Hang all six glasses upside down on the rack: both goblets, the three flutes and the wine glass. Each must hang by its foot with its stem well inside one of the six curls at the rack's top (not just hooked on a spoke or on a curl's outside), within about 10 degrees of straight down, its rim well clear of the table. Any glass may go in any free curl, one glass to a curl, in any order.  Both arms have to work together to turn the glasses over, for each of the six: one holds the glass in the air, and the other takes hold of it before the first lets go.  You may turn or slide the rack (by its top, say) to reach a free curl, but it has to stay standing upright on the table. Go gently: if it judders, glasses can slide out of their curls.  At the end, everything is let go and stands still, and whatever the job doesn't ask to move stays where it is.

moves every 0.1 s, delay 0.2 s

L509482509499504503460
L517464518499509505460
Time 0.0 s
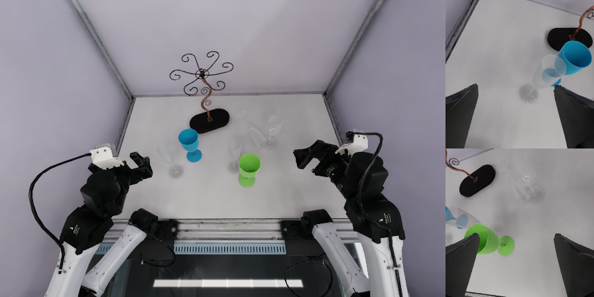C559 R563641332484534593592538502090 L419646328486527595597486519089

L527447528499513507472
L531438534501515508500
L534438538503516507500
L536439539504516507500
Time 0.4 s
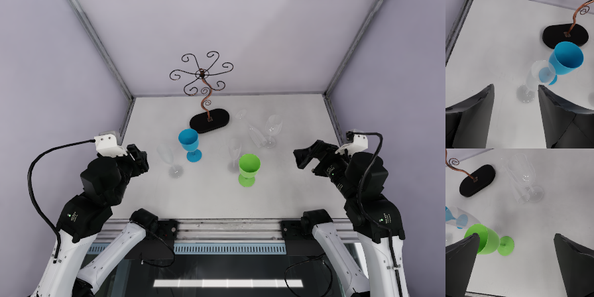C559 R563641332484534593592538502090 L424638334491532594599492513050

L535450539505513505500
L534461538506509502500
L531471535506506501500
L529473534507503499500
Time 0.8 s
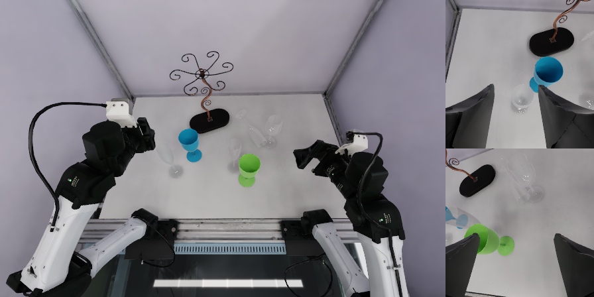C559 R563641332484534593592538502090 L434625346500534594600499500050

L527470536508500498500
L526470537508498497500
L525470538508497496500
L524471539508496496500
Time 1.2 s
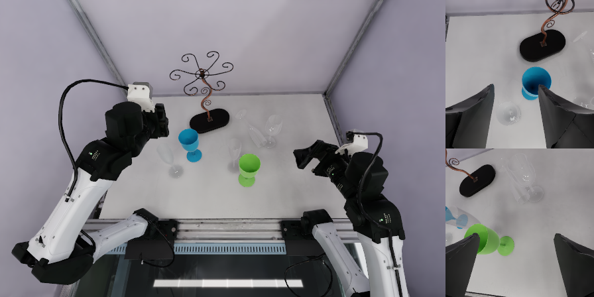C559 R563641332484534593592538502090 L443624357504537593600502495050

L523471537508496495500
L524468537509496495500
L525469538508496495500
L524471537508496495500
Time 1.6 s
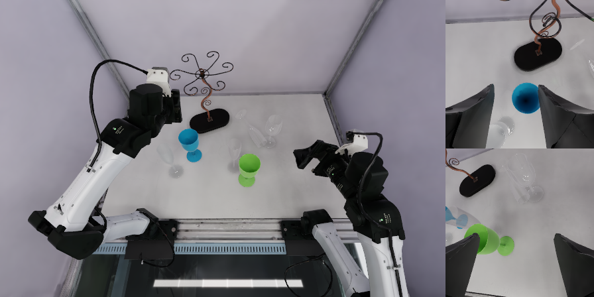C559 R563641332484534593592538502090 L452624369503538592600504495050

L523474538507496495500
L522476539507496495500
L520476535507496495500
L518479537507496496500
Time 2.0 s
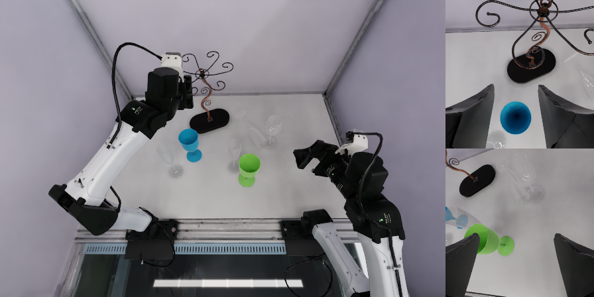C559 R563641332484534593592538502090 L460622381502538593600503497050

L516482538507496496500
L512481533507497496500
L509485534507497496500
L507486532506497496500
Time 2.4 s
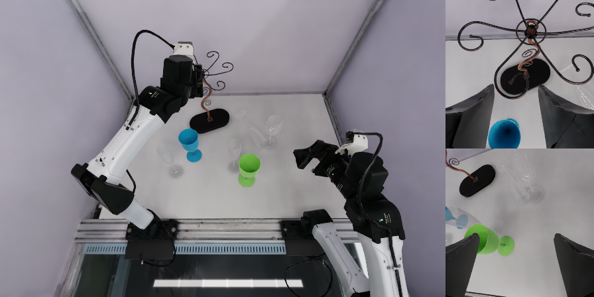C559 R563641332484534593592538502090 L467622393501537593600503498050

L504484532507497496500
L502483525507498496500
L501484520506499496500
L501482517507499496500
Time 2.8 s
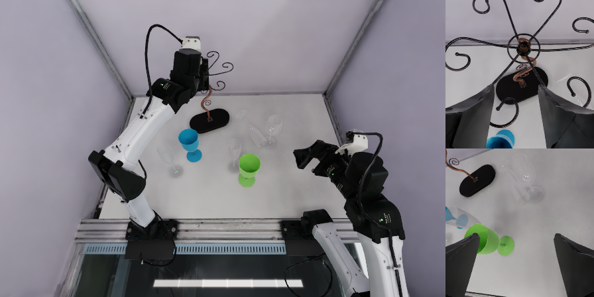C559 R563641332484534593592538502090 L470624402500537593600503499050

L502480518507500496500
L502483517506500496500
L502484516506500497500
L501484514506500497500
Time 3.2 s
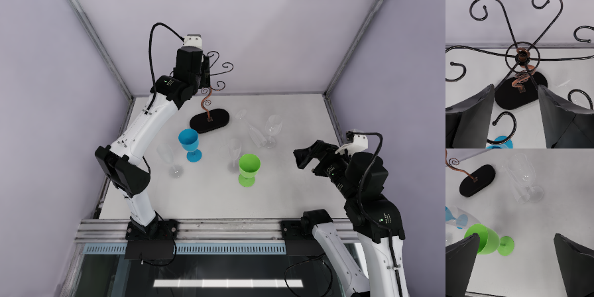C559 R563641332484534593592538502090 L471624406499537593600502500050

L501484513506499497500
L501482514506499497500
L500482513506499497500
L499482510506500497500
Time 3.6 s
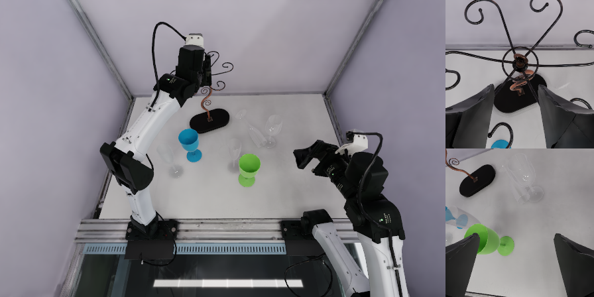C559 R563641332484534593592538502090 L472626409500537593600502500050

L497484506505500497500
L497482504505500497500
L498482504506500498500
L498482504506499498500
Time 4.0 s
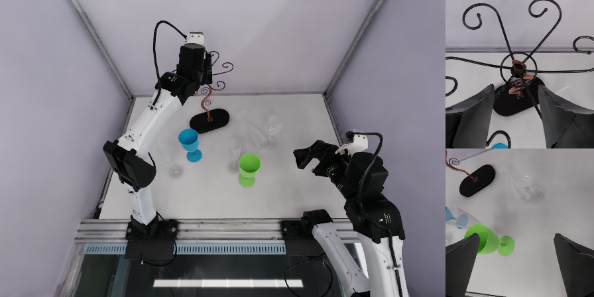C559 R563641332484534593592538502090 L472626411500537593600501500050

L498482504506499498500
L498483503505499498500
L498486502504499498500
L498490501503499499500
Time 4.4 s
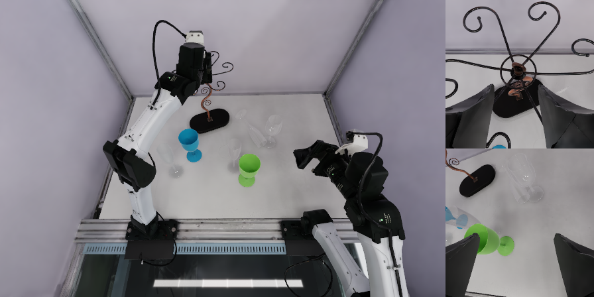C559 R563641332484534593592538502090 L472624412500535594600501500050

L499497501
hold
hold
hold
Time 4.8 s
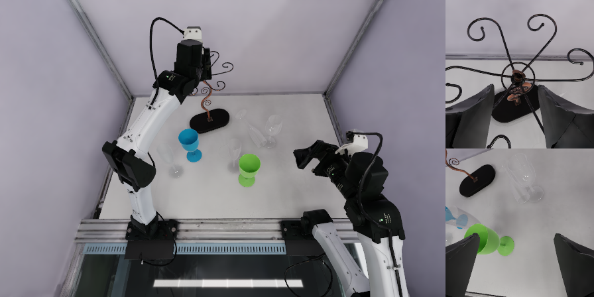C559 R563641332484534593592538502090 L472621412501532595600499500050

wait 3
L502504511501508500490
L506506522502515500490
L510508532504523500493
L515513535504527501500
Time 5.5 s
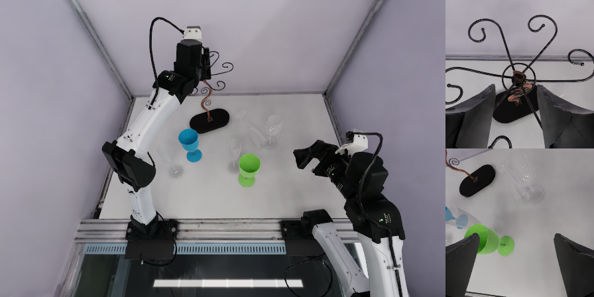C559 R563641332484534593592538502090 L471620413502531595600499498044

L520512526502524501500
L523511519503523500500
L523506514503521499500
L520502513504519498500
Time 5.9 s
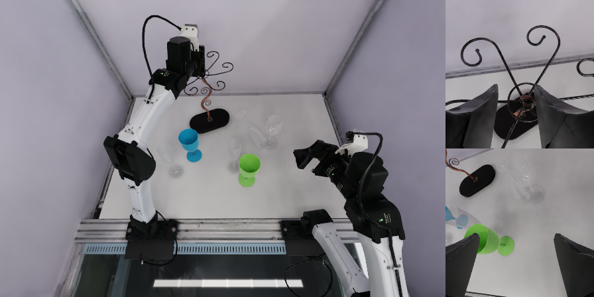C559 R563641332484534593592538502090 L470625423516529594599501483041

L515505511503514499500
L512509508502510499500
L512510504501507499500
L511510502501506499500
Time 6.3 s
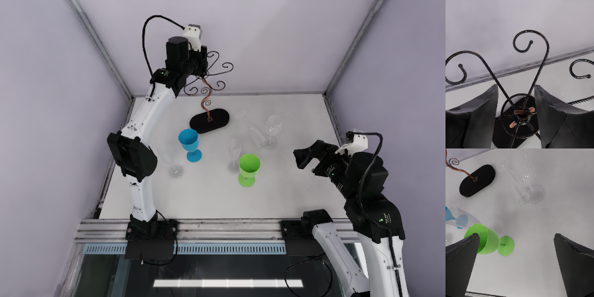C559 R563641332484534593592538502090 L473626427528527592596501471041

L509516501499505499500
L509521500498505500500
L508518499498505500500
L507513498499504499500
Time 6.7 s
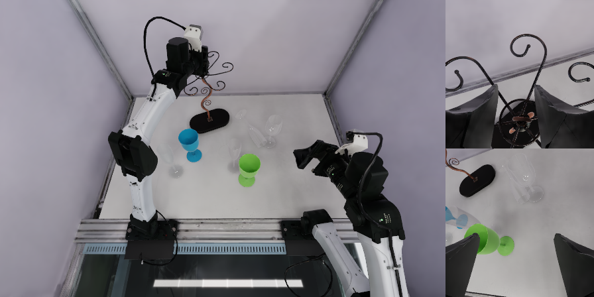C559 R563641332484534593592538502090 L474627429530524592595501469041

L507508497499504499500
L506506497499504499500
L506504496499504499500
L506504496499504499460
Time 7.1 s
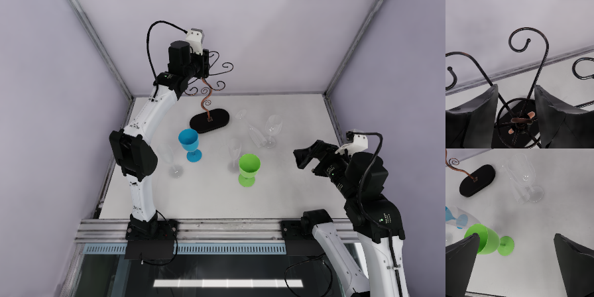C559 R563641332484534593592538502090 L474630429531525592595501468041

L505504497499504499460
L503502497500503499474
L500502497499501500480
L500501497499500500480
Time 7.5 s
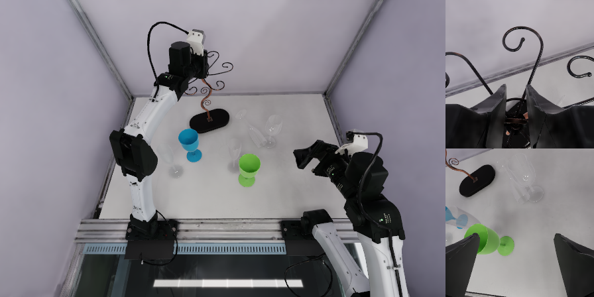C559 R563641332484534593592538502090 L476630429534525591594501465020

L500501498499500500480
L500501498
L500502498
L500502498
L500501498
L500502499
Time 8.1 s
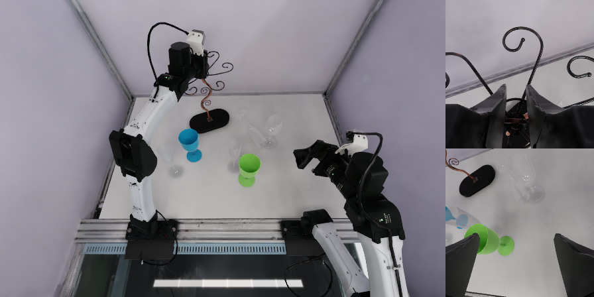C559 R563641332484534593592538502090 L476630429534524591594501465020

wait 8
L497500498496500501490
L495499496494500502490
L491499495494500502490
L488498496496499501490
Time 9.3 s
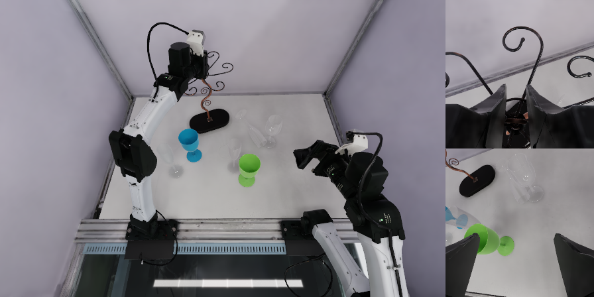C559 R563641332484534593592538502090 L476630428534526590593501464020

L488498498
L487499496
L486499495
L484499495
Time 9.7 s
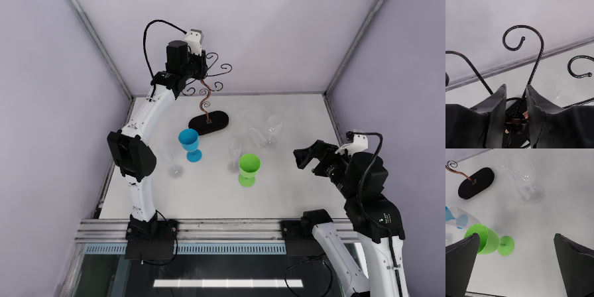C559 R563641332484534593592538502090 L475630427535529589593499464020

L483498496499499503490
L484499497500499503490
L485498498500498503490
L486498498500498503490
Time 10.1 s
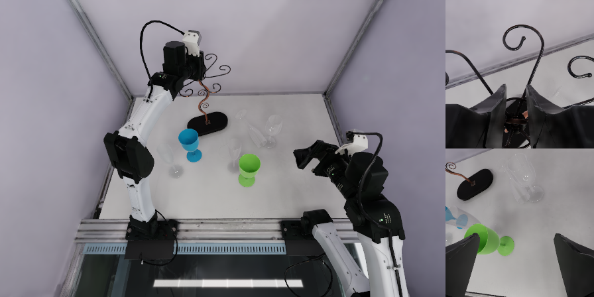C559 R563641332484534593592538502090 L473630425536529588593498463020

L488498500500497503490
L489498501501497503490
L489498501501497503490
L489498501501497503490
L489498501501498503490
L490498501501498503490
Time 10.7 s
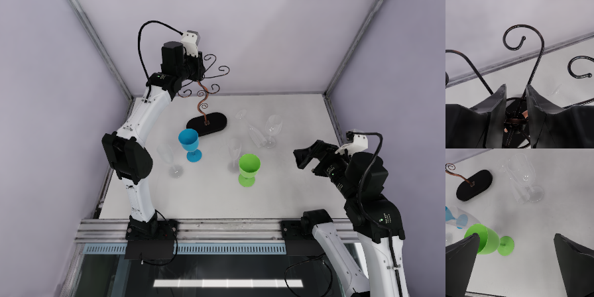C559 R563641332484534593592538502090 L472630424537530588593497462020

L492498501501498503490
L495498501501498503490
L497499501501499503490
L498499502
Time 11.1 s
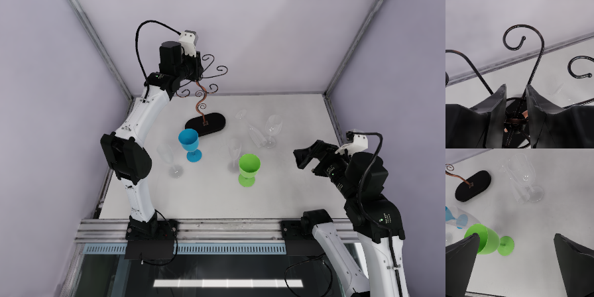C559 R563641332484534593592538502090 L470630424536531588593497463020

L498499502
L498499502
L498499502
L498499501
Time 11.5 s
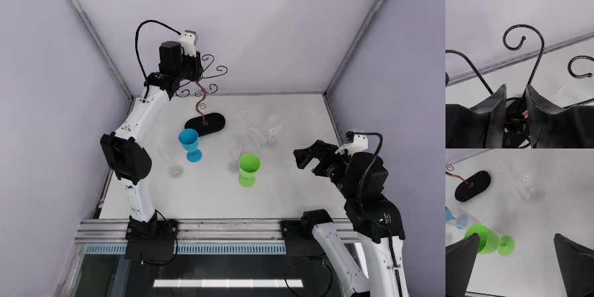C559 R563641332484534593592538502090 L470630424536531588593498463020

L499499501
L499499501
hold
hold
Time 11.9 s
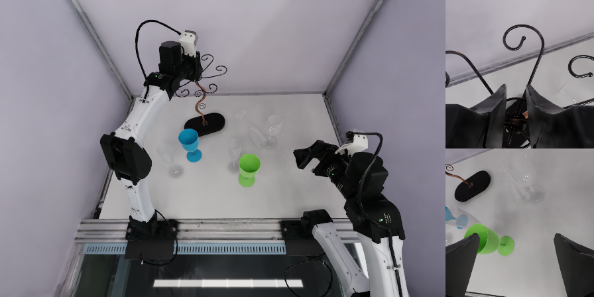C559 R563641332484534593592538502090 L470630424535531589593500464020

L502499501
L502499501
L503499501
L504499501
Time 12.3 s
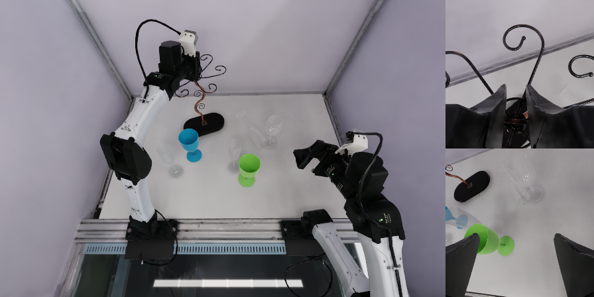C559 R563641332484534593592538502090 L469630424533531589594501465020

L504499501
L504499501
L498499499
L493500497502501498490
L488500495502501498490
L483500492502501498490
L480500491
L478500490
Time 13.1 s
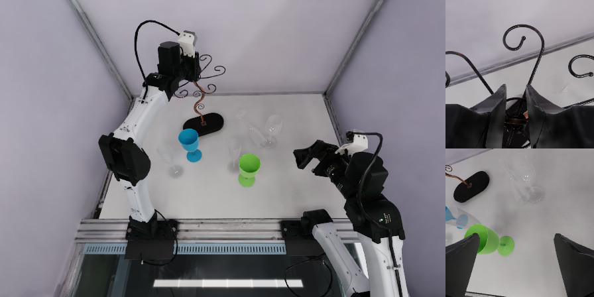C559 R563641332484534593592538502090 L468630424533531589594501465020

L478500489
L480501487501502498490
L481501486501503498490
L482501485501503498490
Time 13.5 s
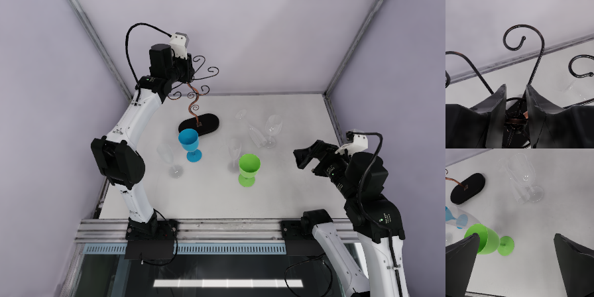C559 R563641332484534593592538502090 L461630422532530590594501467020

L482501486501503498490
L483501486501503498490
L483501485501504498490
L483501485500504498490
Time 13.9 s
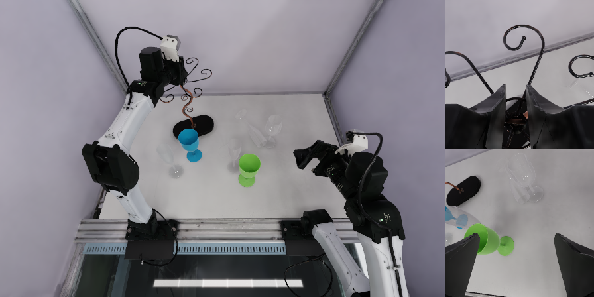C559 R563641332484534593592538502090 L454630419531530590594502467020

L483501485500504498490
L484501485500503498490
L485501484500504498490
L485502483500504498490
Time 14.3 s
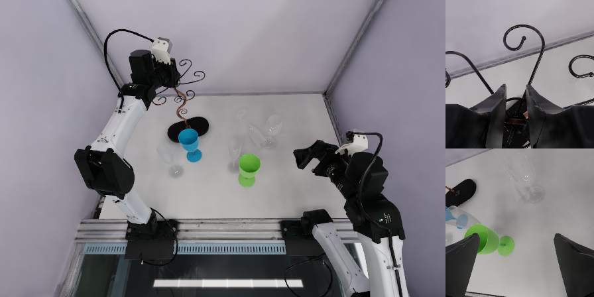C559 R563641332484534593592538502090 L447630416531529590594502467020

L485502483500504498490
L485502483500504498490
L485502484500504498490
L485502484500504498490
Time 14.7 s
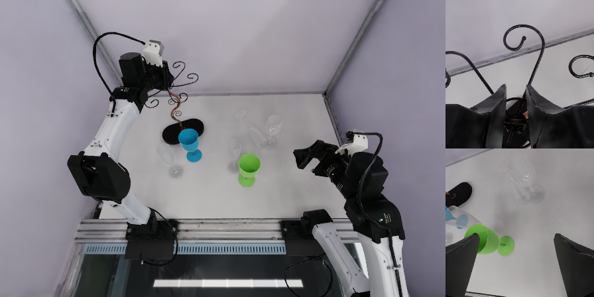C559 R563641332484534593592538502090 L441630413531530590594502467020

L486502483500504498490
L486502483500504498490
L486502483500504498490
L488503484500504498490
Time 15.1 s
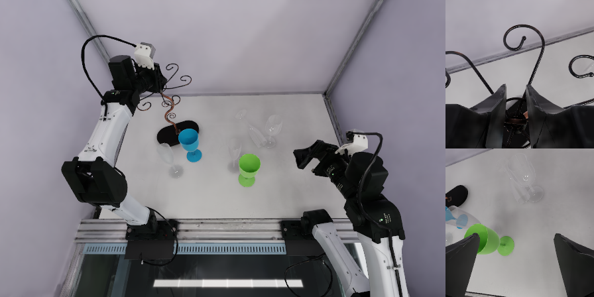C559 R563641332484534593592538502090 L434630410531530590595502468020

L494503487501504498490
L496503488501504498490
L498503489501504498490
L497503490501504498490
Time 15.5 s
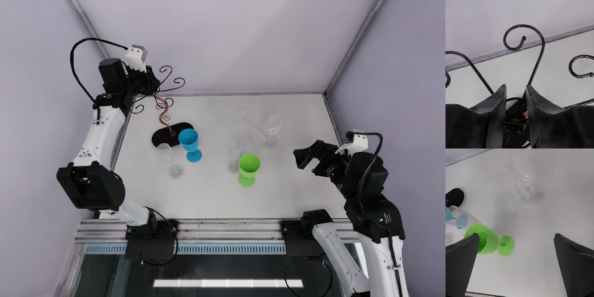C559 R563641332484534593592538502090 L429630407530530591595502468020

L498503491500504498490
L498504492500504497490
L498504491501504497490
L496505491501503497490
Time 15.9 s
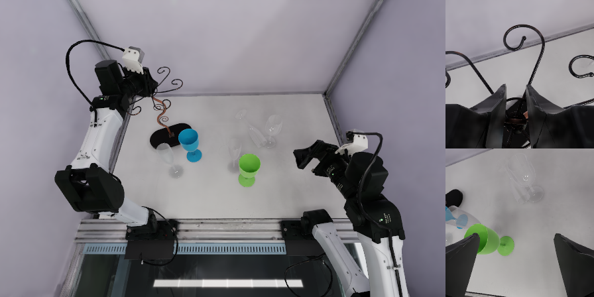C559 R563641332484534593592538502090 L427630405531529590594502467020

L498505491501503497490
L500505494500503497490
L503505496500503497490
L504505496500503497490
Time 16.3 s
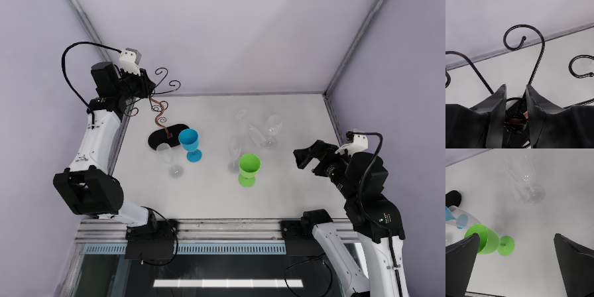C559 R563641332484534593592538502090 L425630404531529590594502467020

L504505496500503497490
L504505497500503497490
L503505497500503497490
L503504499499502498490
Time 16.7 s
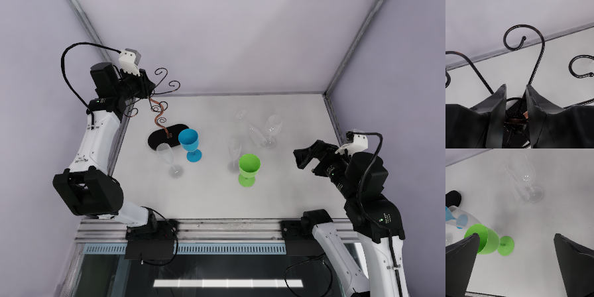C559 R563641332484534593592538502090 L425630403532528591594502466020

L503504500499501498490
L503505501
L503504501
L503504501
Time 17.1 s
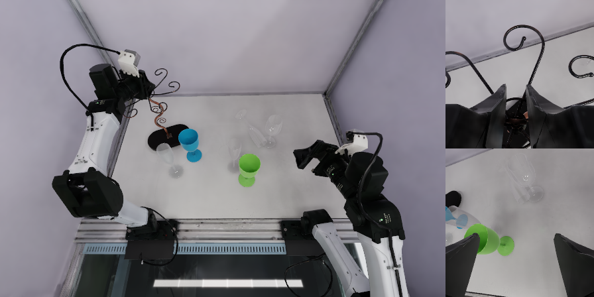C559 R563641332484534593592538502090 L425630403533527590594503465020

L502504501
L502504501
L502504501
L502504501
L502504501
R485499501500497499488 L502504501498501498518
R470498503500494498488 L502504500498501498518
R458497505500492497492 L502504500498501499517
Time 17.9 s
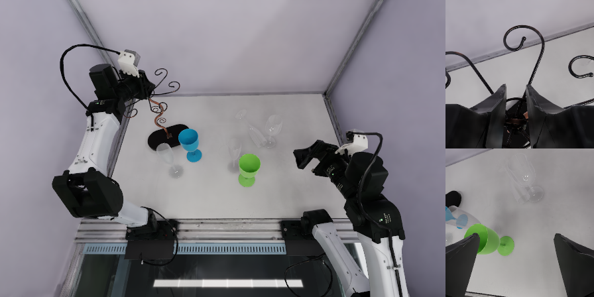C559 R563641332484534593592538502089 L425630403533527591594502465020

R463495510501499496500 L501494500
R471490515503505497500 L499487499
R471484516505506499500 L499480498
R468481514506503501500 L497471492500499501540
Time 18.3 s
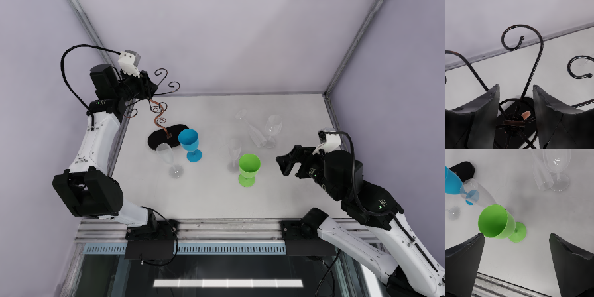C559 R547644331468540586593532520078 L426631403534528590594500465037

R464482513506501501500 L494462486502499501540
R462483512506499502500 L492456483504498502540
R459485511505497502500 L484457475504493502514
R458486510505495502500 L480457468506489502509
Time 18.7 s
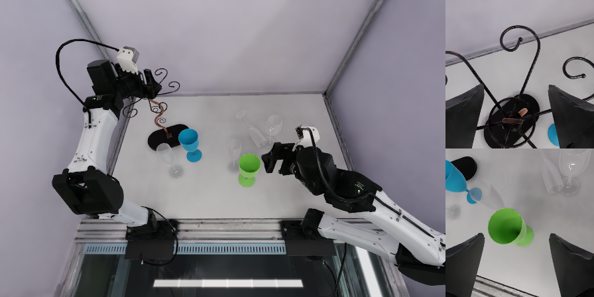C559 R535644333467541585594526524078 L425629402534531588594497465078

R457485509505494502500 L477457462507485503500
R455486508505493501500 L473457460508482503500
R453487508505492500500 L471466461507480503500
R453488507505491500500 L468477465504479503500
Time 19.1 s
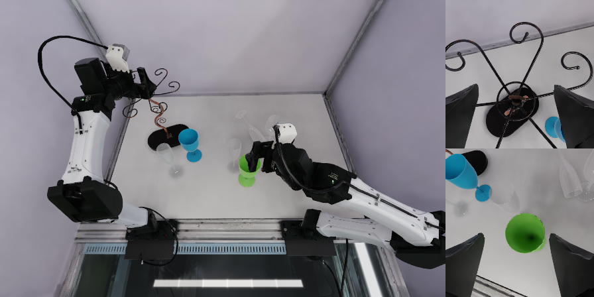C559 R522646335463543582593523530078 L421622394528531591596497472089

R452490506505490500500 L467483467502478503500
R452492504504488500500 L466483467502477503500
R451489504504487501500 L467482465503477503500
R449491504504487500500 L467480462504477503500
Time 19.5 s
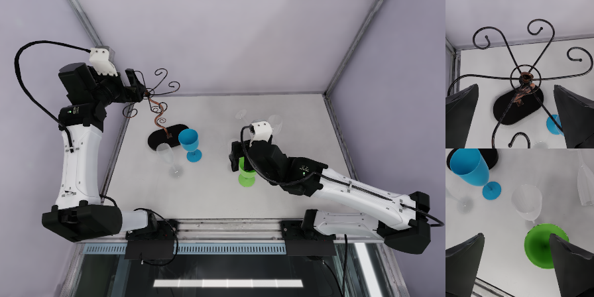C559 R508649338459545579591517537078 L415617385513530595599498488089

R447492503504486500500 L466479462504477503500
R447493501503486499500 L466479462504477503500
R448493501503486499500 L466481463503477503500
R448492501503486500500 L467483462503477503500
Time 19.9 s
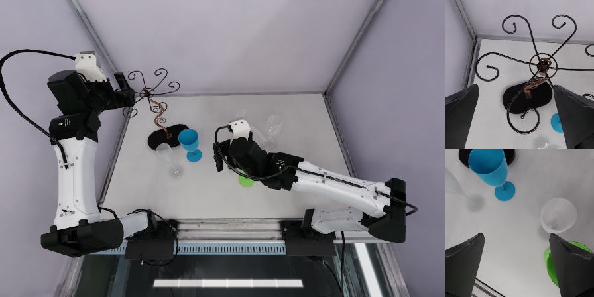C559 R494651340453547574587513547078 L407614376495530595600498506089

R449493501503486500500 L467483462503477503500
R448494501503486499500 L467483461503477503500
R448494501503486499500 L467482460503477503500
R448494500503485499500 L468482460502477503500
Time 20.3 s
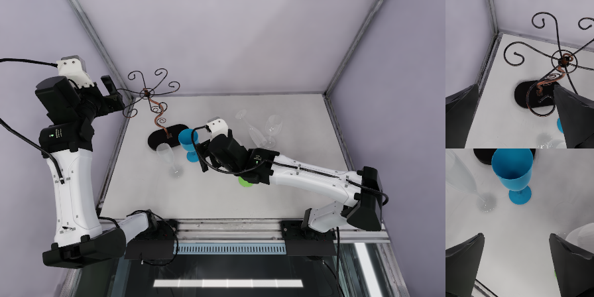C559 R480654341447550569582509557078 L400612367478529593597498524089

R448495499503485499500 L468480459503477504500
R449495499503485498500 L469478459503477504500
R451495498503486499500 L470474459505478505500
R464494497502489499500 L477472466505482505500
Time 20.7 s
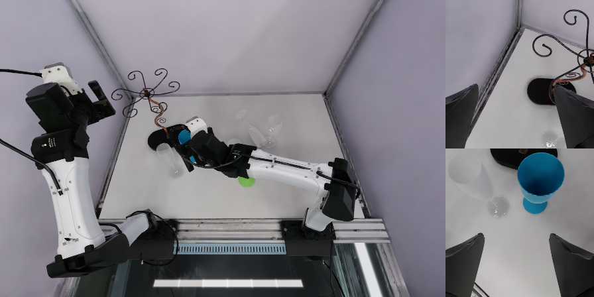C559 R465657343441552562575506566078 L392612358461532586591499542089

R472495495502490499500 L485473475506487505500
R476494495502491498500 L491474482506492505500
R476494495502492498500 L493477486506494505500
R478496495501493498500 L495477487506495505500
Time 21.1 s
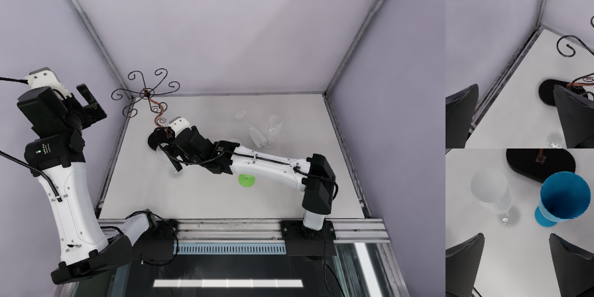C559 R454658344437552557569504573078 L387611352450532580585499553089

R483499494500493498500 L495476487506495505500
R487498494500494498500 L495477487506495505500
R488496494501494499500 L496478489505496504500
R488494495501495499500 L497483492504498503500
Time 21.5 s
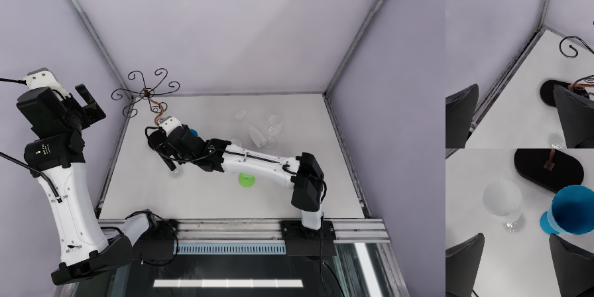C559 R448659345435553554565502576078 L386610351448531580584500555089

R487495495501495499500 L498492497
R487495495501495499500
R491496494501496499500 L499504503
R495495493500497499500 L500504503
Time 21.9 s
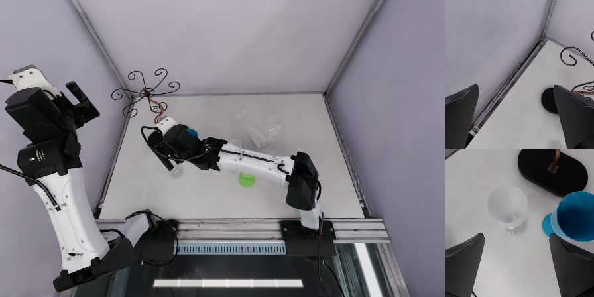C559 R445659345434554553563501578078 L385604347445525579582499557089

R496494493 L500504503
R496492494 L500503503
R496493494 L500503503
R497495494 L500503503
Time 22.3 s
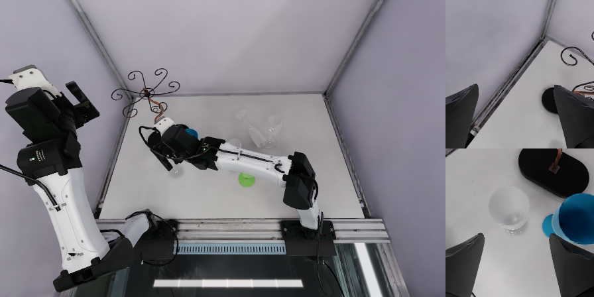C559 R444659345434554552562501578078 L385604347445525579582499557089

R498498496 L500502502
R499499498 L501502501
hold
L501501501
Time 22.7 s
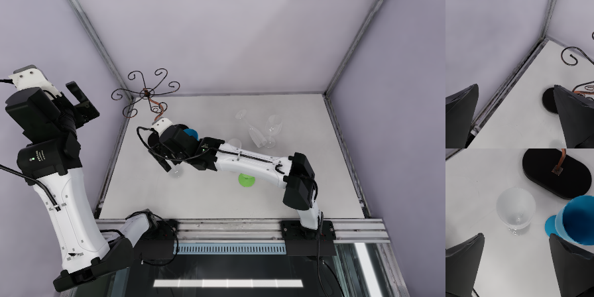C559 R443658343433554551561501579078 L385604347444525579582500557089

L501502502
L500502501
hold
R493509506
R487519510
R480529516
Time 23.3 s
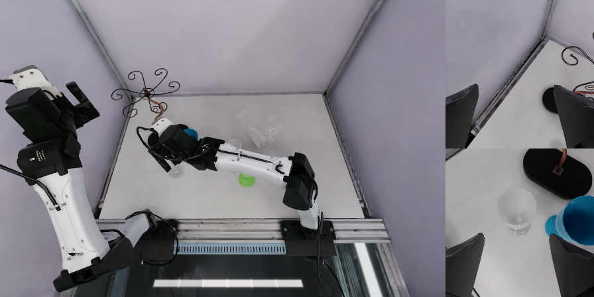C559 R443658343433554551561501580078 L385605347444525579582500557089

R477533520
R477527522502500503500
R477519522502500505500
R483507520503501506500
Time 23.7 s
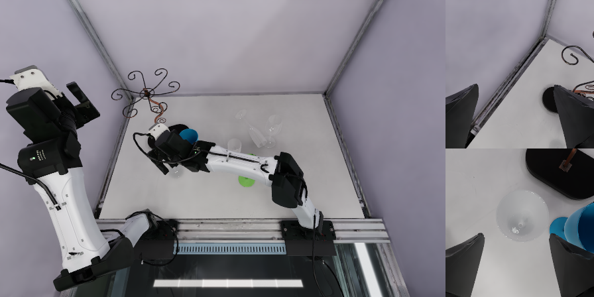C559 R438669345435558549560499580078 L385605348445526579582500557089

R487499519503502506500
R493493515502502506500
R496490513502502505500
R498490512502502504500
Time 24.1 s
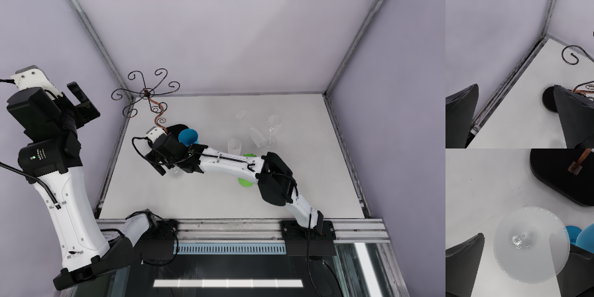C559 R433676347434557548559500581078 L385605348445526579582500557089

R499492511502502504500
R500494511501502503460
R501496511501502503460
R501497509501501502460
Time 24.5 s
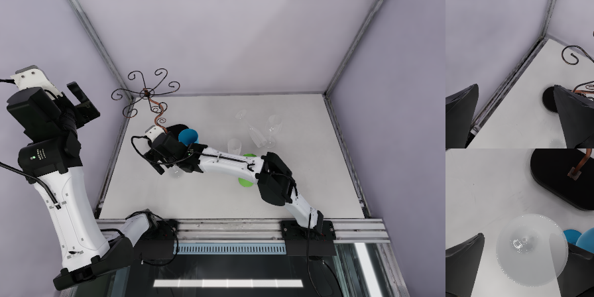C559 R432675348433556549559500581073 L385605348445526579582500557089

R500497506501501502460
R499497502501500502460
R499498500500500501460
R499492495
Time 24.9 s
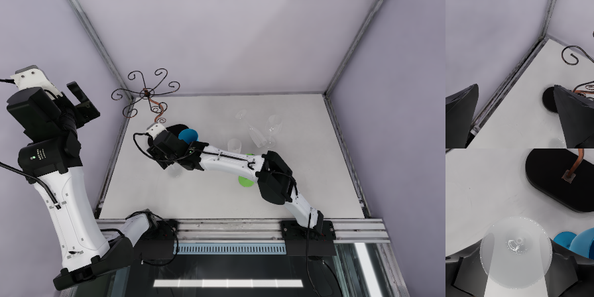C559 R432674351433554550560500580053 L385605348445526579582500557089

R500485490
R499473484
R498461481
R496450474
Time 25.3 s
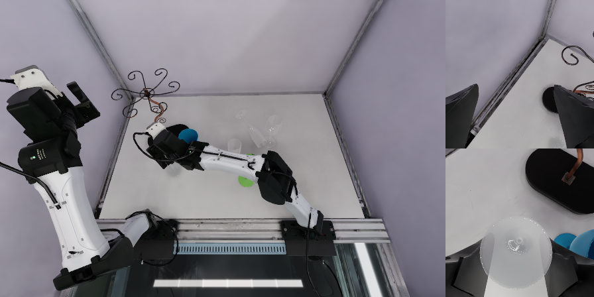C559 R432673351432554550560501580053 L385605348445526579582500557089

R496448469
R500469474499501497490
R506494483497502495490
R510515491496503492490
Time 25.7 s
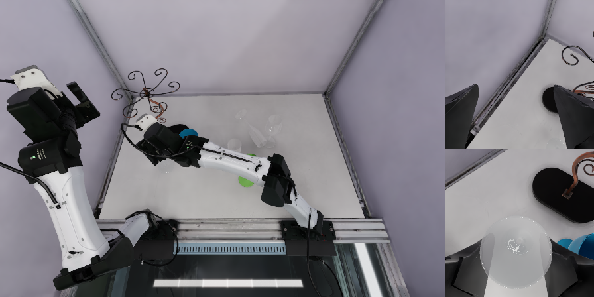C559 R428655346428548550558502581053 L385605348445526579582500557089

R510517495497504493490
R508513497497504495490
R506509497498503496490
R505508496498502497490
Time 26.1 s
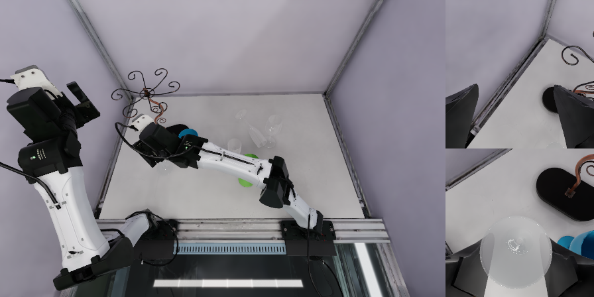C559 R429654343429551550558501581053 L385605348445526579582500557089

R503506496499501497490
R501504496
R499502497
R498500498
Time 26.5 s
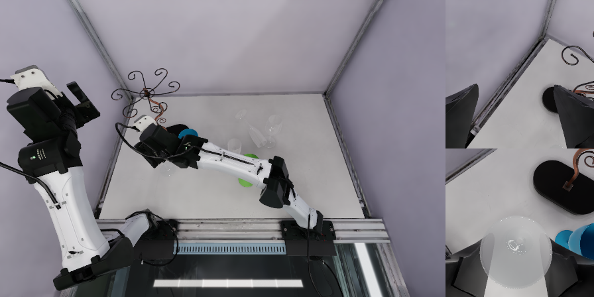C559 R431656343432554551560501580053 L385605348445526579582500557089

hold
R499497501
R499495501
R499494501
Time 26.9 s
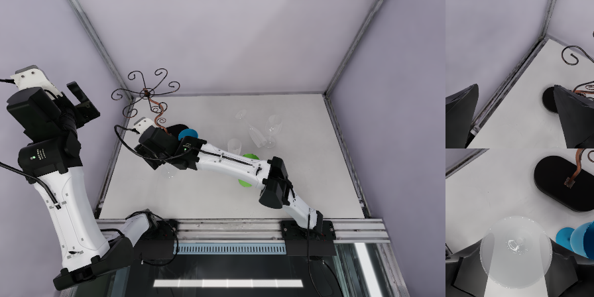C559 R431657342433555550560500580053 L385605348445526579582500557089

R499494501
R499494501
R499494501
R508482503500500503490 L509500502501501497500
R517471505 L518500504502502493500
R525460507500501503490 L526500505503503490500
R524459504500500503490 L522500503502502491500
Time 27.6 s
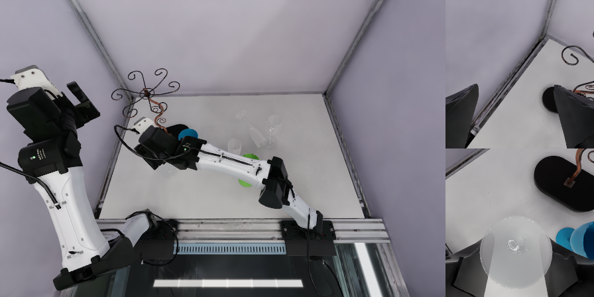C559 R431657342433555550560500580053 L386605348445526580582499557089

R530449507500501505490 L520499500502501490500
R533443508500501506490 L520498500502500489500
R537442508499500506490 L525499501503501488500
R531451506499500505490 L520499501502500490500
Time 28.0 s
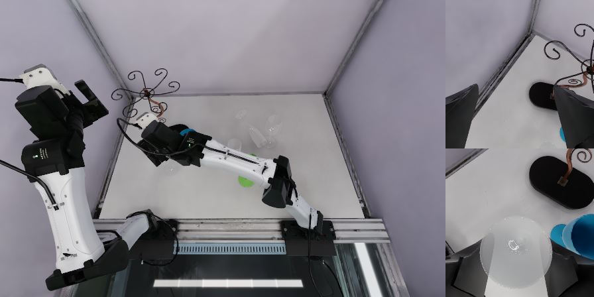C559 R435651344434555551561500579053 L392606350451528583585492553089

R533454505499500505490 L519500500502500489500
R535458504498500505490 L520499500502500489500
R539459504497500505490 L525498501503501487500
R533465503498500504490 L520498500502500490500
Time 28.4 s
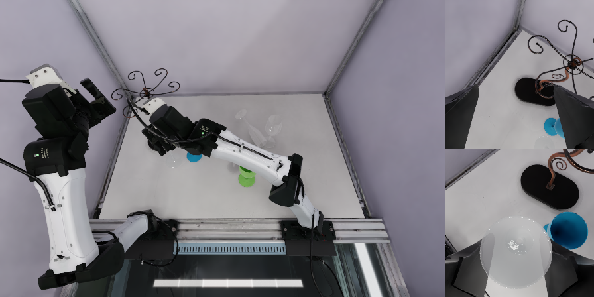C559 R442639347433552553563503578053 L399606352457530585585483549089

R536466504497501505490 L519498500502499489500
R538469504496501506490 L519498500502499489500
R543468505496501506490 L524498502502501488500
R537474504496501505490 L518499501501500490500
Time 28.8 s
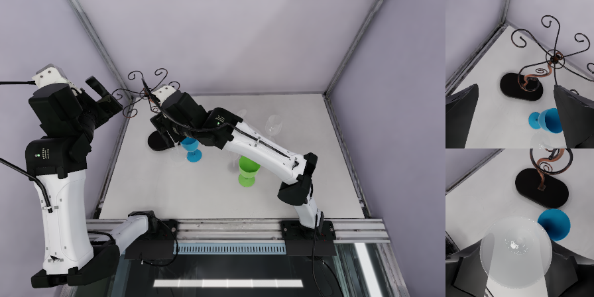C559 R450630349432550553564506576053 L406606352463531588585473545089

R537475503496501507490 L518499500501500490500
R537480502495501507490 L520498500502500489500
R542483504494501508490 L525498501502501488500
R533482505496501508490 L518498500502500490500
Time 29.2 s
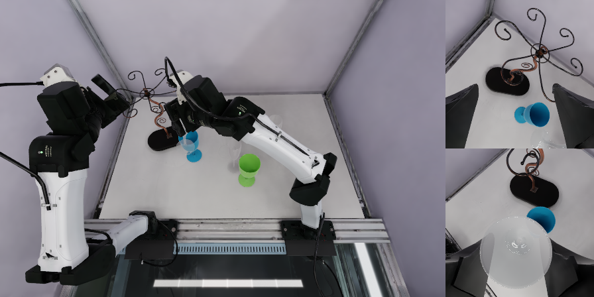C559 R461622352431547555566511574053 L413606354469533589583465542089

R534480505496502510490 L517498501502499490500
R534480503496501512490 L518497501502499489500
R539483505495502513490 L524499503502501488500
R531484504496501511490 L518498502502500491500
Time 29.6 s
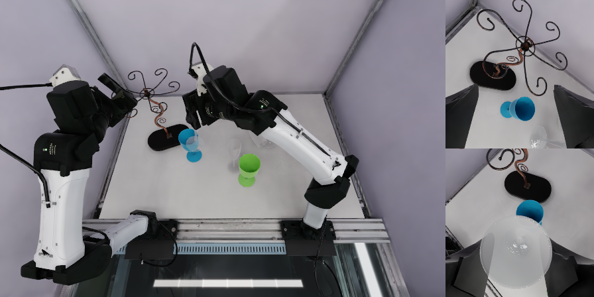C559 R473618355431546556569517571053 L419607356475534591581456539089

R532481505497502513490 L518498502502499490500
R531484504497501514490 L519498503502499490500
R538491505495501514490 L524499504502501488500
R530490505496501512490 L518499504502500491500
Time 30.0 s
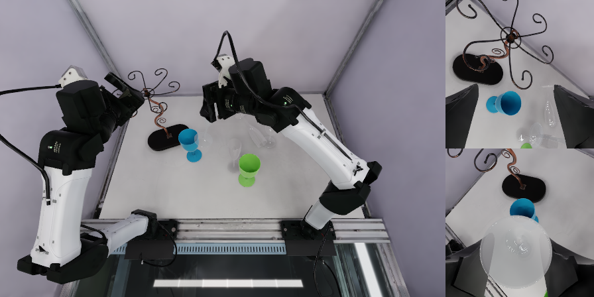C559 R484615358431543558571525566053 L426607356481534592578448535089

R530487504497501514490 L518499505502500490500
R529488502497500515490 L521500506503500490500
R536493503495500515490 L525502507503501488500
R530492504497501513490 L520503507502500491500
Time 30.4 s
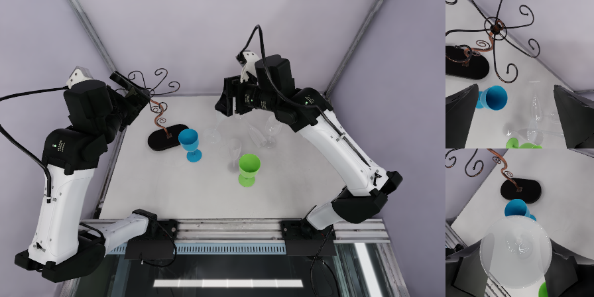C559 R495613361430539560572535561053 L432606357487534593574440532089

R528489503498500514490 L519501507502500490500
R528491501497499514490 L520499507502500489500
R535494503496500515490 L526501508502501488500
R529494503497500512490 L521503507501500491500
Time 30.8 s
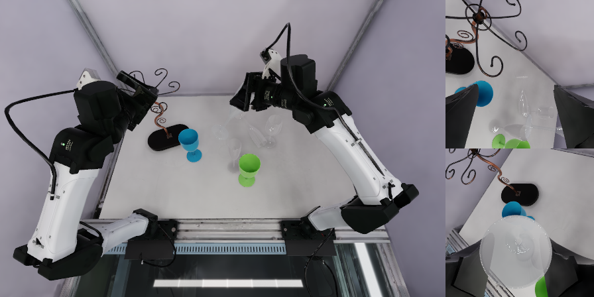C559 R507612364430534563571544555053 L439606359493532594569433528089

R527493500497499513490 L521503507502500491500
R527492500497498514490 L521501507502500490500
R534495502496499515490 L525501507503501488500
R528495501497500512490 L520500506502500491500
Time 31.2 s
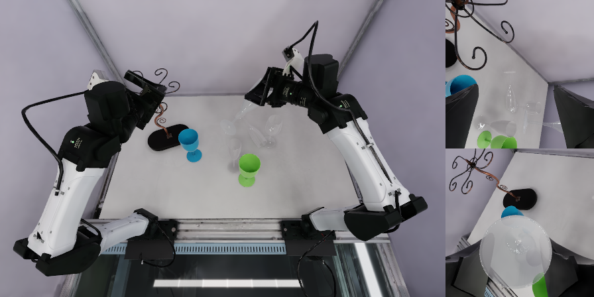C559 R518611367431529566569554549053 L445607360499531595563427525089

R526494499497499513490 L522501507502501490500
R526493498496499515490 L524500507503501489500
R531495500495499517490 L527500507503501488500
R538495503494503520490 L533501508503503486500
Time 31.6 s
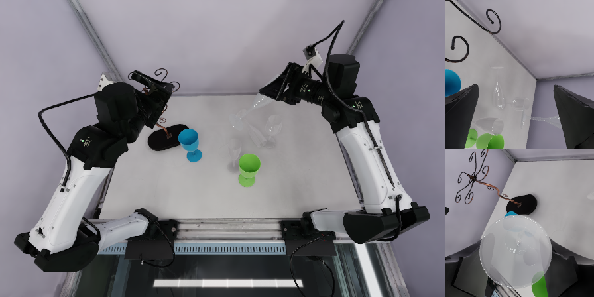C559 R529610370432525569565563542053 L452607361504528596557421521089

R535495502493503522490 L537499510504503483500
R528494500493503524490 L541499511504503481500
R522492499493504525490 L544498511505504480500
R511492497493504526490 L545496511505504480500
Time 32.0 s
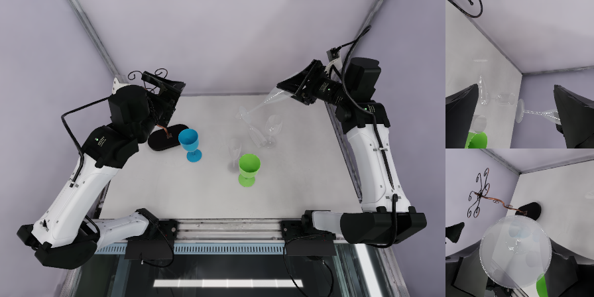C559 R543610374435518574557576531053 L461607363512525596548414516089

R505492495492505527490 L544495511506504479500
R500492495492506527490 L544493510506504479500
R498492496492508527490 L544494510506504478500
R499493498495507519490 L531493507504503483500
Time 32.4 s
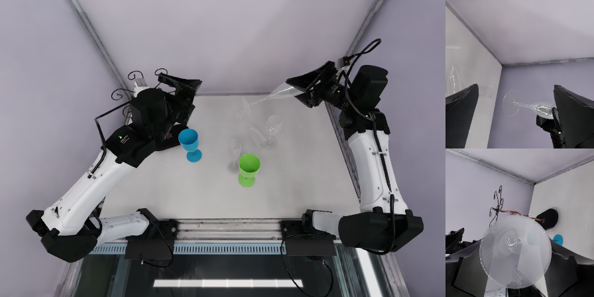C559 R548610375438510578540590520053 L475608366522518596533406510089

R498495499495508518490 L529493506504502484500
R495496499495507517490 L526492505504502486500
R494500499494507517490 L529494503504503486500
R497500499496505512490 L522499503502502490500
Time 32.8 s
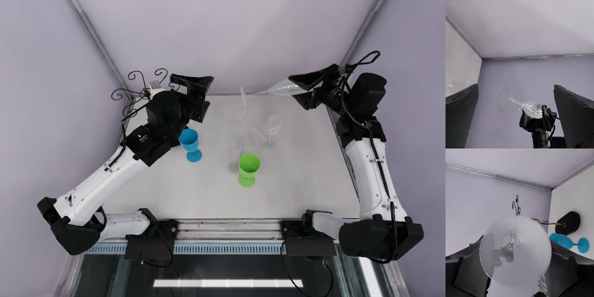C559 R547608375443504582523597511053 L484608369527510596519402505089

R499500500497505511490 L518500503501502491500
R500501500497505509490 L516498502501502492500
R498503499497504509490 L517499501501502492500
R497502499497503508490 L518502500501502494500
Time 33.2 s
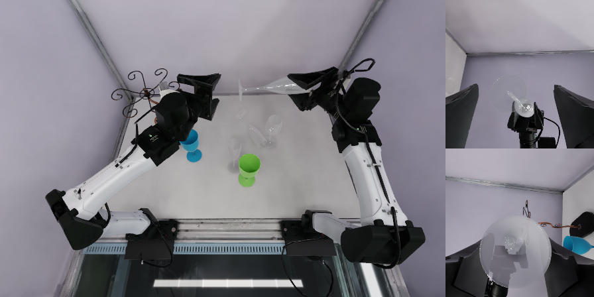C559 R546607375447502585512599506053 L490607370530505595510401502089

R498502499498503508490 L517504500500502495500
R498503499498503507490 L516504500500502495500
R498504498498503507490 L515503500500502495500
R498503498499503506490 L514504500500502495500
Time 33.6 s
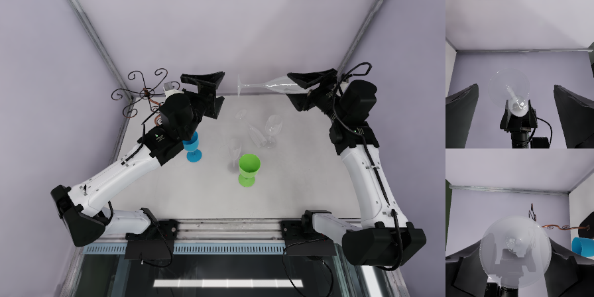C559 R545607375450501587506600502053 L493606371532501595504400500089

R499502498499502504490 L511504499499501497500
R500502498500501503490 L509505499
R500503498 L507504498
R499503498 L506504498
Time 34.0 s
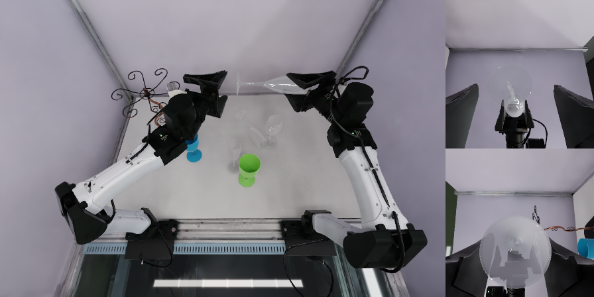C559 R545607375453501588502600500053 L495606372533499594501400499089

R499503497 L506504498
R499502498 L506504498
R499501498 L505504499
L503503500
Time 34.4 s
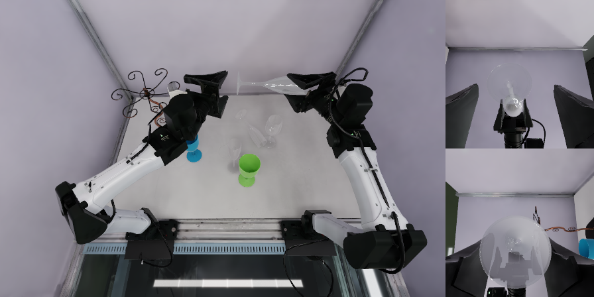C559 R545608375453501588500600499053 L496606371533499594500400499089

hold
hold
hold
hold
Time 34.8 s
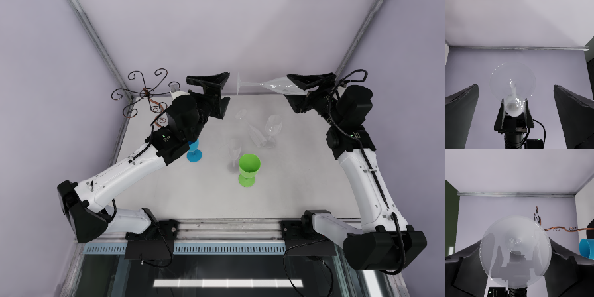C559 R545608375453500588500600500053 L497607371533500594500400500089

R491498497501497500490 L499500500
R485497494502495500490 L498500501
R482496493502494500490 L498500502
R484497494502494500490 L498500502
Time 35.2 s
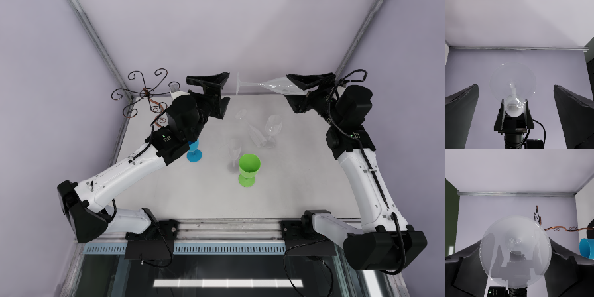C559 R544608374452499588500600501053 L497607371533500594500400500089

R487498495501496500490 L498500501
R489498495501496500490 L498500501
R490499496500496500490 L498500501
R492500496500497500490 L498500501
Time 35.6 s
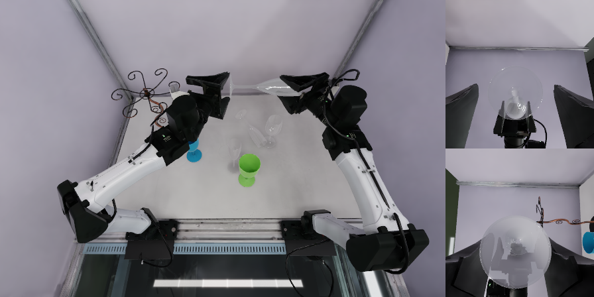C559 R538607372447498585500600502053 L497607371533500594500400500089

R492500496500497500490
R490500496500497500490
R493500497
R496500498
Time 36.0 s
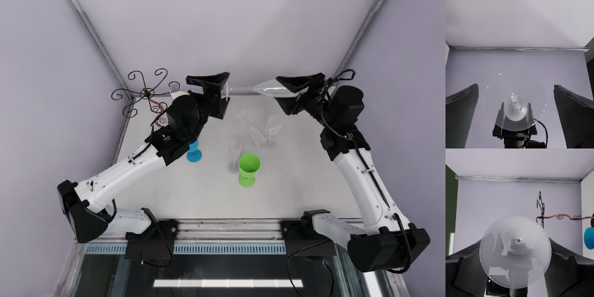C559 R536607371444498583500600503053 L497607371533500594500400500089

hold
hold
hold
L500500499500500500460
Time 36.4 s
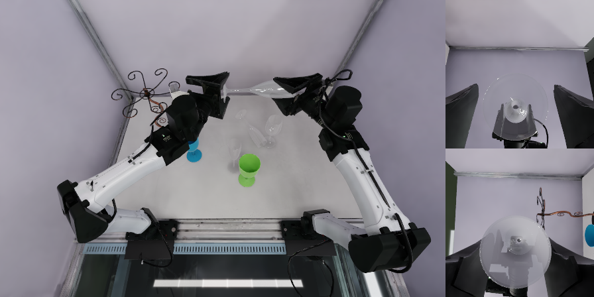C559 R534607370443498582500600503053 L497607372533500594500400500089

L500500500500500500460
L500500500500500500460
L499500500500500500460
L499500500500500500460
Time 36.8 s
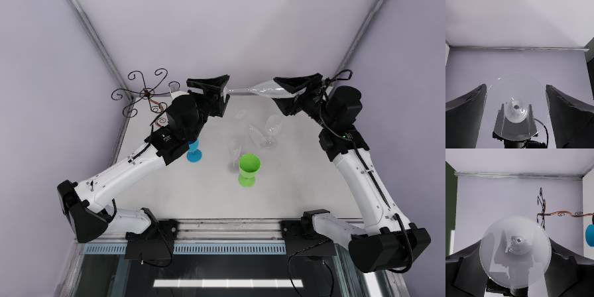C559 R534607370443497582499600503053 L497607371534500594500400500069

L500500500500500500460
hold
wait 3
R501500501500500500526
R501500501500500500526
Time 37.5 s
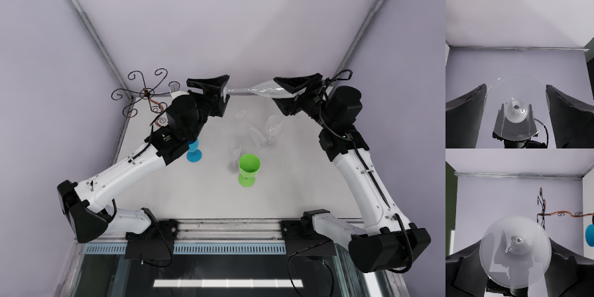C559 R534607370443497582499600503053 L497607372534500594500400500069

R500500500500500500524
R500501501 L500497499
R500502501 L499496500
R500502501 L500496500
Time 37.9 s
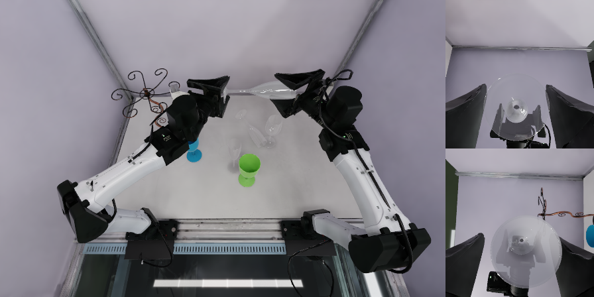C559 R534606370443497582499600503078 L497608372534501594501400501069

R500502501 L500496500
R509502505499503500500 L492496506501497499490
R519502509499506500500 L484496512501494499490
R532502513499510500500 L472496521501491499490
R543502517499513500500 L464496525501489499490
R534502513499510500500 L472496519502491499490
R529508510499507495512 L474493520501494503490
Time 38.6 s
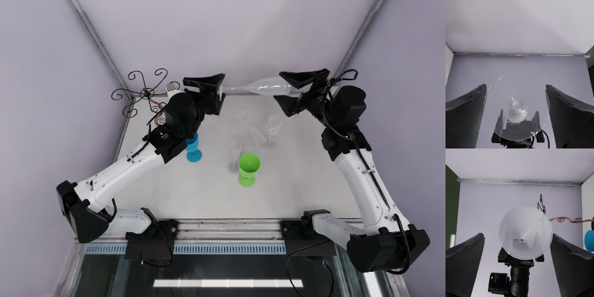C559 R539606372448497585499600503078 L492608376528501596501400501069

R525515509498505490512 L474489521501497507490
R520515508498504490508 L479488517501498508490
R513524507497500484500 L484488519501502513490
R502529505497494479500 L496492516500508519490
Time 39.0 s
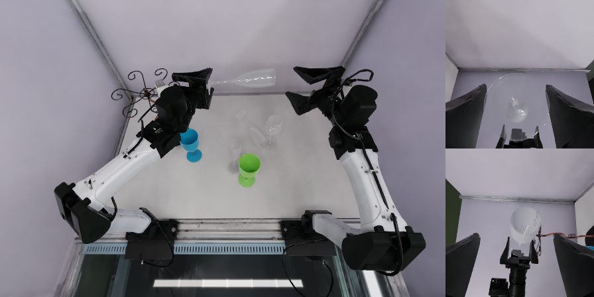C559 R550607376458498591503600504089 L482608383520502598504400502069

R498535504496491473500 L501498518499512524490
R498535503497491471500 L498503520498512527490
R498534501498490470500 L497506520498512529490
R498535499498490469500 L498506518499513529490
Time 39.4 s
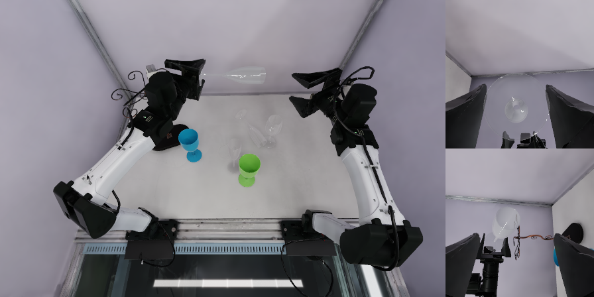C559 R552615378457508590520598501089 L477605389522505597519402501069

R498536500497489469500 L498506518499513530490
R498537500497489469500 L497507517500512530490
R498537500497489469500 L496507518501512530490
R496537499497489469500 L495508517501511530490
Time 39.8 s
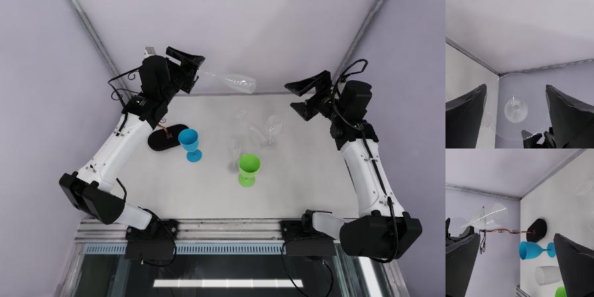C559 R552625379455522587545589501089 L474607396529514595543410500069

R496536499497489469500 L493509518502510530490
R499536500497490469500 L492509519502510530490
R501536501497490469500 L491509518503509530490
R501536501497491469500 L489508518504509530490
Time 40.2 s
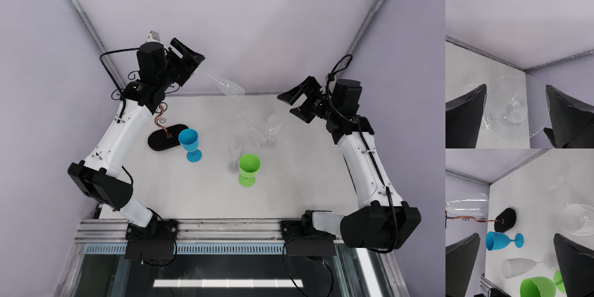C559 R551635380455536581567574504089 L471609403532521592565425495069

R501536501497491469500 L487509516504508530490
R502535501497491469500 L486508516505508531490
R503534502498491469500 L483508515505507531490
R504533502498491469500 L482509514505506531490
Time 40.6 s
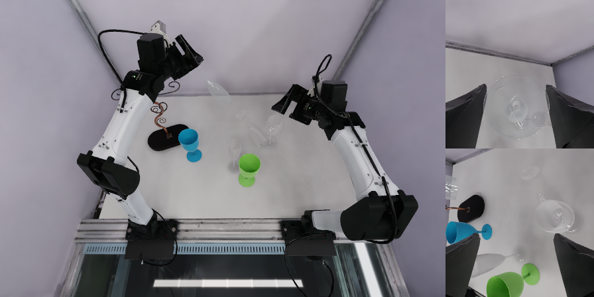C559 R550646380460550577584554509089 L468612409532527591583445488069

R504530502498492471500 L480513511505505529490
R505527502498493474500 L481514508505504525490
R505523501497494478500 L482513507505503522490
R505518501498495483500 L486512506504502516490
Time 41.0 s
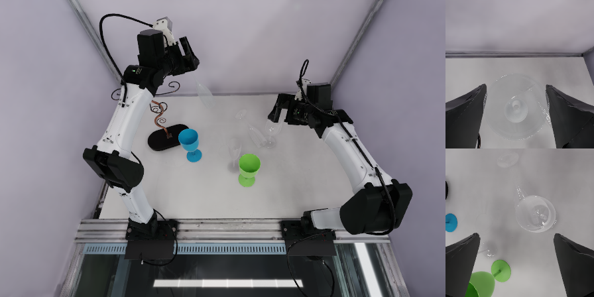C559 R549655381468560573594530516089 L463615413529532590593469481069

R504516500497496485500 L488505505505501514490
R503514499497496487500 L489497504506501512490
R502515499497496488500 L488493504507500511490
R502515498497496488500 L487492504507500510490
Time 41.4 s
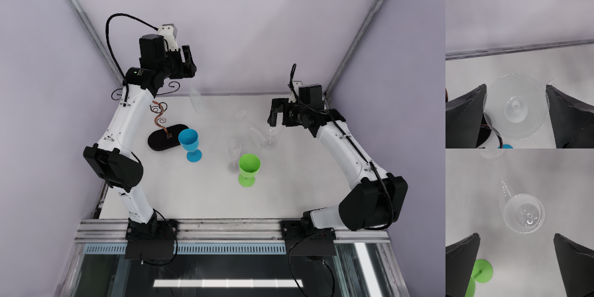C559 R550660382475565572597516519089 L459622414527537589596484477069

R502515498497496489500 L486493504506499510490
R501516498497496489500 L486492503506499510490
R501516498496497491500 L488490503506499508490
R501514497496498493500 L491490502506499506490
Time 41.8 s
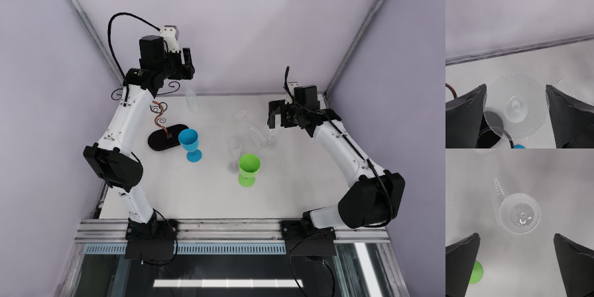C559 R550662382479567572597507522089 L457623415526537589597492475069

R501512497496498495500 L493490501505498504490
R501510497496498496500 L494490501505498503490
R500510496496498497500 L495488500505498502490
R500510496496498497500 L495487500505498501490
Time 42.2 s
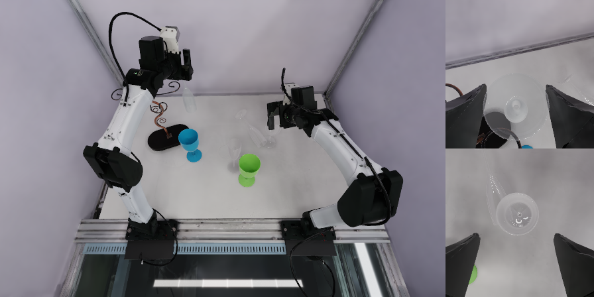C559 R551663383482568571597503522089 L456623415525537590597497474069

R500508496497498497500 L496488499504498501490
R500506496497499498500 L497489498503499501490
R500503497 L498490497
R500502498 L499493498
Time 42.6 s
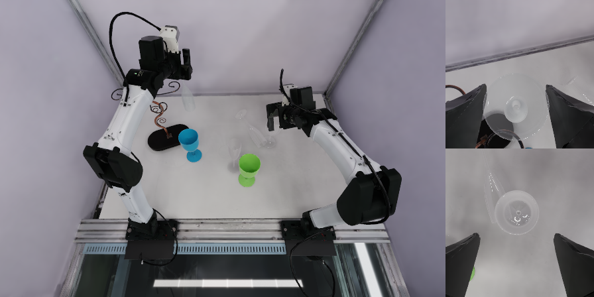C559 R551665382482569570597501524089 L455623416523535591597499476069

L500496499
hold
R500498501
R500498502
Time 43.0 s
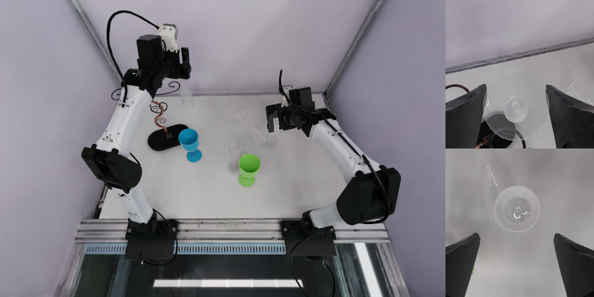C559 R551666381483571568597500524089 L454621415522534591597500476069

R500498502
R500498501
R500498501
R500498501
R500498501
R500498501
R500498501
R500498501 L501503500
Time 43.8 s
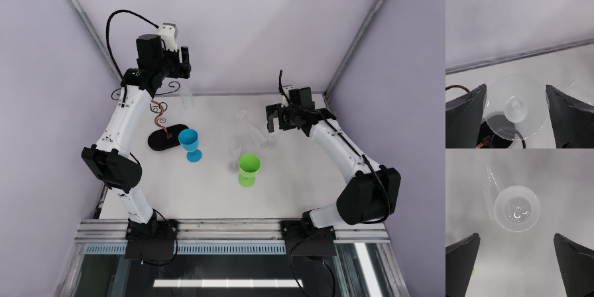C559 R551666381483571568597500524089 L454620415522533592597500476069

R500498501 L501503500
R499509507 L489504500499498500490
R498520512 L476506500499495500490
R496532519 L466506496499493500490
R495542523 L460507490499492500490
R496533518 L472504490500495499490
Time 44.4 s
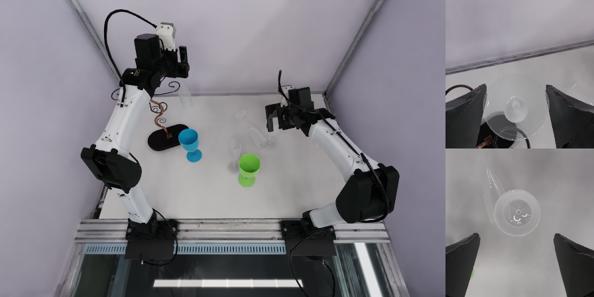C559 R550668383483571569597500524089 L451620416520534592598500478069

R496527518 L480501485501496499490
R496523518504500501500 L484501481502497499490
R497520516504500501500 L489505475
R498521512 L491505472
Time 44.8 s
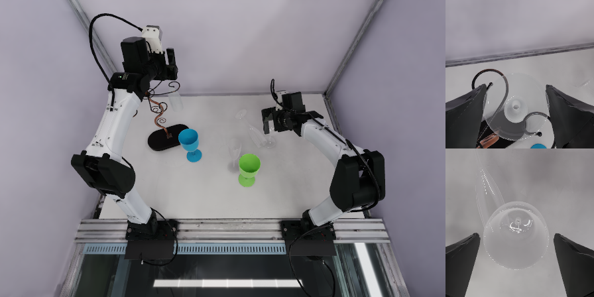C559 R549678388483572567597500524089 L441620412514534593599500485069

R499513507 L500502475501501500490
R499505505 L507503478501502500490
R500503502 L515507484500504500490
R501505500 L521511489499505500490
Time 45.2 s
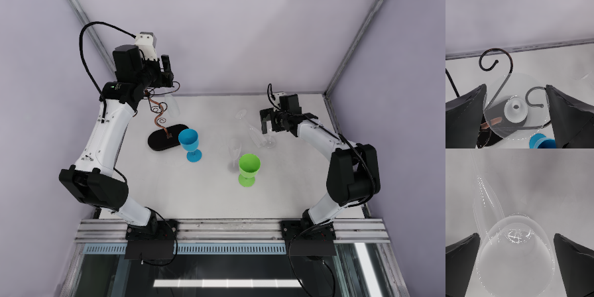C559 R548683392483571568597500524089 L439619403513533593599500486069

R501505499500500501460 L527511494498506500490
R501506499500500500460 L527509497498506500490
R501505499500500500460 L524506500498505500490
R501505498499500500460 L522503502498505500490
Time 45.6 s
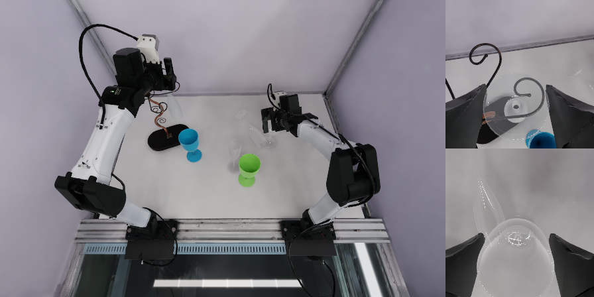C559 R548682392483570569597500524073 L444619399518532593598500481069

R501505497498500500460 L519502506498504500490
R502505497498500500460 L518505511498503501490
R503501496 L515512514496502501490
R505497495 L513518516495502501490
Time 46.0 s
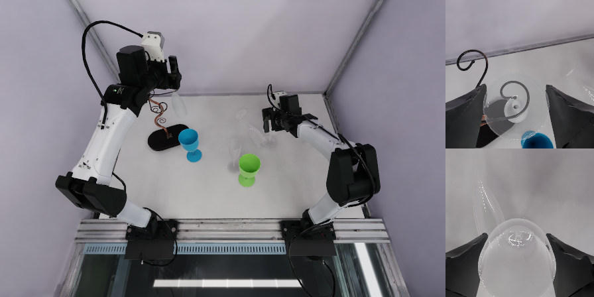C559 R548682393482569570597500524068 L448615399522530593597500477069

R506494494 L509518517495501501490
R508490494 L507516517496500501490
R511484494 L504514516496500501490
R513479493 L502513516497499501490
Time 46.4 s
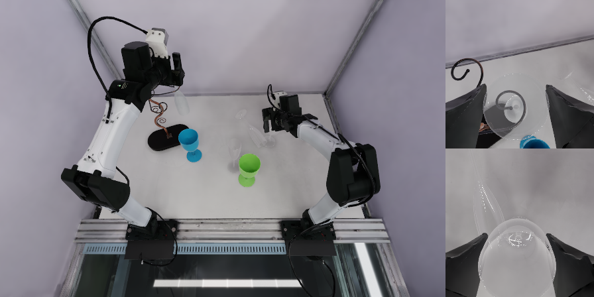C559 R548682393482569570597500524068 L451616403522531593597500476069

R515472493 L498521514496499501490
R515465495 L495529513496498501490
R513459498 L493532511496498500490
R510454501504499500490 L492534510496497500490
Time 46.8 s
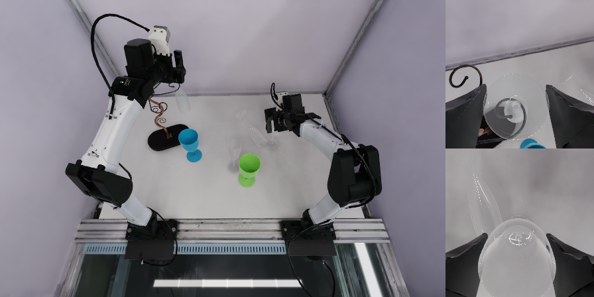C559 R551682391483572567597500523068 L451616405522531593597500477069

R507452504507499501490 L493530508497498500490
R503455505508498502490 L496518506
R503458505508498502490 L497512504
R503459505508498502490 L497510502
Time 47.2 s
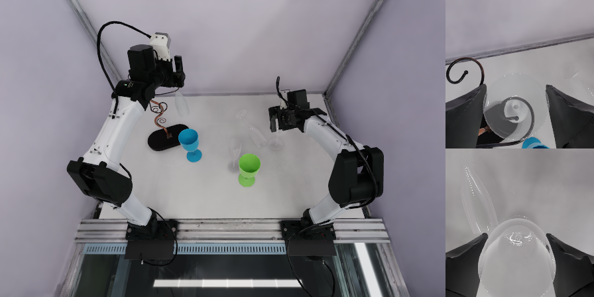C559 R555679389486575564597500522068 L449623407520534592598500478069

R503458507508498502490 L496512500
R503457507509499502490 L496512498
R503456507509499502490 L496509497500499500490
R502457506509498502490 L497506497
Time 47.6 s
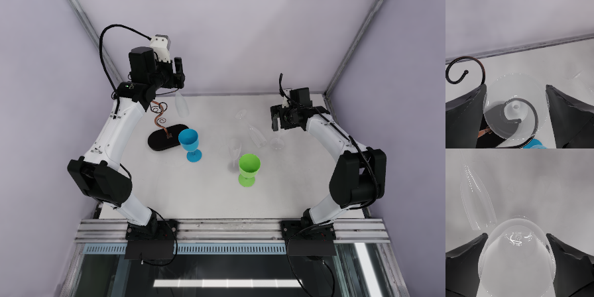C559 R556677389485576563597500523068 L448625408520534592598500479069

R501460506509498502490 L498505498
R500462506509498502490 L498506499
R499463506509499502490 L499507500
R499464507509499502490 L499508500
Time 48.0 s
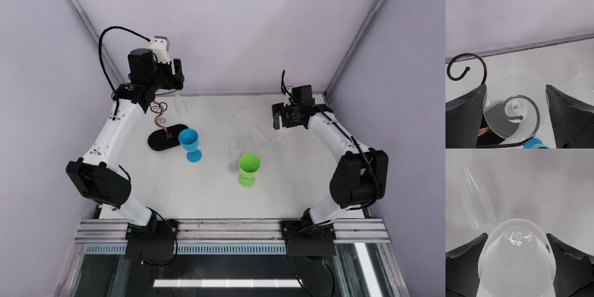C559 R557675389485576563597500523068 L448625407519534592598500479069

R499464508509499502490 L498507500
R499463508510499502490 L499503500
R499466507509499502490
R499477504506499502490 L500498500
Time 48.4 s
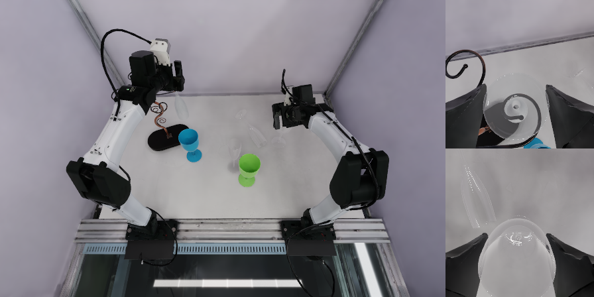C559 R557673389485575564597500523068 L448627407519534592598500480069

R500491502 L500498499
R500504501
R500510500
R500509500 L500503500
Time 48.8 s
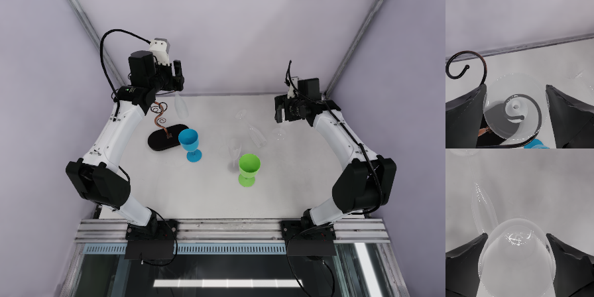C559 R557664391483569570597500524068 L447626407519533592598500480069

R500508500 L500503500
R500508500 L500502500
R500508500
R500506500
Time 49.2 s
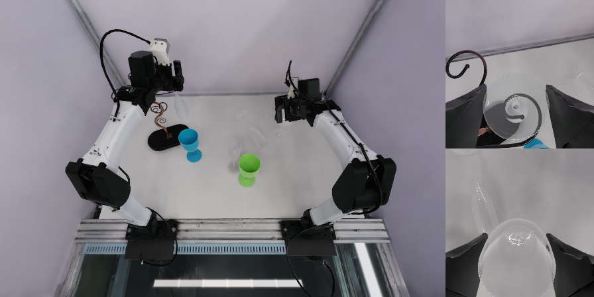C559 R557664391483569570597500524068 L447626407519533592598500480069

R500504500
R500502499
hold
hold
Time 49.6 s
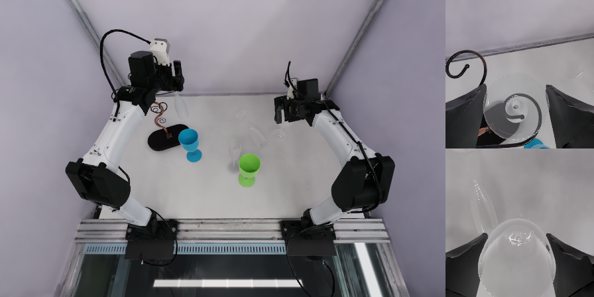C559 R557665391483570569597500524068 L447627407519533592598500480069

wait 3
R498489497500501505490 L500501500500500500514
R497476495499502511490 L500501500499500500511
R495463493499503517490 L500501500500500500510
R494449493500504521490
R491442493502504523490 L500487500
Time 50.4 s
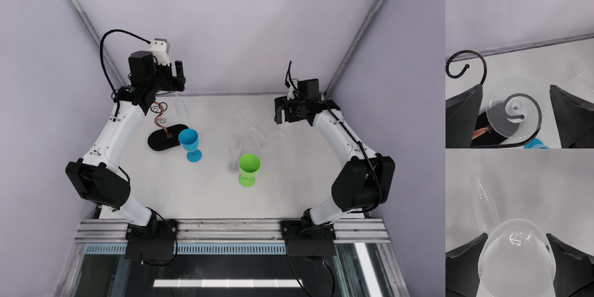C559 R557665390481572567597504524068 L447627407519533592598500480079

R488443490501503524490 L501473499500500499500
R487444487500503525490 L513460490499499493511
R487442486500503525490 L525458483498498487511
R488445486500502523490 L536484476494498485508
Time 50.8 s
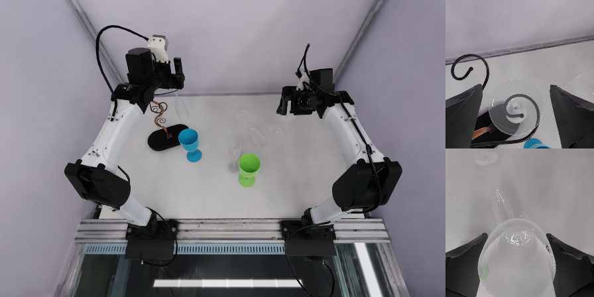C559 R557653390471568568596522519068 L447620406519531593598500480080

R488449486501502521490 L544505473491498485500
R488454486500501520490 L544515471490498485500
R489464487500501515490 L528512477492497489500
R490462488501501515490 L524507477494495488500
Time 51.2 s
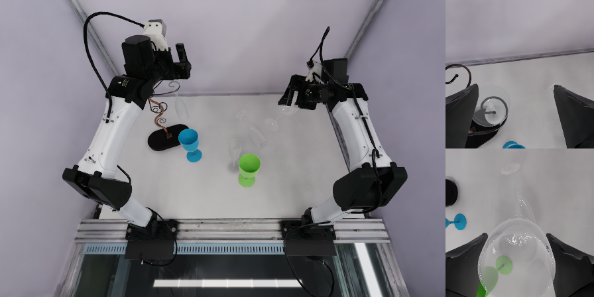C559 R555642388461562568591539515068 L457609400523526594597487480089

R491461489501501515490 L526504476496495487500
R491456489502501517490 L535505472496495486500
R493460490503501514490 L529504478497497489500
R491461490502501515490 L527500481498495486500
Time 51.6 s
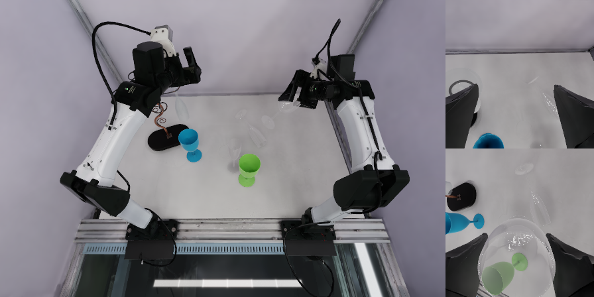C559 R554636386456559568586550513068 L466610393525528593595475482089

R490460488501501516490 L526500482498494484500
R490457488502501517490 L529501480498494483500
R489453488502501519490 L534499478498495479500
R488453486501501522490 L531497479498494475500
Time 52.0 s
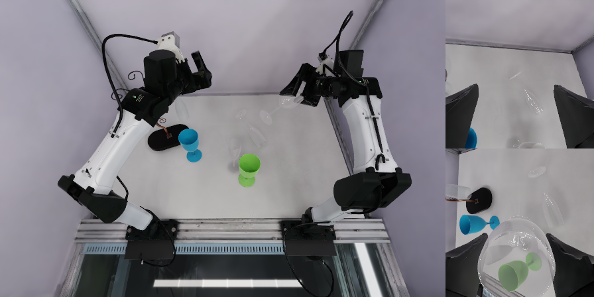C559 R553629386451554569580559510068 L475610386526526593592463485089

R486452485502502524490 L524497484498492472500
R485451484502502525490 L520497487498492471500
R484452485503502525490 L516497491499492470500
R483457486503501525490 L514496493499493470500
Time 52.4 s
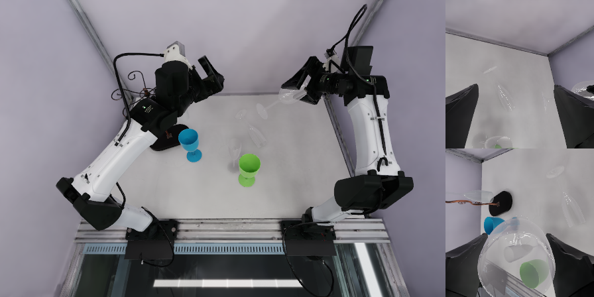C559 R551622384446547569570572506068 L485609379529522593582444488089

R484466488502501526490 L513496493499493470500
R484470490501501526490 L513495493499494469500
R484472491502502526490 L513496493499494469500
R483471492503502525490 L513496493499495469500
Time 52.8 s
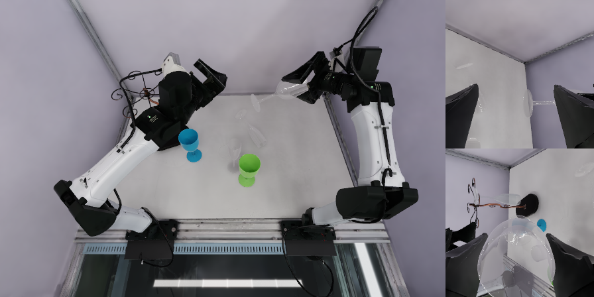C559 R548615381440536571553584503068 L488609377528516595565424493089

R482472491505502525490 L513496493499495469500
R481472491505502525490 L513496493499495470500
R483473492506500519490 L510497495499496478500
R483472492506500518490 L509497496499496479500
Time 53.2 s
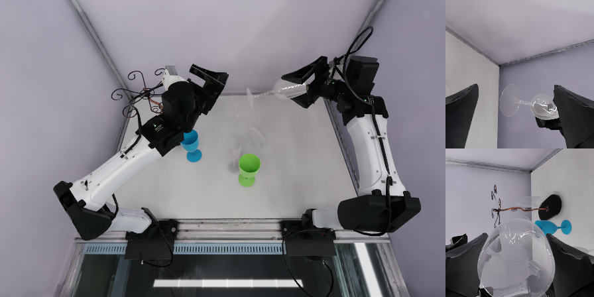C559 R545614380438525574534594497068 L491608375527509596542409497089

R486473494506500517490 L507498496499496481500
R486478492505501516490 L508502495498496481500
R486479492505501516490 L509504494498496481500
R487478493505502516490 L509503494498496481500
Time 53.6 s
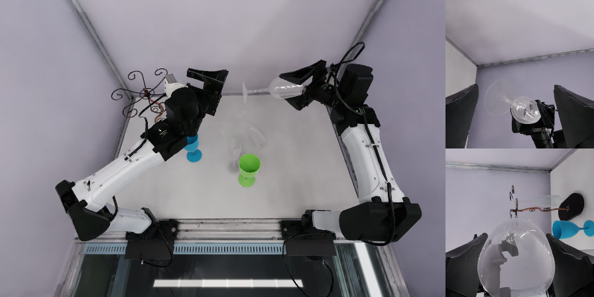C559 R542612378435515575519598497068 L493606374525504597523403498089

R488477493505503517490 L508503494498496481500
R492477495505503513490 L506504496499497486500
R495478496505503510490 L505505497499498491500
R498478497506502506490 L504507499499499496500
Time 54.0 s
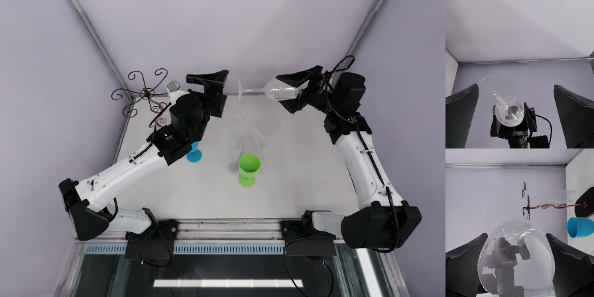C559 R538612377434508575507600496068 L495605372522500598505400499089

R499482497505502504490 L504507498
R498484497505501503490 L505509498
R498485497504501503490 L505510498
R498487497504501503490 L505510498
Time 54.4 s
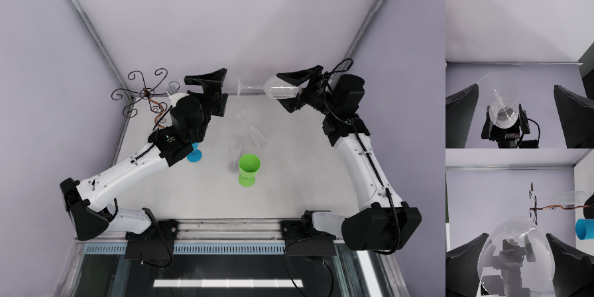C559 R538610377435504576503600497068 L495604372520498598499400498089

R498490497503501502490 L504507499
R499495499 L502505500
L501503501
R501503502 L501503501
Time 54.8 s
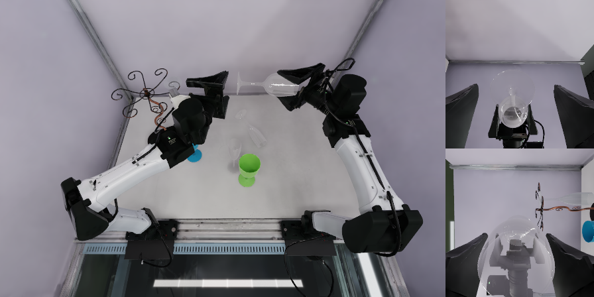C559 R537607376435499576500600501068 L496606371521499598499400499089

R501504502 L501503501
R500504502 L501503501
R500504502 L501503501
R500504502 L501502501
R500504501 L501503501
R500503501 L501502501
R500503501 L501502501
R500502501 L501502501
R500502501 L501502501
R500502501 L501502501
R500502501
R500502501
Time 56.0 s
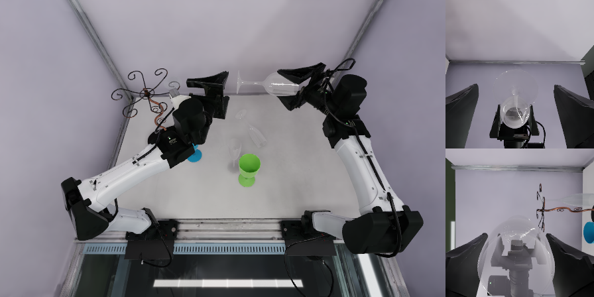C559 R537606376436499577500600501068 L496606371521499598499400499089

hold
hold
hold
hold
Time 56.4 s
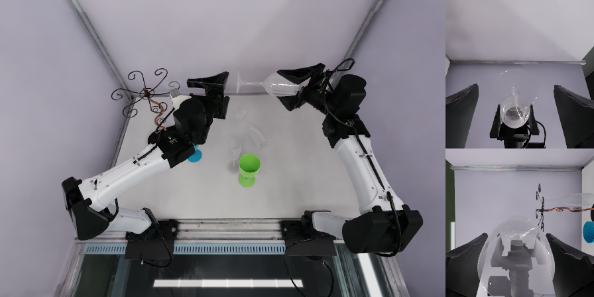C559 R537607376436500577500600500068 L496607371521499598499400499089

hold
R492498496501497500490
R485498493501495500490 L501500499
R482497492502494500490
R482497491502494500490
R485498493502495500490
R488498494502496500490
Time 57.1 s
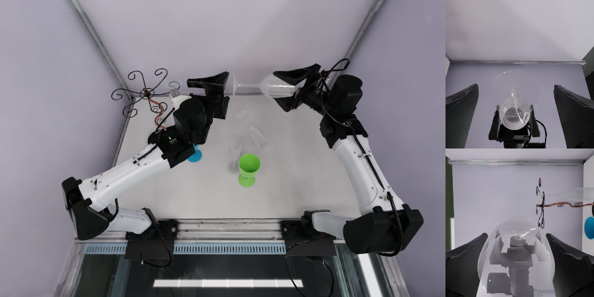C559 R533607374433500574500600500068 L496607371521499598499400499089

R489498494501496500490
R490497495502496500490
R490497494502496500490
R489498494502496500490
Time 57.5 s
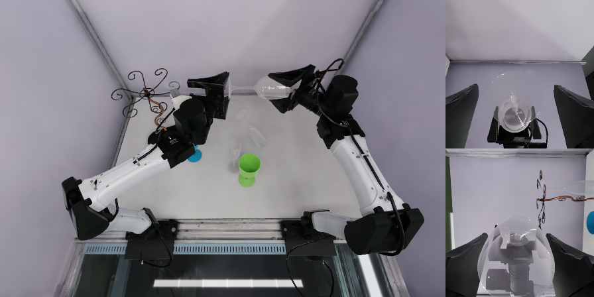C559 R530607373430500571500600500068 L497607371521499598499400499089

R491497494502497500490
R494497496502498500490
R497497497
R499497498
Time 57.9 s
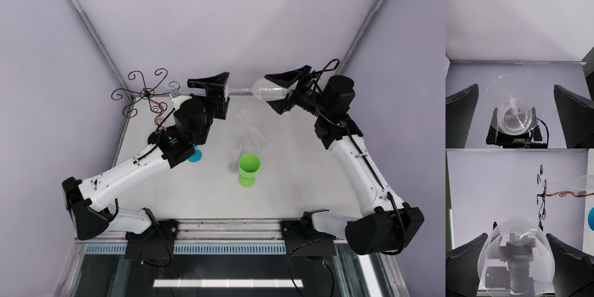C559 R527607371428500569500600500068 L497607371521499598500400499089

R499497498
R499497498 L500499500500501500460
R499497498 L500499500500501500460
R499497498 L500499499500501500460
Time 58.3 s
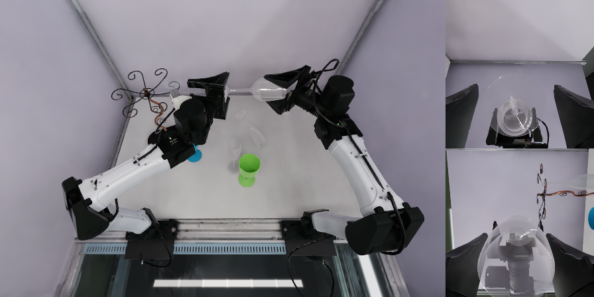C559 R527607371428500569500600500068 L497607371521499598500400499083

R499498498 L500498499500501500460
R499498498 L500498499500501500460
R499498499 L500498500500500500460
R499498499
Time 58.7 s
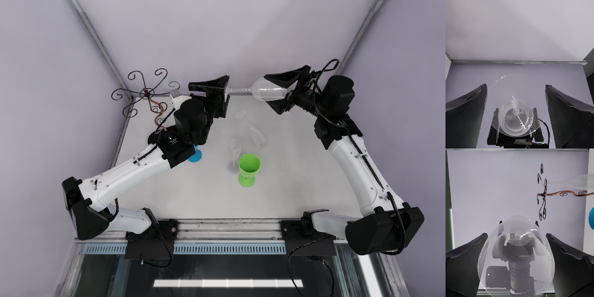C559 R527607371428500569499600500068 L497607371521500598500400500068

R499498499
R499498498 L500498500
R499498499
R499498499
R499497498 L500498500
R500497498 L500498500
R500498498 L500498499
R500498499
R500498499
R500498499
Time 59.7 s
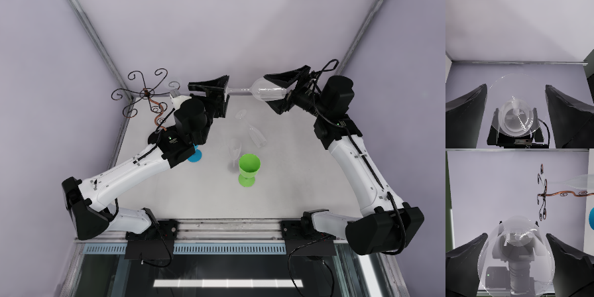C559 R527607371428500569499600499068 L496607371520500598500400500068

R500498499
R500498499
R500498499501500499523
R501498499501500499523
R500498499501500500522
R502503501496500501500 L500495500
R501505503494500502500 L500496500
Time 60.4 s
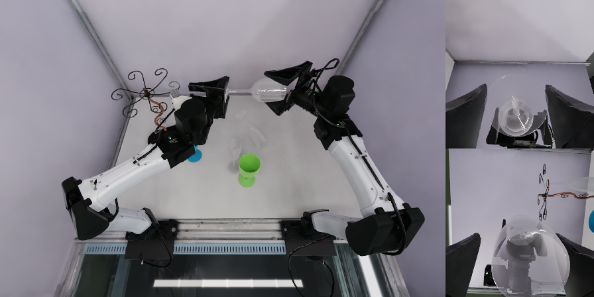C559 R526605371427497569501600505089 L497608371520501598501400501068

R501506503494500502500 L500496500
R501505503494500502500 L500497500
R510506508494503501500 L492497507501498498490
R519506512495506501500 L484497513501495499490
R532505517496510501500 L472497522501492499490
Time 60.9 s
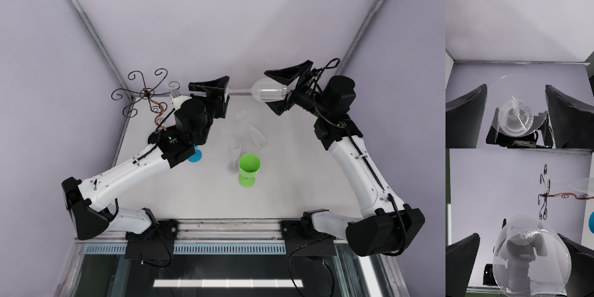C559 R526605371427497569501600506090 L497608371521501598501400501068

R542505521496513501500 L463497528501489499490
R533505517496510500500 L467497524501490498490
R519509512499506496500 L469493524501493501490
R507513508500503492500 L471489525501495504490
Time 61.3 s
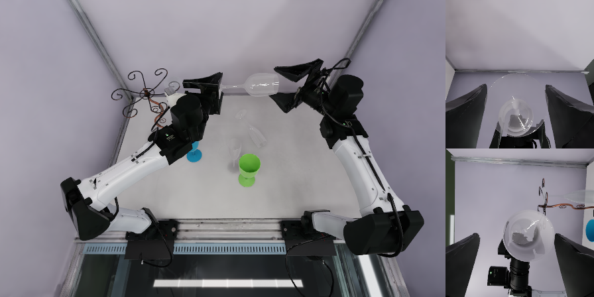C559 R535605375434497575500600504090 L490608376513501599501400501068

R503514507501502492500 L474488523501497504490
R489519505502499487500 L476488526501500508490
R475524503504496483500 L484491524500505512490
R473524502503495484500 L491494520500507512490
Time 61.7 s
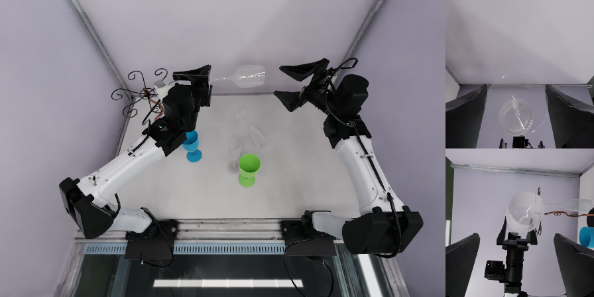C559 R538606376437498578504600506090 L481607384507502600505400502068

R469525502504495483500 L491497522499508514490
R470524503505496481500 L491499523499509516490
R475520504505497483500 L492497519500508514490
R471522503505496482500 L489496522501507515490
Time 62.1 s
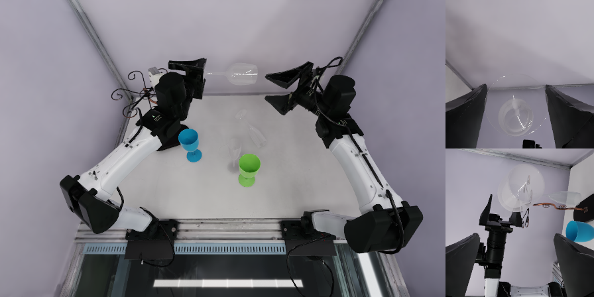C559 R529611374430502572516598512090 L477606391510505599518402503068

R470525503506496480500 L489497522501508517490
R474523504504497483500 L491495519501507514490
R471526503505496481500 L488496522502506515490
R471528503506496480500 L487498523501507517490
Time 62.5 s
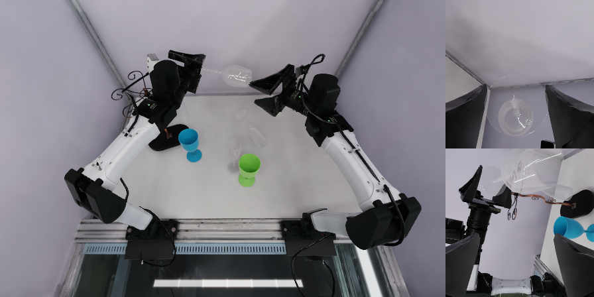C559 R518615372425508566528594521090 L474607399515509598533406504068

R477524504505497482500 L490495519502506514490
R473526502506495480500 L486496523502506516490
R473529503507495479500 L485498524502506518490
R478524503505497482500 L488495519503505514490
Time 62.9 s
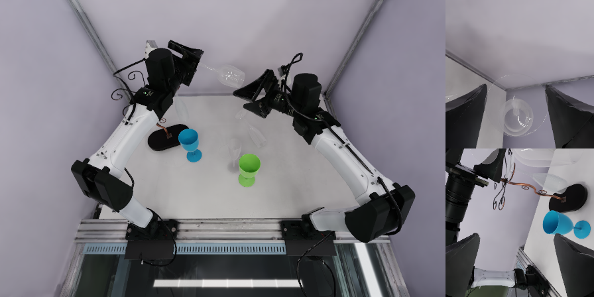C559 R508619371422515561539588529090 L471608406518513598547412503068

R475529501505495480500 L484497522503504516490
R475531502506495478500 L481499523502505518490
R469534501508493476500 L477497528503505521490
R466538499509491474500 L471498530504504523490
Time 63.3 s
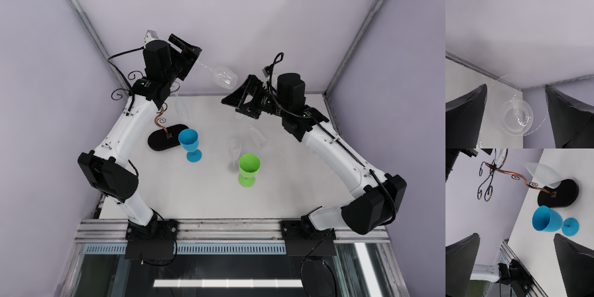C559 R500624370421522557549579537090 L468609413520516597560420500068

R469542499509491473500 L467502526503504524490
R472542500509492473500 L467503523502504525490
R474542500510492473500 L465501520503503525490
R476542500510491472500 L462501518503502526490
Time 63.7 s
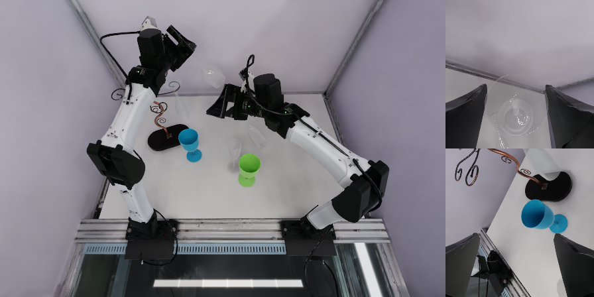C559 R487632368420533550558565550090 L461610423520518596576435497068

R477543500510491472500 L461502517503502526490
R478543501510490472500 L459502517503501526490
R479544500510490472500 L458503516502500526490
R480544499510490472500 L457505514502499526490
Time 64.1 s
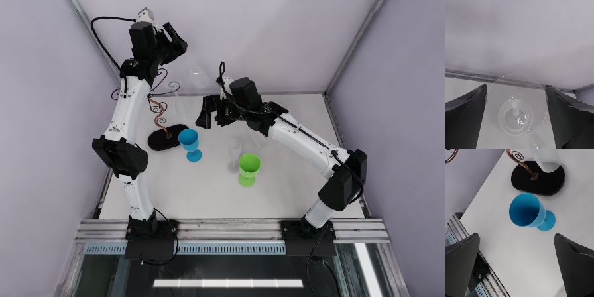C559 R477641367423545546564546562090 L450611430517521596589454494068

R483542498510491473500 L459509510502499524490
R487538498509492475500 L463512505501499521490
R491533499507493478500 L468512503502499518490
R497525501505496483500 L476504500503499513490
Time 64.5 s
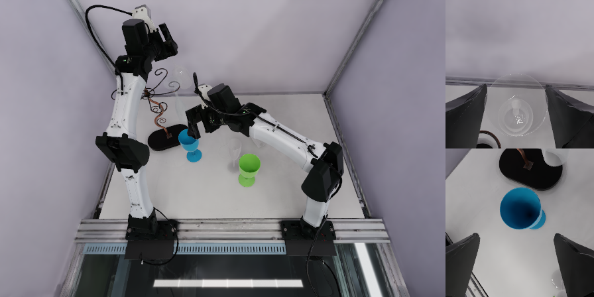C559 R468651366429556542564526573090 L439614435511523597597476495068

R499522502504497485500 L479490497506499511490
R500521501504497486500 L480473493510499509490
R498519500504497487500 L479467492511498508490
R497520499503497487500 L478469491510498507490
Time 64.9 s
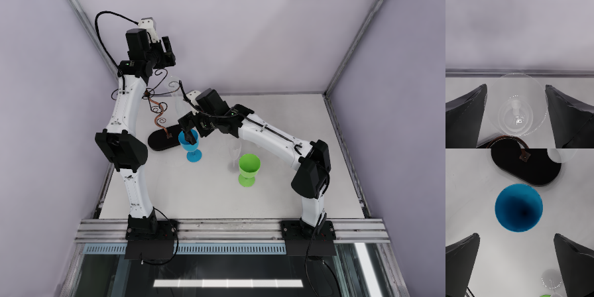C559 R465656366434562542562514577090 L435626436508532594599488495068

R498520498502497488500 L478468491510497506490
R499519499502497489500 L479471491510497506490
R500519499502497489500 L480473491509497506490
R500517499502498489500 L481472491509497505490
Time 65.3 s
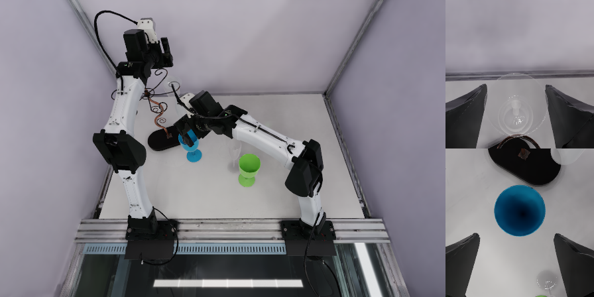C559 R462659365436565542560508579090 L432625436507530595600494494068

R501514499501498491500 L482470492509497504490
R503513499501499492500 L484469492509497503490
R505512499500500493500 L485469492509497502490
R505511500500500494500 L486470492508497501490
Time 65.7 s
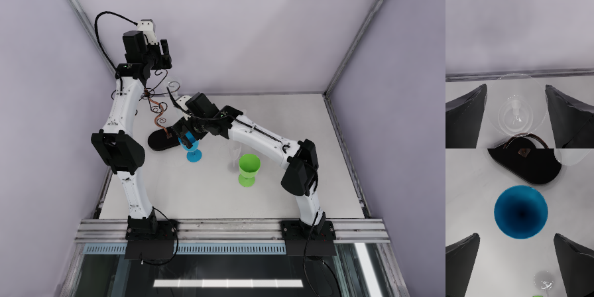C559 R461661365438567542559504581090 L431626436506530595600498494068

R505511500500500494500 L486470492508497501490
R503510499500500495500 L488472492508497501490
R502507499500500496500 L492477494506498501490
R501503499 L497489497504499500490
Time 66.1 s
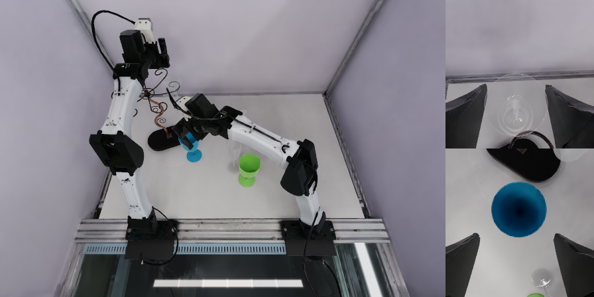C559 R462662365440569542559502581090 L428623435505527596600499495068

L501501502
R500498501 L502510504
L501512503497500500490
L501510503497500500490
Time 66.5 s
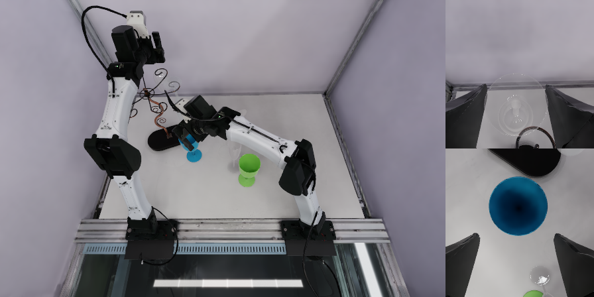C559 R462664365443571542559500581090 L427616433503520598600500497068

L502510503
L502510503
L501510503
L501509503
L501509503
L501508502
L500504501
L500498499
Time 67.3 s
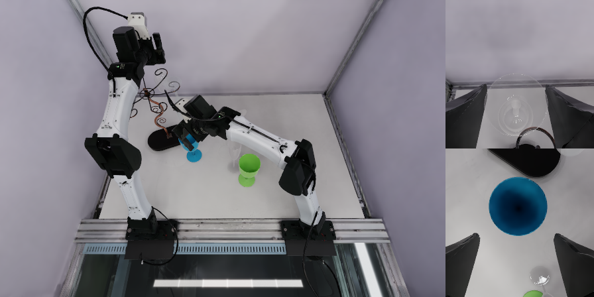C559 R462664365443570542559500581090 L426618434503522597600500497068

L500494499
L500493499
L500494499
L500494499
L500494499
L500494499
L500494499
L500495499
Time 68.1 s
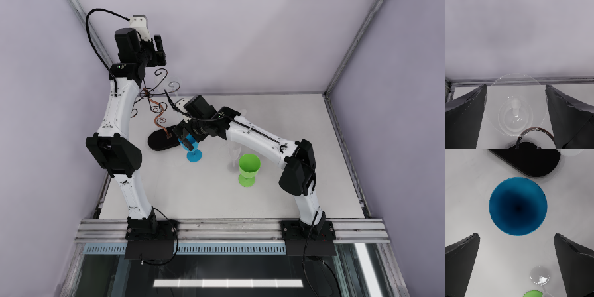C559 R462664365443570542559500581090 L427620434503524597600500497068

L500497499
hold
hold
hold
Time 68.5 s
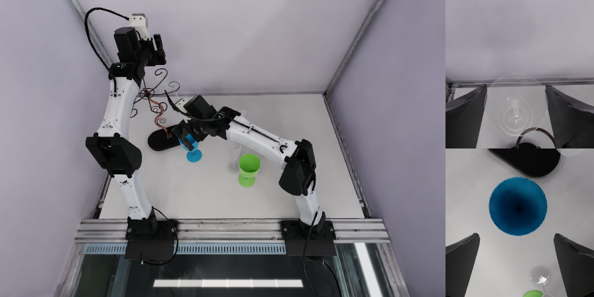C559 R462664365443570542559500581090 L427619434503523597600500497068

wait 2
R494510505 L493499490500499500490
R488521510 L486499480500497500490
R483534514 L484499469500497500490
R480544516 L482493461502497500490
R485533511 L486486471504497500490
R486527510 L494485474505499500490
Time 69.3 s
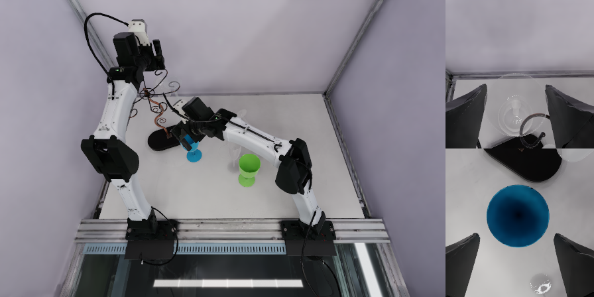C559 R459669367442570542559500581090 L424622429502527596600500498068

R486522510 L501491476504500500490
R487517509 L510503475501502500490
R490516508 L517506476500504500490
R495511504 L522501484501505500490
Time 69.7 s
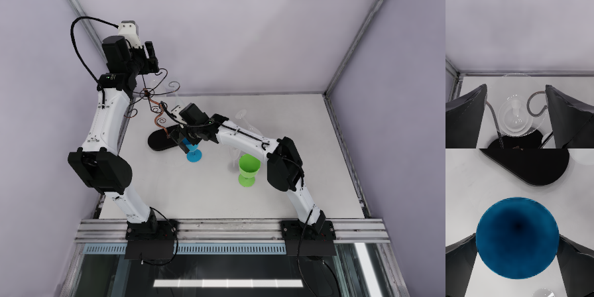C559 R455678370443571542559500581090 L422618420500524597600500500068

R497504503 L529499491502506500490
R498500501 L531495499501507500490
L528494504500506500490
L523496509500505500490
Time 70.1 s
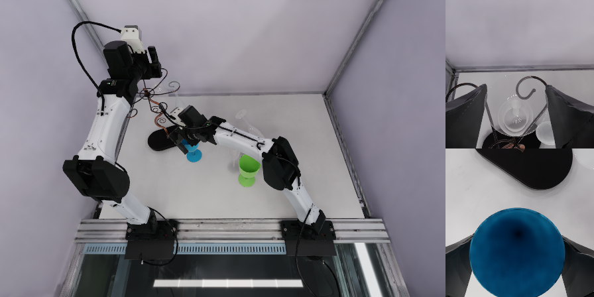C559 R453682371443570542559500581090 L427617415504523597600500496068

L520498514500504500490
R500502500500500500460 L517509519497503500490
R500502500500500500460 L516516521496503500490
R500502500499500500460 L512517521495502501490
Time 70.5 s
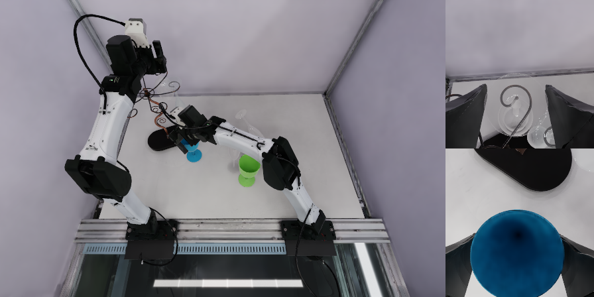C559 R453681372442570542559500581086 L433612416508519598600500492068

R500502500499500500460 L508516518495501501490
R501498501500500500460 L504512516496501500490
R503494502 L501511514497500500490
R504490504 L497512513497499500490
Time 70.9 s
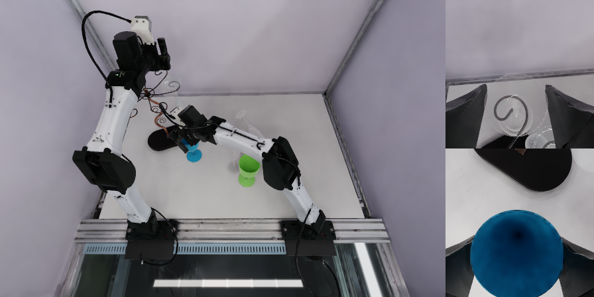C559 R453681372442570542559500581083 L435613421509520597600500491068

R505486505 L493513513496499500490
R507482507 L491515512496498500490
R509483507500500501490 L488518510496498500490
R511483507501500501490 L486525507496497500490
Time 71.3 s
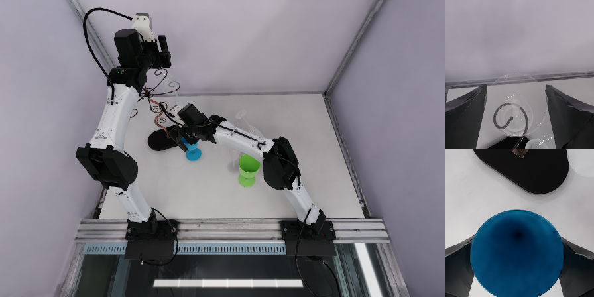C559 R452678373441569543559500581083 L435613424509520598600500491068

R512482507501499502490 L486531505496497500490
R511477506503499504490 L489535502496498500490
R510472505504498505490 L491529498497499500490
R509468504505498506490 L493512495
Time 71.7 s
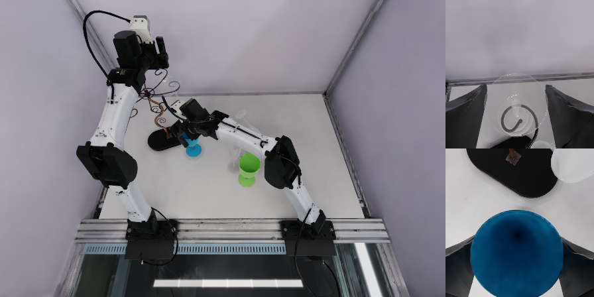C559 R454676376441567544560500580083 L432618426507522597600500493068

R507468502505498506490 L494495494505499500490
R506466502505498506490 L496490494506499500490
R505468502505498506490 L497493494505500500490
R506469502504498505490 L497499494
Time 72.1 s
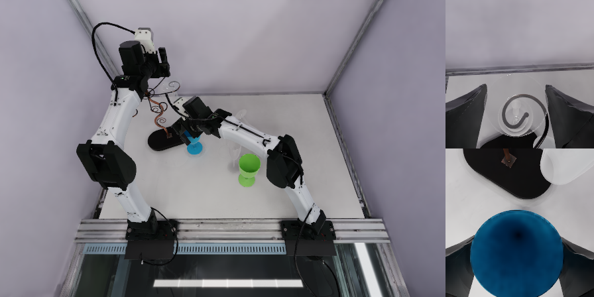C559 R455674378440566545560500580083 L430626425506526596600500494068

R507469502504499505490 L497503494
R507468502504499506490 L497504495
R507467501505499506490 L497503495
R505468500505498506490 L497500496
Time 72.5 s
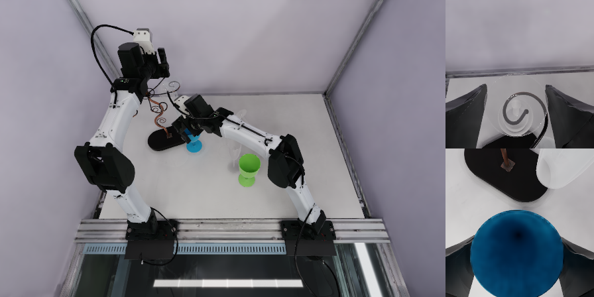C559 R456672379438564546560500580083 L430625424506524597600500494068

R505472499504498505490 L497498496
R504476498503498504490 L497498496
R505479498503499503490 L497498496
R506480498503499503490 L497499496
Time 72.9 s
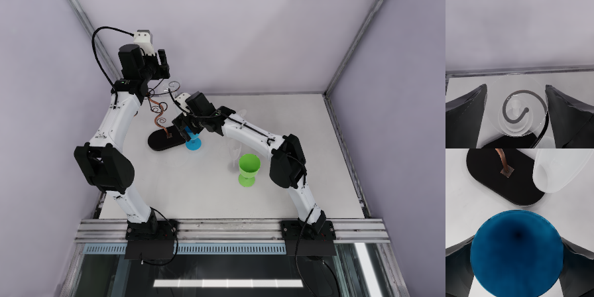C559 R456669379437561547560500580083 L430626424506524597600500494068

R505481499503499503490 L498498497
R503484500502499502490 L499499498
R500492501
L501502500
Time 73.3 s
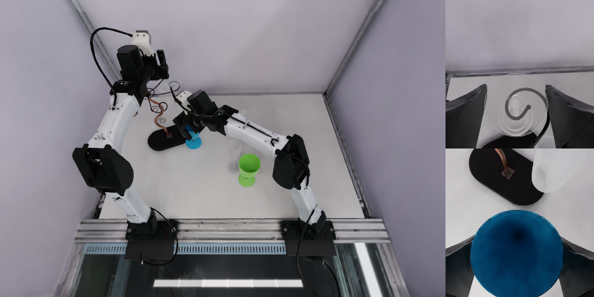C559 R457665379435559548559500581083 L429625423505523597600500495068

R498504500 L501502500
R498504500
R498504500
R499504500
R499506499
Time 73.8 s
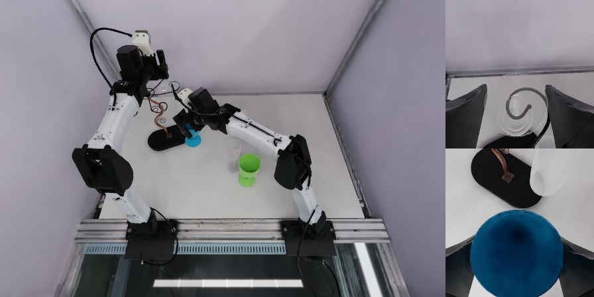C559 R457662379434558548559500581083 L429625423505523597600500495068

R500509499
R500509499
R500509499
R499508500
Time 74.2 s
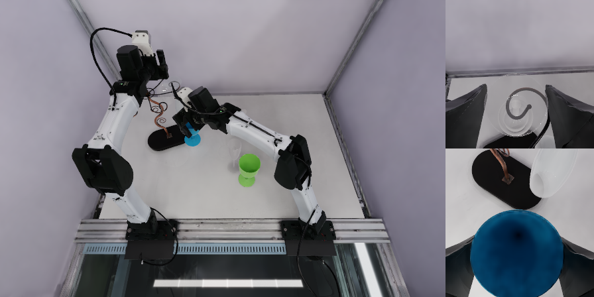C559 R457661379434557548559500581083 L429625423505523597600500495068

R499505500
R500502500
hold
R500497500
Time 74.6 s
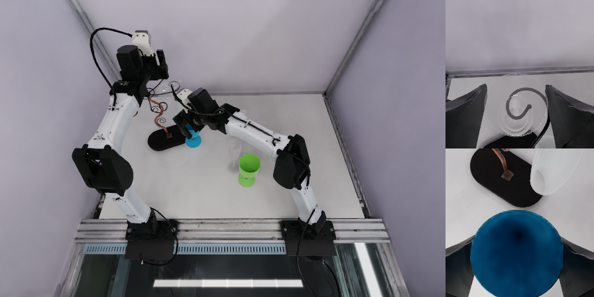C559 R457664379435559547559500581083 L429625423505523597600500495068

R500497500
R500497500
R500497500
R500497500
R500497500
R500498500
R500498500
R513490500499502504490 L500501501499500500514
R526482500497504507490 L500501501499500500511
R535476499495504510490 L500501501499500500510
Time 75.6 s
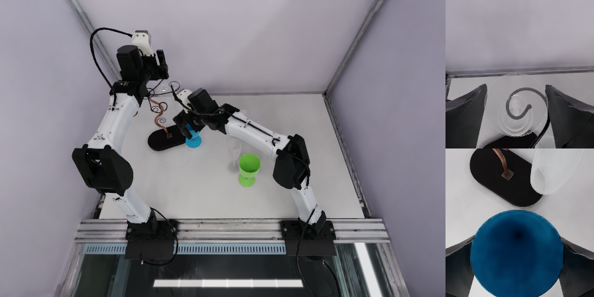C559 R457664379435559547559500581083 L429625423505523597600500495068

R542464501495506514490 L500501500
R541457502496506517490
R537460498496505516490
R540462496494505517490 L501487500
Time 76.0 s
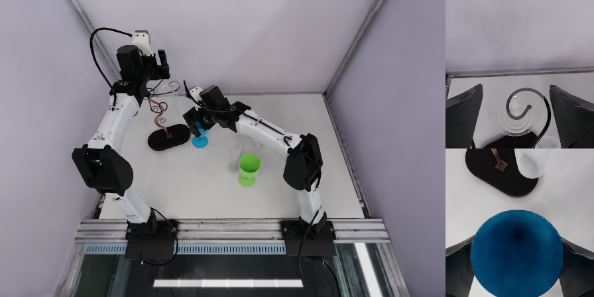C559 R468661380434559547562507578083 L429625423505522597600500495078

R545464495492505518490 L501472499499500499500
R546468494492505517490 L505460497499500497500
R543468495492505517490 L508467496496500495500
R535469493493504516490 L511485496491500493500
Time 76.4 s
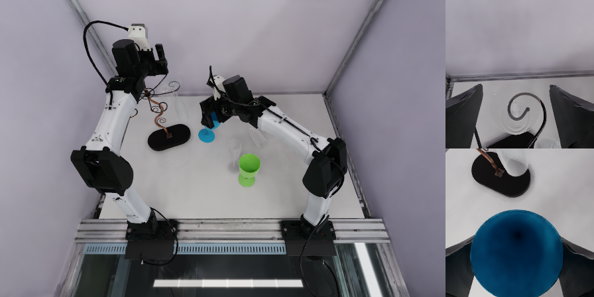C559 R482650381430552549566520573083 L429615422505518598600500495078

R532473492493503515490 L517506494487501489511
R534477492492503514490 L524519491485502485511
R535478493492503513490 L530524489485502483509
R536478492492503513490 L534522486488503481500
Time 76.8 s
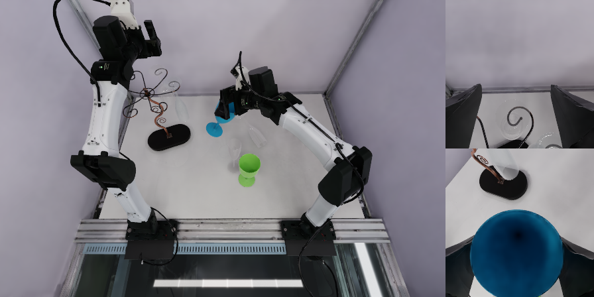C559 R495640381427544552567532567083 L430598419505512599600495495084

R536478490491502513490 L535515483491502480500
R534482488490501513490 L532512481493502480500
R535483488489501513490 L532508478494501479500
R535484488488502513490 L531506478495501479500
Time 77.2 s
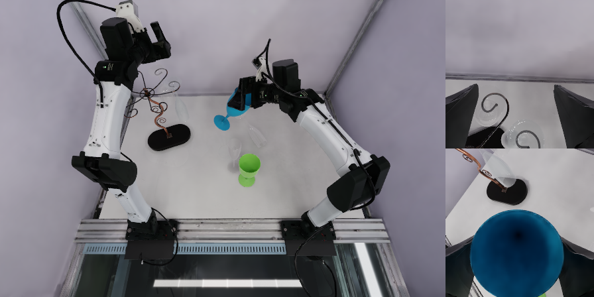C559 R508631382425537555566542562083 L438602415511520597597478494089

R534485487488501512490 L531505480496501479500
R534483487488501513490 L531506482496501479500
R534480487489501514490 L531506483496500479500
R532476488490502514490 L530506484496500479500
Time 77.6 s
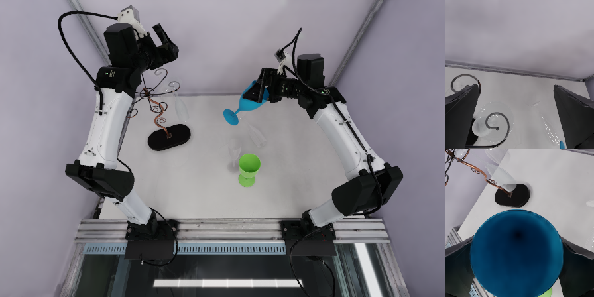C559 R520625383424533557564554555083 L447601408516520597592461493089

R532471487490502516490 L531505483496499478500
R531467486490503518490 L531505481497499477500
R525472485491501516490 L526505485497498480500
R522475485490502518490 L529505482497499478500
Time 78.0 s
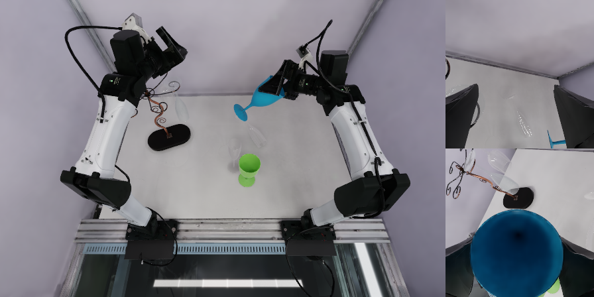C559 R533620383424528559560565546083 L456601401522519596582444492089

R518475485489503520490 L532504481497498476500
R515477486488505522490 L537508478496499473500
R512480488488506523490 L540508476496499471500
R504487489487506524490 L538507477496498470500
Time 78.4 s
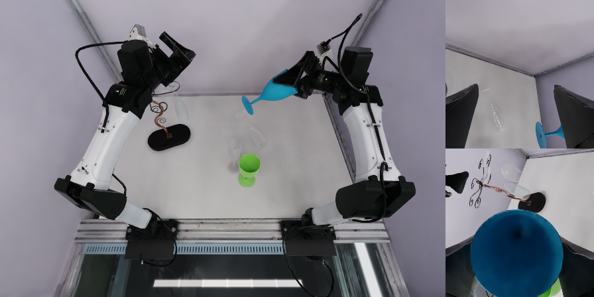C559 R541612381424521562551577537083 L465602394527516595570428493089

R498491492486506525490 L537508478496497470500
R493494493486507525490 L537508478496497469500
R491494495487508525490 L536509478496497469500
R493495498491507518490 L524507487497496477500
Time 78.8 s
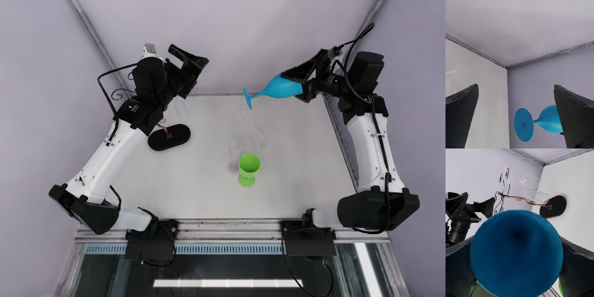C559 R543608378425512566536590524083 L478603385533512594548413494089

R491495499492508517490 L521505489497496479500
R491496501493508515490 L518505491498496480500
R491501501492508515490 L520509488497497481500
R494501502494506512490 L516510492497498486500
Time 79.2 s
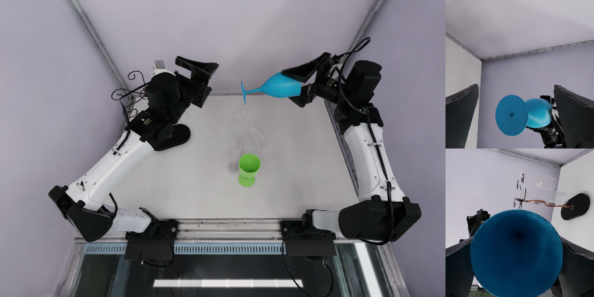C559 R541606376428506569521597514083 L486603378535506594527404496089

R496501502495506510490 L512508495497497488500
R496502503495506509490 L510509496497497490500
R495504502495505509490 L512513494497497491500
R495504501495505508490 L513515494497498493500
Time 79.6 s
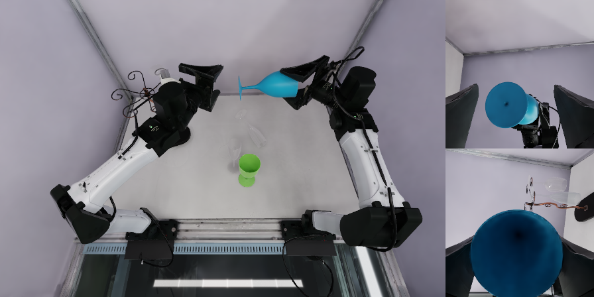C559 R539606375431502572512599508083 L491603375535501594513401496089

R497504501496504507490 L511514495497498493500
R497504502496504506490 L509513496497498494500
R497504501496504506490 L509513496497498494500
R496505501496504506490 L509514496497499495500
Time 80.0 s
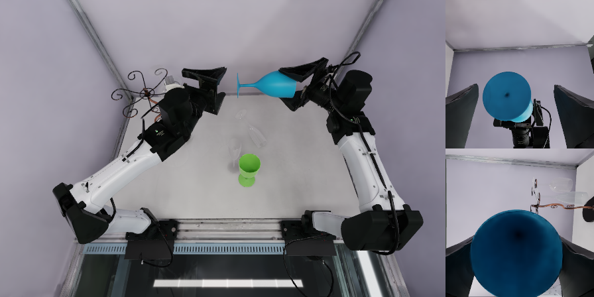C559 R538606375432501574506600504083 L494603373535499594506400497089

R497506501497504505490 L507514497497499496500
R498505502498503504490 L505514499497499498500
R500505503499503503490 L504514500497499499500
R500505503499502502490 L504515500497499500500
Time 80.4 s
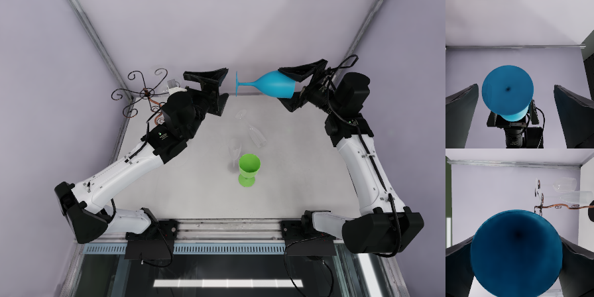C559 R537605374434500575502600502083 L496603371535498594500400497089

R499506502 L504515500497499501500
R499506501 L504516500497499502500
R499503500 L504515500497499502500
L502510501
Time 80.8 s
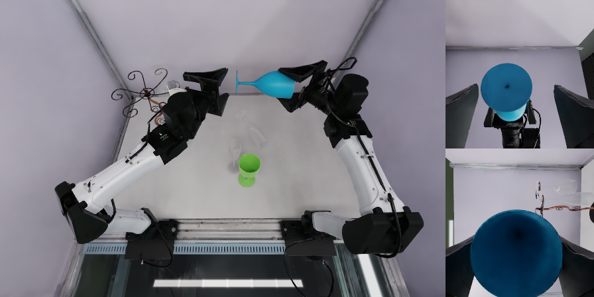C559 R537606375435500576501600501083 L496604371534497594499400498089

L501506501
L501504502
L502504501
L502504501
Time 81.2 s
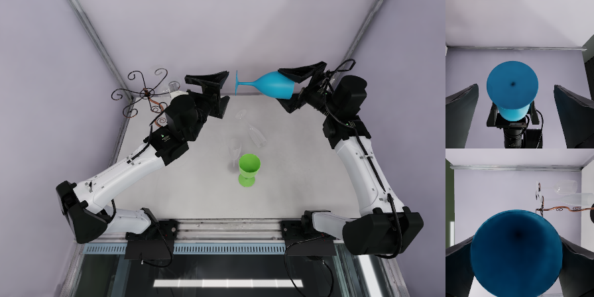C559 R537607375436499577500600501083 L497606371533499594499400499089

L502504501
L502504501
L502504501
L501504501
L501503501
L502503501
L501503501
L501502500
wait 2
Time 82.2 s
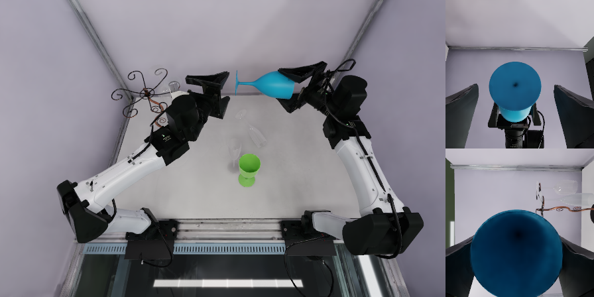C559 R537607375436499577500600501083 L497606371533500594500400500089

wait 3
R492500497499497500490
R486500494499496500490 L500499500
R484500493499495500490
R485500494499495500490
R489500495499496500490
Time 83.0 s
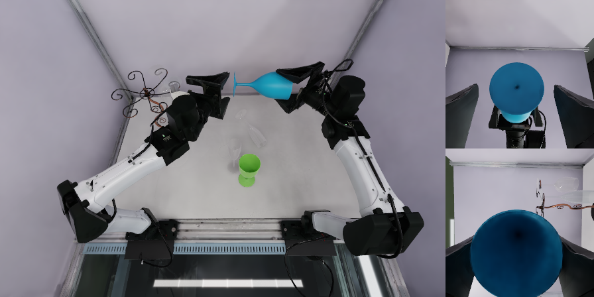C559 R534607374434499575500600501083 L497607371533500594500400500089

R491501496499497500490
R491501496499497500490
R492500497
R492501497499498500490
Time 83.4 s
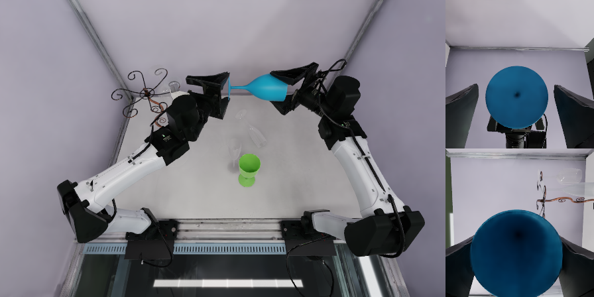C559 R531607372430499572500600501083 L497607371533500594500400500089

R492500496499497500490
R495500497
R497501499
hold
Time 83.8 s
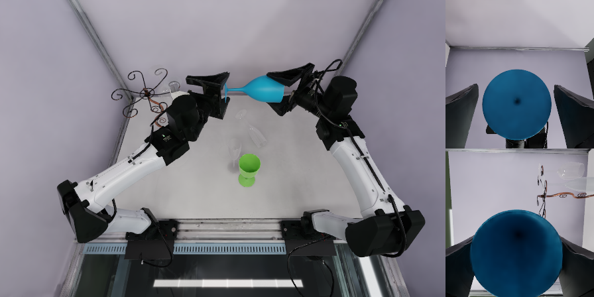C559 R528607371428499570500600501083 L497607371533500594500400500089

hold
hold
L499499500501500500460
L499499500501500500460
L499499500501500500460
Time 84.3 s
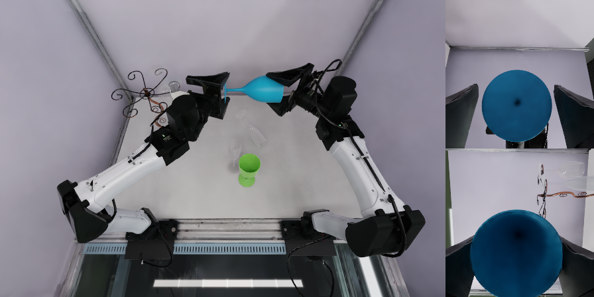C559 R528607371428499570500600501083 L497607371533500594500400500083

L499499500500500500460
L499499500500500500460
L499499500500500500460
hold
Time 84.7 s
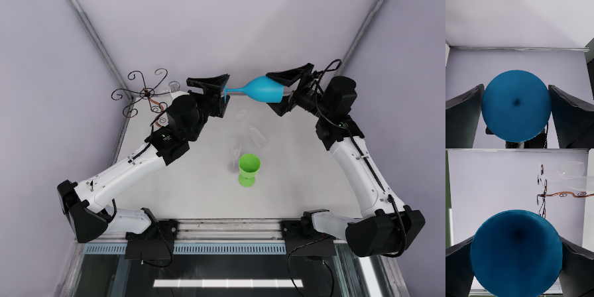C559 R528607371428499570500600501083 L497607371533500594500400500074

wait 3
R500500501500500500514
R500500500500500500508
R500500500500500500508
hold
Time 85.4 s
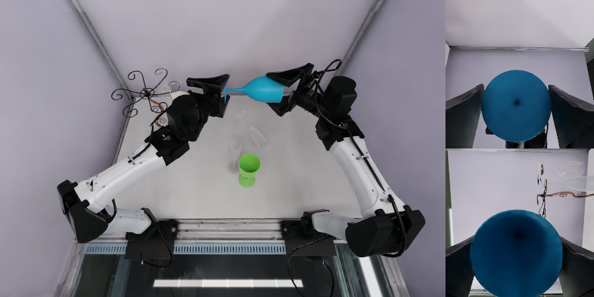C559 R528607371428500570500600501086 L497607371533500594500400500074

R501497500
R501497500
R501497500
R510497504502503500500 L492499506501498499490
R519497509501506500500 L484498513501495499490
R532497514501511500500 L473498520501492499490
R543497518501514500500 L464498527501489499490
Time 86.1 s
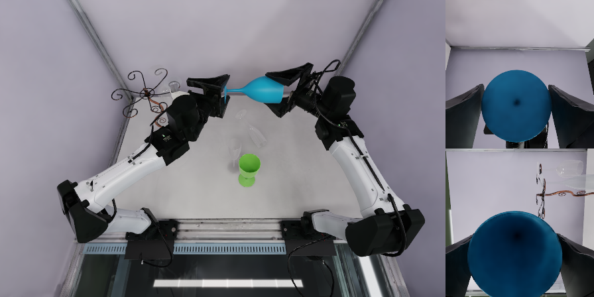C559 R528608371428501570500600499089 L497607372533500594500400500074

R535497514501511500500 L471499521501491499490
R531507514502509495489 L472498517501494504490
R527518514502506491489 L472496515501496508490
R519532515503502484492 L475496510501500514490
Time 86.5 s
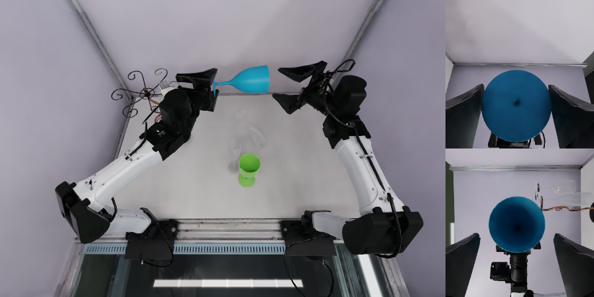C559 R538607376436501577500600499088 L487607379523501597501400500074

R511544515502498480500 L479493505501503518490
R502541509502495482500 L490487497502506515490
R498544506502493480500 L494485493503508515490
R497546505503492478500 L493487493503509517490
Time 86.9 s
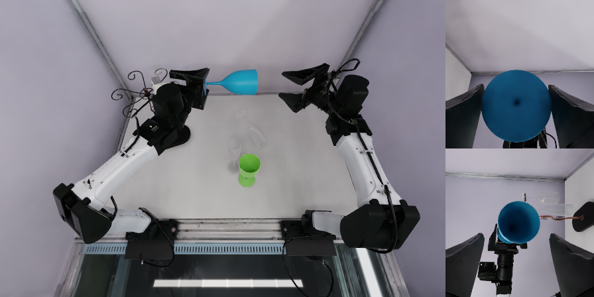C559 R543614380439506579511599501079 L480610383521506598514401503074

R497541503502493481500 L493489494502507515490
R496546505501492480500 L492490495502508516490
R494548504501491478500 L492492494503508518490
R493540502502492481500 L492492495503507515490
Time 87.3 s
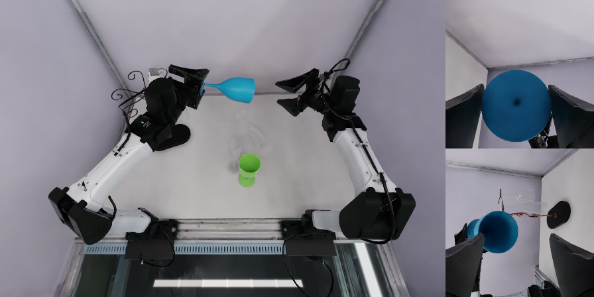C559 R542625383437516576528596503079 L478610383527510596530404502074

R493542503502491480500 L491493495503507517490
R494541504503491478500 L491493495503508518490
R497532504503493482500 L492490496503507515490
R497537505503493479500 L491492497504507517490
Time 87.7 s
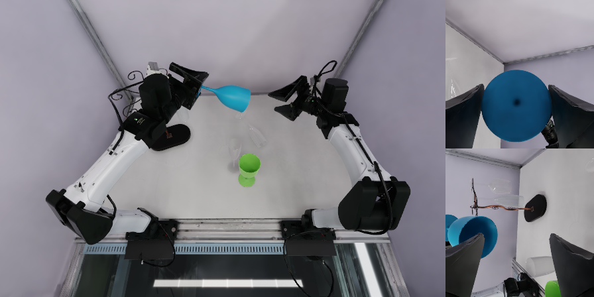C559 R540637384434527571543590506079 L476612382532516593545411500074

R498540505503492477500 L492497497503508519490
R497544507504491474500 L491501498504509523490
R497549508503490472500 L489502499504509525490
R499550507503491471500 L490505501505509526490
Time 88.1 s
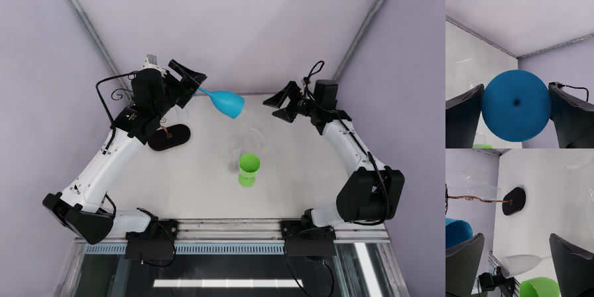C559 R538647386434537566557581512079 L474611380536520591559419494074

R500548507504490471500 L490507501505508526490
R501544506504490471500 L489510501505508526490
R502542506504490471500 L489511501506508527490
R503541506503490470500 L488509502507508527490
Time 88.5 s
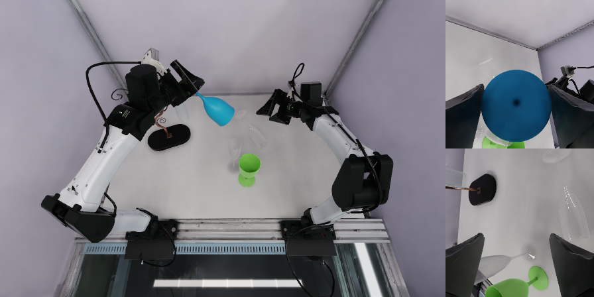C559 R536661388439551560574565520079 L471613379538525589575436486074

R503541506503490470500 L488508503508508526490
R504540506503490470500 L487507503508508526490
R505541505503490470500 L486507503508508526490
R506538504503491471500 L481509502508506526490
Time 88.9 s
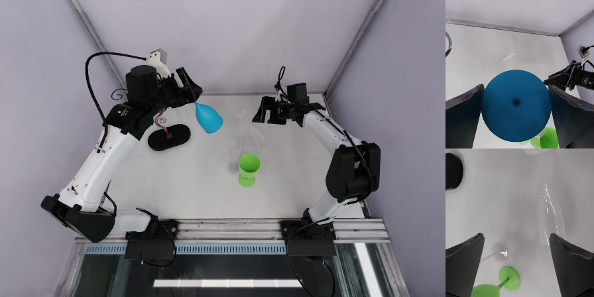C559 R534672391447564555585544530079 L467618378538531587587457477074

R506534504502492473500 L478509501508504524490
R507527504502493478500 L478507501507502519490
R508520504502494481500 L478507499505500515490
R508516503502496485500 L480504499505499512490
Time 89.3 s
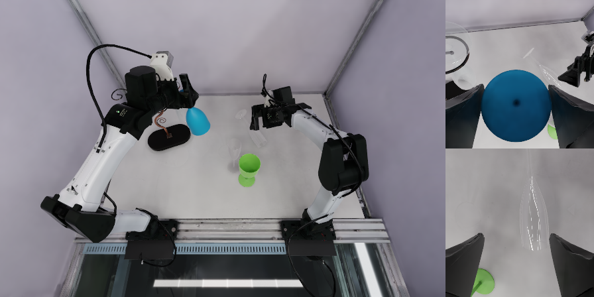C559 R532683392459575552589522539079 L463621379537534586593480469074

R507513502501496487500 L481502499504498509490
R505512501501497489500 L483502499504498508490
R505511501500497490500 L484501500503498506490
R505512501500497490500 L485502501503497506490
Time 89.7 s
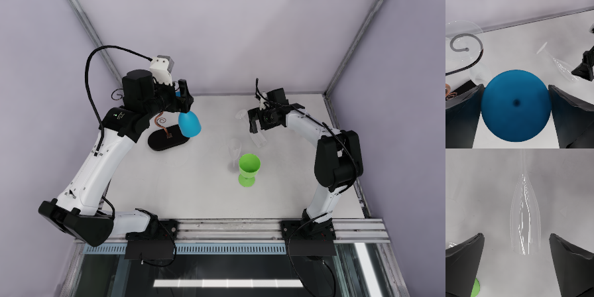C559 R533687393465578552589511543079 L459623378534536587594491467074

R504511501500497490500 L485502501503497506490
R504510500500498491500 L487501501503497505490
R504507499500498493500 L489499501503497503490
R505505499500499495500 L491497502503497502490
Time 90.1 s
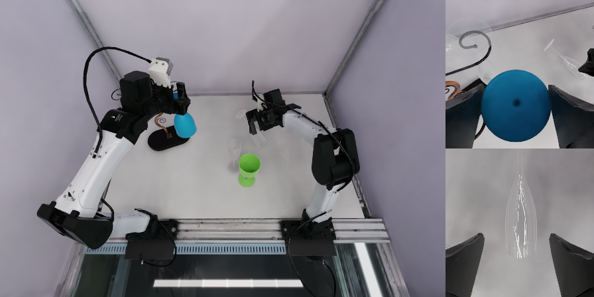C559 R533690393469580552589505546079 L456624378533536587594497466074

R505504499500499496500 L492497502503497501490
R505504499499499497500 L493497502502497501490
R504504498499499497500 L493497502502497500490
R504504498499500497500 L494495503503497500490
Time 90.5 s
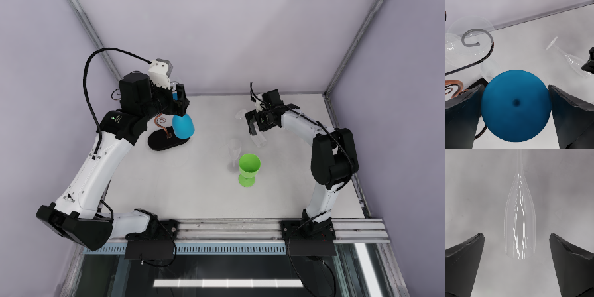C559 R533690394471580552589502546079 L455625377532537587594499466074

R504503498 L496496502502498500490
R503503498 L498496502
R502502499 L500498502
L500498501
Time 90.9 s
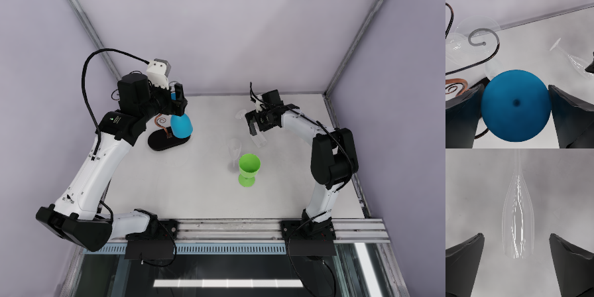C559 R533691393472581552588501547079 L453624378530536589595500468074

hold
hold
R499498501
hold
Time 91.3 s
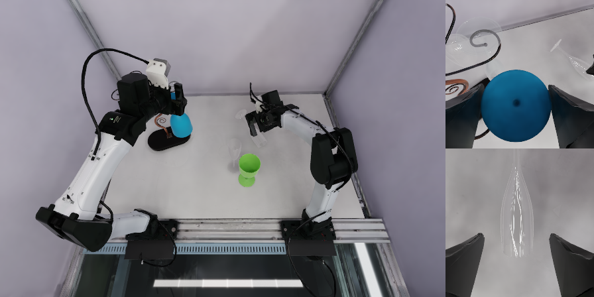C559 R534692393473582551588500547079 L453624378529535589595500469074

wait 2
R498509503 L494495512500497500490
R496520505 L487491523500495500490
R495531507 L479490530501492500490
R495540508 L474495531500491500490
R496542506 L472504521499491500490
R496540505 L470507515500491500490
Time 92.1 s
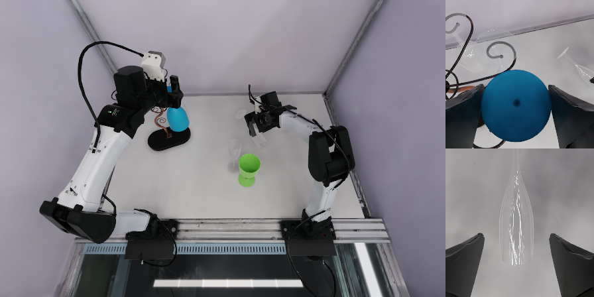C559 R533696395473582551588500547079 L448622384524534591597500475074

R496529505 L471504504501492500490
R497519504 L473504497501493500490
R498510502 L479506487499495500490
R499507500 L483503479500496500490
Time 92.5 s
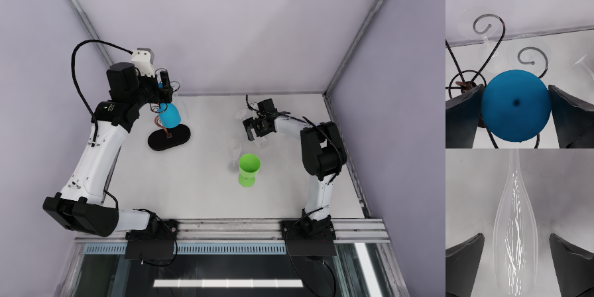C559 R532707396473583549588500547079 L438623389515535593599500485074

R499507498 L491500475
R500508496 L497502472
R500508495 L502505475498501500490
R501508495 L506510477496503500490
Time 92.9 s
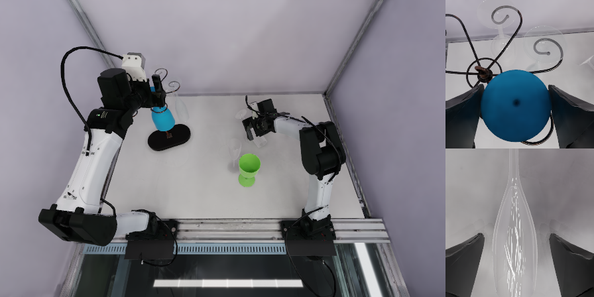C559 R532707398473581551588500547079 L433622384510533594599500489074

R500507495499500500460 L510514480495504500490
R500504498500500500460 L514516481494505501490
R499501500500500500460 L517515484495506501490
R500500500500500501460 L519513487495506501490
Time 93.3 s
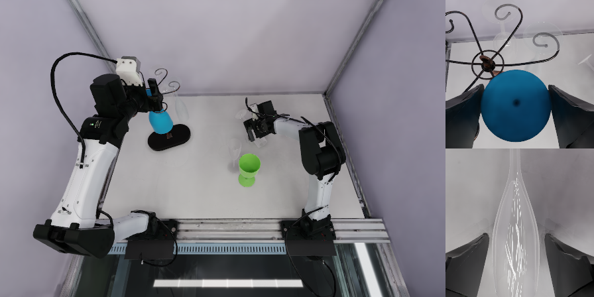C559 R532708396473582551588500547060 L433621378511531595599500489074

R500500500500500501460 L518512491495506501490
R499501500500500501460 L518510494495506501490
R501496497 L517509498495505501490
R503491494 L518507501496505501490
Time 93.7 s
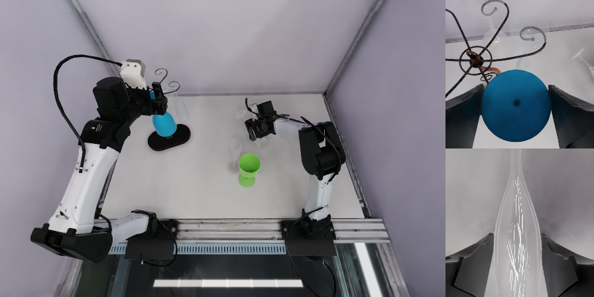C559 R532709397473582551588500547053 L437621375515531594599500484074

R504486491 L517505505496505500490
R506480488 L516503507497504500490
R507472485 L512506509498503500490
R508463484 L511511509498502500490
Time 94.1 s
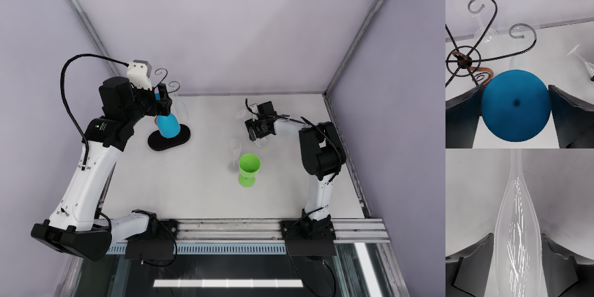C559 R532709396473581551588500547053 L441622376518533593598500481074

R508457486 L507512509
R507456489 L506513510
R507461490 L504515509
R506470492 L504515507
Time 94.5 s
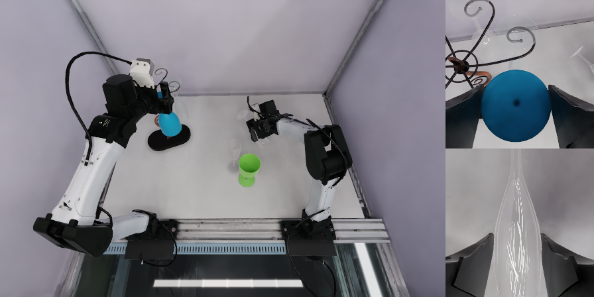C559 R533703392473582550588500547053 L442623378519533592598500480074

R505473494 L503515505497501500490
R505473495 L503514504
R505470497 L502514504
R504467498503501501490 L501514504497500500490
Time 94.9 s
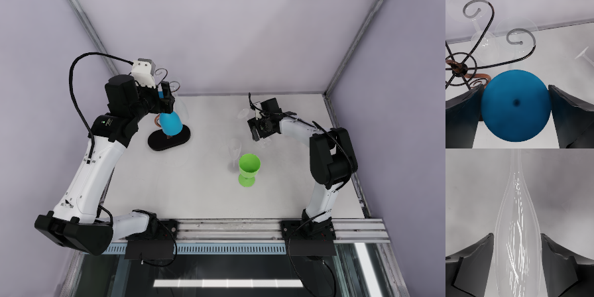C559 R534699389474583549588500547053 L442624380519533593598500480074

R504467499504501501490 L500514504
R504467500504501501490 L500515504
R503467501504501501490 L500515503
R502469502504500502490 L501514503
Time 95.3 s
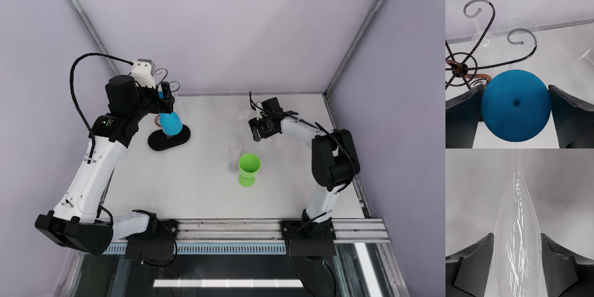C559 R535697387474584548588500547053 L441625380518532593598500480074

R501471504505500502490 L502512502
R501471505505500502490 L503511502
R501472506505501502490 L503511502
R501472506505500502490 L503511502
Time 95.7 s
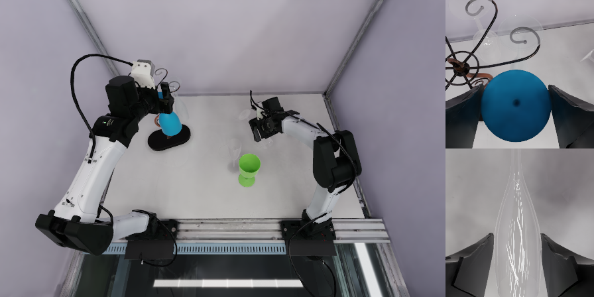C559 R535696386474585547588501547053 L441625380518533593598500481074

R501472506506500502490 L503510502
R501474507506500502490 L503508502
R501482505504501501490 L502504501
R501494502 L502501500
R501504499
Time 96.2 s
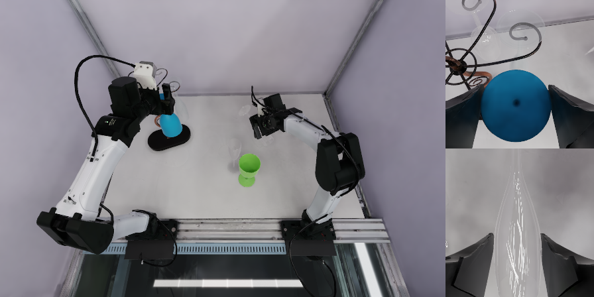C559 R535689388473582551588500547053 L441628381518535592598500481074

R502509497
R501508498
R501507499
R501507499
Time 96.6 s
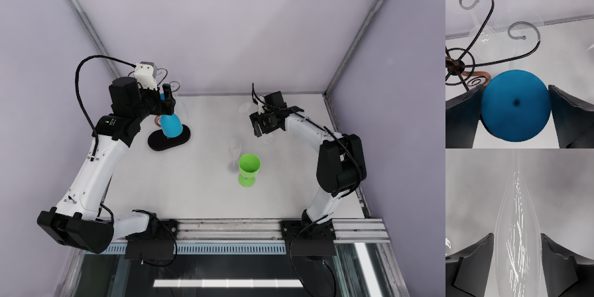C559 R535687388473581552588500547053 L441628381518535592598500480074

R501507499
R501507499
R501507499
R501506499
R501505499
R501503499
R500502499
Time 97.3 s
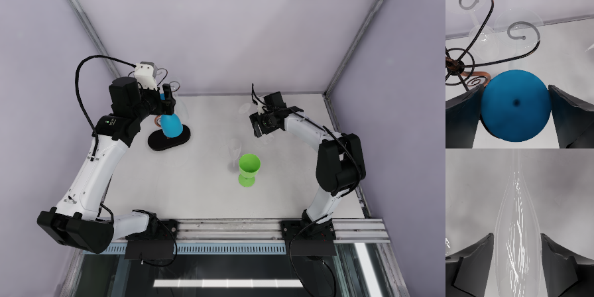C559 R535688388473581551588500547053 L441628381519535592598500480074

hold
hold
hold
hold
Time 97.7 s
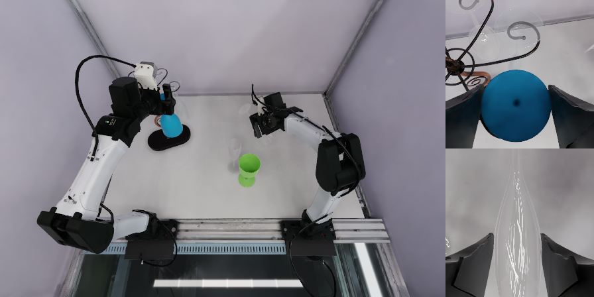C559 R535689388473582551588500547053 L441628381519535592598500480074

R503485498505497497490 L500499499500499500516
R506470496509495494490 L500499499500499500516
R507463495511494493490 L500499500500499500515
R509448495515493491490
R509442493517491490490
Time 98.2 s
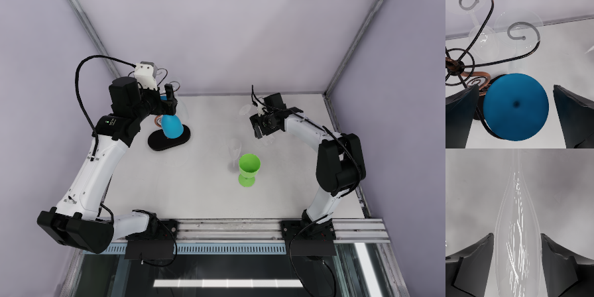C559 R536688387474582551588497548053 L441628381519535592598500480088

R508449492515491490490
R508446490516490488490 L500486499
R509442489517489486490 L500471499500499499500
R510437487518489485490 L515458496499499492500
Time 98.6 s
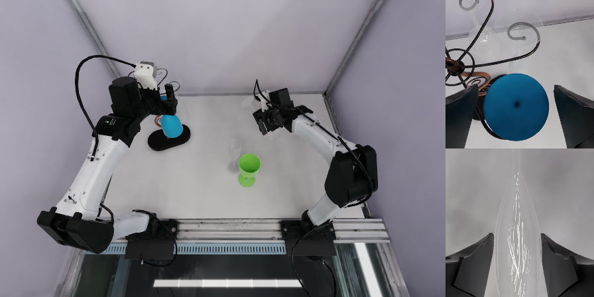C559 R539675387477575561584485551053 L441628381519535592598500480089

R510430487520488484490 L530456492498498485500
R509433490520489486490 L543475487495498481500
R507437493519490487490 L547494486492498480500
R506442495518491488490 L544505488491497481500
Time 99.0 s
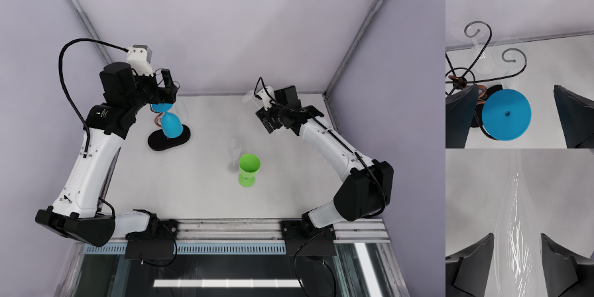C559 R542661383479569569576467556053 L447613381521528594598493480089

R505443494518490487490 L542505491491495479500
R504440493520490487490 L542500492493494477500
R503446493518491489490 L531496494495494480500
R503442493520491489490 L526492496497494478500
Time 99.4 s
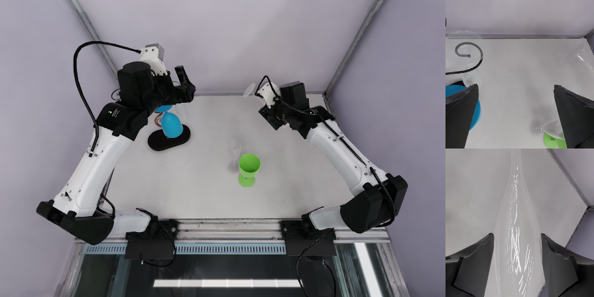C559 R545650382480561576567452556053 L462613377528530591594473480089

R502440494521490489490 L523490498498494475500
R501438494523489487490 L525491498498494472500
R499436495526488487490 L526495497497495471500
R497436495527488487490 L524498497496496470500
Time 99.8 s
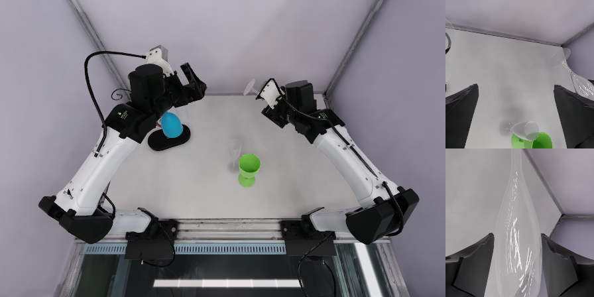C559 R546640379479554581556438555053 L471611375530527591587453485089

R496439495528488487490 L522495496497496470500
R495447495527488486490 L521491495498496469500
R494455496526489486490 L521488493498496468500
R493459496525489486490 L520486492499496468500
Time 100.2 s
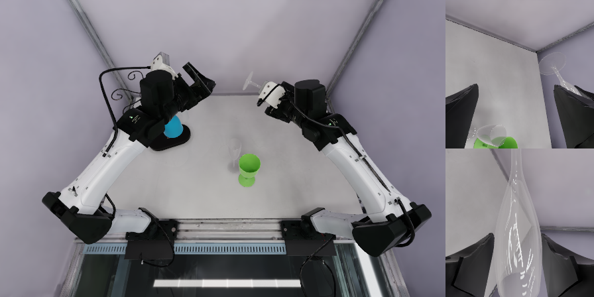C559 R546627378475540588542422547053 L479612375534523591572432490089

R491459496526488486490 L520487493498495468500
R489458495526487487490 L520487493498495468500
R488456494527487487490 L519488494498495468500
R488461494522489491490 L511490496499496476500
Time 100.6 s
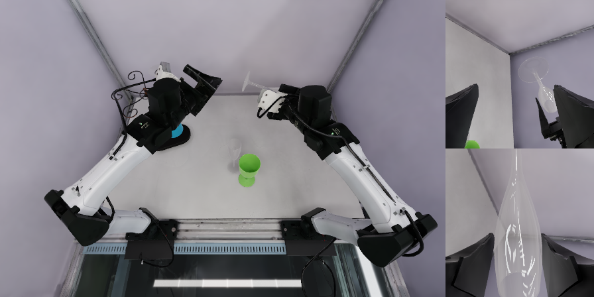C559 R546622377472528592526410535053 L486611374536515592550414494089

R487462494521489492490 L509491497499496478500
R487465494520489493490 L509491497499496480500
R487467493519489493490 L511493496499497480500
R490471493516491495490 L508498496499498486500
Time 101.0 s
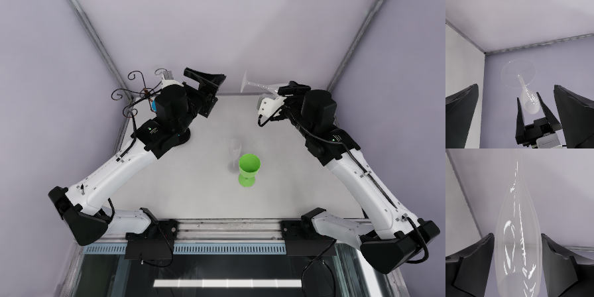C559 R545616377467518593513404523053 L491608373536508593529404497089

R492470493515492496490 L507500498499498488500
R493470493515493497490 L507502499498498489500
R493471492515493496490 L509502498498498488500
R493472492516493496490 L511505498497498488500
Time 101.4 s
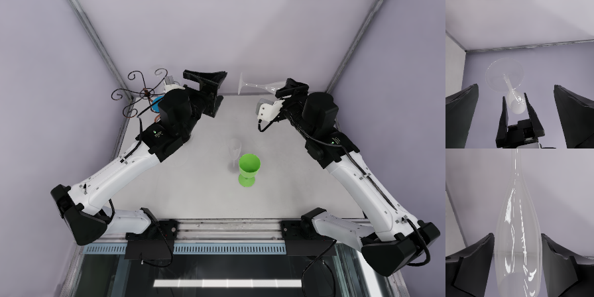C559 R542614376461512591506401515053 L494606372535502594513401497089

R494472492515493496490 L510508500497498490500
R496475493512494498490 L508510501497499494500
R498476494510496499490 L505511502498499497500
R499478494509497501490 L504510501
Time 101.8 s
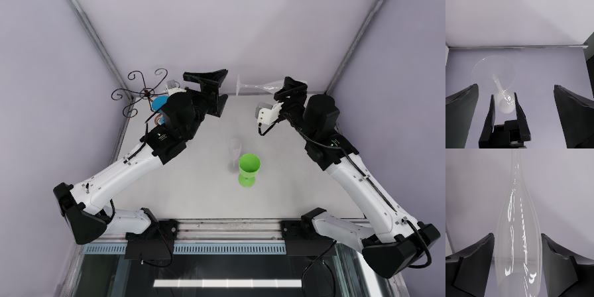C559 R541612375457507590500400508053 L496604371534498594501400498089

R499479494508498501490 L504511501
R499480494508498501490 L504512501
R500481494507498501490 L504512500498500502500
R500483494506498502490 L503509500
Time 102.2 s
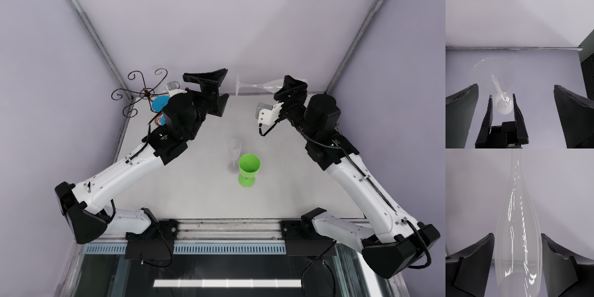C559 R540610375456505589499400506053 L496604371533497594498400498089

R500488496504499501490 L502504500
R500493498
hold
hold
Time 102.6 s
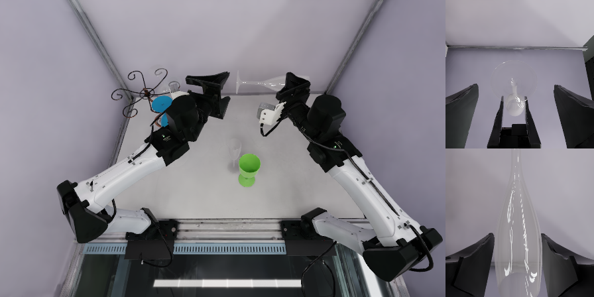C559 R540606374454500589500400500053 L497606371534499594499400499089

hold
R491500498500497500490 L498500501
R484500495500495500490 L497500503
R481499494500494500490 L496500503500499501500
R478500492500493500490 L496500503
R480500493500494500490 L497500502
R482499493500495500490 L497500502
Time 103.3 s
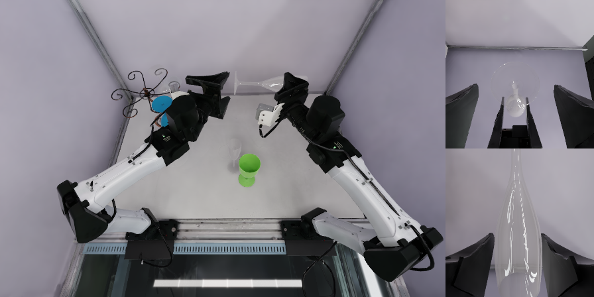C559 R538606373452499588500400499053 L497606371533499594499400499089

R485499494500495500490 L497500502
R486500495500496500490 L498500502
R490500497 L498500502
R489500496500497501490 L498500502
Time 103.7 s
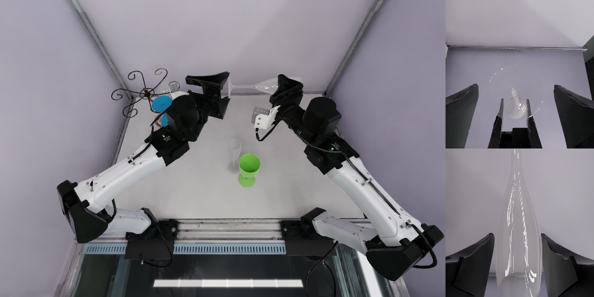C559 R534606371447499585500400499053 L497606371533499594499400499089

R489499496500497501490 L498500501
R489500496500497500490
R491500497
R494500498
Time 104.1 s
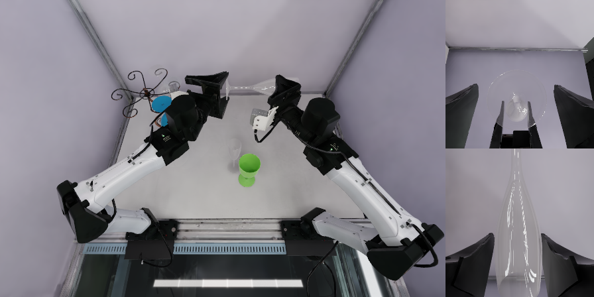C559 R532605370445499584500400499053 L496607372533500594500400500089

R495500499
R496500499
R496500499 L500498500500500499460
R496500499 L500498500500500499460
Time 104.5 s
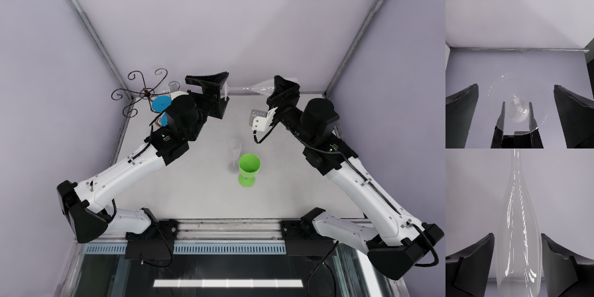C559 R531605369445499583500400499053 L496607372533500594500400500089

R497500500 L500498500500500499460
R498500500 L500498499500500500460
L500499499500500500460
L501499499500500500460
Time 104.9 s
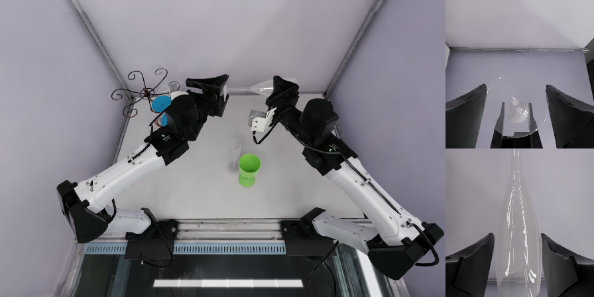C559 R530606369444499583500400499053 L496607372533500595500400500069

hold
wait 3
R499499500500499501526
R499499500500499501526
R499499500500499500524
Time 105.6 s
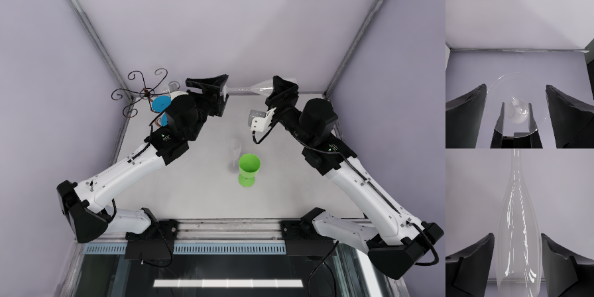C559 R530606369444499583500400499053 L496607372532500595500400500069

L500495500
R502503500 L500493500502500497490
R502503500 L500493500502500497490
R502503500 L500493500502500497490
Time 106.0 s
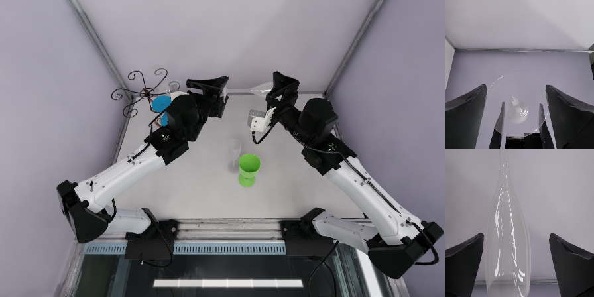C559 R529605369443498582501400498078 L496608372532502595502400501069

R512503505499504500500 L492493506502498497490
R521503510499507500500 L484494513502495497490
R533503514499511500500 L473495520501492498490
R543503517499514500500 L464496526501489498490
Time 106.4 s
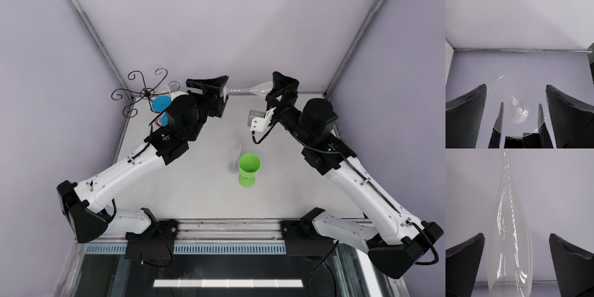C559 R530605369444498583501400498078 L496608372532501595502400501069

R534503513499511500500 L471497520501491499490
R527508508495511502500 L469498512500494503490
R521513504491511505500 L465498506500497508490
R518513502491510505500 L471498502500498508490
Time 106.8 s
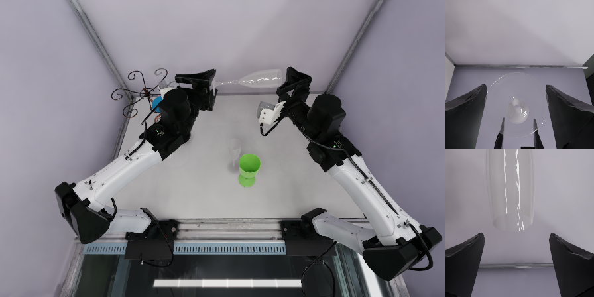C559 R540605374454498589501400498078 L486607379522501597501400501069

R508519497486510508500 L470496490499503513490
R497526492481509511500 L476495476499508518490
R489532487477509513500 L475496469498512523490
R486537486475509514500 L471496467498512526490
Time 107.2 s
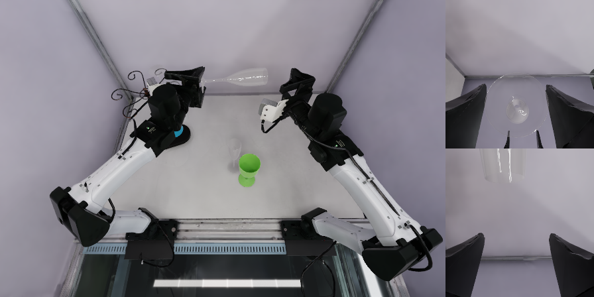C559 R542607374459502591506400505078 L477608382519504598510400502069

R488542487473511514500 L472501467498513528490
R490545487472512514500 L475508466498513529490
R489544486472512514500 L476516467497513531490
R490542485472512514500 L475519467497513531490
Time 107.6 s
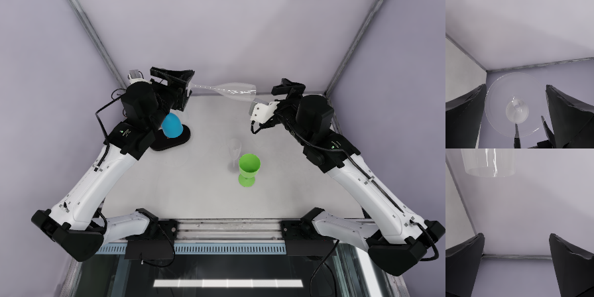C559 R535613369459516590519405525078 L468604374526508596531405499069

R489541484472511514500 L474518467498512531490
R489541483473511514500 L473517466499512531490
R488541482473511514500 L471517467500510531490
R487541481473511514500 L470516469500509531490
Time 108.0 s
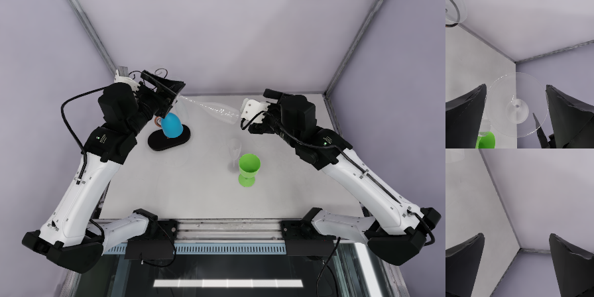C559 R528622365461532586534418546078 L459607367530517594555417497069

R486539481473510514500 L467517475500507531490
R485538480474510514500 L465517479500506531490
R484538479474509514500 L463518485500504531490
R482538478474508514500 L462519489500502531490
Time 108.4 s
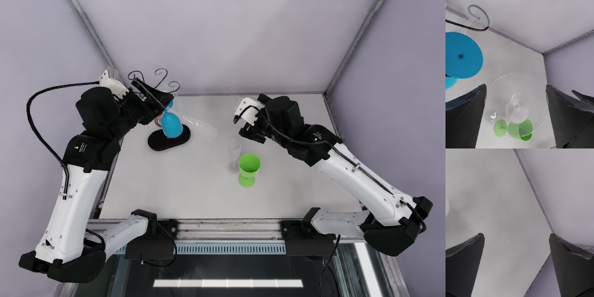C559 R523632361461546579548436561078 L448610360529524593576435493069

R481537478473507514500 L463521493500500531490
R480536478474507514500 L463522497500499530490
R486527482480505510500 L474517497500499522490
R488526483482504510500 L475518500499497520490
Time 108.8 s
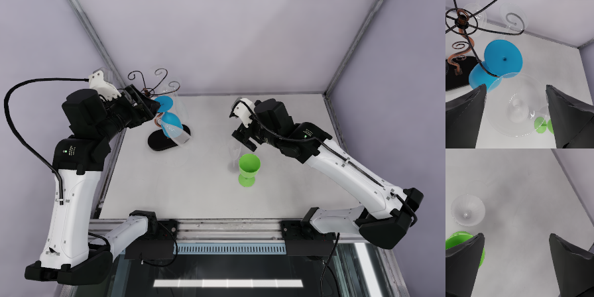C559 R517641356459558570560459569078 L436614359520530593591459494069

R490526485483504509500 L476521502497496519490
R490528486483504508500 L474523504497494518490
R494527490486503504500 L478520504497495514490
R497530491487503503500 L481519504497495512490
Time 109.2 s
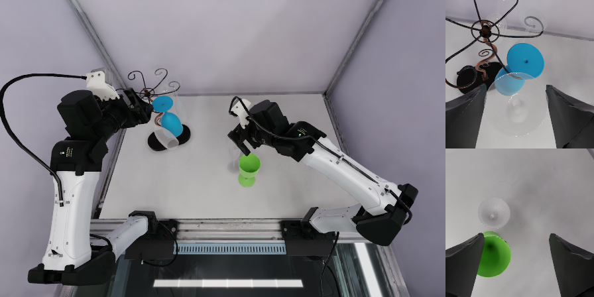C559 R512645353454563563566477572078 L430615359513530595597477494069

R499529492488503502500 L482516504498495511490
R500528493489503502500 L483516505498495510490
R499524495490502502500 L483516505498495509490
R500522497491502502500 L484514505498495509490
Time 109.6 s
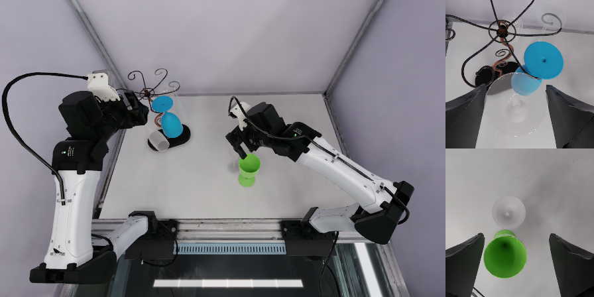C559 R510650350451566557568488573078 L425617360506532595599488497069

R500522498491503502500 L485514505498495508490
R501523497492503502500 L486514505498495508490
R501522497493503501500 L487515505498496507490
R502519498494502500500 L489514505497496505490
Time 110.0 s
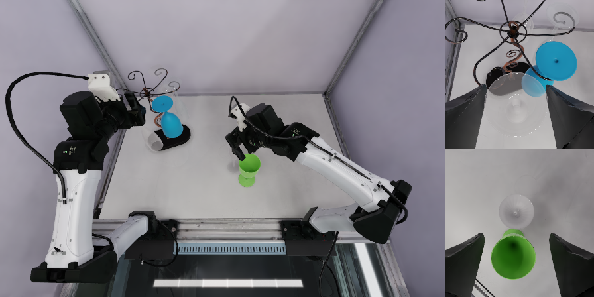C559 R509652349449568553569495573078 L422618361501532595600495500069

R503515500496502499500 L492513504497497504490
R504513501497502499500 L494512503498498502490
R505513501497502498500 L495511502498498502490
R505513501497502498500 L495510501
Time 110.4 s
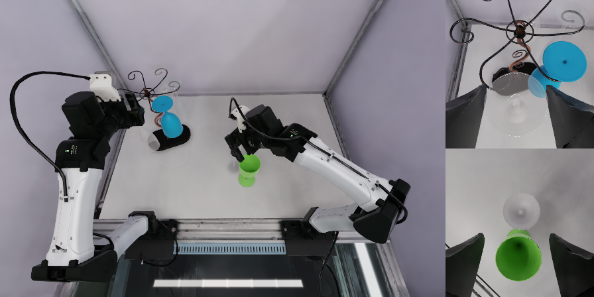C559 R508654348448568551569499572078 L420619362499533595600498502069

R505514501497502498500 L495510501
R505513500498501498500 L496509500
R503509500 L497506500
R501503500 L498502500
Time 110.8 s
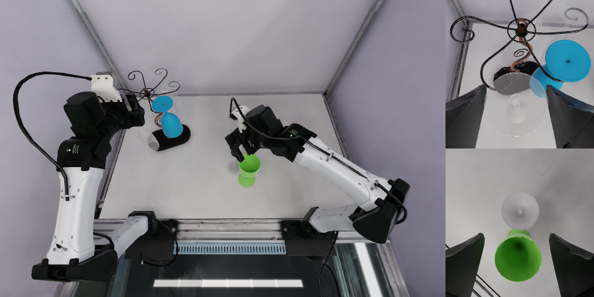C559 R509656348449569550570500572078 L420621362498534594600499503069

hold
L500498499
L500498499
L501498499
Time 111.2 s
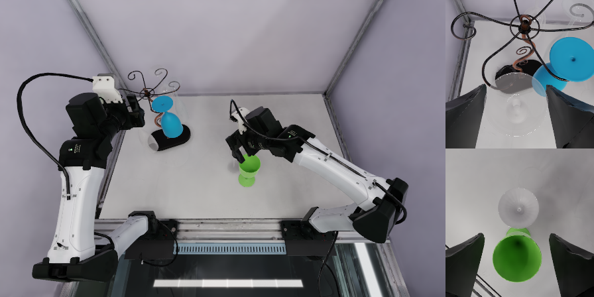C559 R509658348449570550570500571078 L419622362496534594600500504069

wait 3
R496510506 L507495510500502500490
R491521511 L513491521500505500490
R486534516 L514491532501505500490
R483542518 L515488538502505499490
R486528514 L511492529502504499490
R486521513 L505490526502502499490
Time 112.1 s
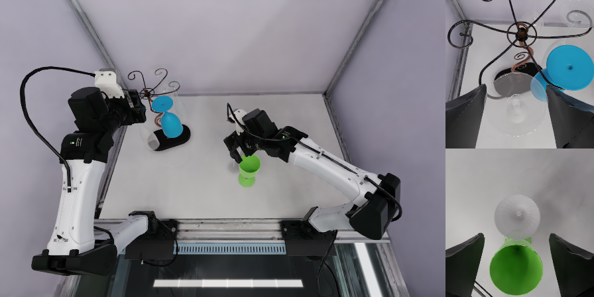C559 R507664351450571549570500571078 L420622367498535594600500502069

R486516514503500503500 L500484525505501499490
R488516512502500502500 L492482527505498499490
R491517509 L485487526504496499490
R495510505 L478494517503494500490
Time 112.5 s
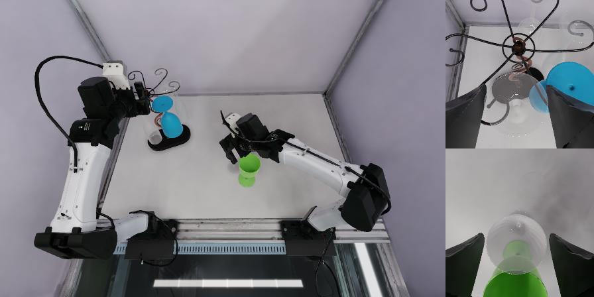C559 R503672355450571549570500571078 L421623376498536593600501502069

R497503503 L475497510503494500490
L477496501503494500490
L479499496502495499490
R500502499500500500460 L484501491501496499490
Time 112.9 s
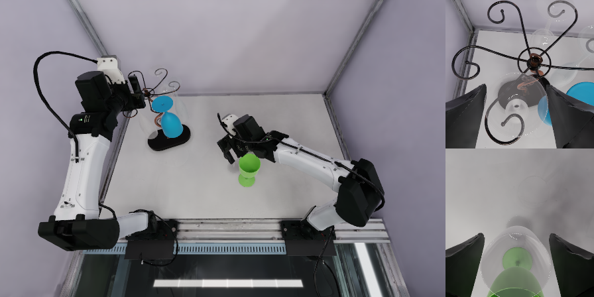C559 R501675357450571550570500571078 L414622380492535593600501509069

R501503499500500500460 L486502486500496499490
R501503499500500499460 L491499483
R501503499500500499460 L494499482500498500490
R501502498499500499460 L499501482
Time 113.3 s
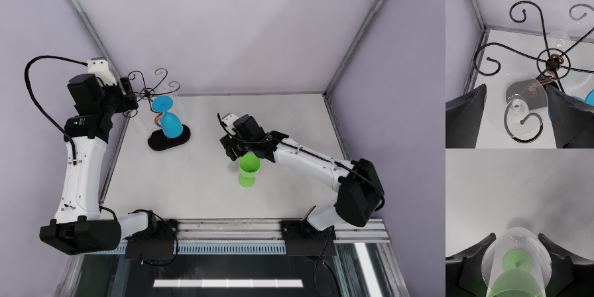C559 R501675357449570550570500571049 L408622378485534593599500515069

R502503498499500499460 L502505483
R502499500 L505508485497502499490
R503495501 L507510486496502499490
R503490503 L510510488496503499490
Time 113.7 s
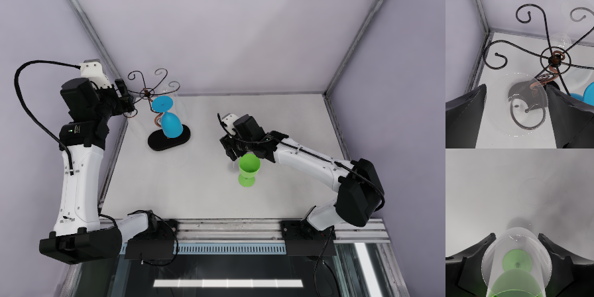C559 R501675357449570550570500571049 L407620374484531594599500517069

R503486504 L513510489496504499490
R504481507 L515510491496505499490
R501476509 L518510492496506499490
R500470511 L518513496496506499490
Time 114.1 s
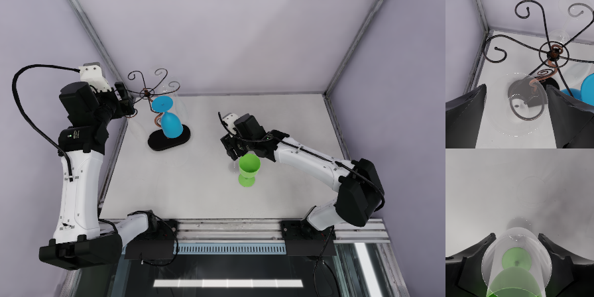C559 R502675357450571550571500571050 L408620371485530594599500516069

R499468511 L518517499496506499490
R500468511 L515520502496505499490
R500471509 L512519504497504499490
R501475508 L509513505499504500490
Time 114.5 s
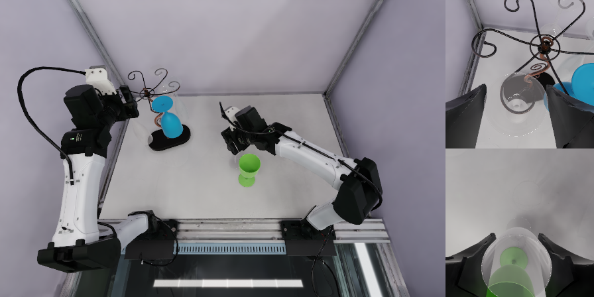C559 R502669360450571550571501570050 L412622370489532594599500512069

R500482504 L507507505500503500490
R500484503 L507503505
R500484503 L507503505
R499481505 L506505505
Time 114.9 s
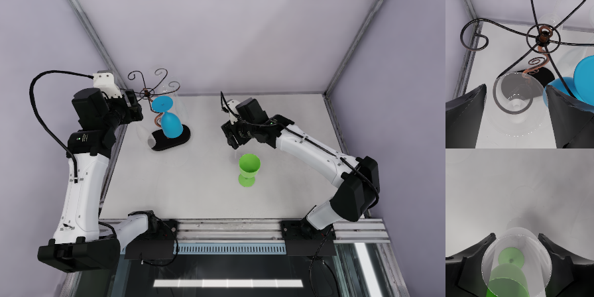C559 R503664363450571550571501570050 L413627371490534593599500510069

R499478507 L505507506
R499478506 L505508506
R499481505 L505507506
R499485503 L505507505
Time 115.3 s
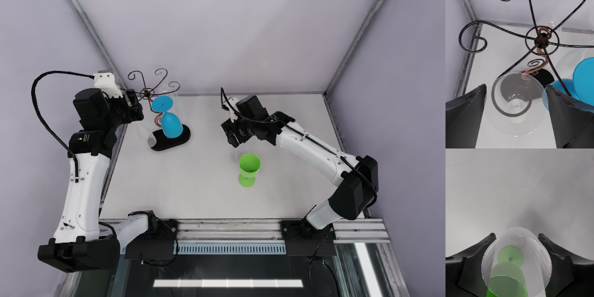C559 R503662364451572549571501570050 L413627372490533594599500510069

R499487502 L505506504
R499488502 L505506504
R498488503 L505506504
R498487503 L505506504
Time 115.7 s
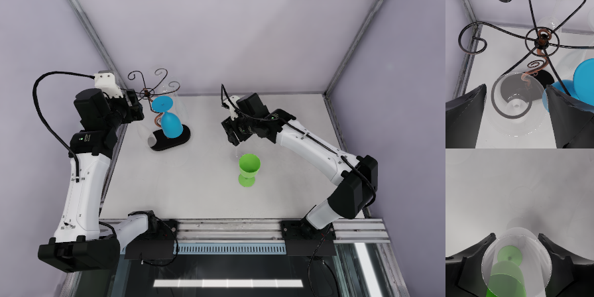C559 R503661364451572549571501570050 L413627372490533594599500510069

R498488503 L505506503
R499493501 L504505502
R500498500 L503503501
hold
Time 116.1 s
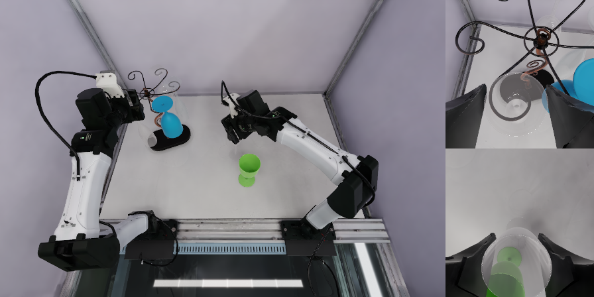C559 R503658365450571550570500571050 L414628373491534594600500509069

hold
hold
hold
R511490503499503505490 L501501500500501499514
R522479506497505510490 L501501500500501499511
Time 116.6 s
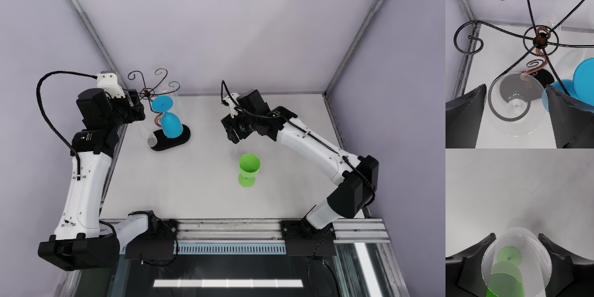C559 R503658365450571549570500571050 L414628373491534594600501509069

R523478505497505511490 L501501500500501499510
R525468502497506514490
R523461498496505518490 L499502499
R516465496496504516490 L499502499
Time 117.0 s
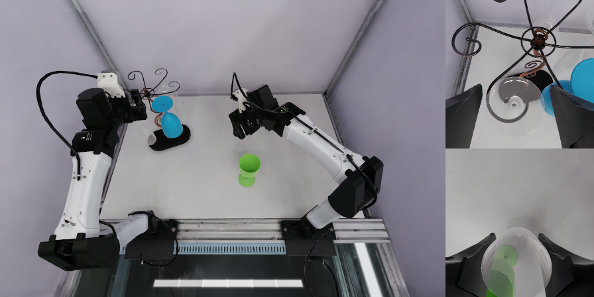C559 R510656369449570550574506567050 L415628373493533594600500508079

R522463498495505518490 L499487499
R524462498494505519490 L500471498
R524463496494505519490 L505457498500499497500
R524463497494505518490 L510446496501499495500
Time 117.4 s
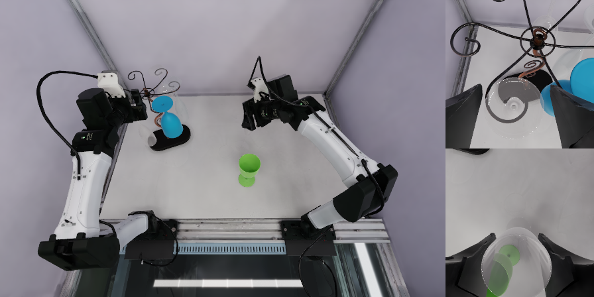C559 R517648371443564551576518562050 L415628374493534594600500507079

R518465494495503518490 L514449492500499493500
R508474491496501514490 L509469491497498494500
R509476492495501513490 L517485491496497492510
R511474492495502513490 L526495490495497490510
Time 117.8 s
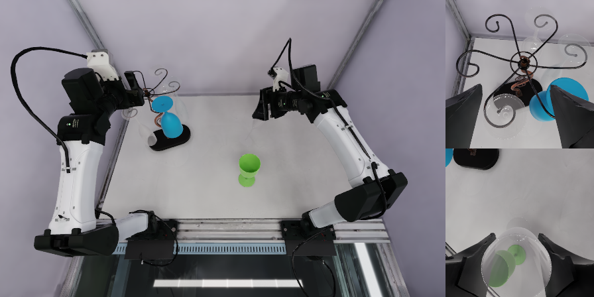C559 R527639374438557553577532555050 L419611375497530595600496504079

R515469495495503515490 L537492492496497488508
R512476496496502513490 L524488493498495490500
R511478495495502513490 L521488493500493489500
R510479494494501513490 L522491493500492488500
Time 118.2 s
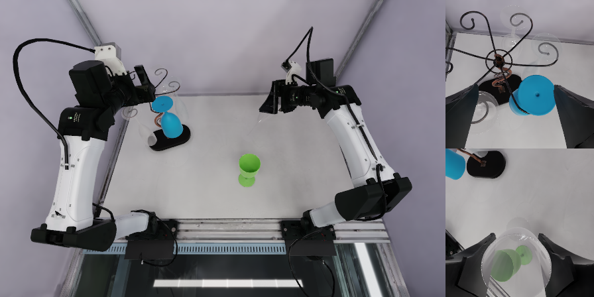C559 R533632375434552555575541551050 L430609374504533594599488501089

R514475496494502515490 L532491493500493487500
R511480498495502512490 L526491495500494489500
R509484498493501513490 L522490497500493488500
R508485498492501514490 L522490497500492485500
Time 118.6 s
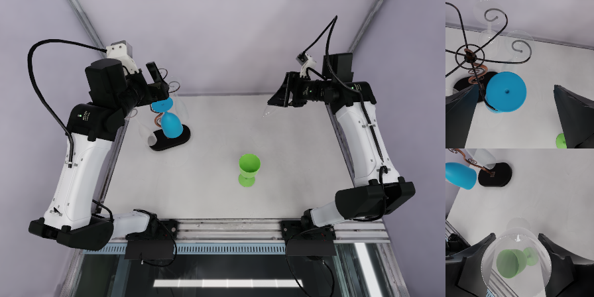C559 R539625375432546557573550547050 L442608373508534594597477500089

R512481499491502515490 L531488496501493483500
R510485499493502512490 L523489496501494487500
R509482498493502514490 L522489498502493483500
R509481497491502517490 L523487499503492479500
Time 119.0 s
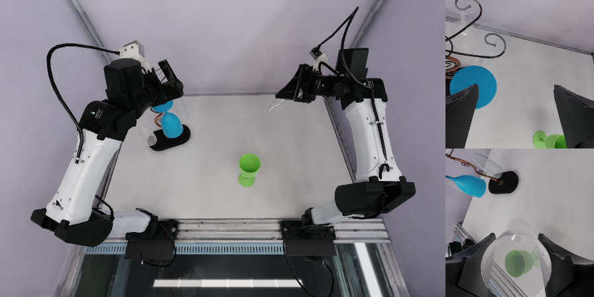C559 R544620377430541558569559542050 L454608372512534593594466501089

R507484497492502516490 L519486499504493481500
R509482499492504518490 L521489500503494478500
R505482498492504519490 L519495503502494476500
R504479498492504522490 L523497502501495473500
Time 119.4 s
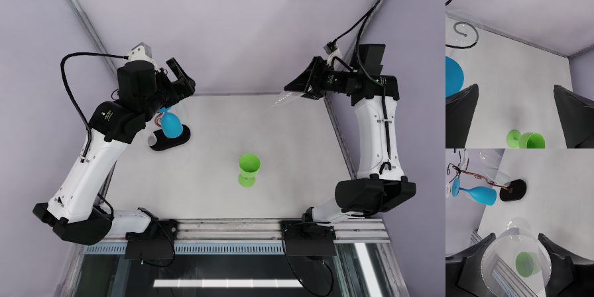C559 R549615378429536560564569535050 L463606371516531594587451501089

R505480498492506523490 L526495501502496470500
R501482496492506524490 L526489499504496468500
R496480493493506524490 L525484498505495467500
R491479491495506524490 L525481497505496466500
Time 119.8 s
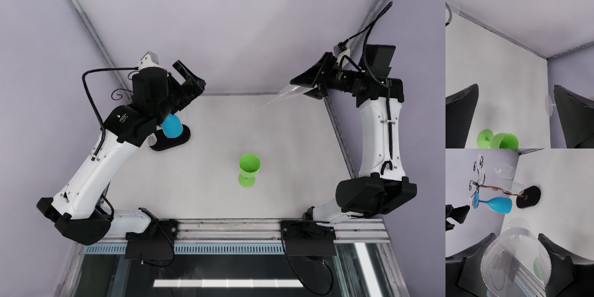C559 R552612379427528563553582524050 L472610372522529593574433504089

R489481492496507523490 L523478498506495465500
R487484492496507523490 L522479499505495465500
R485486494495508523490 L522480499505495466500
R488488497497506517490 L512479500505495474500
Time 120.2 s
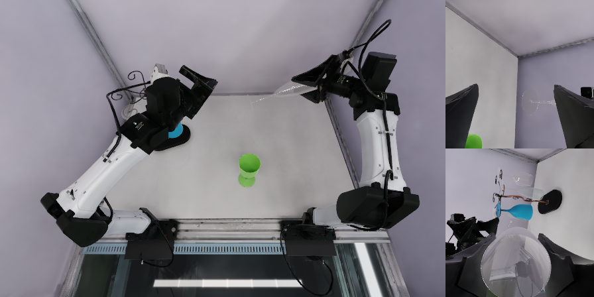C559 R551610377428518567536592514050 L483611371529522593553415504089

R487488498497506516490 L510480501505495475500
R489489499498507515490 L508481502504495477500
R489494498497507515490 L510486501503495478500
R491494498498506511490 L506488501502496484500
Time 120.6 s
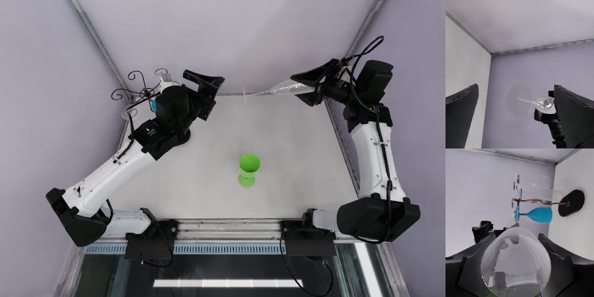C559 R548608376429510570521598508050 L490610371533513594531405502089

R493493499499505510490 L505491503502495486500
R494494500499505509490 L504494505501495488500
R493498499499505509490 L505497504501496489500
R493498499498505508490 L506499503500496490500
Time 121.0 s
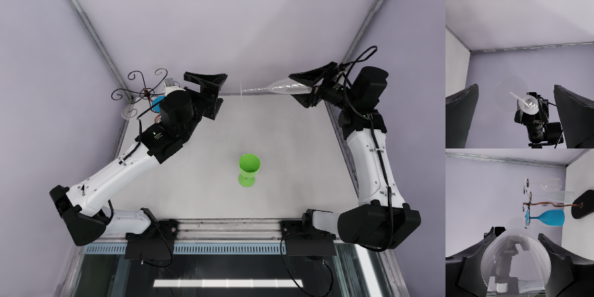C559 R546607375431505572511599504050 L494607370534505594515401500089

R493497498499505508490 L504498503500496490500
R494496498499505508490 L504497503500496490500
R495497498500504507490 L502498503500497491500
R496498499500503505490 L499499504500497494500
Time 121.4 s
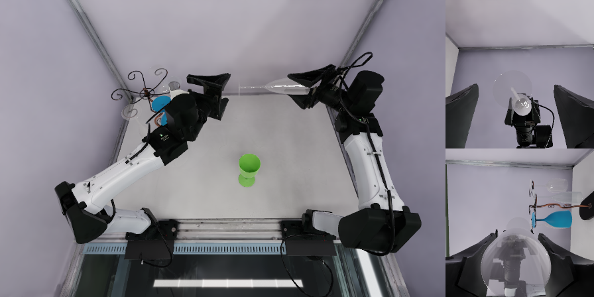C559 R545607375433503574505600501050 L497607370534502594506400500089

R497498500501502504490 L498499503500497497500
R497499500501502503490 L497499503500497498500
R496500499 L497500503500496499500
R497499499 L497501503500496499500
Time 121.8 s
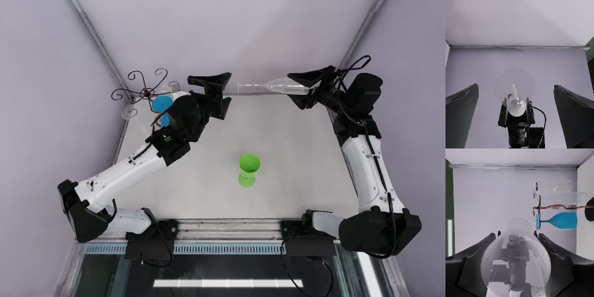C559 R545606374434501575502600500050 L498606370534500594500400500089

R499498499 L497502503499497500500
R500498500 L497502502
R500500500 L497501502
L498501501
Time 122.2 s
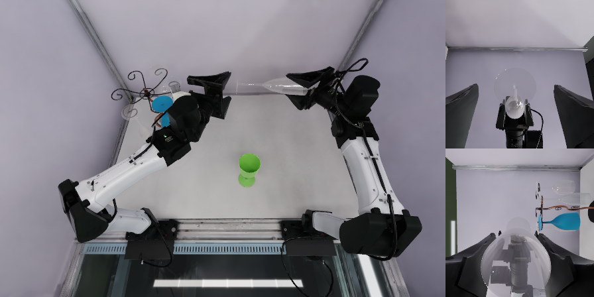C559 R544606374435499576500600501050 L498606371532499595500400499089

L499501501
hold
hold
hold
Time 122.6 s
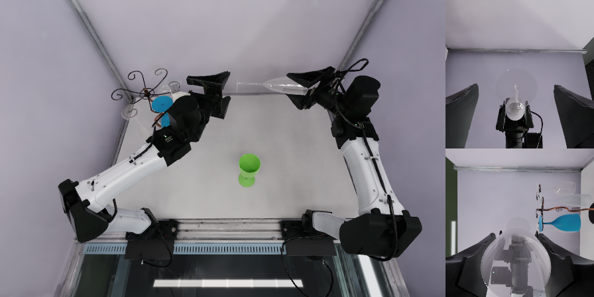C559 R544606374436499577500600501050 L497606371531499595499400499089

hold
hold
L499498500
L499497500
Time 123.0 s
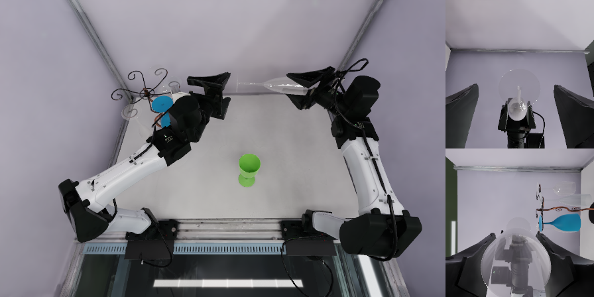C559 R544606374436499577500600501050 L498607371531501595500400500089

L500497500
R493504498497498500490 L500497499
R488506496496496500490 L501497499
R486507495496495500490 L501497499
R488505495497496500490 L500497499
R490504496498497500490 L500497499
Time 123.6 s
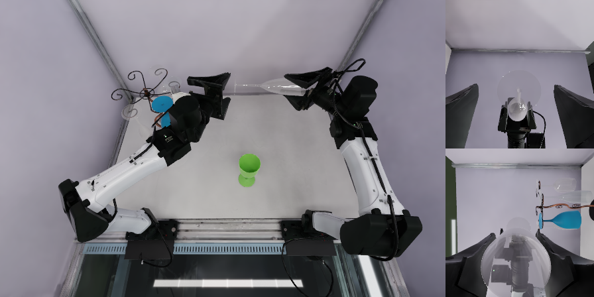C559 R541607373434500575499600500050 L498607371531501595501400501089

R491503496498497500490 L500497499
R491502496498497500490 L500497499
R494501497 L500497499
R494501497499498500490 L500497499
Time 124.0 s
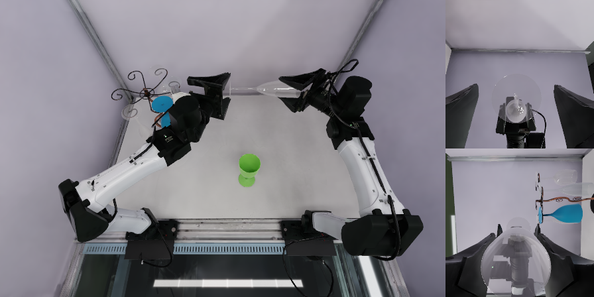C559 R538607372431501572499600498050 L498607371531501595501400501089

R494500497499498500490 L500497499
R496500498 L500497499
R498500499 L500498499
hold
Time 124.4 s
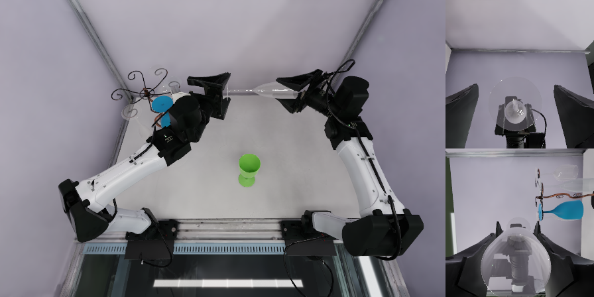C559 R536608371429501570500600498050 L498607371531501595500400501089

hold
L500499500501500500460
L500499500501500500460
L500499499501500500460
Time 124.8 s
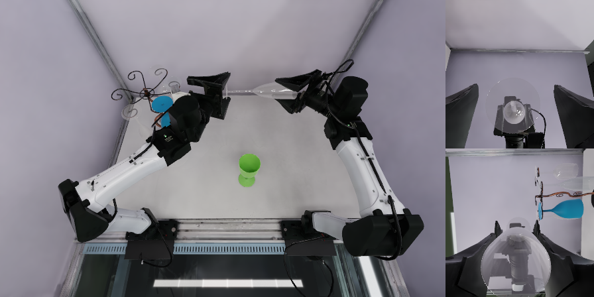C559 R535608371429502570500600497050 L497607371531500595500400500083

L500497499501500499460
L500497499501500499460
L500497499501500499460
L500497500
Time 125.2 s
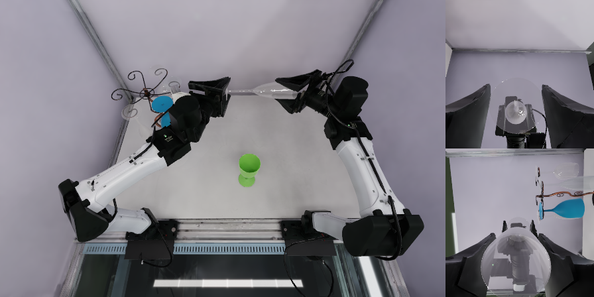C559 R535608371429502570499600496050 L498607371531501595501400501059

L500497499
L500497500
L500497500
L500498500
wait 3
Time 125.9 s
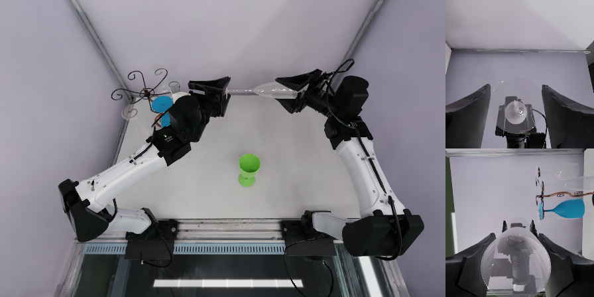C559 R535607371429502570499600497050 L498607371531501595501400500059

hold
R500502500500500499526
R500502500500500499526
R500501500500500499525
L500504500
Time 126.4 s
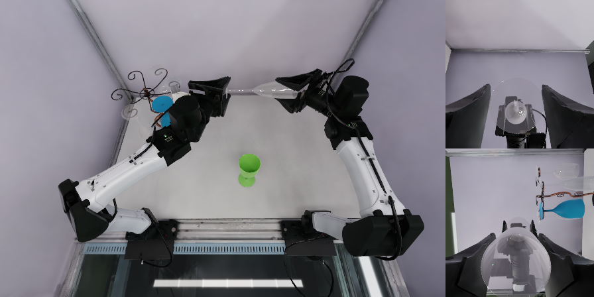C559 R535608371429502570500600497061 L498606371531500595500400500059

R500498500 L500505500
R500498500 L500505500
R500498500 L500505500
R509498504500503501500 L492505506498497501490
R519498508500506501500 L484505513498495501490
R532498513500510501500 L472505522498491501490
R543498516500513501500 L463505528499488501490
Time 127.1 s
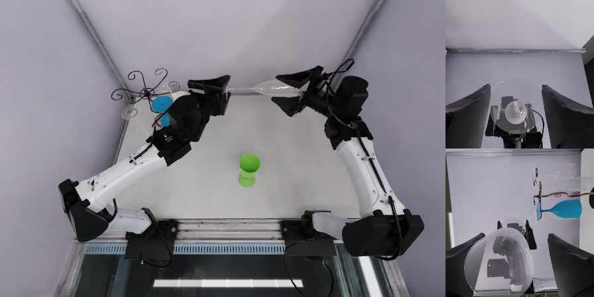C559 R536608371429503571501600497074 L498605371531498595499400499059

R534498512500510501500 L467504524499490501490
R529500508501508499500 L464504517499493505490
R524503504502507497500 L461504511498495510490
R518502502502505497500 L467505506498497510490
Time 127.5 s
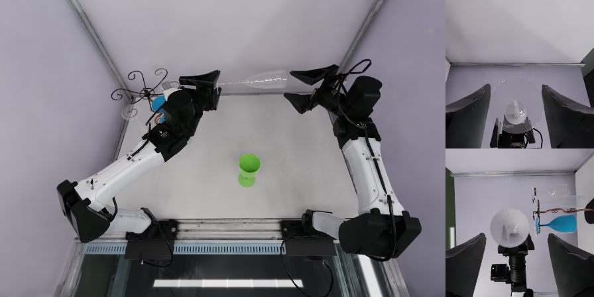C559 R547608375439503579500600497074 L489606378522499597500400499059

R510508497503501494515 L469504494497503516490
R499513491503496490515 L476505483497509521490
R494517487504494487511 L476508478496512527490
R492520484504493486500 L473508476496512530490
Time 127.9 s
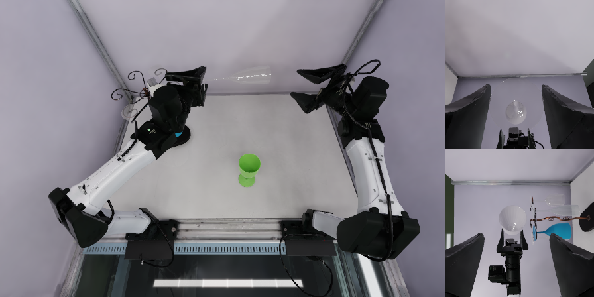C559 R552609376442503582504600499084 L479605380518500598507400499059

R491521482505492485500 L474508474496513531490
R489523481505491485500 L475508473497514532490
R489526482504491485500 L474511472497514532490
R488528482503491485500 L473513472498513532490
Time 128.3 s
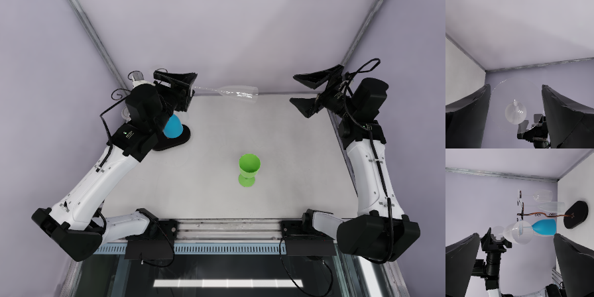C559 R551612373439507579517599504089 L470605373525508597530405500059

R487528482503490485500 L473514471499513532490
R486527481503490484500 L473514471499512532490
R486527481503490484500 L472514472500511533490
R486528480503490485500 L470513473501510533490
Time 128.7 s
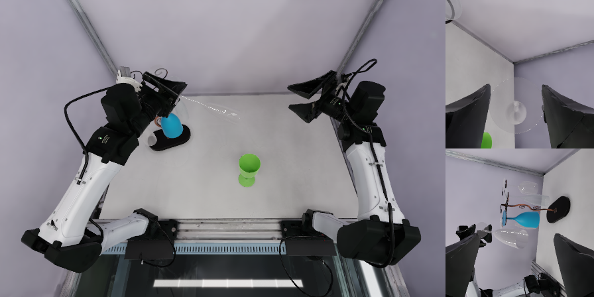C559 R548617370436512576530595510089 L461607366530516594554416497059

R487527480503490485500 L467513476501509533490
R488527480503490485500 L464513479501507533490
R488527481503490485500 L463513483501505532490
R488528482503491485500 L463514485501504532490
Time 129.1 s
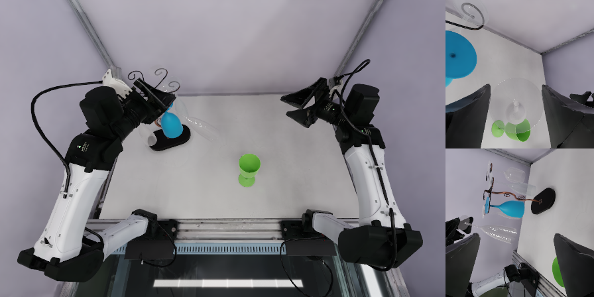C559 R545623365432519571543589517089 L451609360529523593576435492059

R488528482503491485500 L462514486501502532490
R489528483503492484500 L461513488501500532490
R491528483503493484500 L460510489501498531490
R492529484503493484500 L459509490501495531490
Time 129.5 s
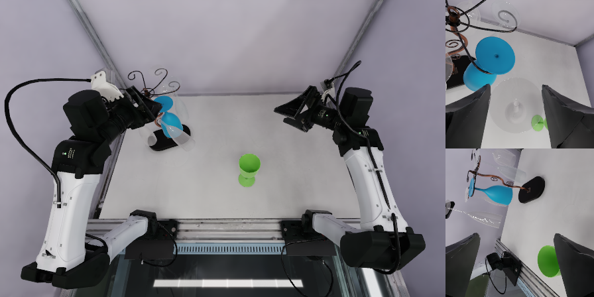C559 R542628361429525566553581525089 L439613357522529593591459492059

R492528485503494485500 L455509491499491528490
R493528485503494485500 L450509492498487525490
R495524489501495488500 L457510494497488519490
R496523490501496489500 L455509497496485514490
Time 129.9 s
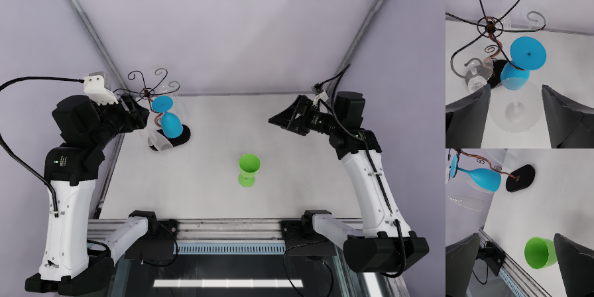C559 R539633356428532562561571534089 L428613354509530595599484495059

R496522490501496489500 L455509498496484510490
R495522489501496489500 L453510499495483507490
R495521488501496489500 L452507504495483505490
R496522489501496490500 L453503510496484503490
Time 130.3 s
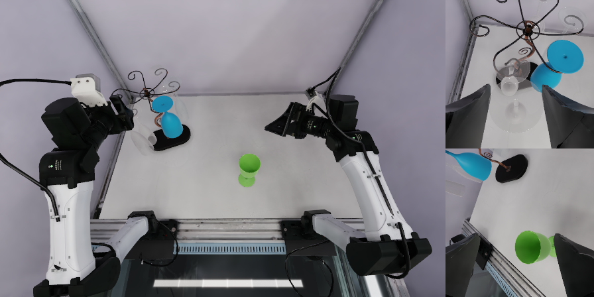C559 R537637354429538560567564539089 L415613353491530595599496510059

R496522489501496490500 L452498515497485502490
R498519492500497492500 L465496514498489502490
R497518492500497492500 L470494519500492502490
R497519491501497491500 L472493524501494502490
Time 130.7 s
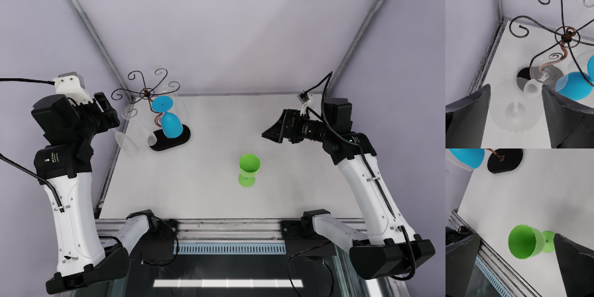C559 R535640351430542557570556544089 L401615355474533591596498528059

R495520489501496490500 L466489529503493503490
R495521488501496490500 L463488535503493503490
R496521489502496489500 L464490538503495503490
R497522490502497489500 L466490539503496503490
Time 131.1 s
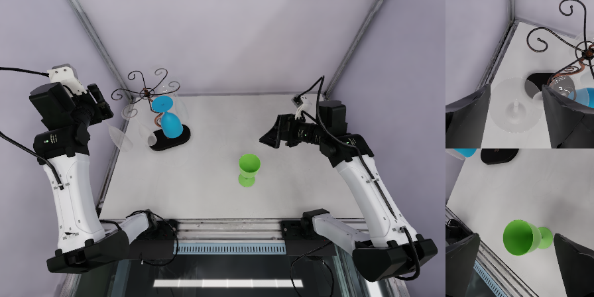C559 R533643349431546556572550548089 L393616362468536588594499535059

R499519492501498492500 L475489526503497503490
R499518493500498492500 L476488527503498503490
R498518493501498491500 L475487528503498503490
R496520490501496490500 L469486535504497503490
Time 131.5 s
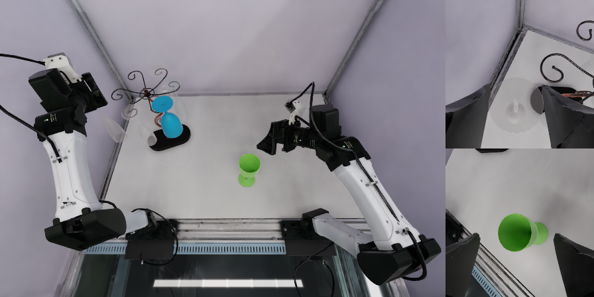C559 R532646346433550554574542552089 L385616373464536586592499539059

R497518492500497492500 L475492527503498502490
R499518492500498492500 L479496529
R499518492501498491500 L482493532
R497520490501497490500 L480488540503501502490
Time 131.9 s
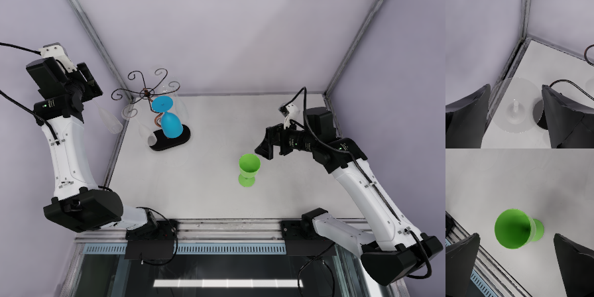C559 R530649344435554553575535556089 L378615383462535585591499541059

R497521489501496489500 L487491545502503502490
R498521490502497489500 L496497546501505501490
R498521490502497489500 L504497544501506501490
R498522490502497488500 L516497541501508501490
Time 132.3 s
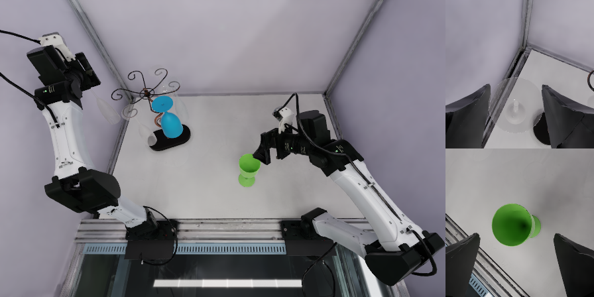C559 R528651342437558552575528560089 L373614395461533586591499541059

R498522490502497488500 L525499539500510501490
R499521492502498489500 L524501531499509500490
R500522491502498488500 L524506526498508500490
R500521492502498489500 L523511520498508500490
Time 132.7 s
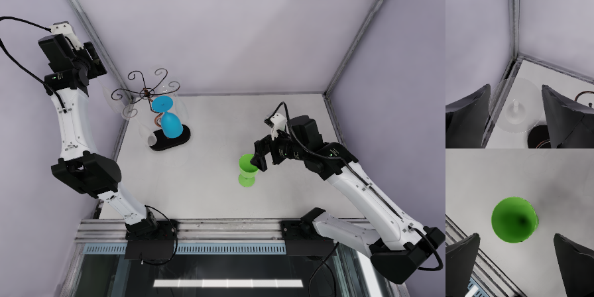C559 R526655339439562550573519566089 L377612408466531589594500535059

R500519492502498489500 L522513517497507500490
R502517495501499491500 L517511514498506500490
R502516496501499492500 L513512514498505500490
R502517496500500493500 L510511513499505500490
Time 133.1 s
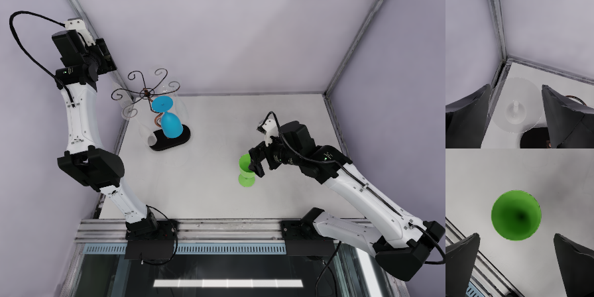C559 R524658336443565549572511569089 L384614414472531591596500529059

R501518495500499493500 L510508512500504500490
R501517495500499493500 L510507511500504501490
R502516496500500494500 L509508511500504501490
R502515497499500494500 L508511511499504500490
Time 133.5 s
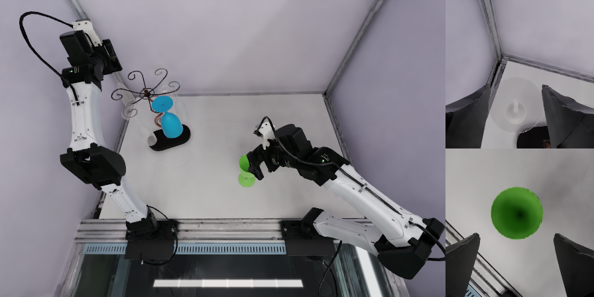C559 R524660335445567550571506571089 L387616416475532591596500527059

R502516497499500494500 L506513511499504500490
R501515497499500494500 L506515511498504500490
R501514497499500495500 L506514510498504500490
R502513497499500496500 L505513509498503500490
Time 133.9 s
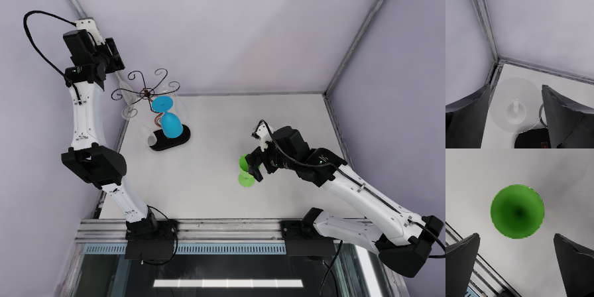C559 R524661334446568550570503571089 L389615418476531592597500525059

R503512498499501496500 L503512507498503500490
R503512498499501497500 L502511506
R503511498498501497500 L501511506
R503511498498501497500 L501511506
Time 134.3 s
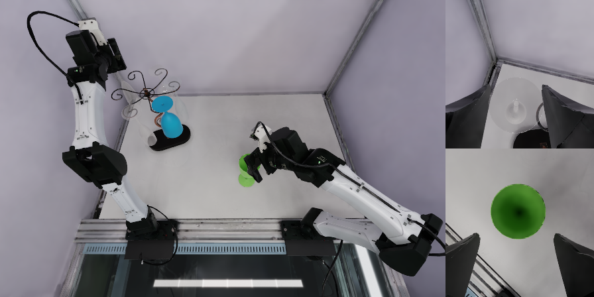C559 R523661334447569550570501572089 L390616419477531592597500524059

R502509499 L501511505
R501506499 L501509503
R500503499 L500505501
R500501500
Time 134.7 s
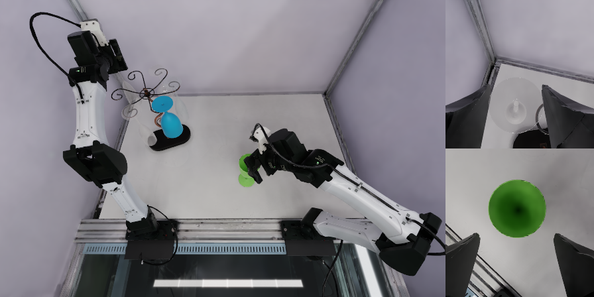C559 R524664334449570549570500572089 L391618420479532592597500523059

L499498499
L499498499
L499498499
L499498499
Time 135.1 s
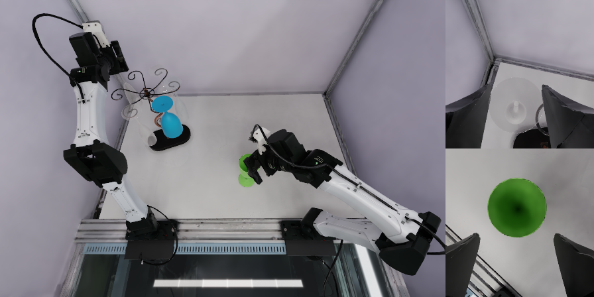C559 R524664333450571549570500572089 L391619420480533592598500522059

L499498499
L499498499
L499498499
L499498499
L499498499
R495511505 L504499489
R490522509 L509501479
R485532515 L518501470500502500490
R480533520502500503500 L525488465503504501490
R482517518504500505500 L523475474507504501490
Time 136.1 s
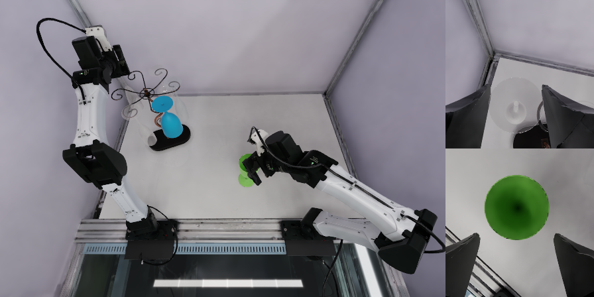C559 R524670334452573547570500572089 L392625418480537591598500522059

R481511519505500506500 L528477481506505501490
R480509520506500507500 L529483488505506501490
R482509518505500506500 L533488495502507500490
R485509514504500504500 L535486499502507500490
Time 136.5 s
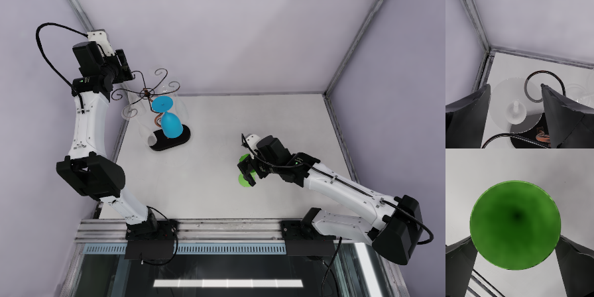C559 R520680337453575547570500572089 L398621411483534592598500518059

R489498511504500505500 L529484506502506500490
R491492509504500505500 L523484511502505500490
R493492506503500504500 L514488517501503500490
R495494504502500503500 L508499521
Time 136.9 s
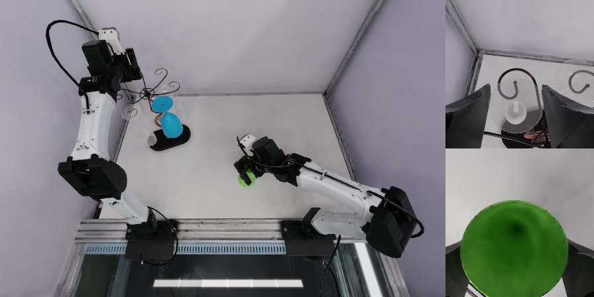C559 R518684340452574548570500572089 L408619412490532594599500511059

R495494504502500503500 L504505521
R495494504502500503500 L501504519
R496495503502500503460 L498501515
R497496502501500502460 L496498512499499500490
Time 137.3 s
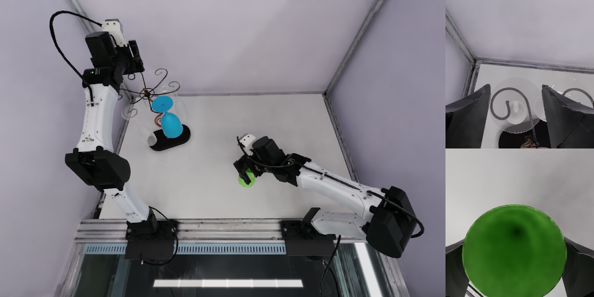C559 R517684340451572548570500572089 L409617419491531594600500510059

R498497501501500501460 L493498507
R499498501500500501460 L490498505499498500490
R500494502500500501460 L487504501499497500490
R502490503 L485507500500497500490
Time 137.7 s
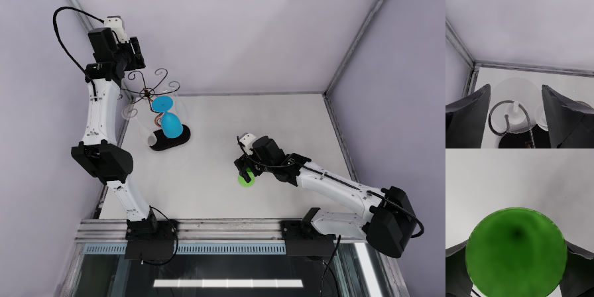C559 R516683341450571549570500571080 L409617424491532594600500510059

R503487504 L483508498500496499490
R504483505 L483505495500496500490
R504478506 L485493491503497500490
R505475506 L486487489504497500490
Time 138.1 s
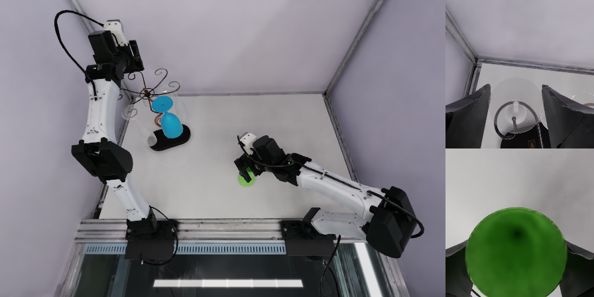C559 R517683342450571549570500571080 L405622424489535593599500512059

R506473506 L488488486504497500490
R508472506 L490489484505497500490
R508473506501497498490 L494492483505498500490
R508476504500497498490 L497492484505498501490
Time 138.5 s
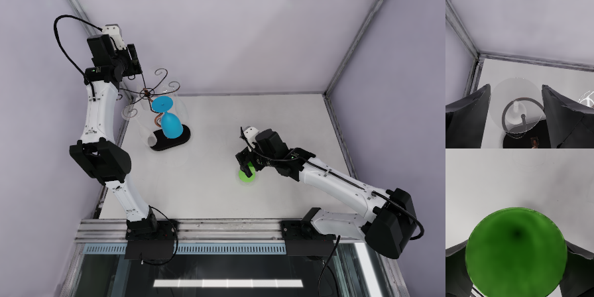C559 R518677344450570551572501570080 L402625423488537592599500513059

R507480502500496498490 L498492486505499501490
R506487500499496498490 L498493489503499500490
R505489500499497498490 L499495491
R504490500499497498490 L499497492
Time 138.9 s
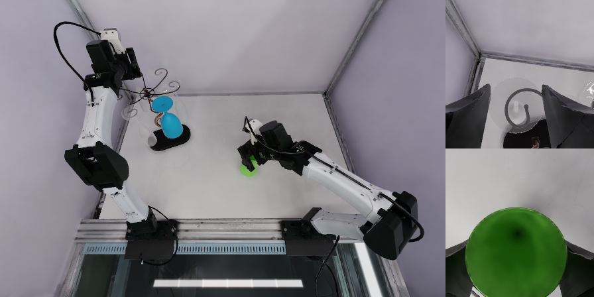C559 R519670347450569552572501569080 L402626420487534593599500514059

R504488501499497498490 L500498492
R504487502500497498490 L501500491
R504487502500497498490 L502501491
R504489501500497498490 L502501490
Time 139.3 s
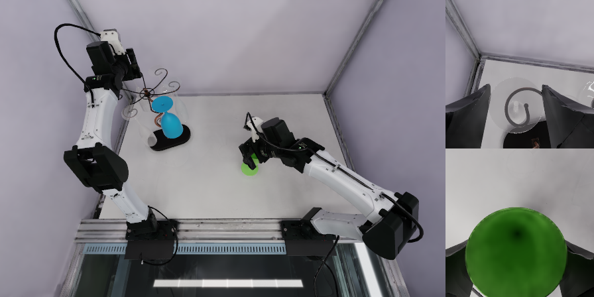C559 R520668348450570551572501570080 L402626420487532594599500514059

R503492500499497498490 L500502491
R503495499499497499490 L500502491
R502496499499497499490 L500502491
R502496499 L500502491
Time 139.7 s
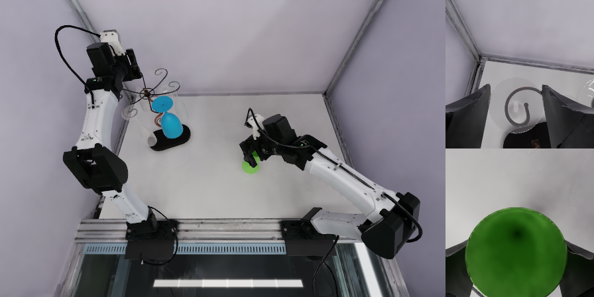C559 R521666348450570551572500570080 L402626420487531594599500514059

R501496499 L500502491
R501496499 L500501492
R500497499 L500501494
L500498497
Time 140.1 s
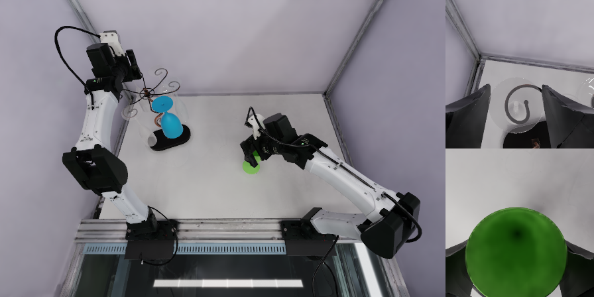C559 R521665348450571550571500571080 L402626419487532594599500514059

L500495498
L500494499
L500493500
L501495500
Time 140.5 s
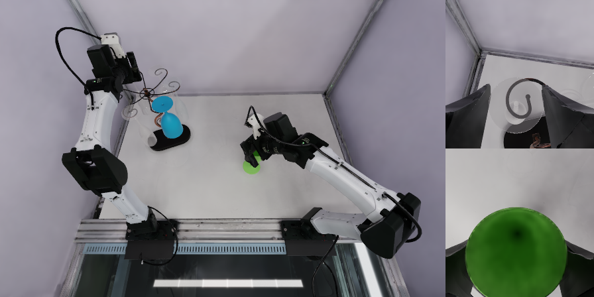C559 R521665348449571549570500572080 L402628417486534593599500515059

L501497501
L501498502
L501498502
L501499502
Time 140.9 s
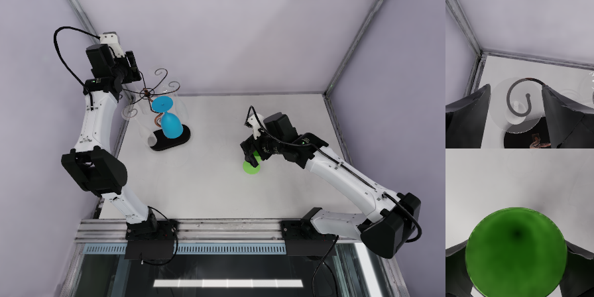C559 R521665348449571549570500572080 L402626417486534593599500515059

L501498502
L501499502
L500499502
L500498502
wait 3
R506487507499502505490 L500499501501501501514
R512475513497504509490 L500499501501501501511
R514471514497505511490 L500500501500501500510
R514469511495504512490 L500502500
R512472505492503513490 L500503499
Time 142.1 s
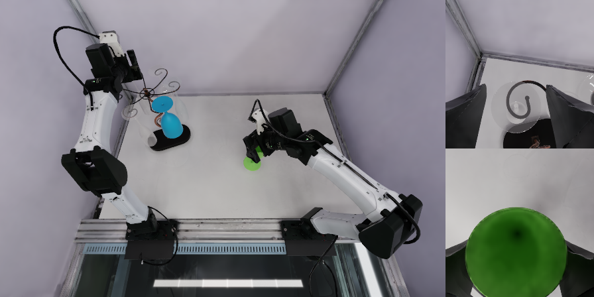C559 R524660352448568552573503569080 L402625418486532594599500515069

R510477502491502512490 L500504499
R513472505490503515490 L501489498
R513469506489503517490 L502475498
R515463509488504520490 L508455495499501496500
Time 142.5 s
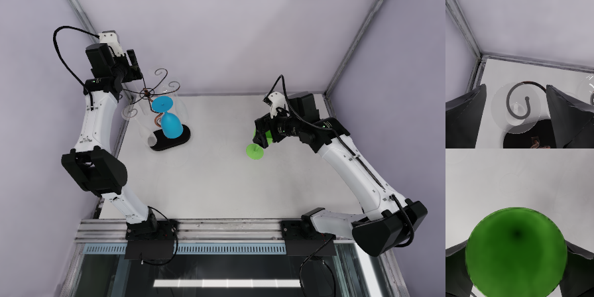C559 R529649358444562555576513564080 L402625418486532594599500515069

R515460510488504521490 L514449493498501493500
R511463505488502521490 L526472487495502487520
R508468502488501520490 L537497483491503482520
R504476498488500517490 L538521483487504481515
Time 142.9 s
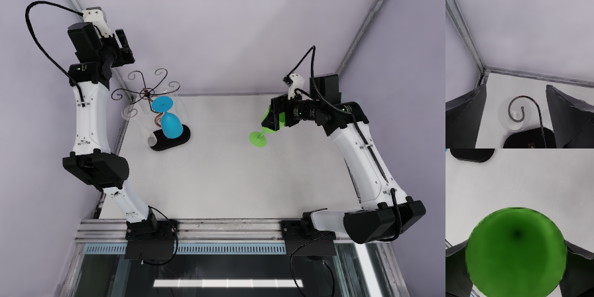C559 R537636366439555557578529556080 L403603416486522597599497515072

R502478497488501517490 L541521481489504479500
R502477498488502518490 L541510479494503477500
R502481498490502517490 L537504478497502479500
R502480500490502517490 L539500475498502478500
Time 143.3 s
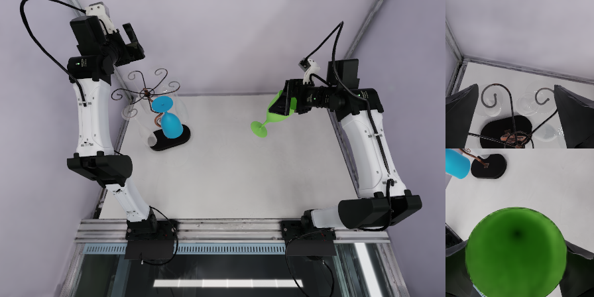C559 R541626369433548557575544550080 L414604413493530595598483512089

R500480500490502518490 L541497476500502478500
R499481501491502517490 L536499481500501480500
R499482500491503517490 L539500483501502479500
R499481501492503518490 L539498483501501478500
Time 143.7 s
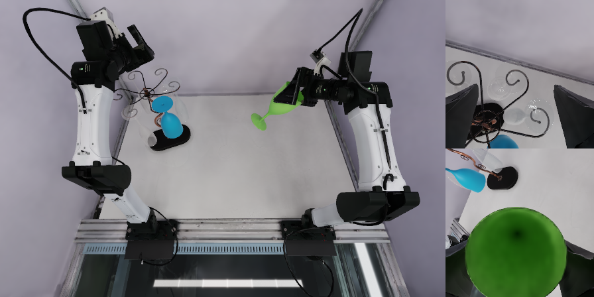C559 R543620372430542558570557543080 L426604405501532595593465511089

R498481503494502516490 L534500486501501480500
R498480504494503517490 L537497484502500479500
R497480504494503518490 L537496484502500478500
R497483503495503517490 L533498485501500480500
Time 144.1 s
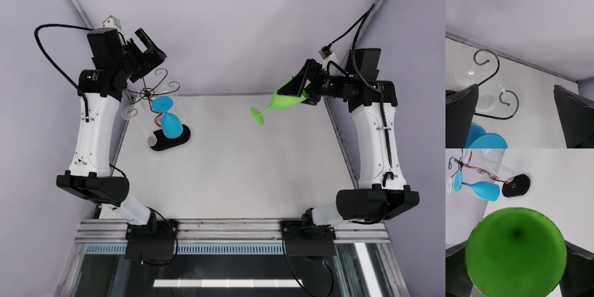C559 R544615373428537559564569535080 L438604400510531595585448508089

R497485502494504517490 L534497485502499479500
R496489501493504518490 L533498486502498478500
R495490498494503516490 L530500488501498480500
R494488496495504517490 L532499487501498479500
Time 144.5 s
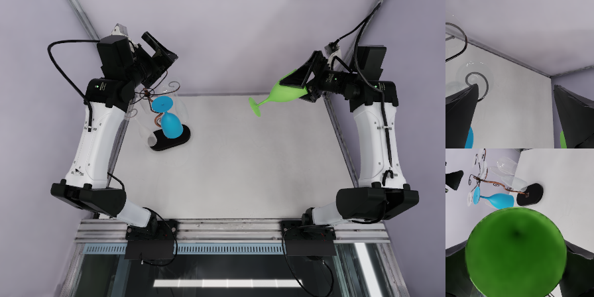C559 R545611376427529562555579528080 L450603394518528594574433505089

R493487495496504517490 L532498487502497478500
R493489494497504515490 L529501488501497480500
R491490494496504516490 L531501487501498480500
R490491495496505517490 L531499488502497478500
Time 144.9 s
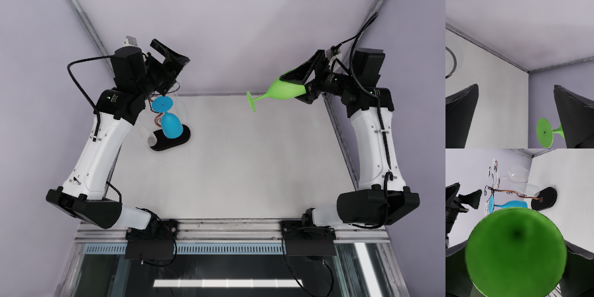C559 R544610377427523564544587520080 L462604388525523594560420504089

R491494496496505515490 L527501490501497480500
R490493497496506515490 L530502488501497479500
R489492498496506516490 L531500488502497478500
R490494498497506515490 L527501489501496480500
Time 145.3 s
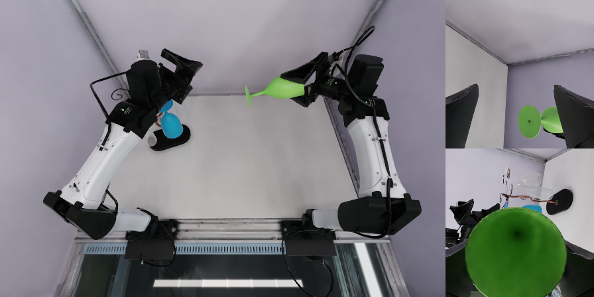C559 R543608376427516567533594513080 L473605382531518594545411502089

R490495498496507515490 L529501488501497479500
R491494499497507515490 L526499490501496480500
R491494498497507514490 L525501490501496480500
R494495498498505511490 L516500495501496485500
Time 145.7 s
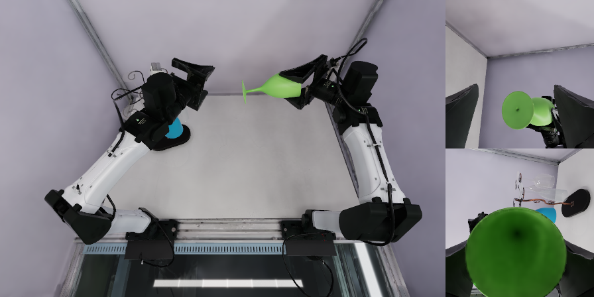C559 R540608376429509570520598508080 L484606377534511593528404501089

R495496499498505509490 L511500497501496487500
R496497499498505508490 L508500498501496489500
R495500498498504508490 L510503496500497490500
R495500497498504507490 L511506496500497492500
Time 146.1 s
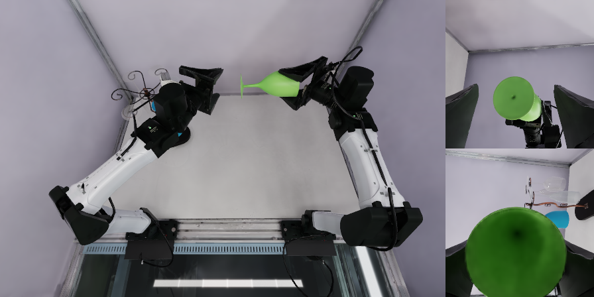C559 R539606376431505573511599504080 L491605374535505593514401500089

R495500498499504506490 L508506498499497493500
R496499498499503505490 L507507500499497494500
R496500497500503505490 L507509500499497495500
R496501497499503505490 L508511500498498496500
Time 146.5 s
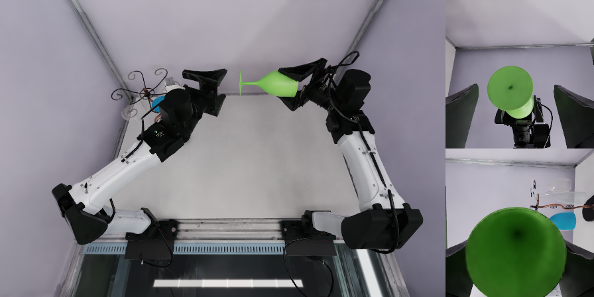C559 R538606376433503574506600501080 L495604372535501593506400499089

R496502497499503505490 L509513500498498496500
R496501497500502504490 L506513502498498498500
R497501497500502503490 L504515504498498499500
R498501497 L503516505497498501500
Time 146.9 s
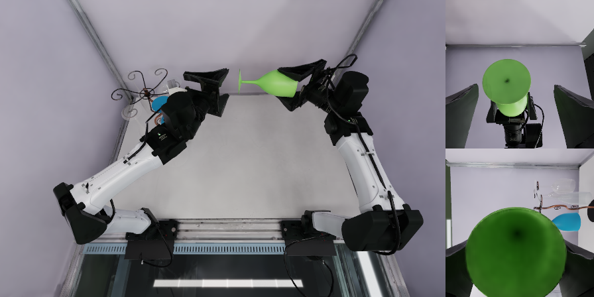C559 R537606376434501575502600500080 L497603370535498594500400498089

R497501497 L503516505497498501500
R498501497 L503516505497498502500
L503516505497499502500
L504516504497499502500
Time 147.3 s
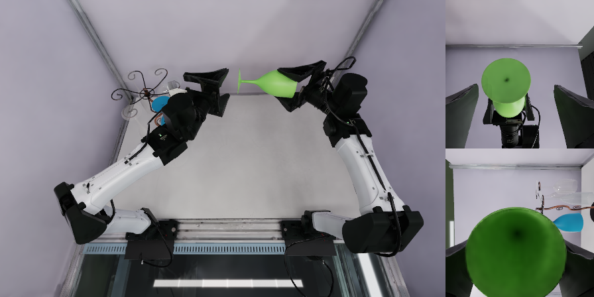C559 R537606375435500576500600500080 L497602370535497594498400497089

L504513504498499502500
L502508503
L501502501
hold
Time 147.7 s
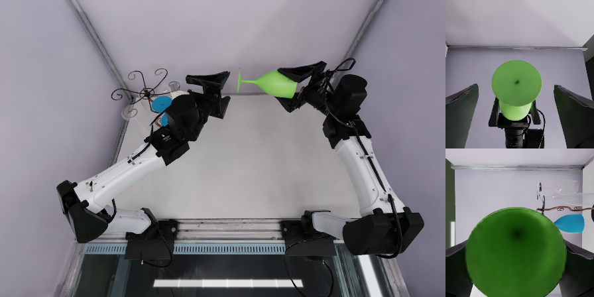C559 R537606375436499577500600500080 L497606371534500594500400500089

L499497499
L499498499
L499498499
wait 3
R499503500499499499490
R498506499497499499490
R490506496497497500490
R483506493497494500490 L499499500
R482505492497494500490
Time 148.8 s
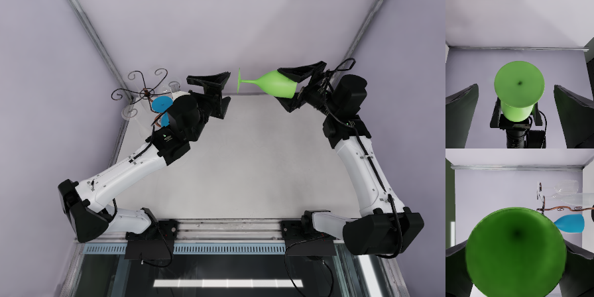C559 R536606375435500576500600500080 L498607371533500594500400500089

R485503493498495500490
R488503494498496499490
R490503495498496499490
R490503495498497499490
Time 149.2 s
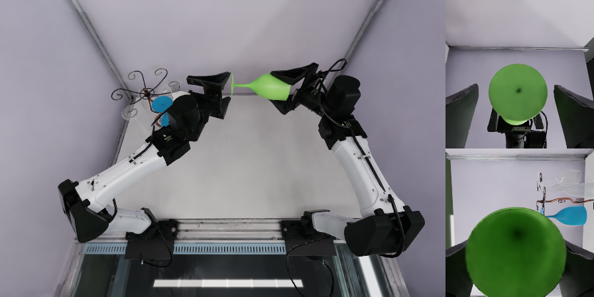C559 R531607372431500572500600500080 L498607371533500594500400500089

R492503496498497500490
R494503497
R495502497
R494502497498498499490
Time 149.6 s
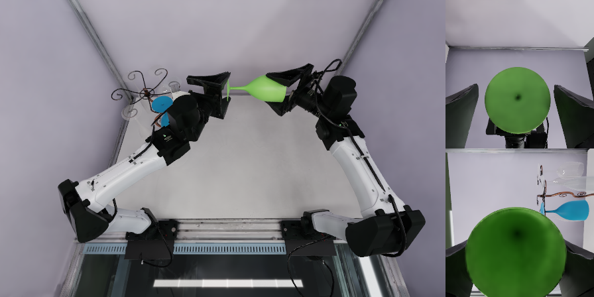C559 R528607371428500570500600499080 L498607371533500594500400500089

R494502497
R497502498
R499502499
hold
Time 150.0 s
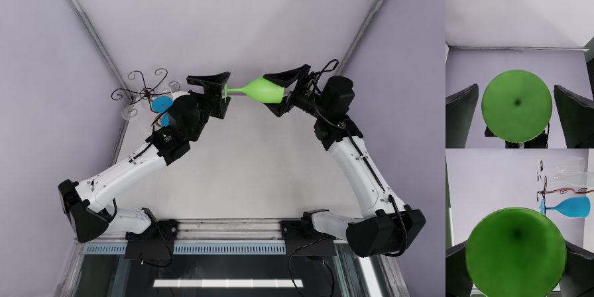C559 R526607370427501568500600499080 L498607371533500594500400500089

hold
L500500500500500500460
L500500500500500500460
L500500500500500500460
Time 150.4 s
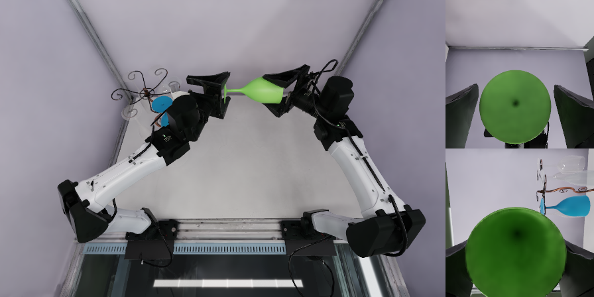C559 R525607370427501568500600498080 L497606371533499594500400500083

L500500500500500500460
L500499500500500500460
L500499500500500500460
hold
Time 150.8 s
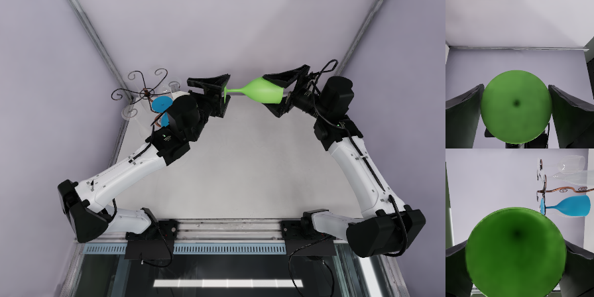C559 R526607370427501568500600498080 L497607371533500594500400500074

hold
hold
hold
hold
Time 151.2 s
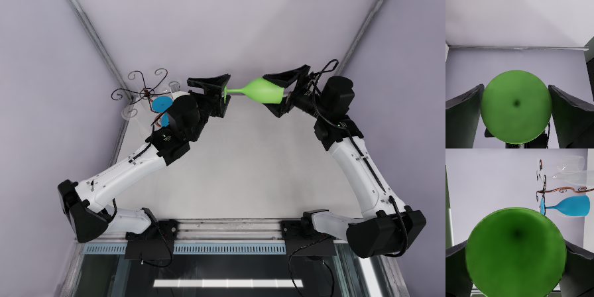C559 R526607369427501568500600498080 L498607371533500594500400500074

hold
hold
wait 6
R500501501500499500514
R500501501500499500511
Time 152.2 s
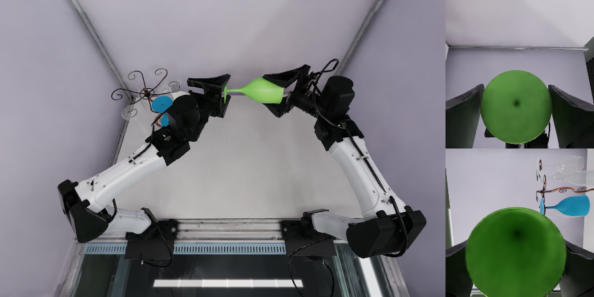C559 R526607369427502568500600498080 L498607371534500594499400500074

R500501501500499500510
R500498501
R500495500503500501500 L500498500
R501493500503500502500 L500497500
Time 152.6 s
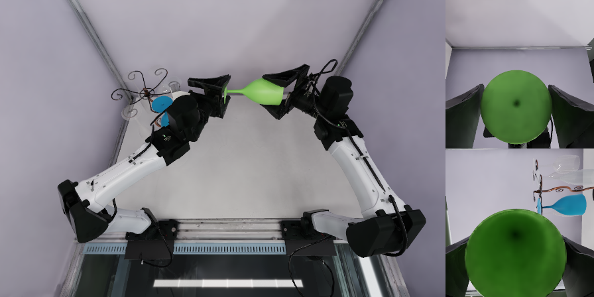C559 R526609370427504568501600495089 L498607371534500594502400499074

R501493500503500502500 L500497500
R510494504503503501500 L492498507499498497490
R519496509502506501500 L484498513500495498490
R531498514501510501500 L473498521500492498490
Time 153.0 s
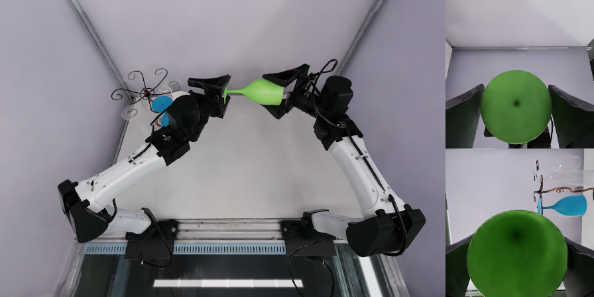C559 R526608370427503568501600497089 L498607371534500594502400499074

R540498518500513501500 L465498526500489498490
R531499513500510501500 L472498520500491498490
R529499510500509501500 L469499511500494503490
R528499508500508501500 L465499502499497507490
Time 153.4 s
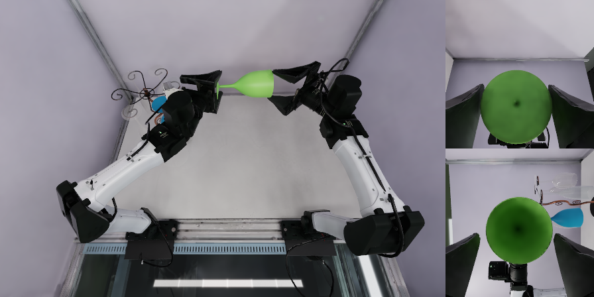C559 R535608374434502575501600498089 L490607377526500597501400500074

R524499506500507501500 L468500500499498508490
R529500507500509501500 L469502487499503514490
R529500506500509501500 L476510476497508520490
R524500505500507501500 L486516479496509519490
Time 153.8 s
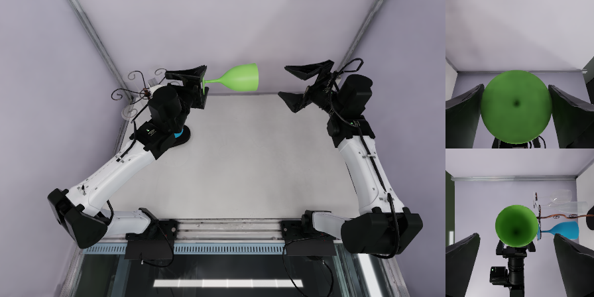C559 R543608378441502581501600498089 L479604379519500598504400499074

R528500506500508501500 L482521477496509521490
R529500506500508501500 L482526475495510524490
R524500505499507501500 L488530482494509522490
R515500502499504501500 L484529478494509524490
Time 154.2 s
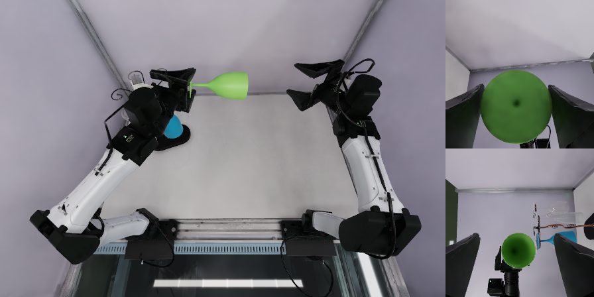C559 R551607380448502586500600498089 L471601371525502597518402497074

R504500500 L482528475495510525490
L486526481495508522490
L481521478496508523490
L479519477497509524490
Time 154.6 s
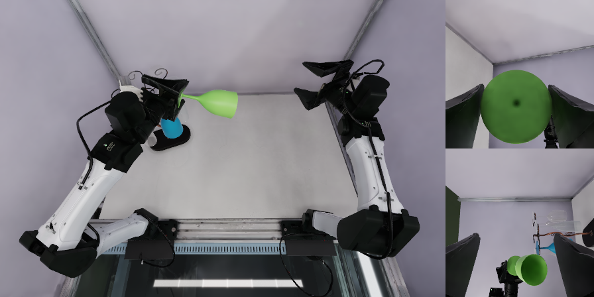C559 R556607381453501588500600499089 L464605364529509595536407498074

L481517483497508521490
L475512483499507522490
L473510482500507523490
L476511486499506520490
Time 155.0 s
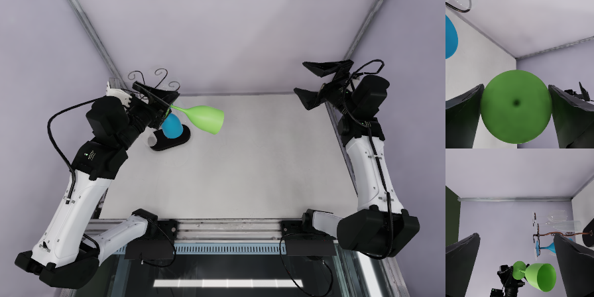C559 R556607381453501588500600499089 L456608358531517594553415498074

L472512488499505522490
L471514489499505523490
L474514493499504520490
L470514493499502521490
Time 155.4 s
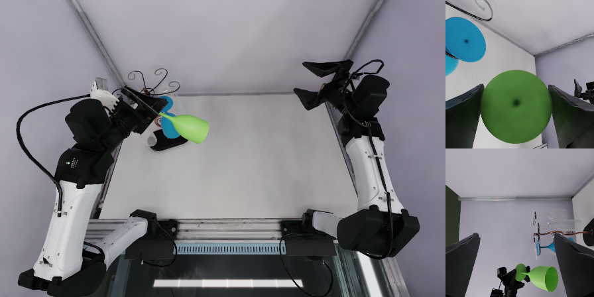C559 R556607381452501588500600498089 L446610354528522593568427497074

L469513492499501522490
L474510494499501519490
L469511495499498521490
L468513495498498522490
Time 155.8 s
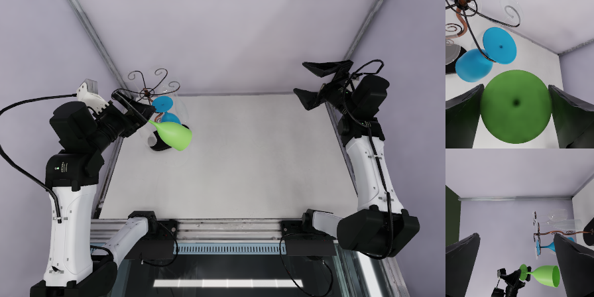C559 R556607381452502588500600498089 L434613352520527594581441500074

L473512497498498518490
L467512498498495519490
L466511498498494520490
L473510500498495516490
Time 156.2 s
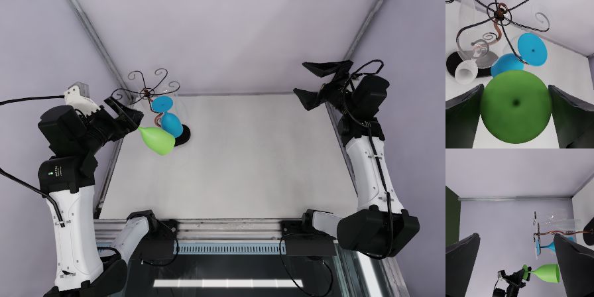C559 R556608381452502588500600498089 L424615350509531595590456506074

L467511503496492518490
L463513507495490519490
L454511513494486521490
L448509518493483522490
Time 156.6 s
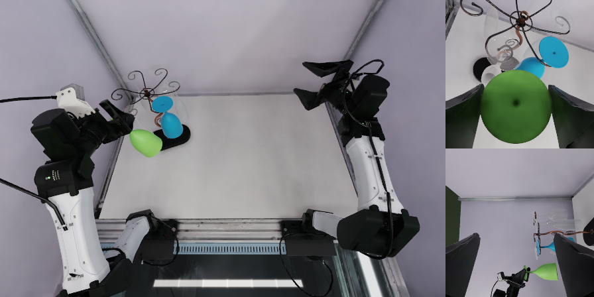C559 R556607381452502588500600498089 L416616348499530595595471510074

L458508519494487517490
L460501526495488515490
L460493529498489513490
L460488533500489512490
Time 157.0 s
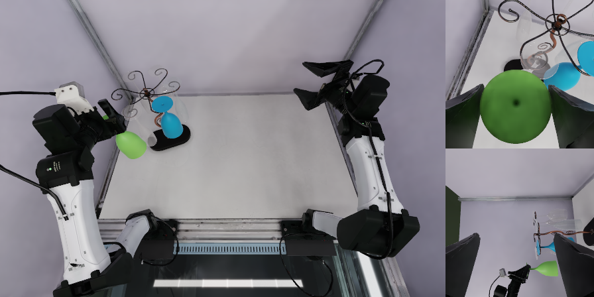C559 R556607381452502588500600498089 L405619351482536592596488523074

L463489539502491510490
L468493543502494507490
L474496541502496505490
L479495538504497504490
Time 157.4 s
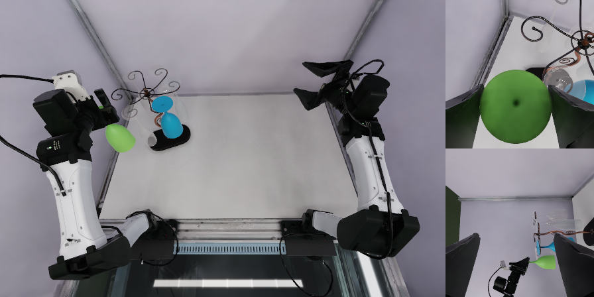C559 R556607381452502588500600498089 L396619360472537588595497531074

L484496535504498504490
L486497533504499503490
L489497527504499503490
L490498524504500503490
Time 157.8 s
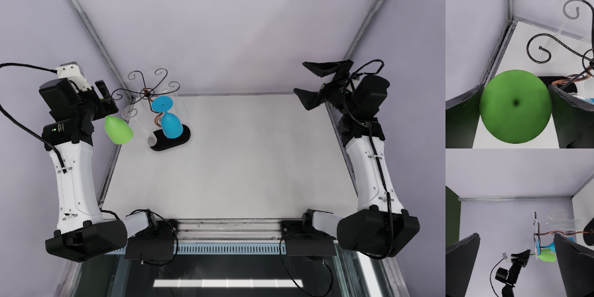C559 R556607381452502588500600498089 L391621370470538588594499533074

L492498521504500503490
L493500521503500503490
L494503520
L494504519
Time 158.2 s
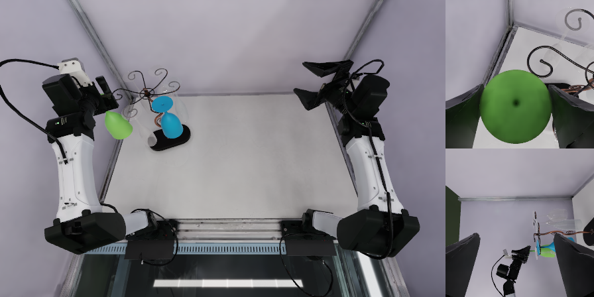C559 R556607381452502588500600498089 L390621375470536588594499533074

L494503517
L494503517
L494503516
L495502514
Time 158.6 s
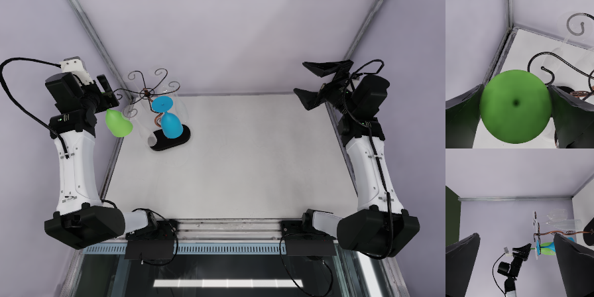C559 R556607381452502588500600498089 L389623379470536588595499533074

L496501512
L497500510
L497500509
L497500508
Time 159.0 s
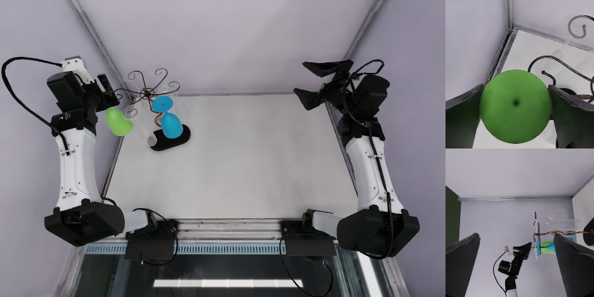C559 R556607381452502588500600498089 L388623380470536588595499533074

L497501508
L497501507
L499501505
L500500503
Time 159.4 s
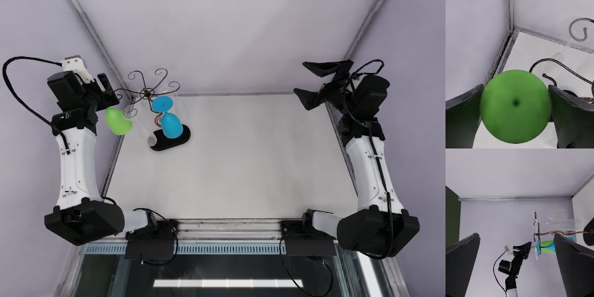C559 R556607381452502588500600498089 L387623381469535589594500533074

hold
hold
hold
hold
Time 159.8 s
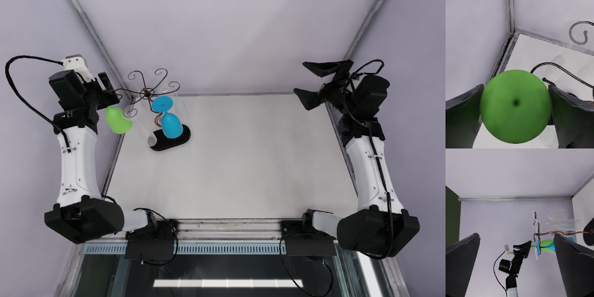C559 R556607381452502588500600498089 L387623383469534589594500533074

L513502500500504499490
L525504502500507499490
L536503505500510499490
L541502506500512499490
L535498510499510499490
L530495515499509499490
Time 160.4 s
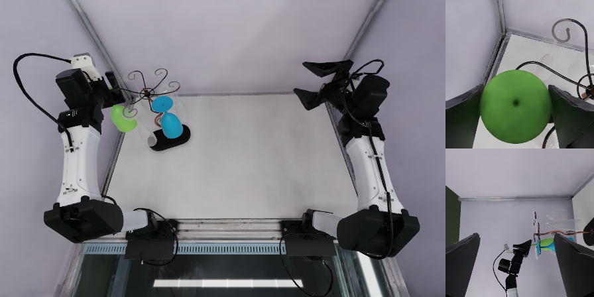C559 R556607381452502588500600498089 L394623385475534591596500526074

L519495521499507499490
L511497525499504499490
L501502523
L495501521
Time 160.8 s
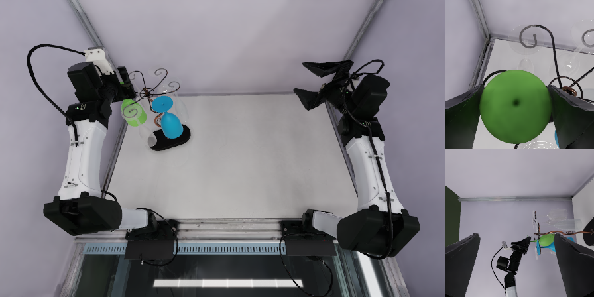C559 R556607381452502588500600498089 L403621391483533593598501518074

L489499517500499499490
L483496512501497499490
L480496507501496499490
L475495504501495499490
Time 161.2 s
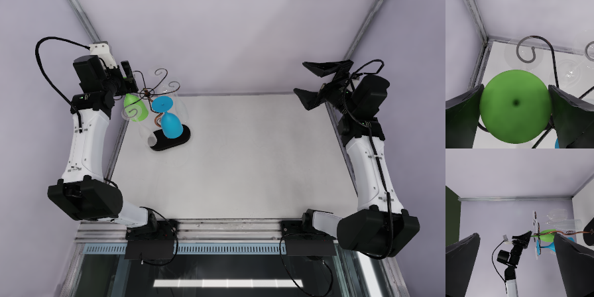C559 R556607381452502588500600498089 L402623398483535592598501517074

L476498500501495499490
L478502498501495499490
L482503495501496499490
L484504493501497499490
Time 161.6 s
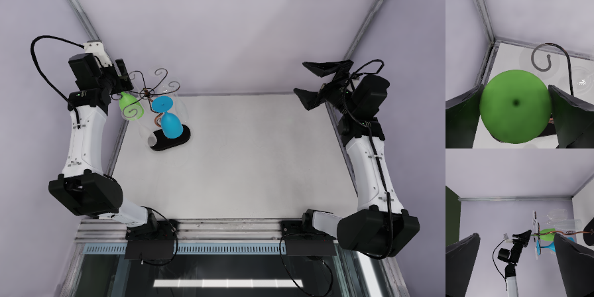C559 R556607381452502588500600498089 L396623400479535591598501522074

L487506489500497499490
L489505486
L491500482
L493495479502498500490
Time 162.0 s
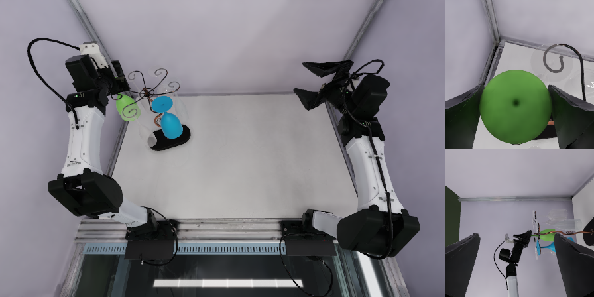C559 R556607381452502588500600498089 L393625399476535591597501525074

L498493478
L501494478
L503499481
L505504484500501499490
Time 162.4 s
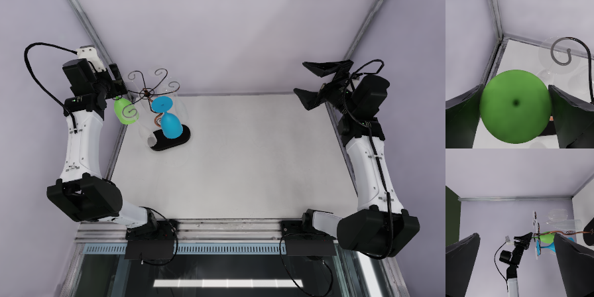C559 R556607381452502588500600498089 L391625395475535590596501527074

L504505488
L504505491
L505505492500501499490
L507506492501502499490
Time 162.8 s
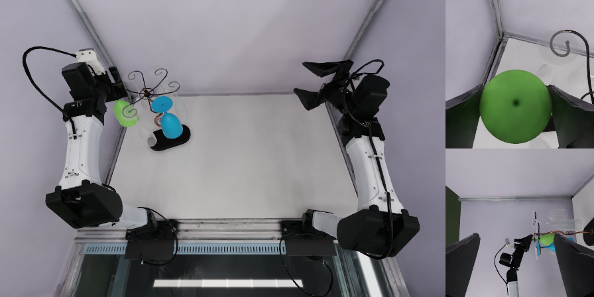C559 R556607381452502588500600498089 L392625393475535590596501527074

L509505494
L510503496502503500490
L510501498502503500490
L507500497
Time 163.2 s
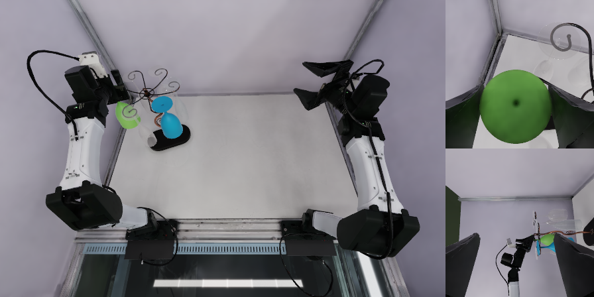C559 R556607381452502588500600498089 L393628392476535590597501526074

L505499495
L504499494
L503500494
L503500494
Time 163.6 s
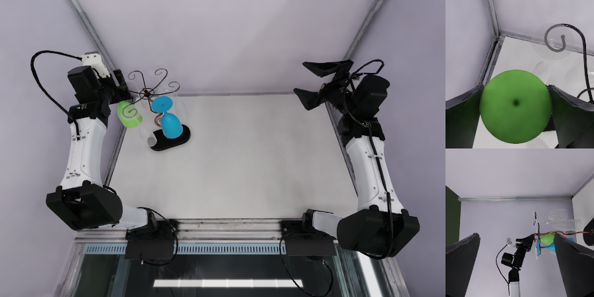C559 R556607381452502588500600498089 L394628393477534591597501525074

L503500494
L503500494
L503499496
L502499498
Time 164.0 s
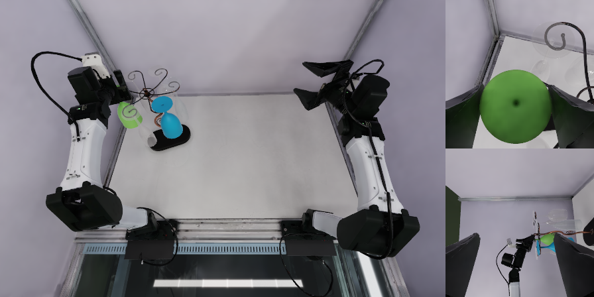C559 R556607381452502588500600498089 L395628392477534591597500525074

hold
L501502501
L501502501
L501502501
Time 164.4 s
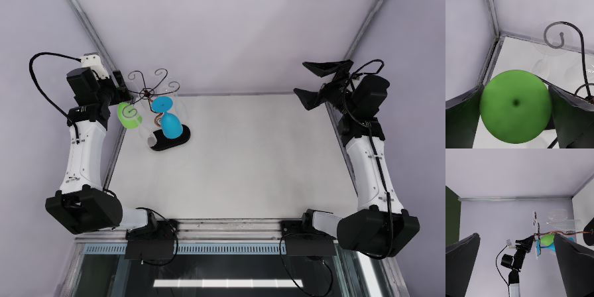C559 R556607381452502588500600498089 L395627391477533591597500524074

L501502501
L500502501
L500502501
L500502501
L500502501
L500502501499500500516
L500502501499500500516
L500502501499500500515
hold
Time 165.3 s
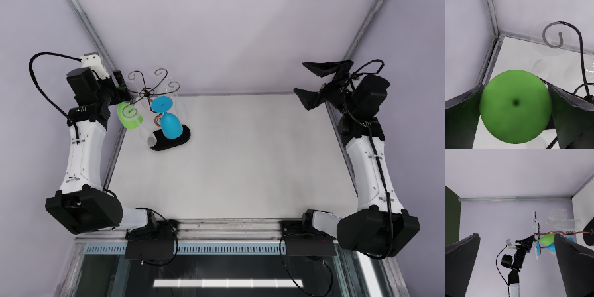C559 R556607381452502588500600498089 L395627391477533592597500524081

hold
hold
hold
hold
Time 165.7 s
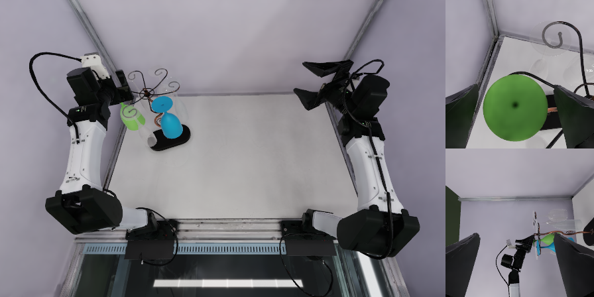C559 R556607381452502588500600498089 L395627391477533592597500524089

hold
L500487499
L500473498
L506457488501501500500
L513448478
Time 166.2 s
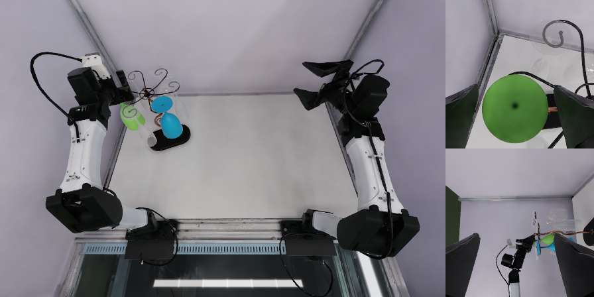C559 R556607381452502588500600498089 L395627392478534591597500524089

L521463465500502500500
L525476458499502499500
L524488453
L522489451499500499500
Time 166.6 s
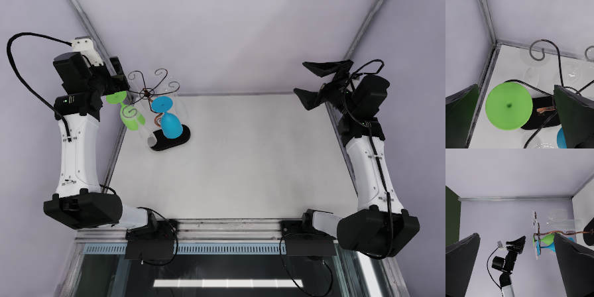C559 R556607381452502588500600498089 L400613389481531593598500520089

L521492452
L519498455497499499500
L519500457498500499500
L517501459498501499500
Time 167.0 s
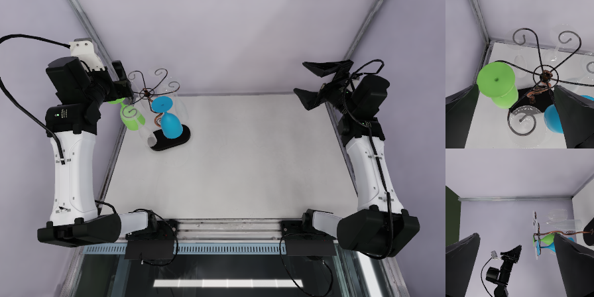C559 R556607381452502588500600498089 L409606376485529595599501515089

L515501461499501499500
L510501469499500499500
L507503475499501499500
L505505480499502499500
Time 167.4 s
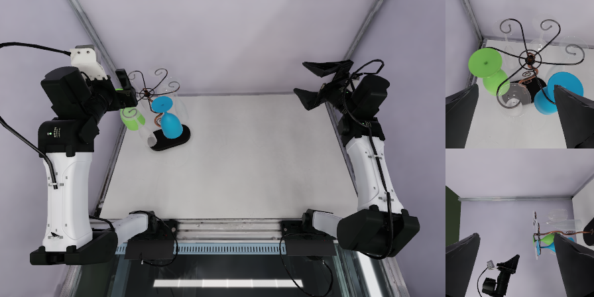C559 R556607381452502588500600498089 L417603364491527596600501510089

L505507483499503499500
L506506484499504499500
L507504486500504499500
L507504488500504499500
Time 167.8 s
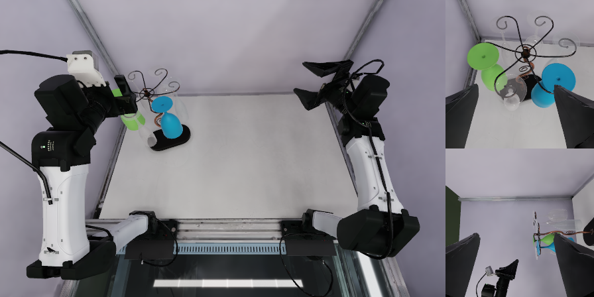C559 R556607381452502588500600498089 L419602359493525596600501507089

L507505490499504500500
L507505490499504500500
L506505490499504500500
L504505492499503500500
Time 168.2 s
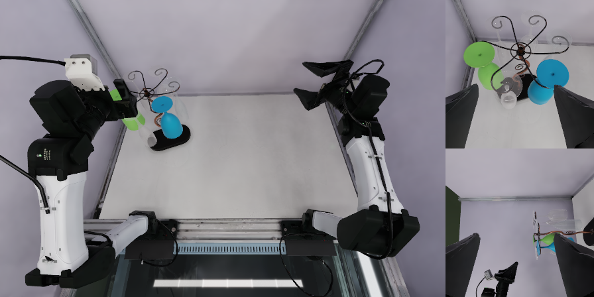C559 R556607381452502588500600498089 L420601356496524597600500504089

L503506494
L501507496
L501508498
L500508498
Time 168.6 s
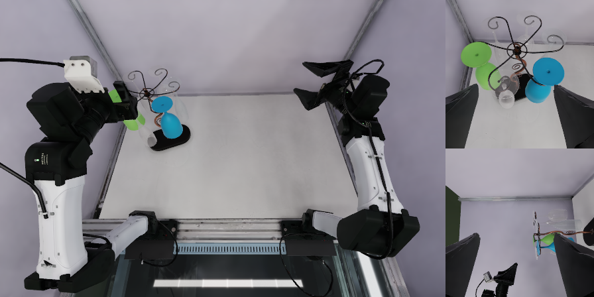C559 R556607381452502588500600498089 L422600354499522597600500501089

L500507497
L500506497
L500503498
hold
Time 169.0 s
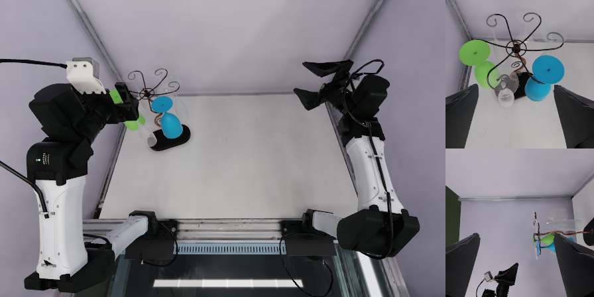C559 R556607381452502588500600498089 L422602354499524597600500501089

hold
hold
hold
hold
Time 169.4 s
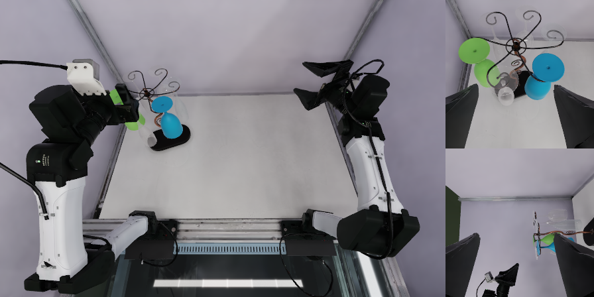C559 R556607381452502588500600498089 L422602354499524597600500501089

hold
hold
hold
hold
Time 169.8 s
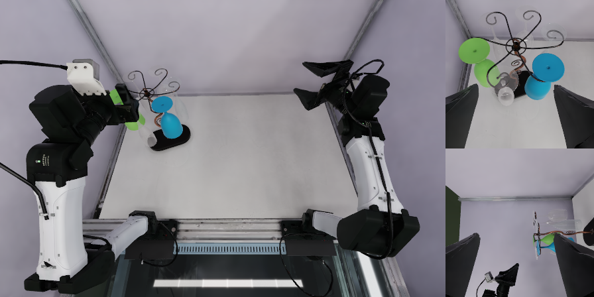C559 R556607381452502588500600498089 L422602354499524597600500501089

hold
hold
hold
hold
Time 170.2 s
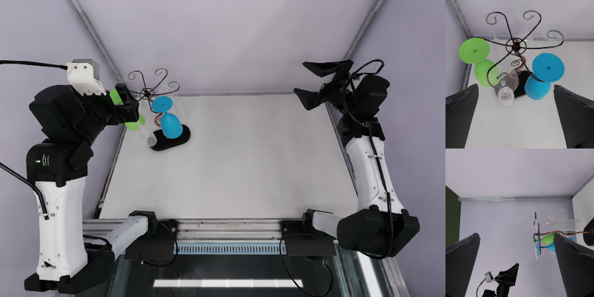C559 R556607381452502588500600498089 L422602354499524597600500501089

hold
hold
hold
hold
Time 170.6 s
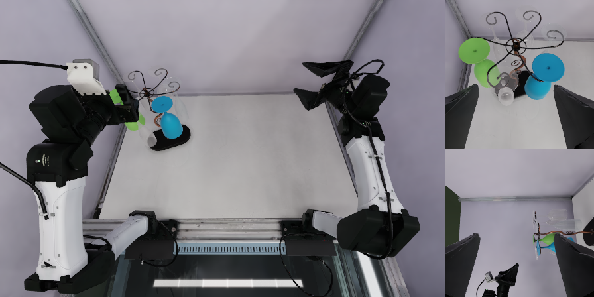C559 R556607381452502588500600498089 L422602354499524597600500501089

done
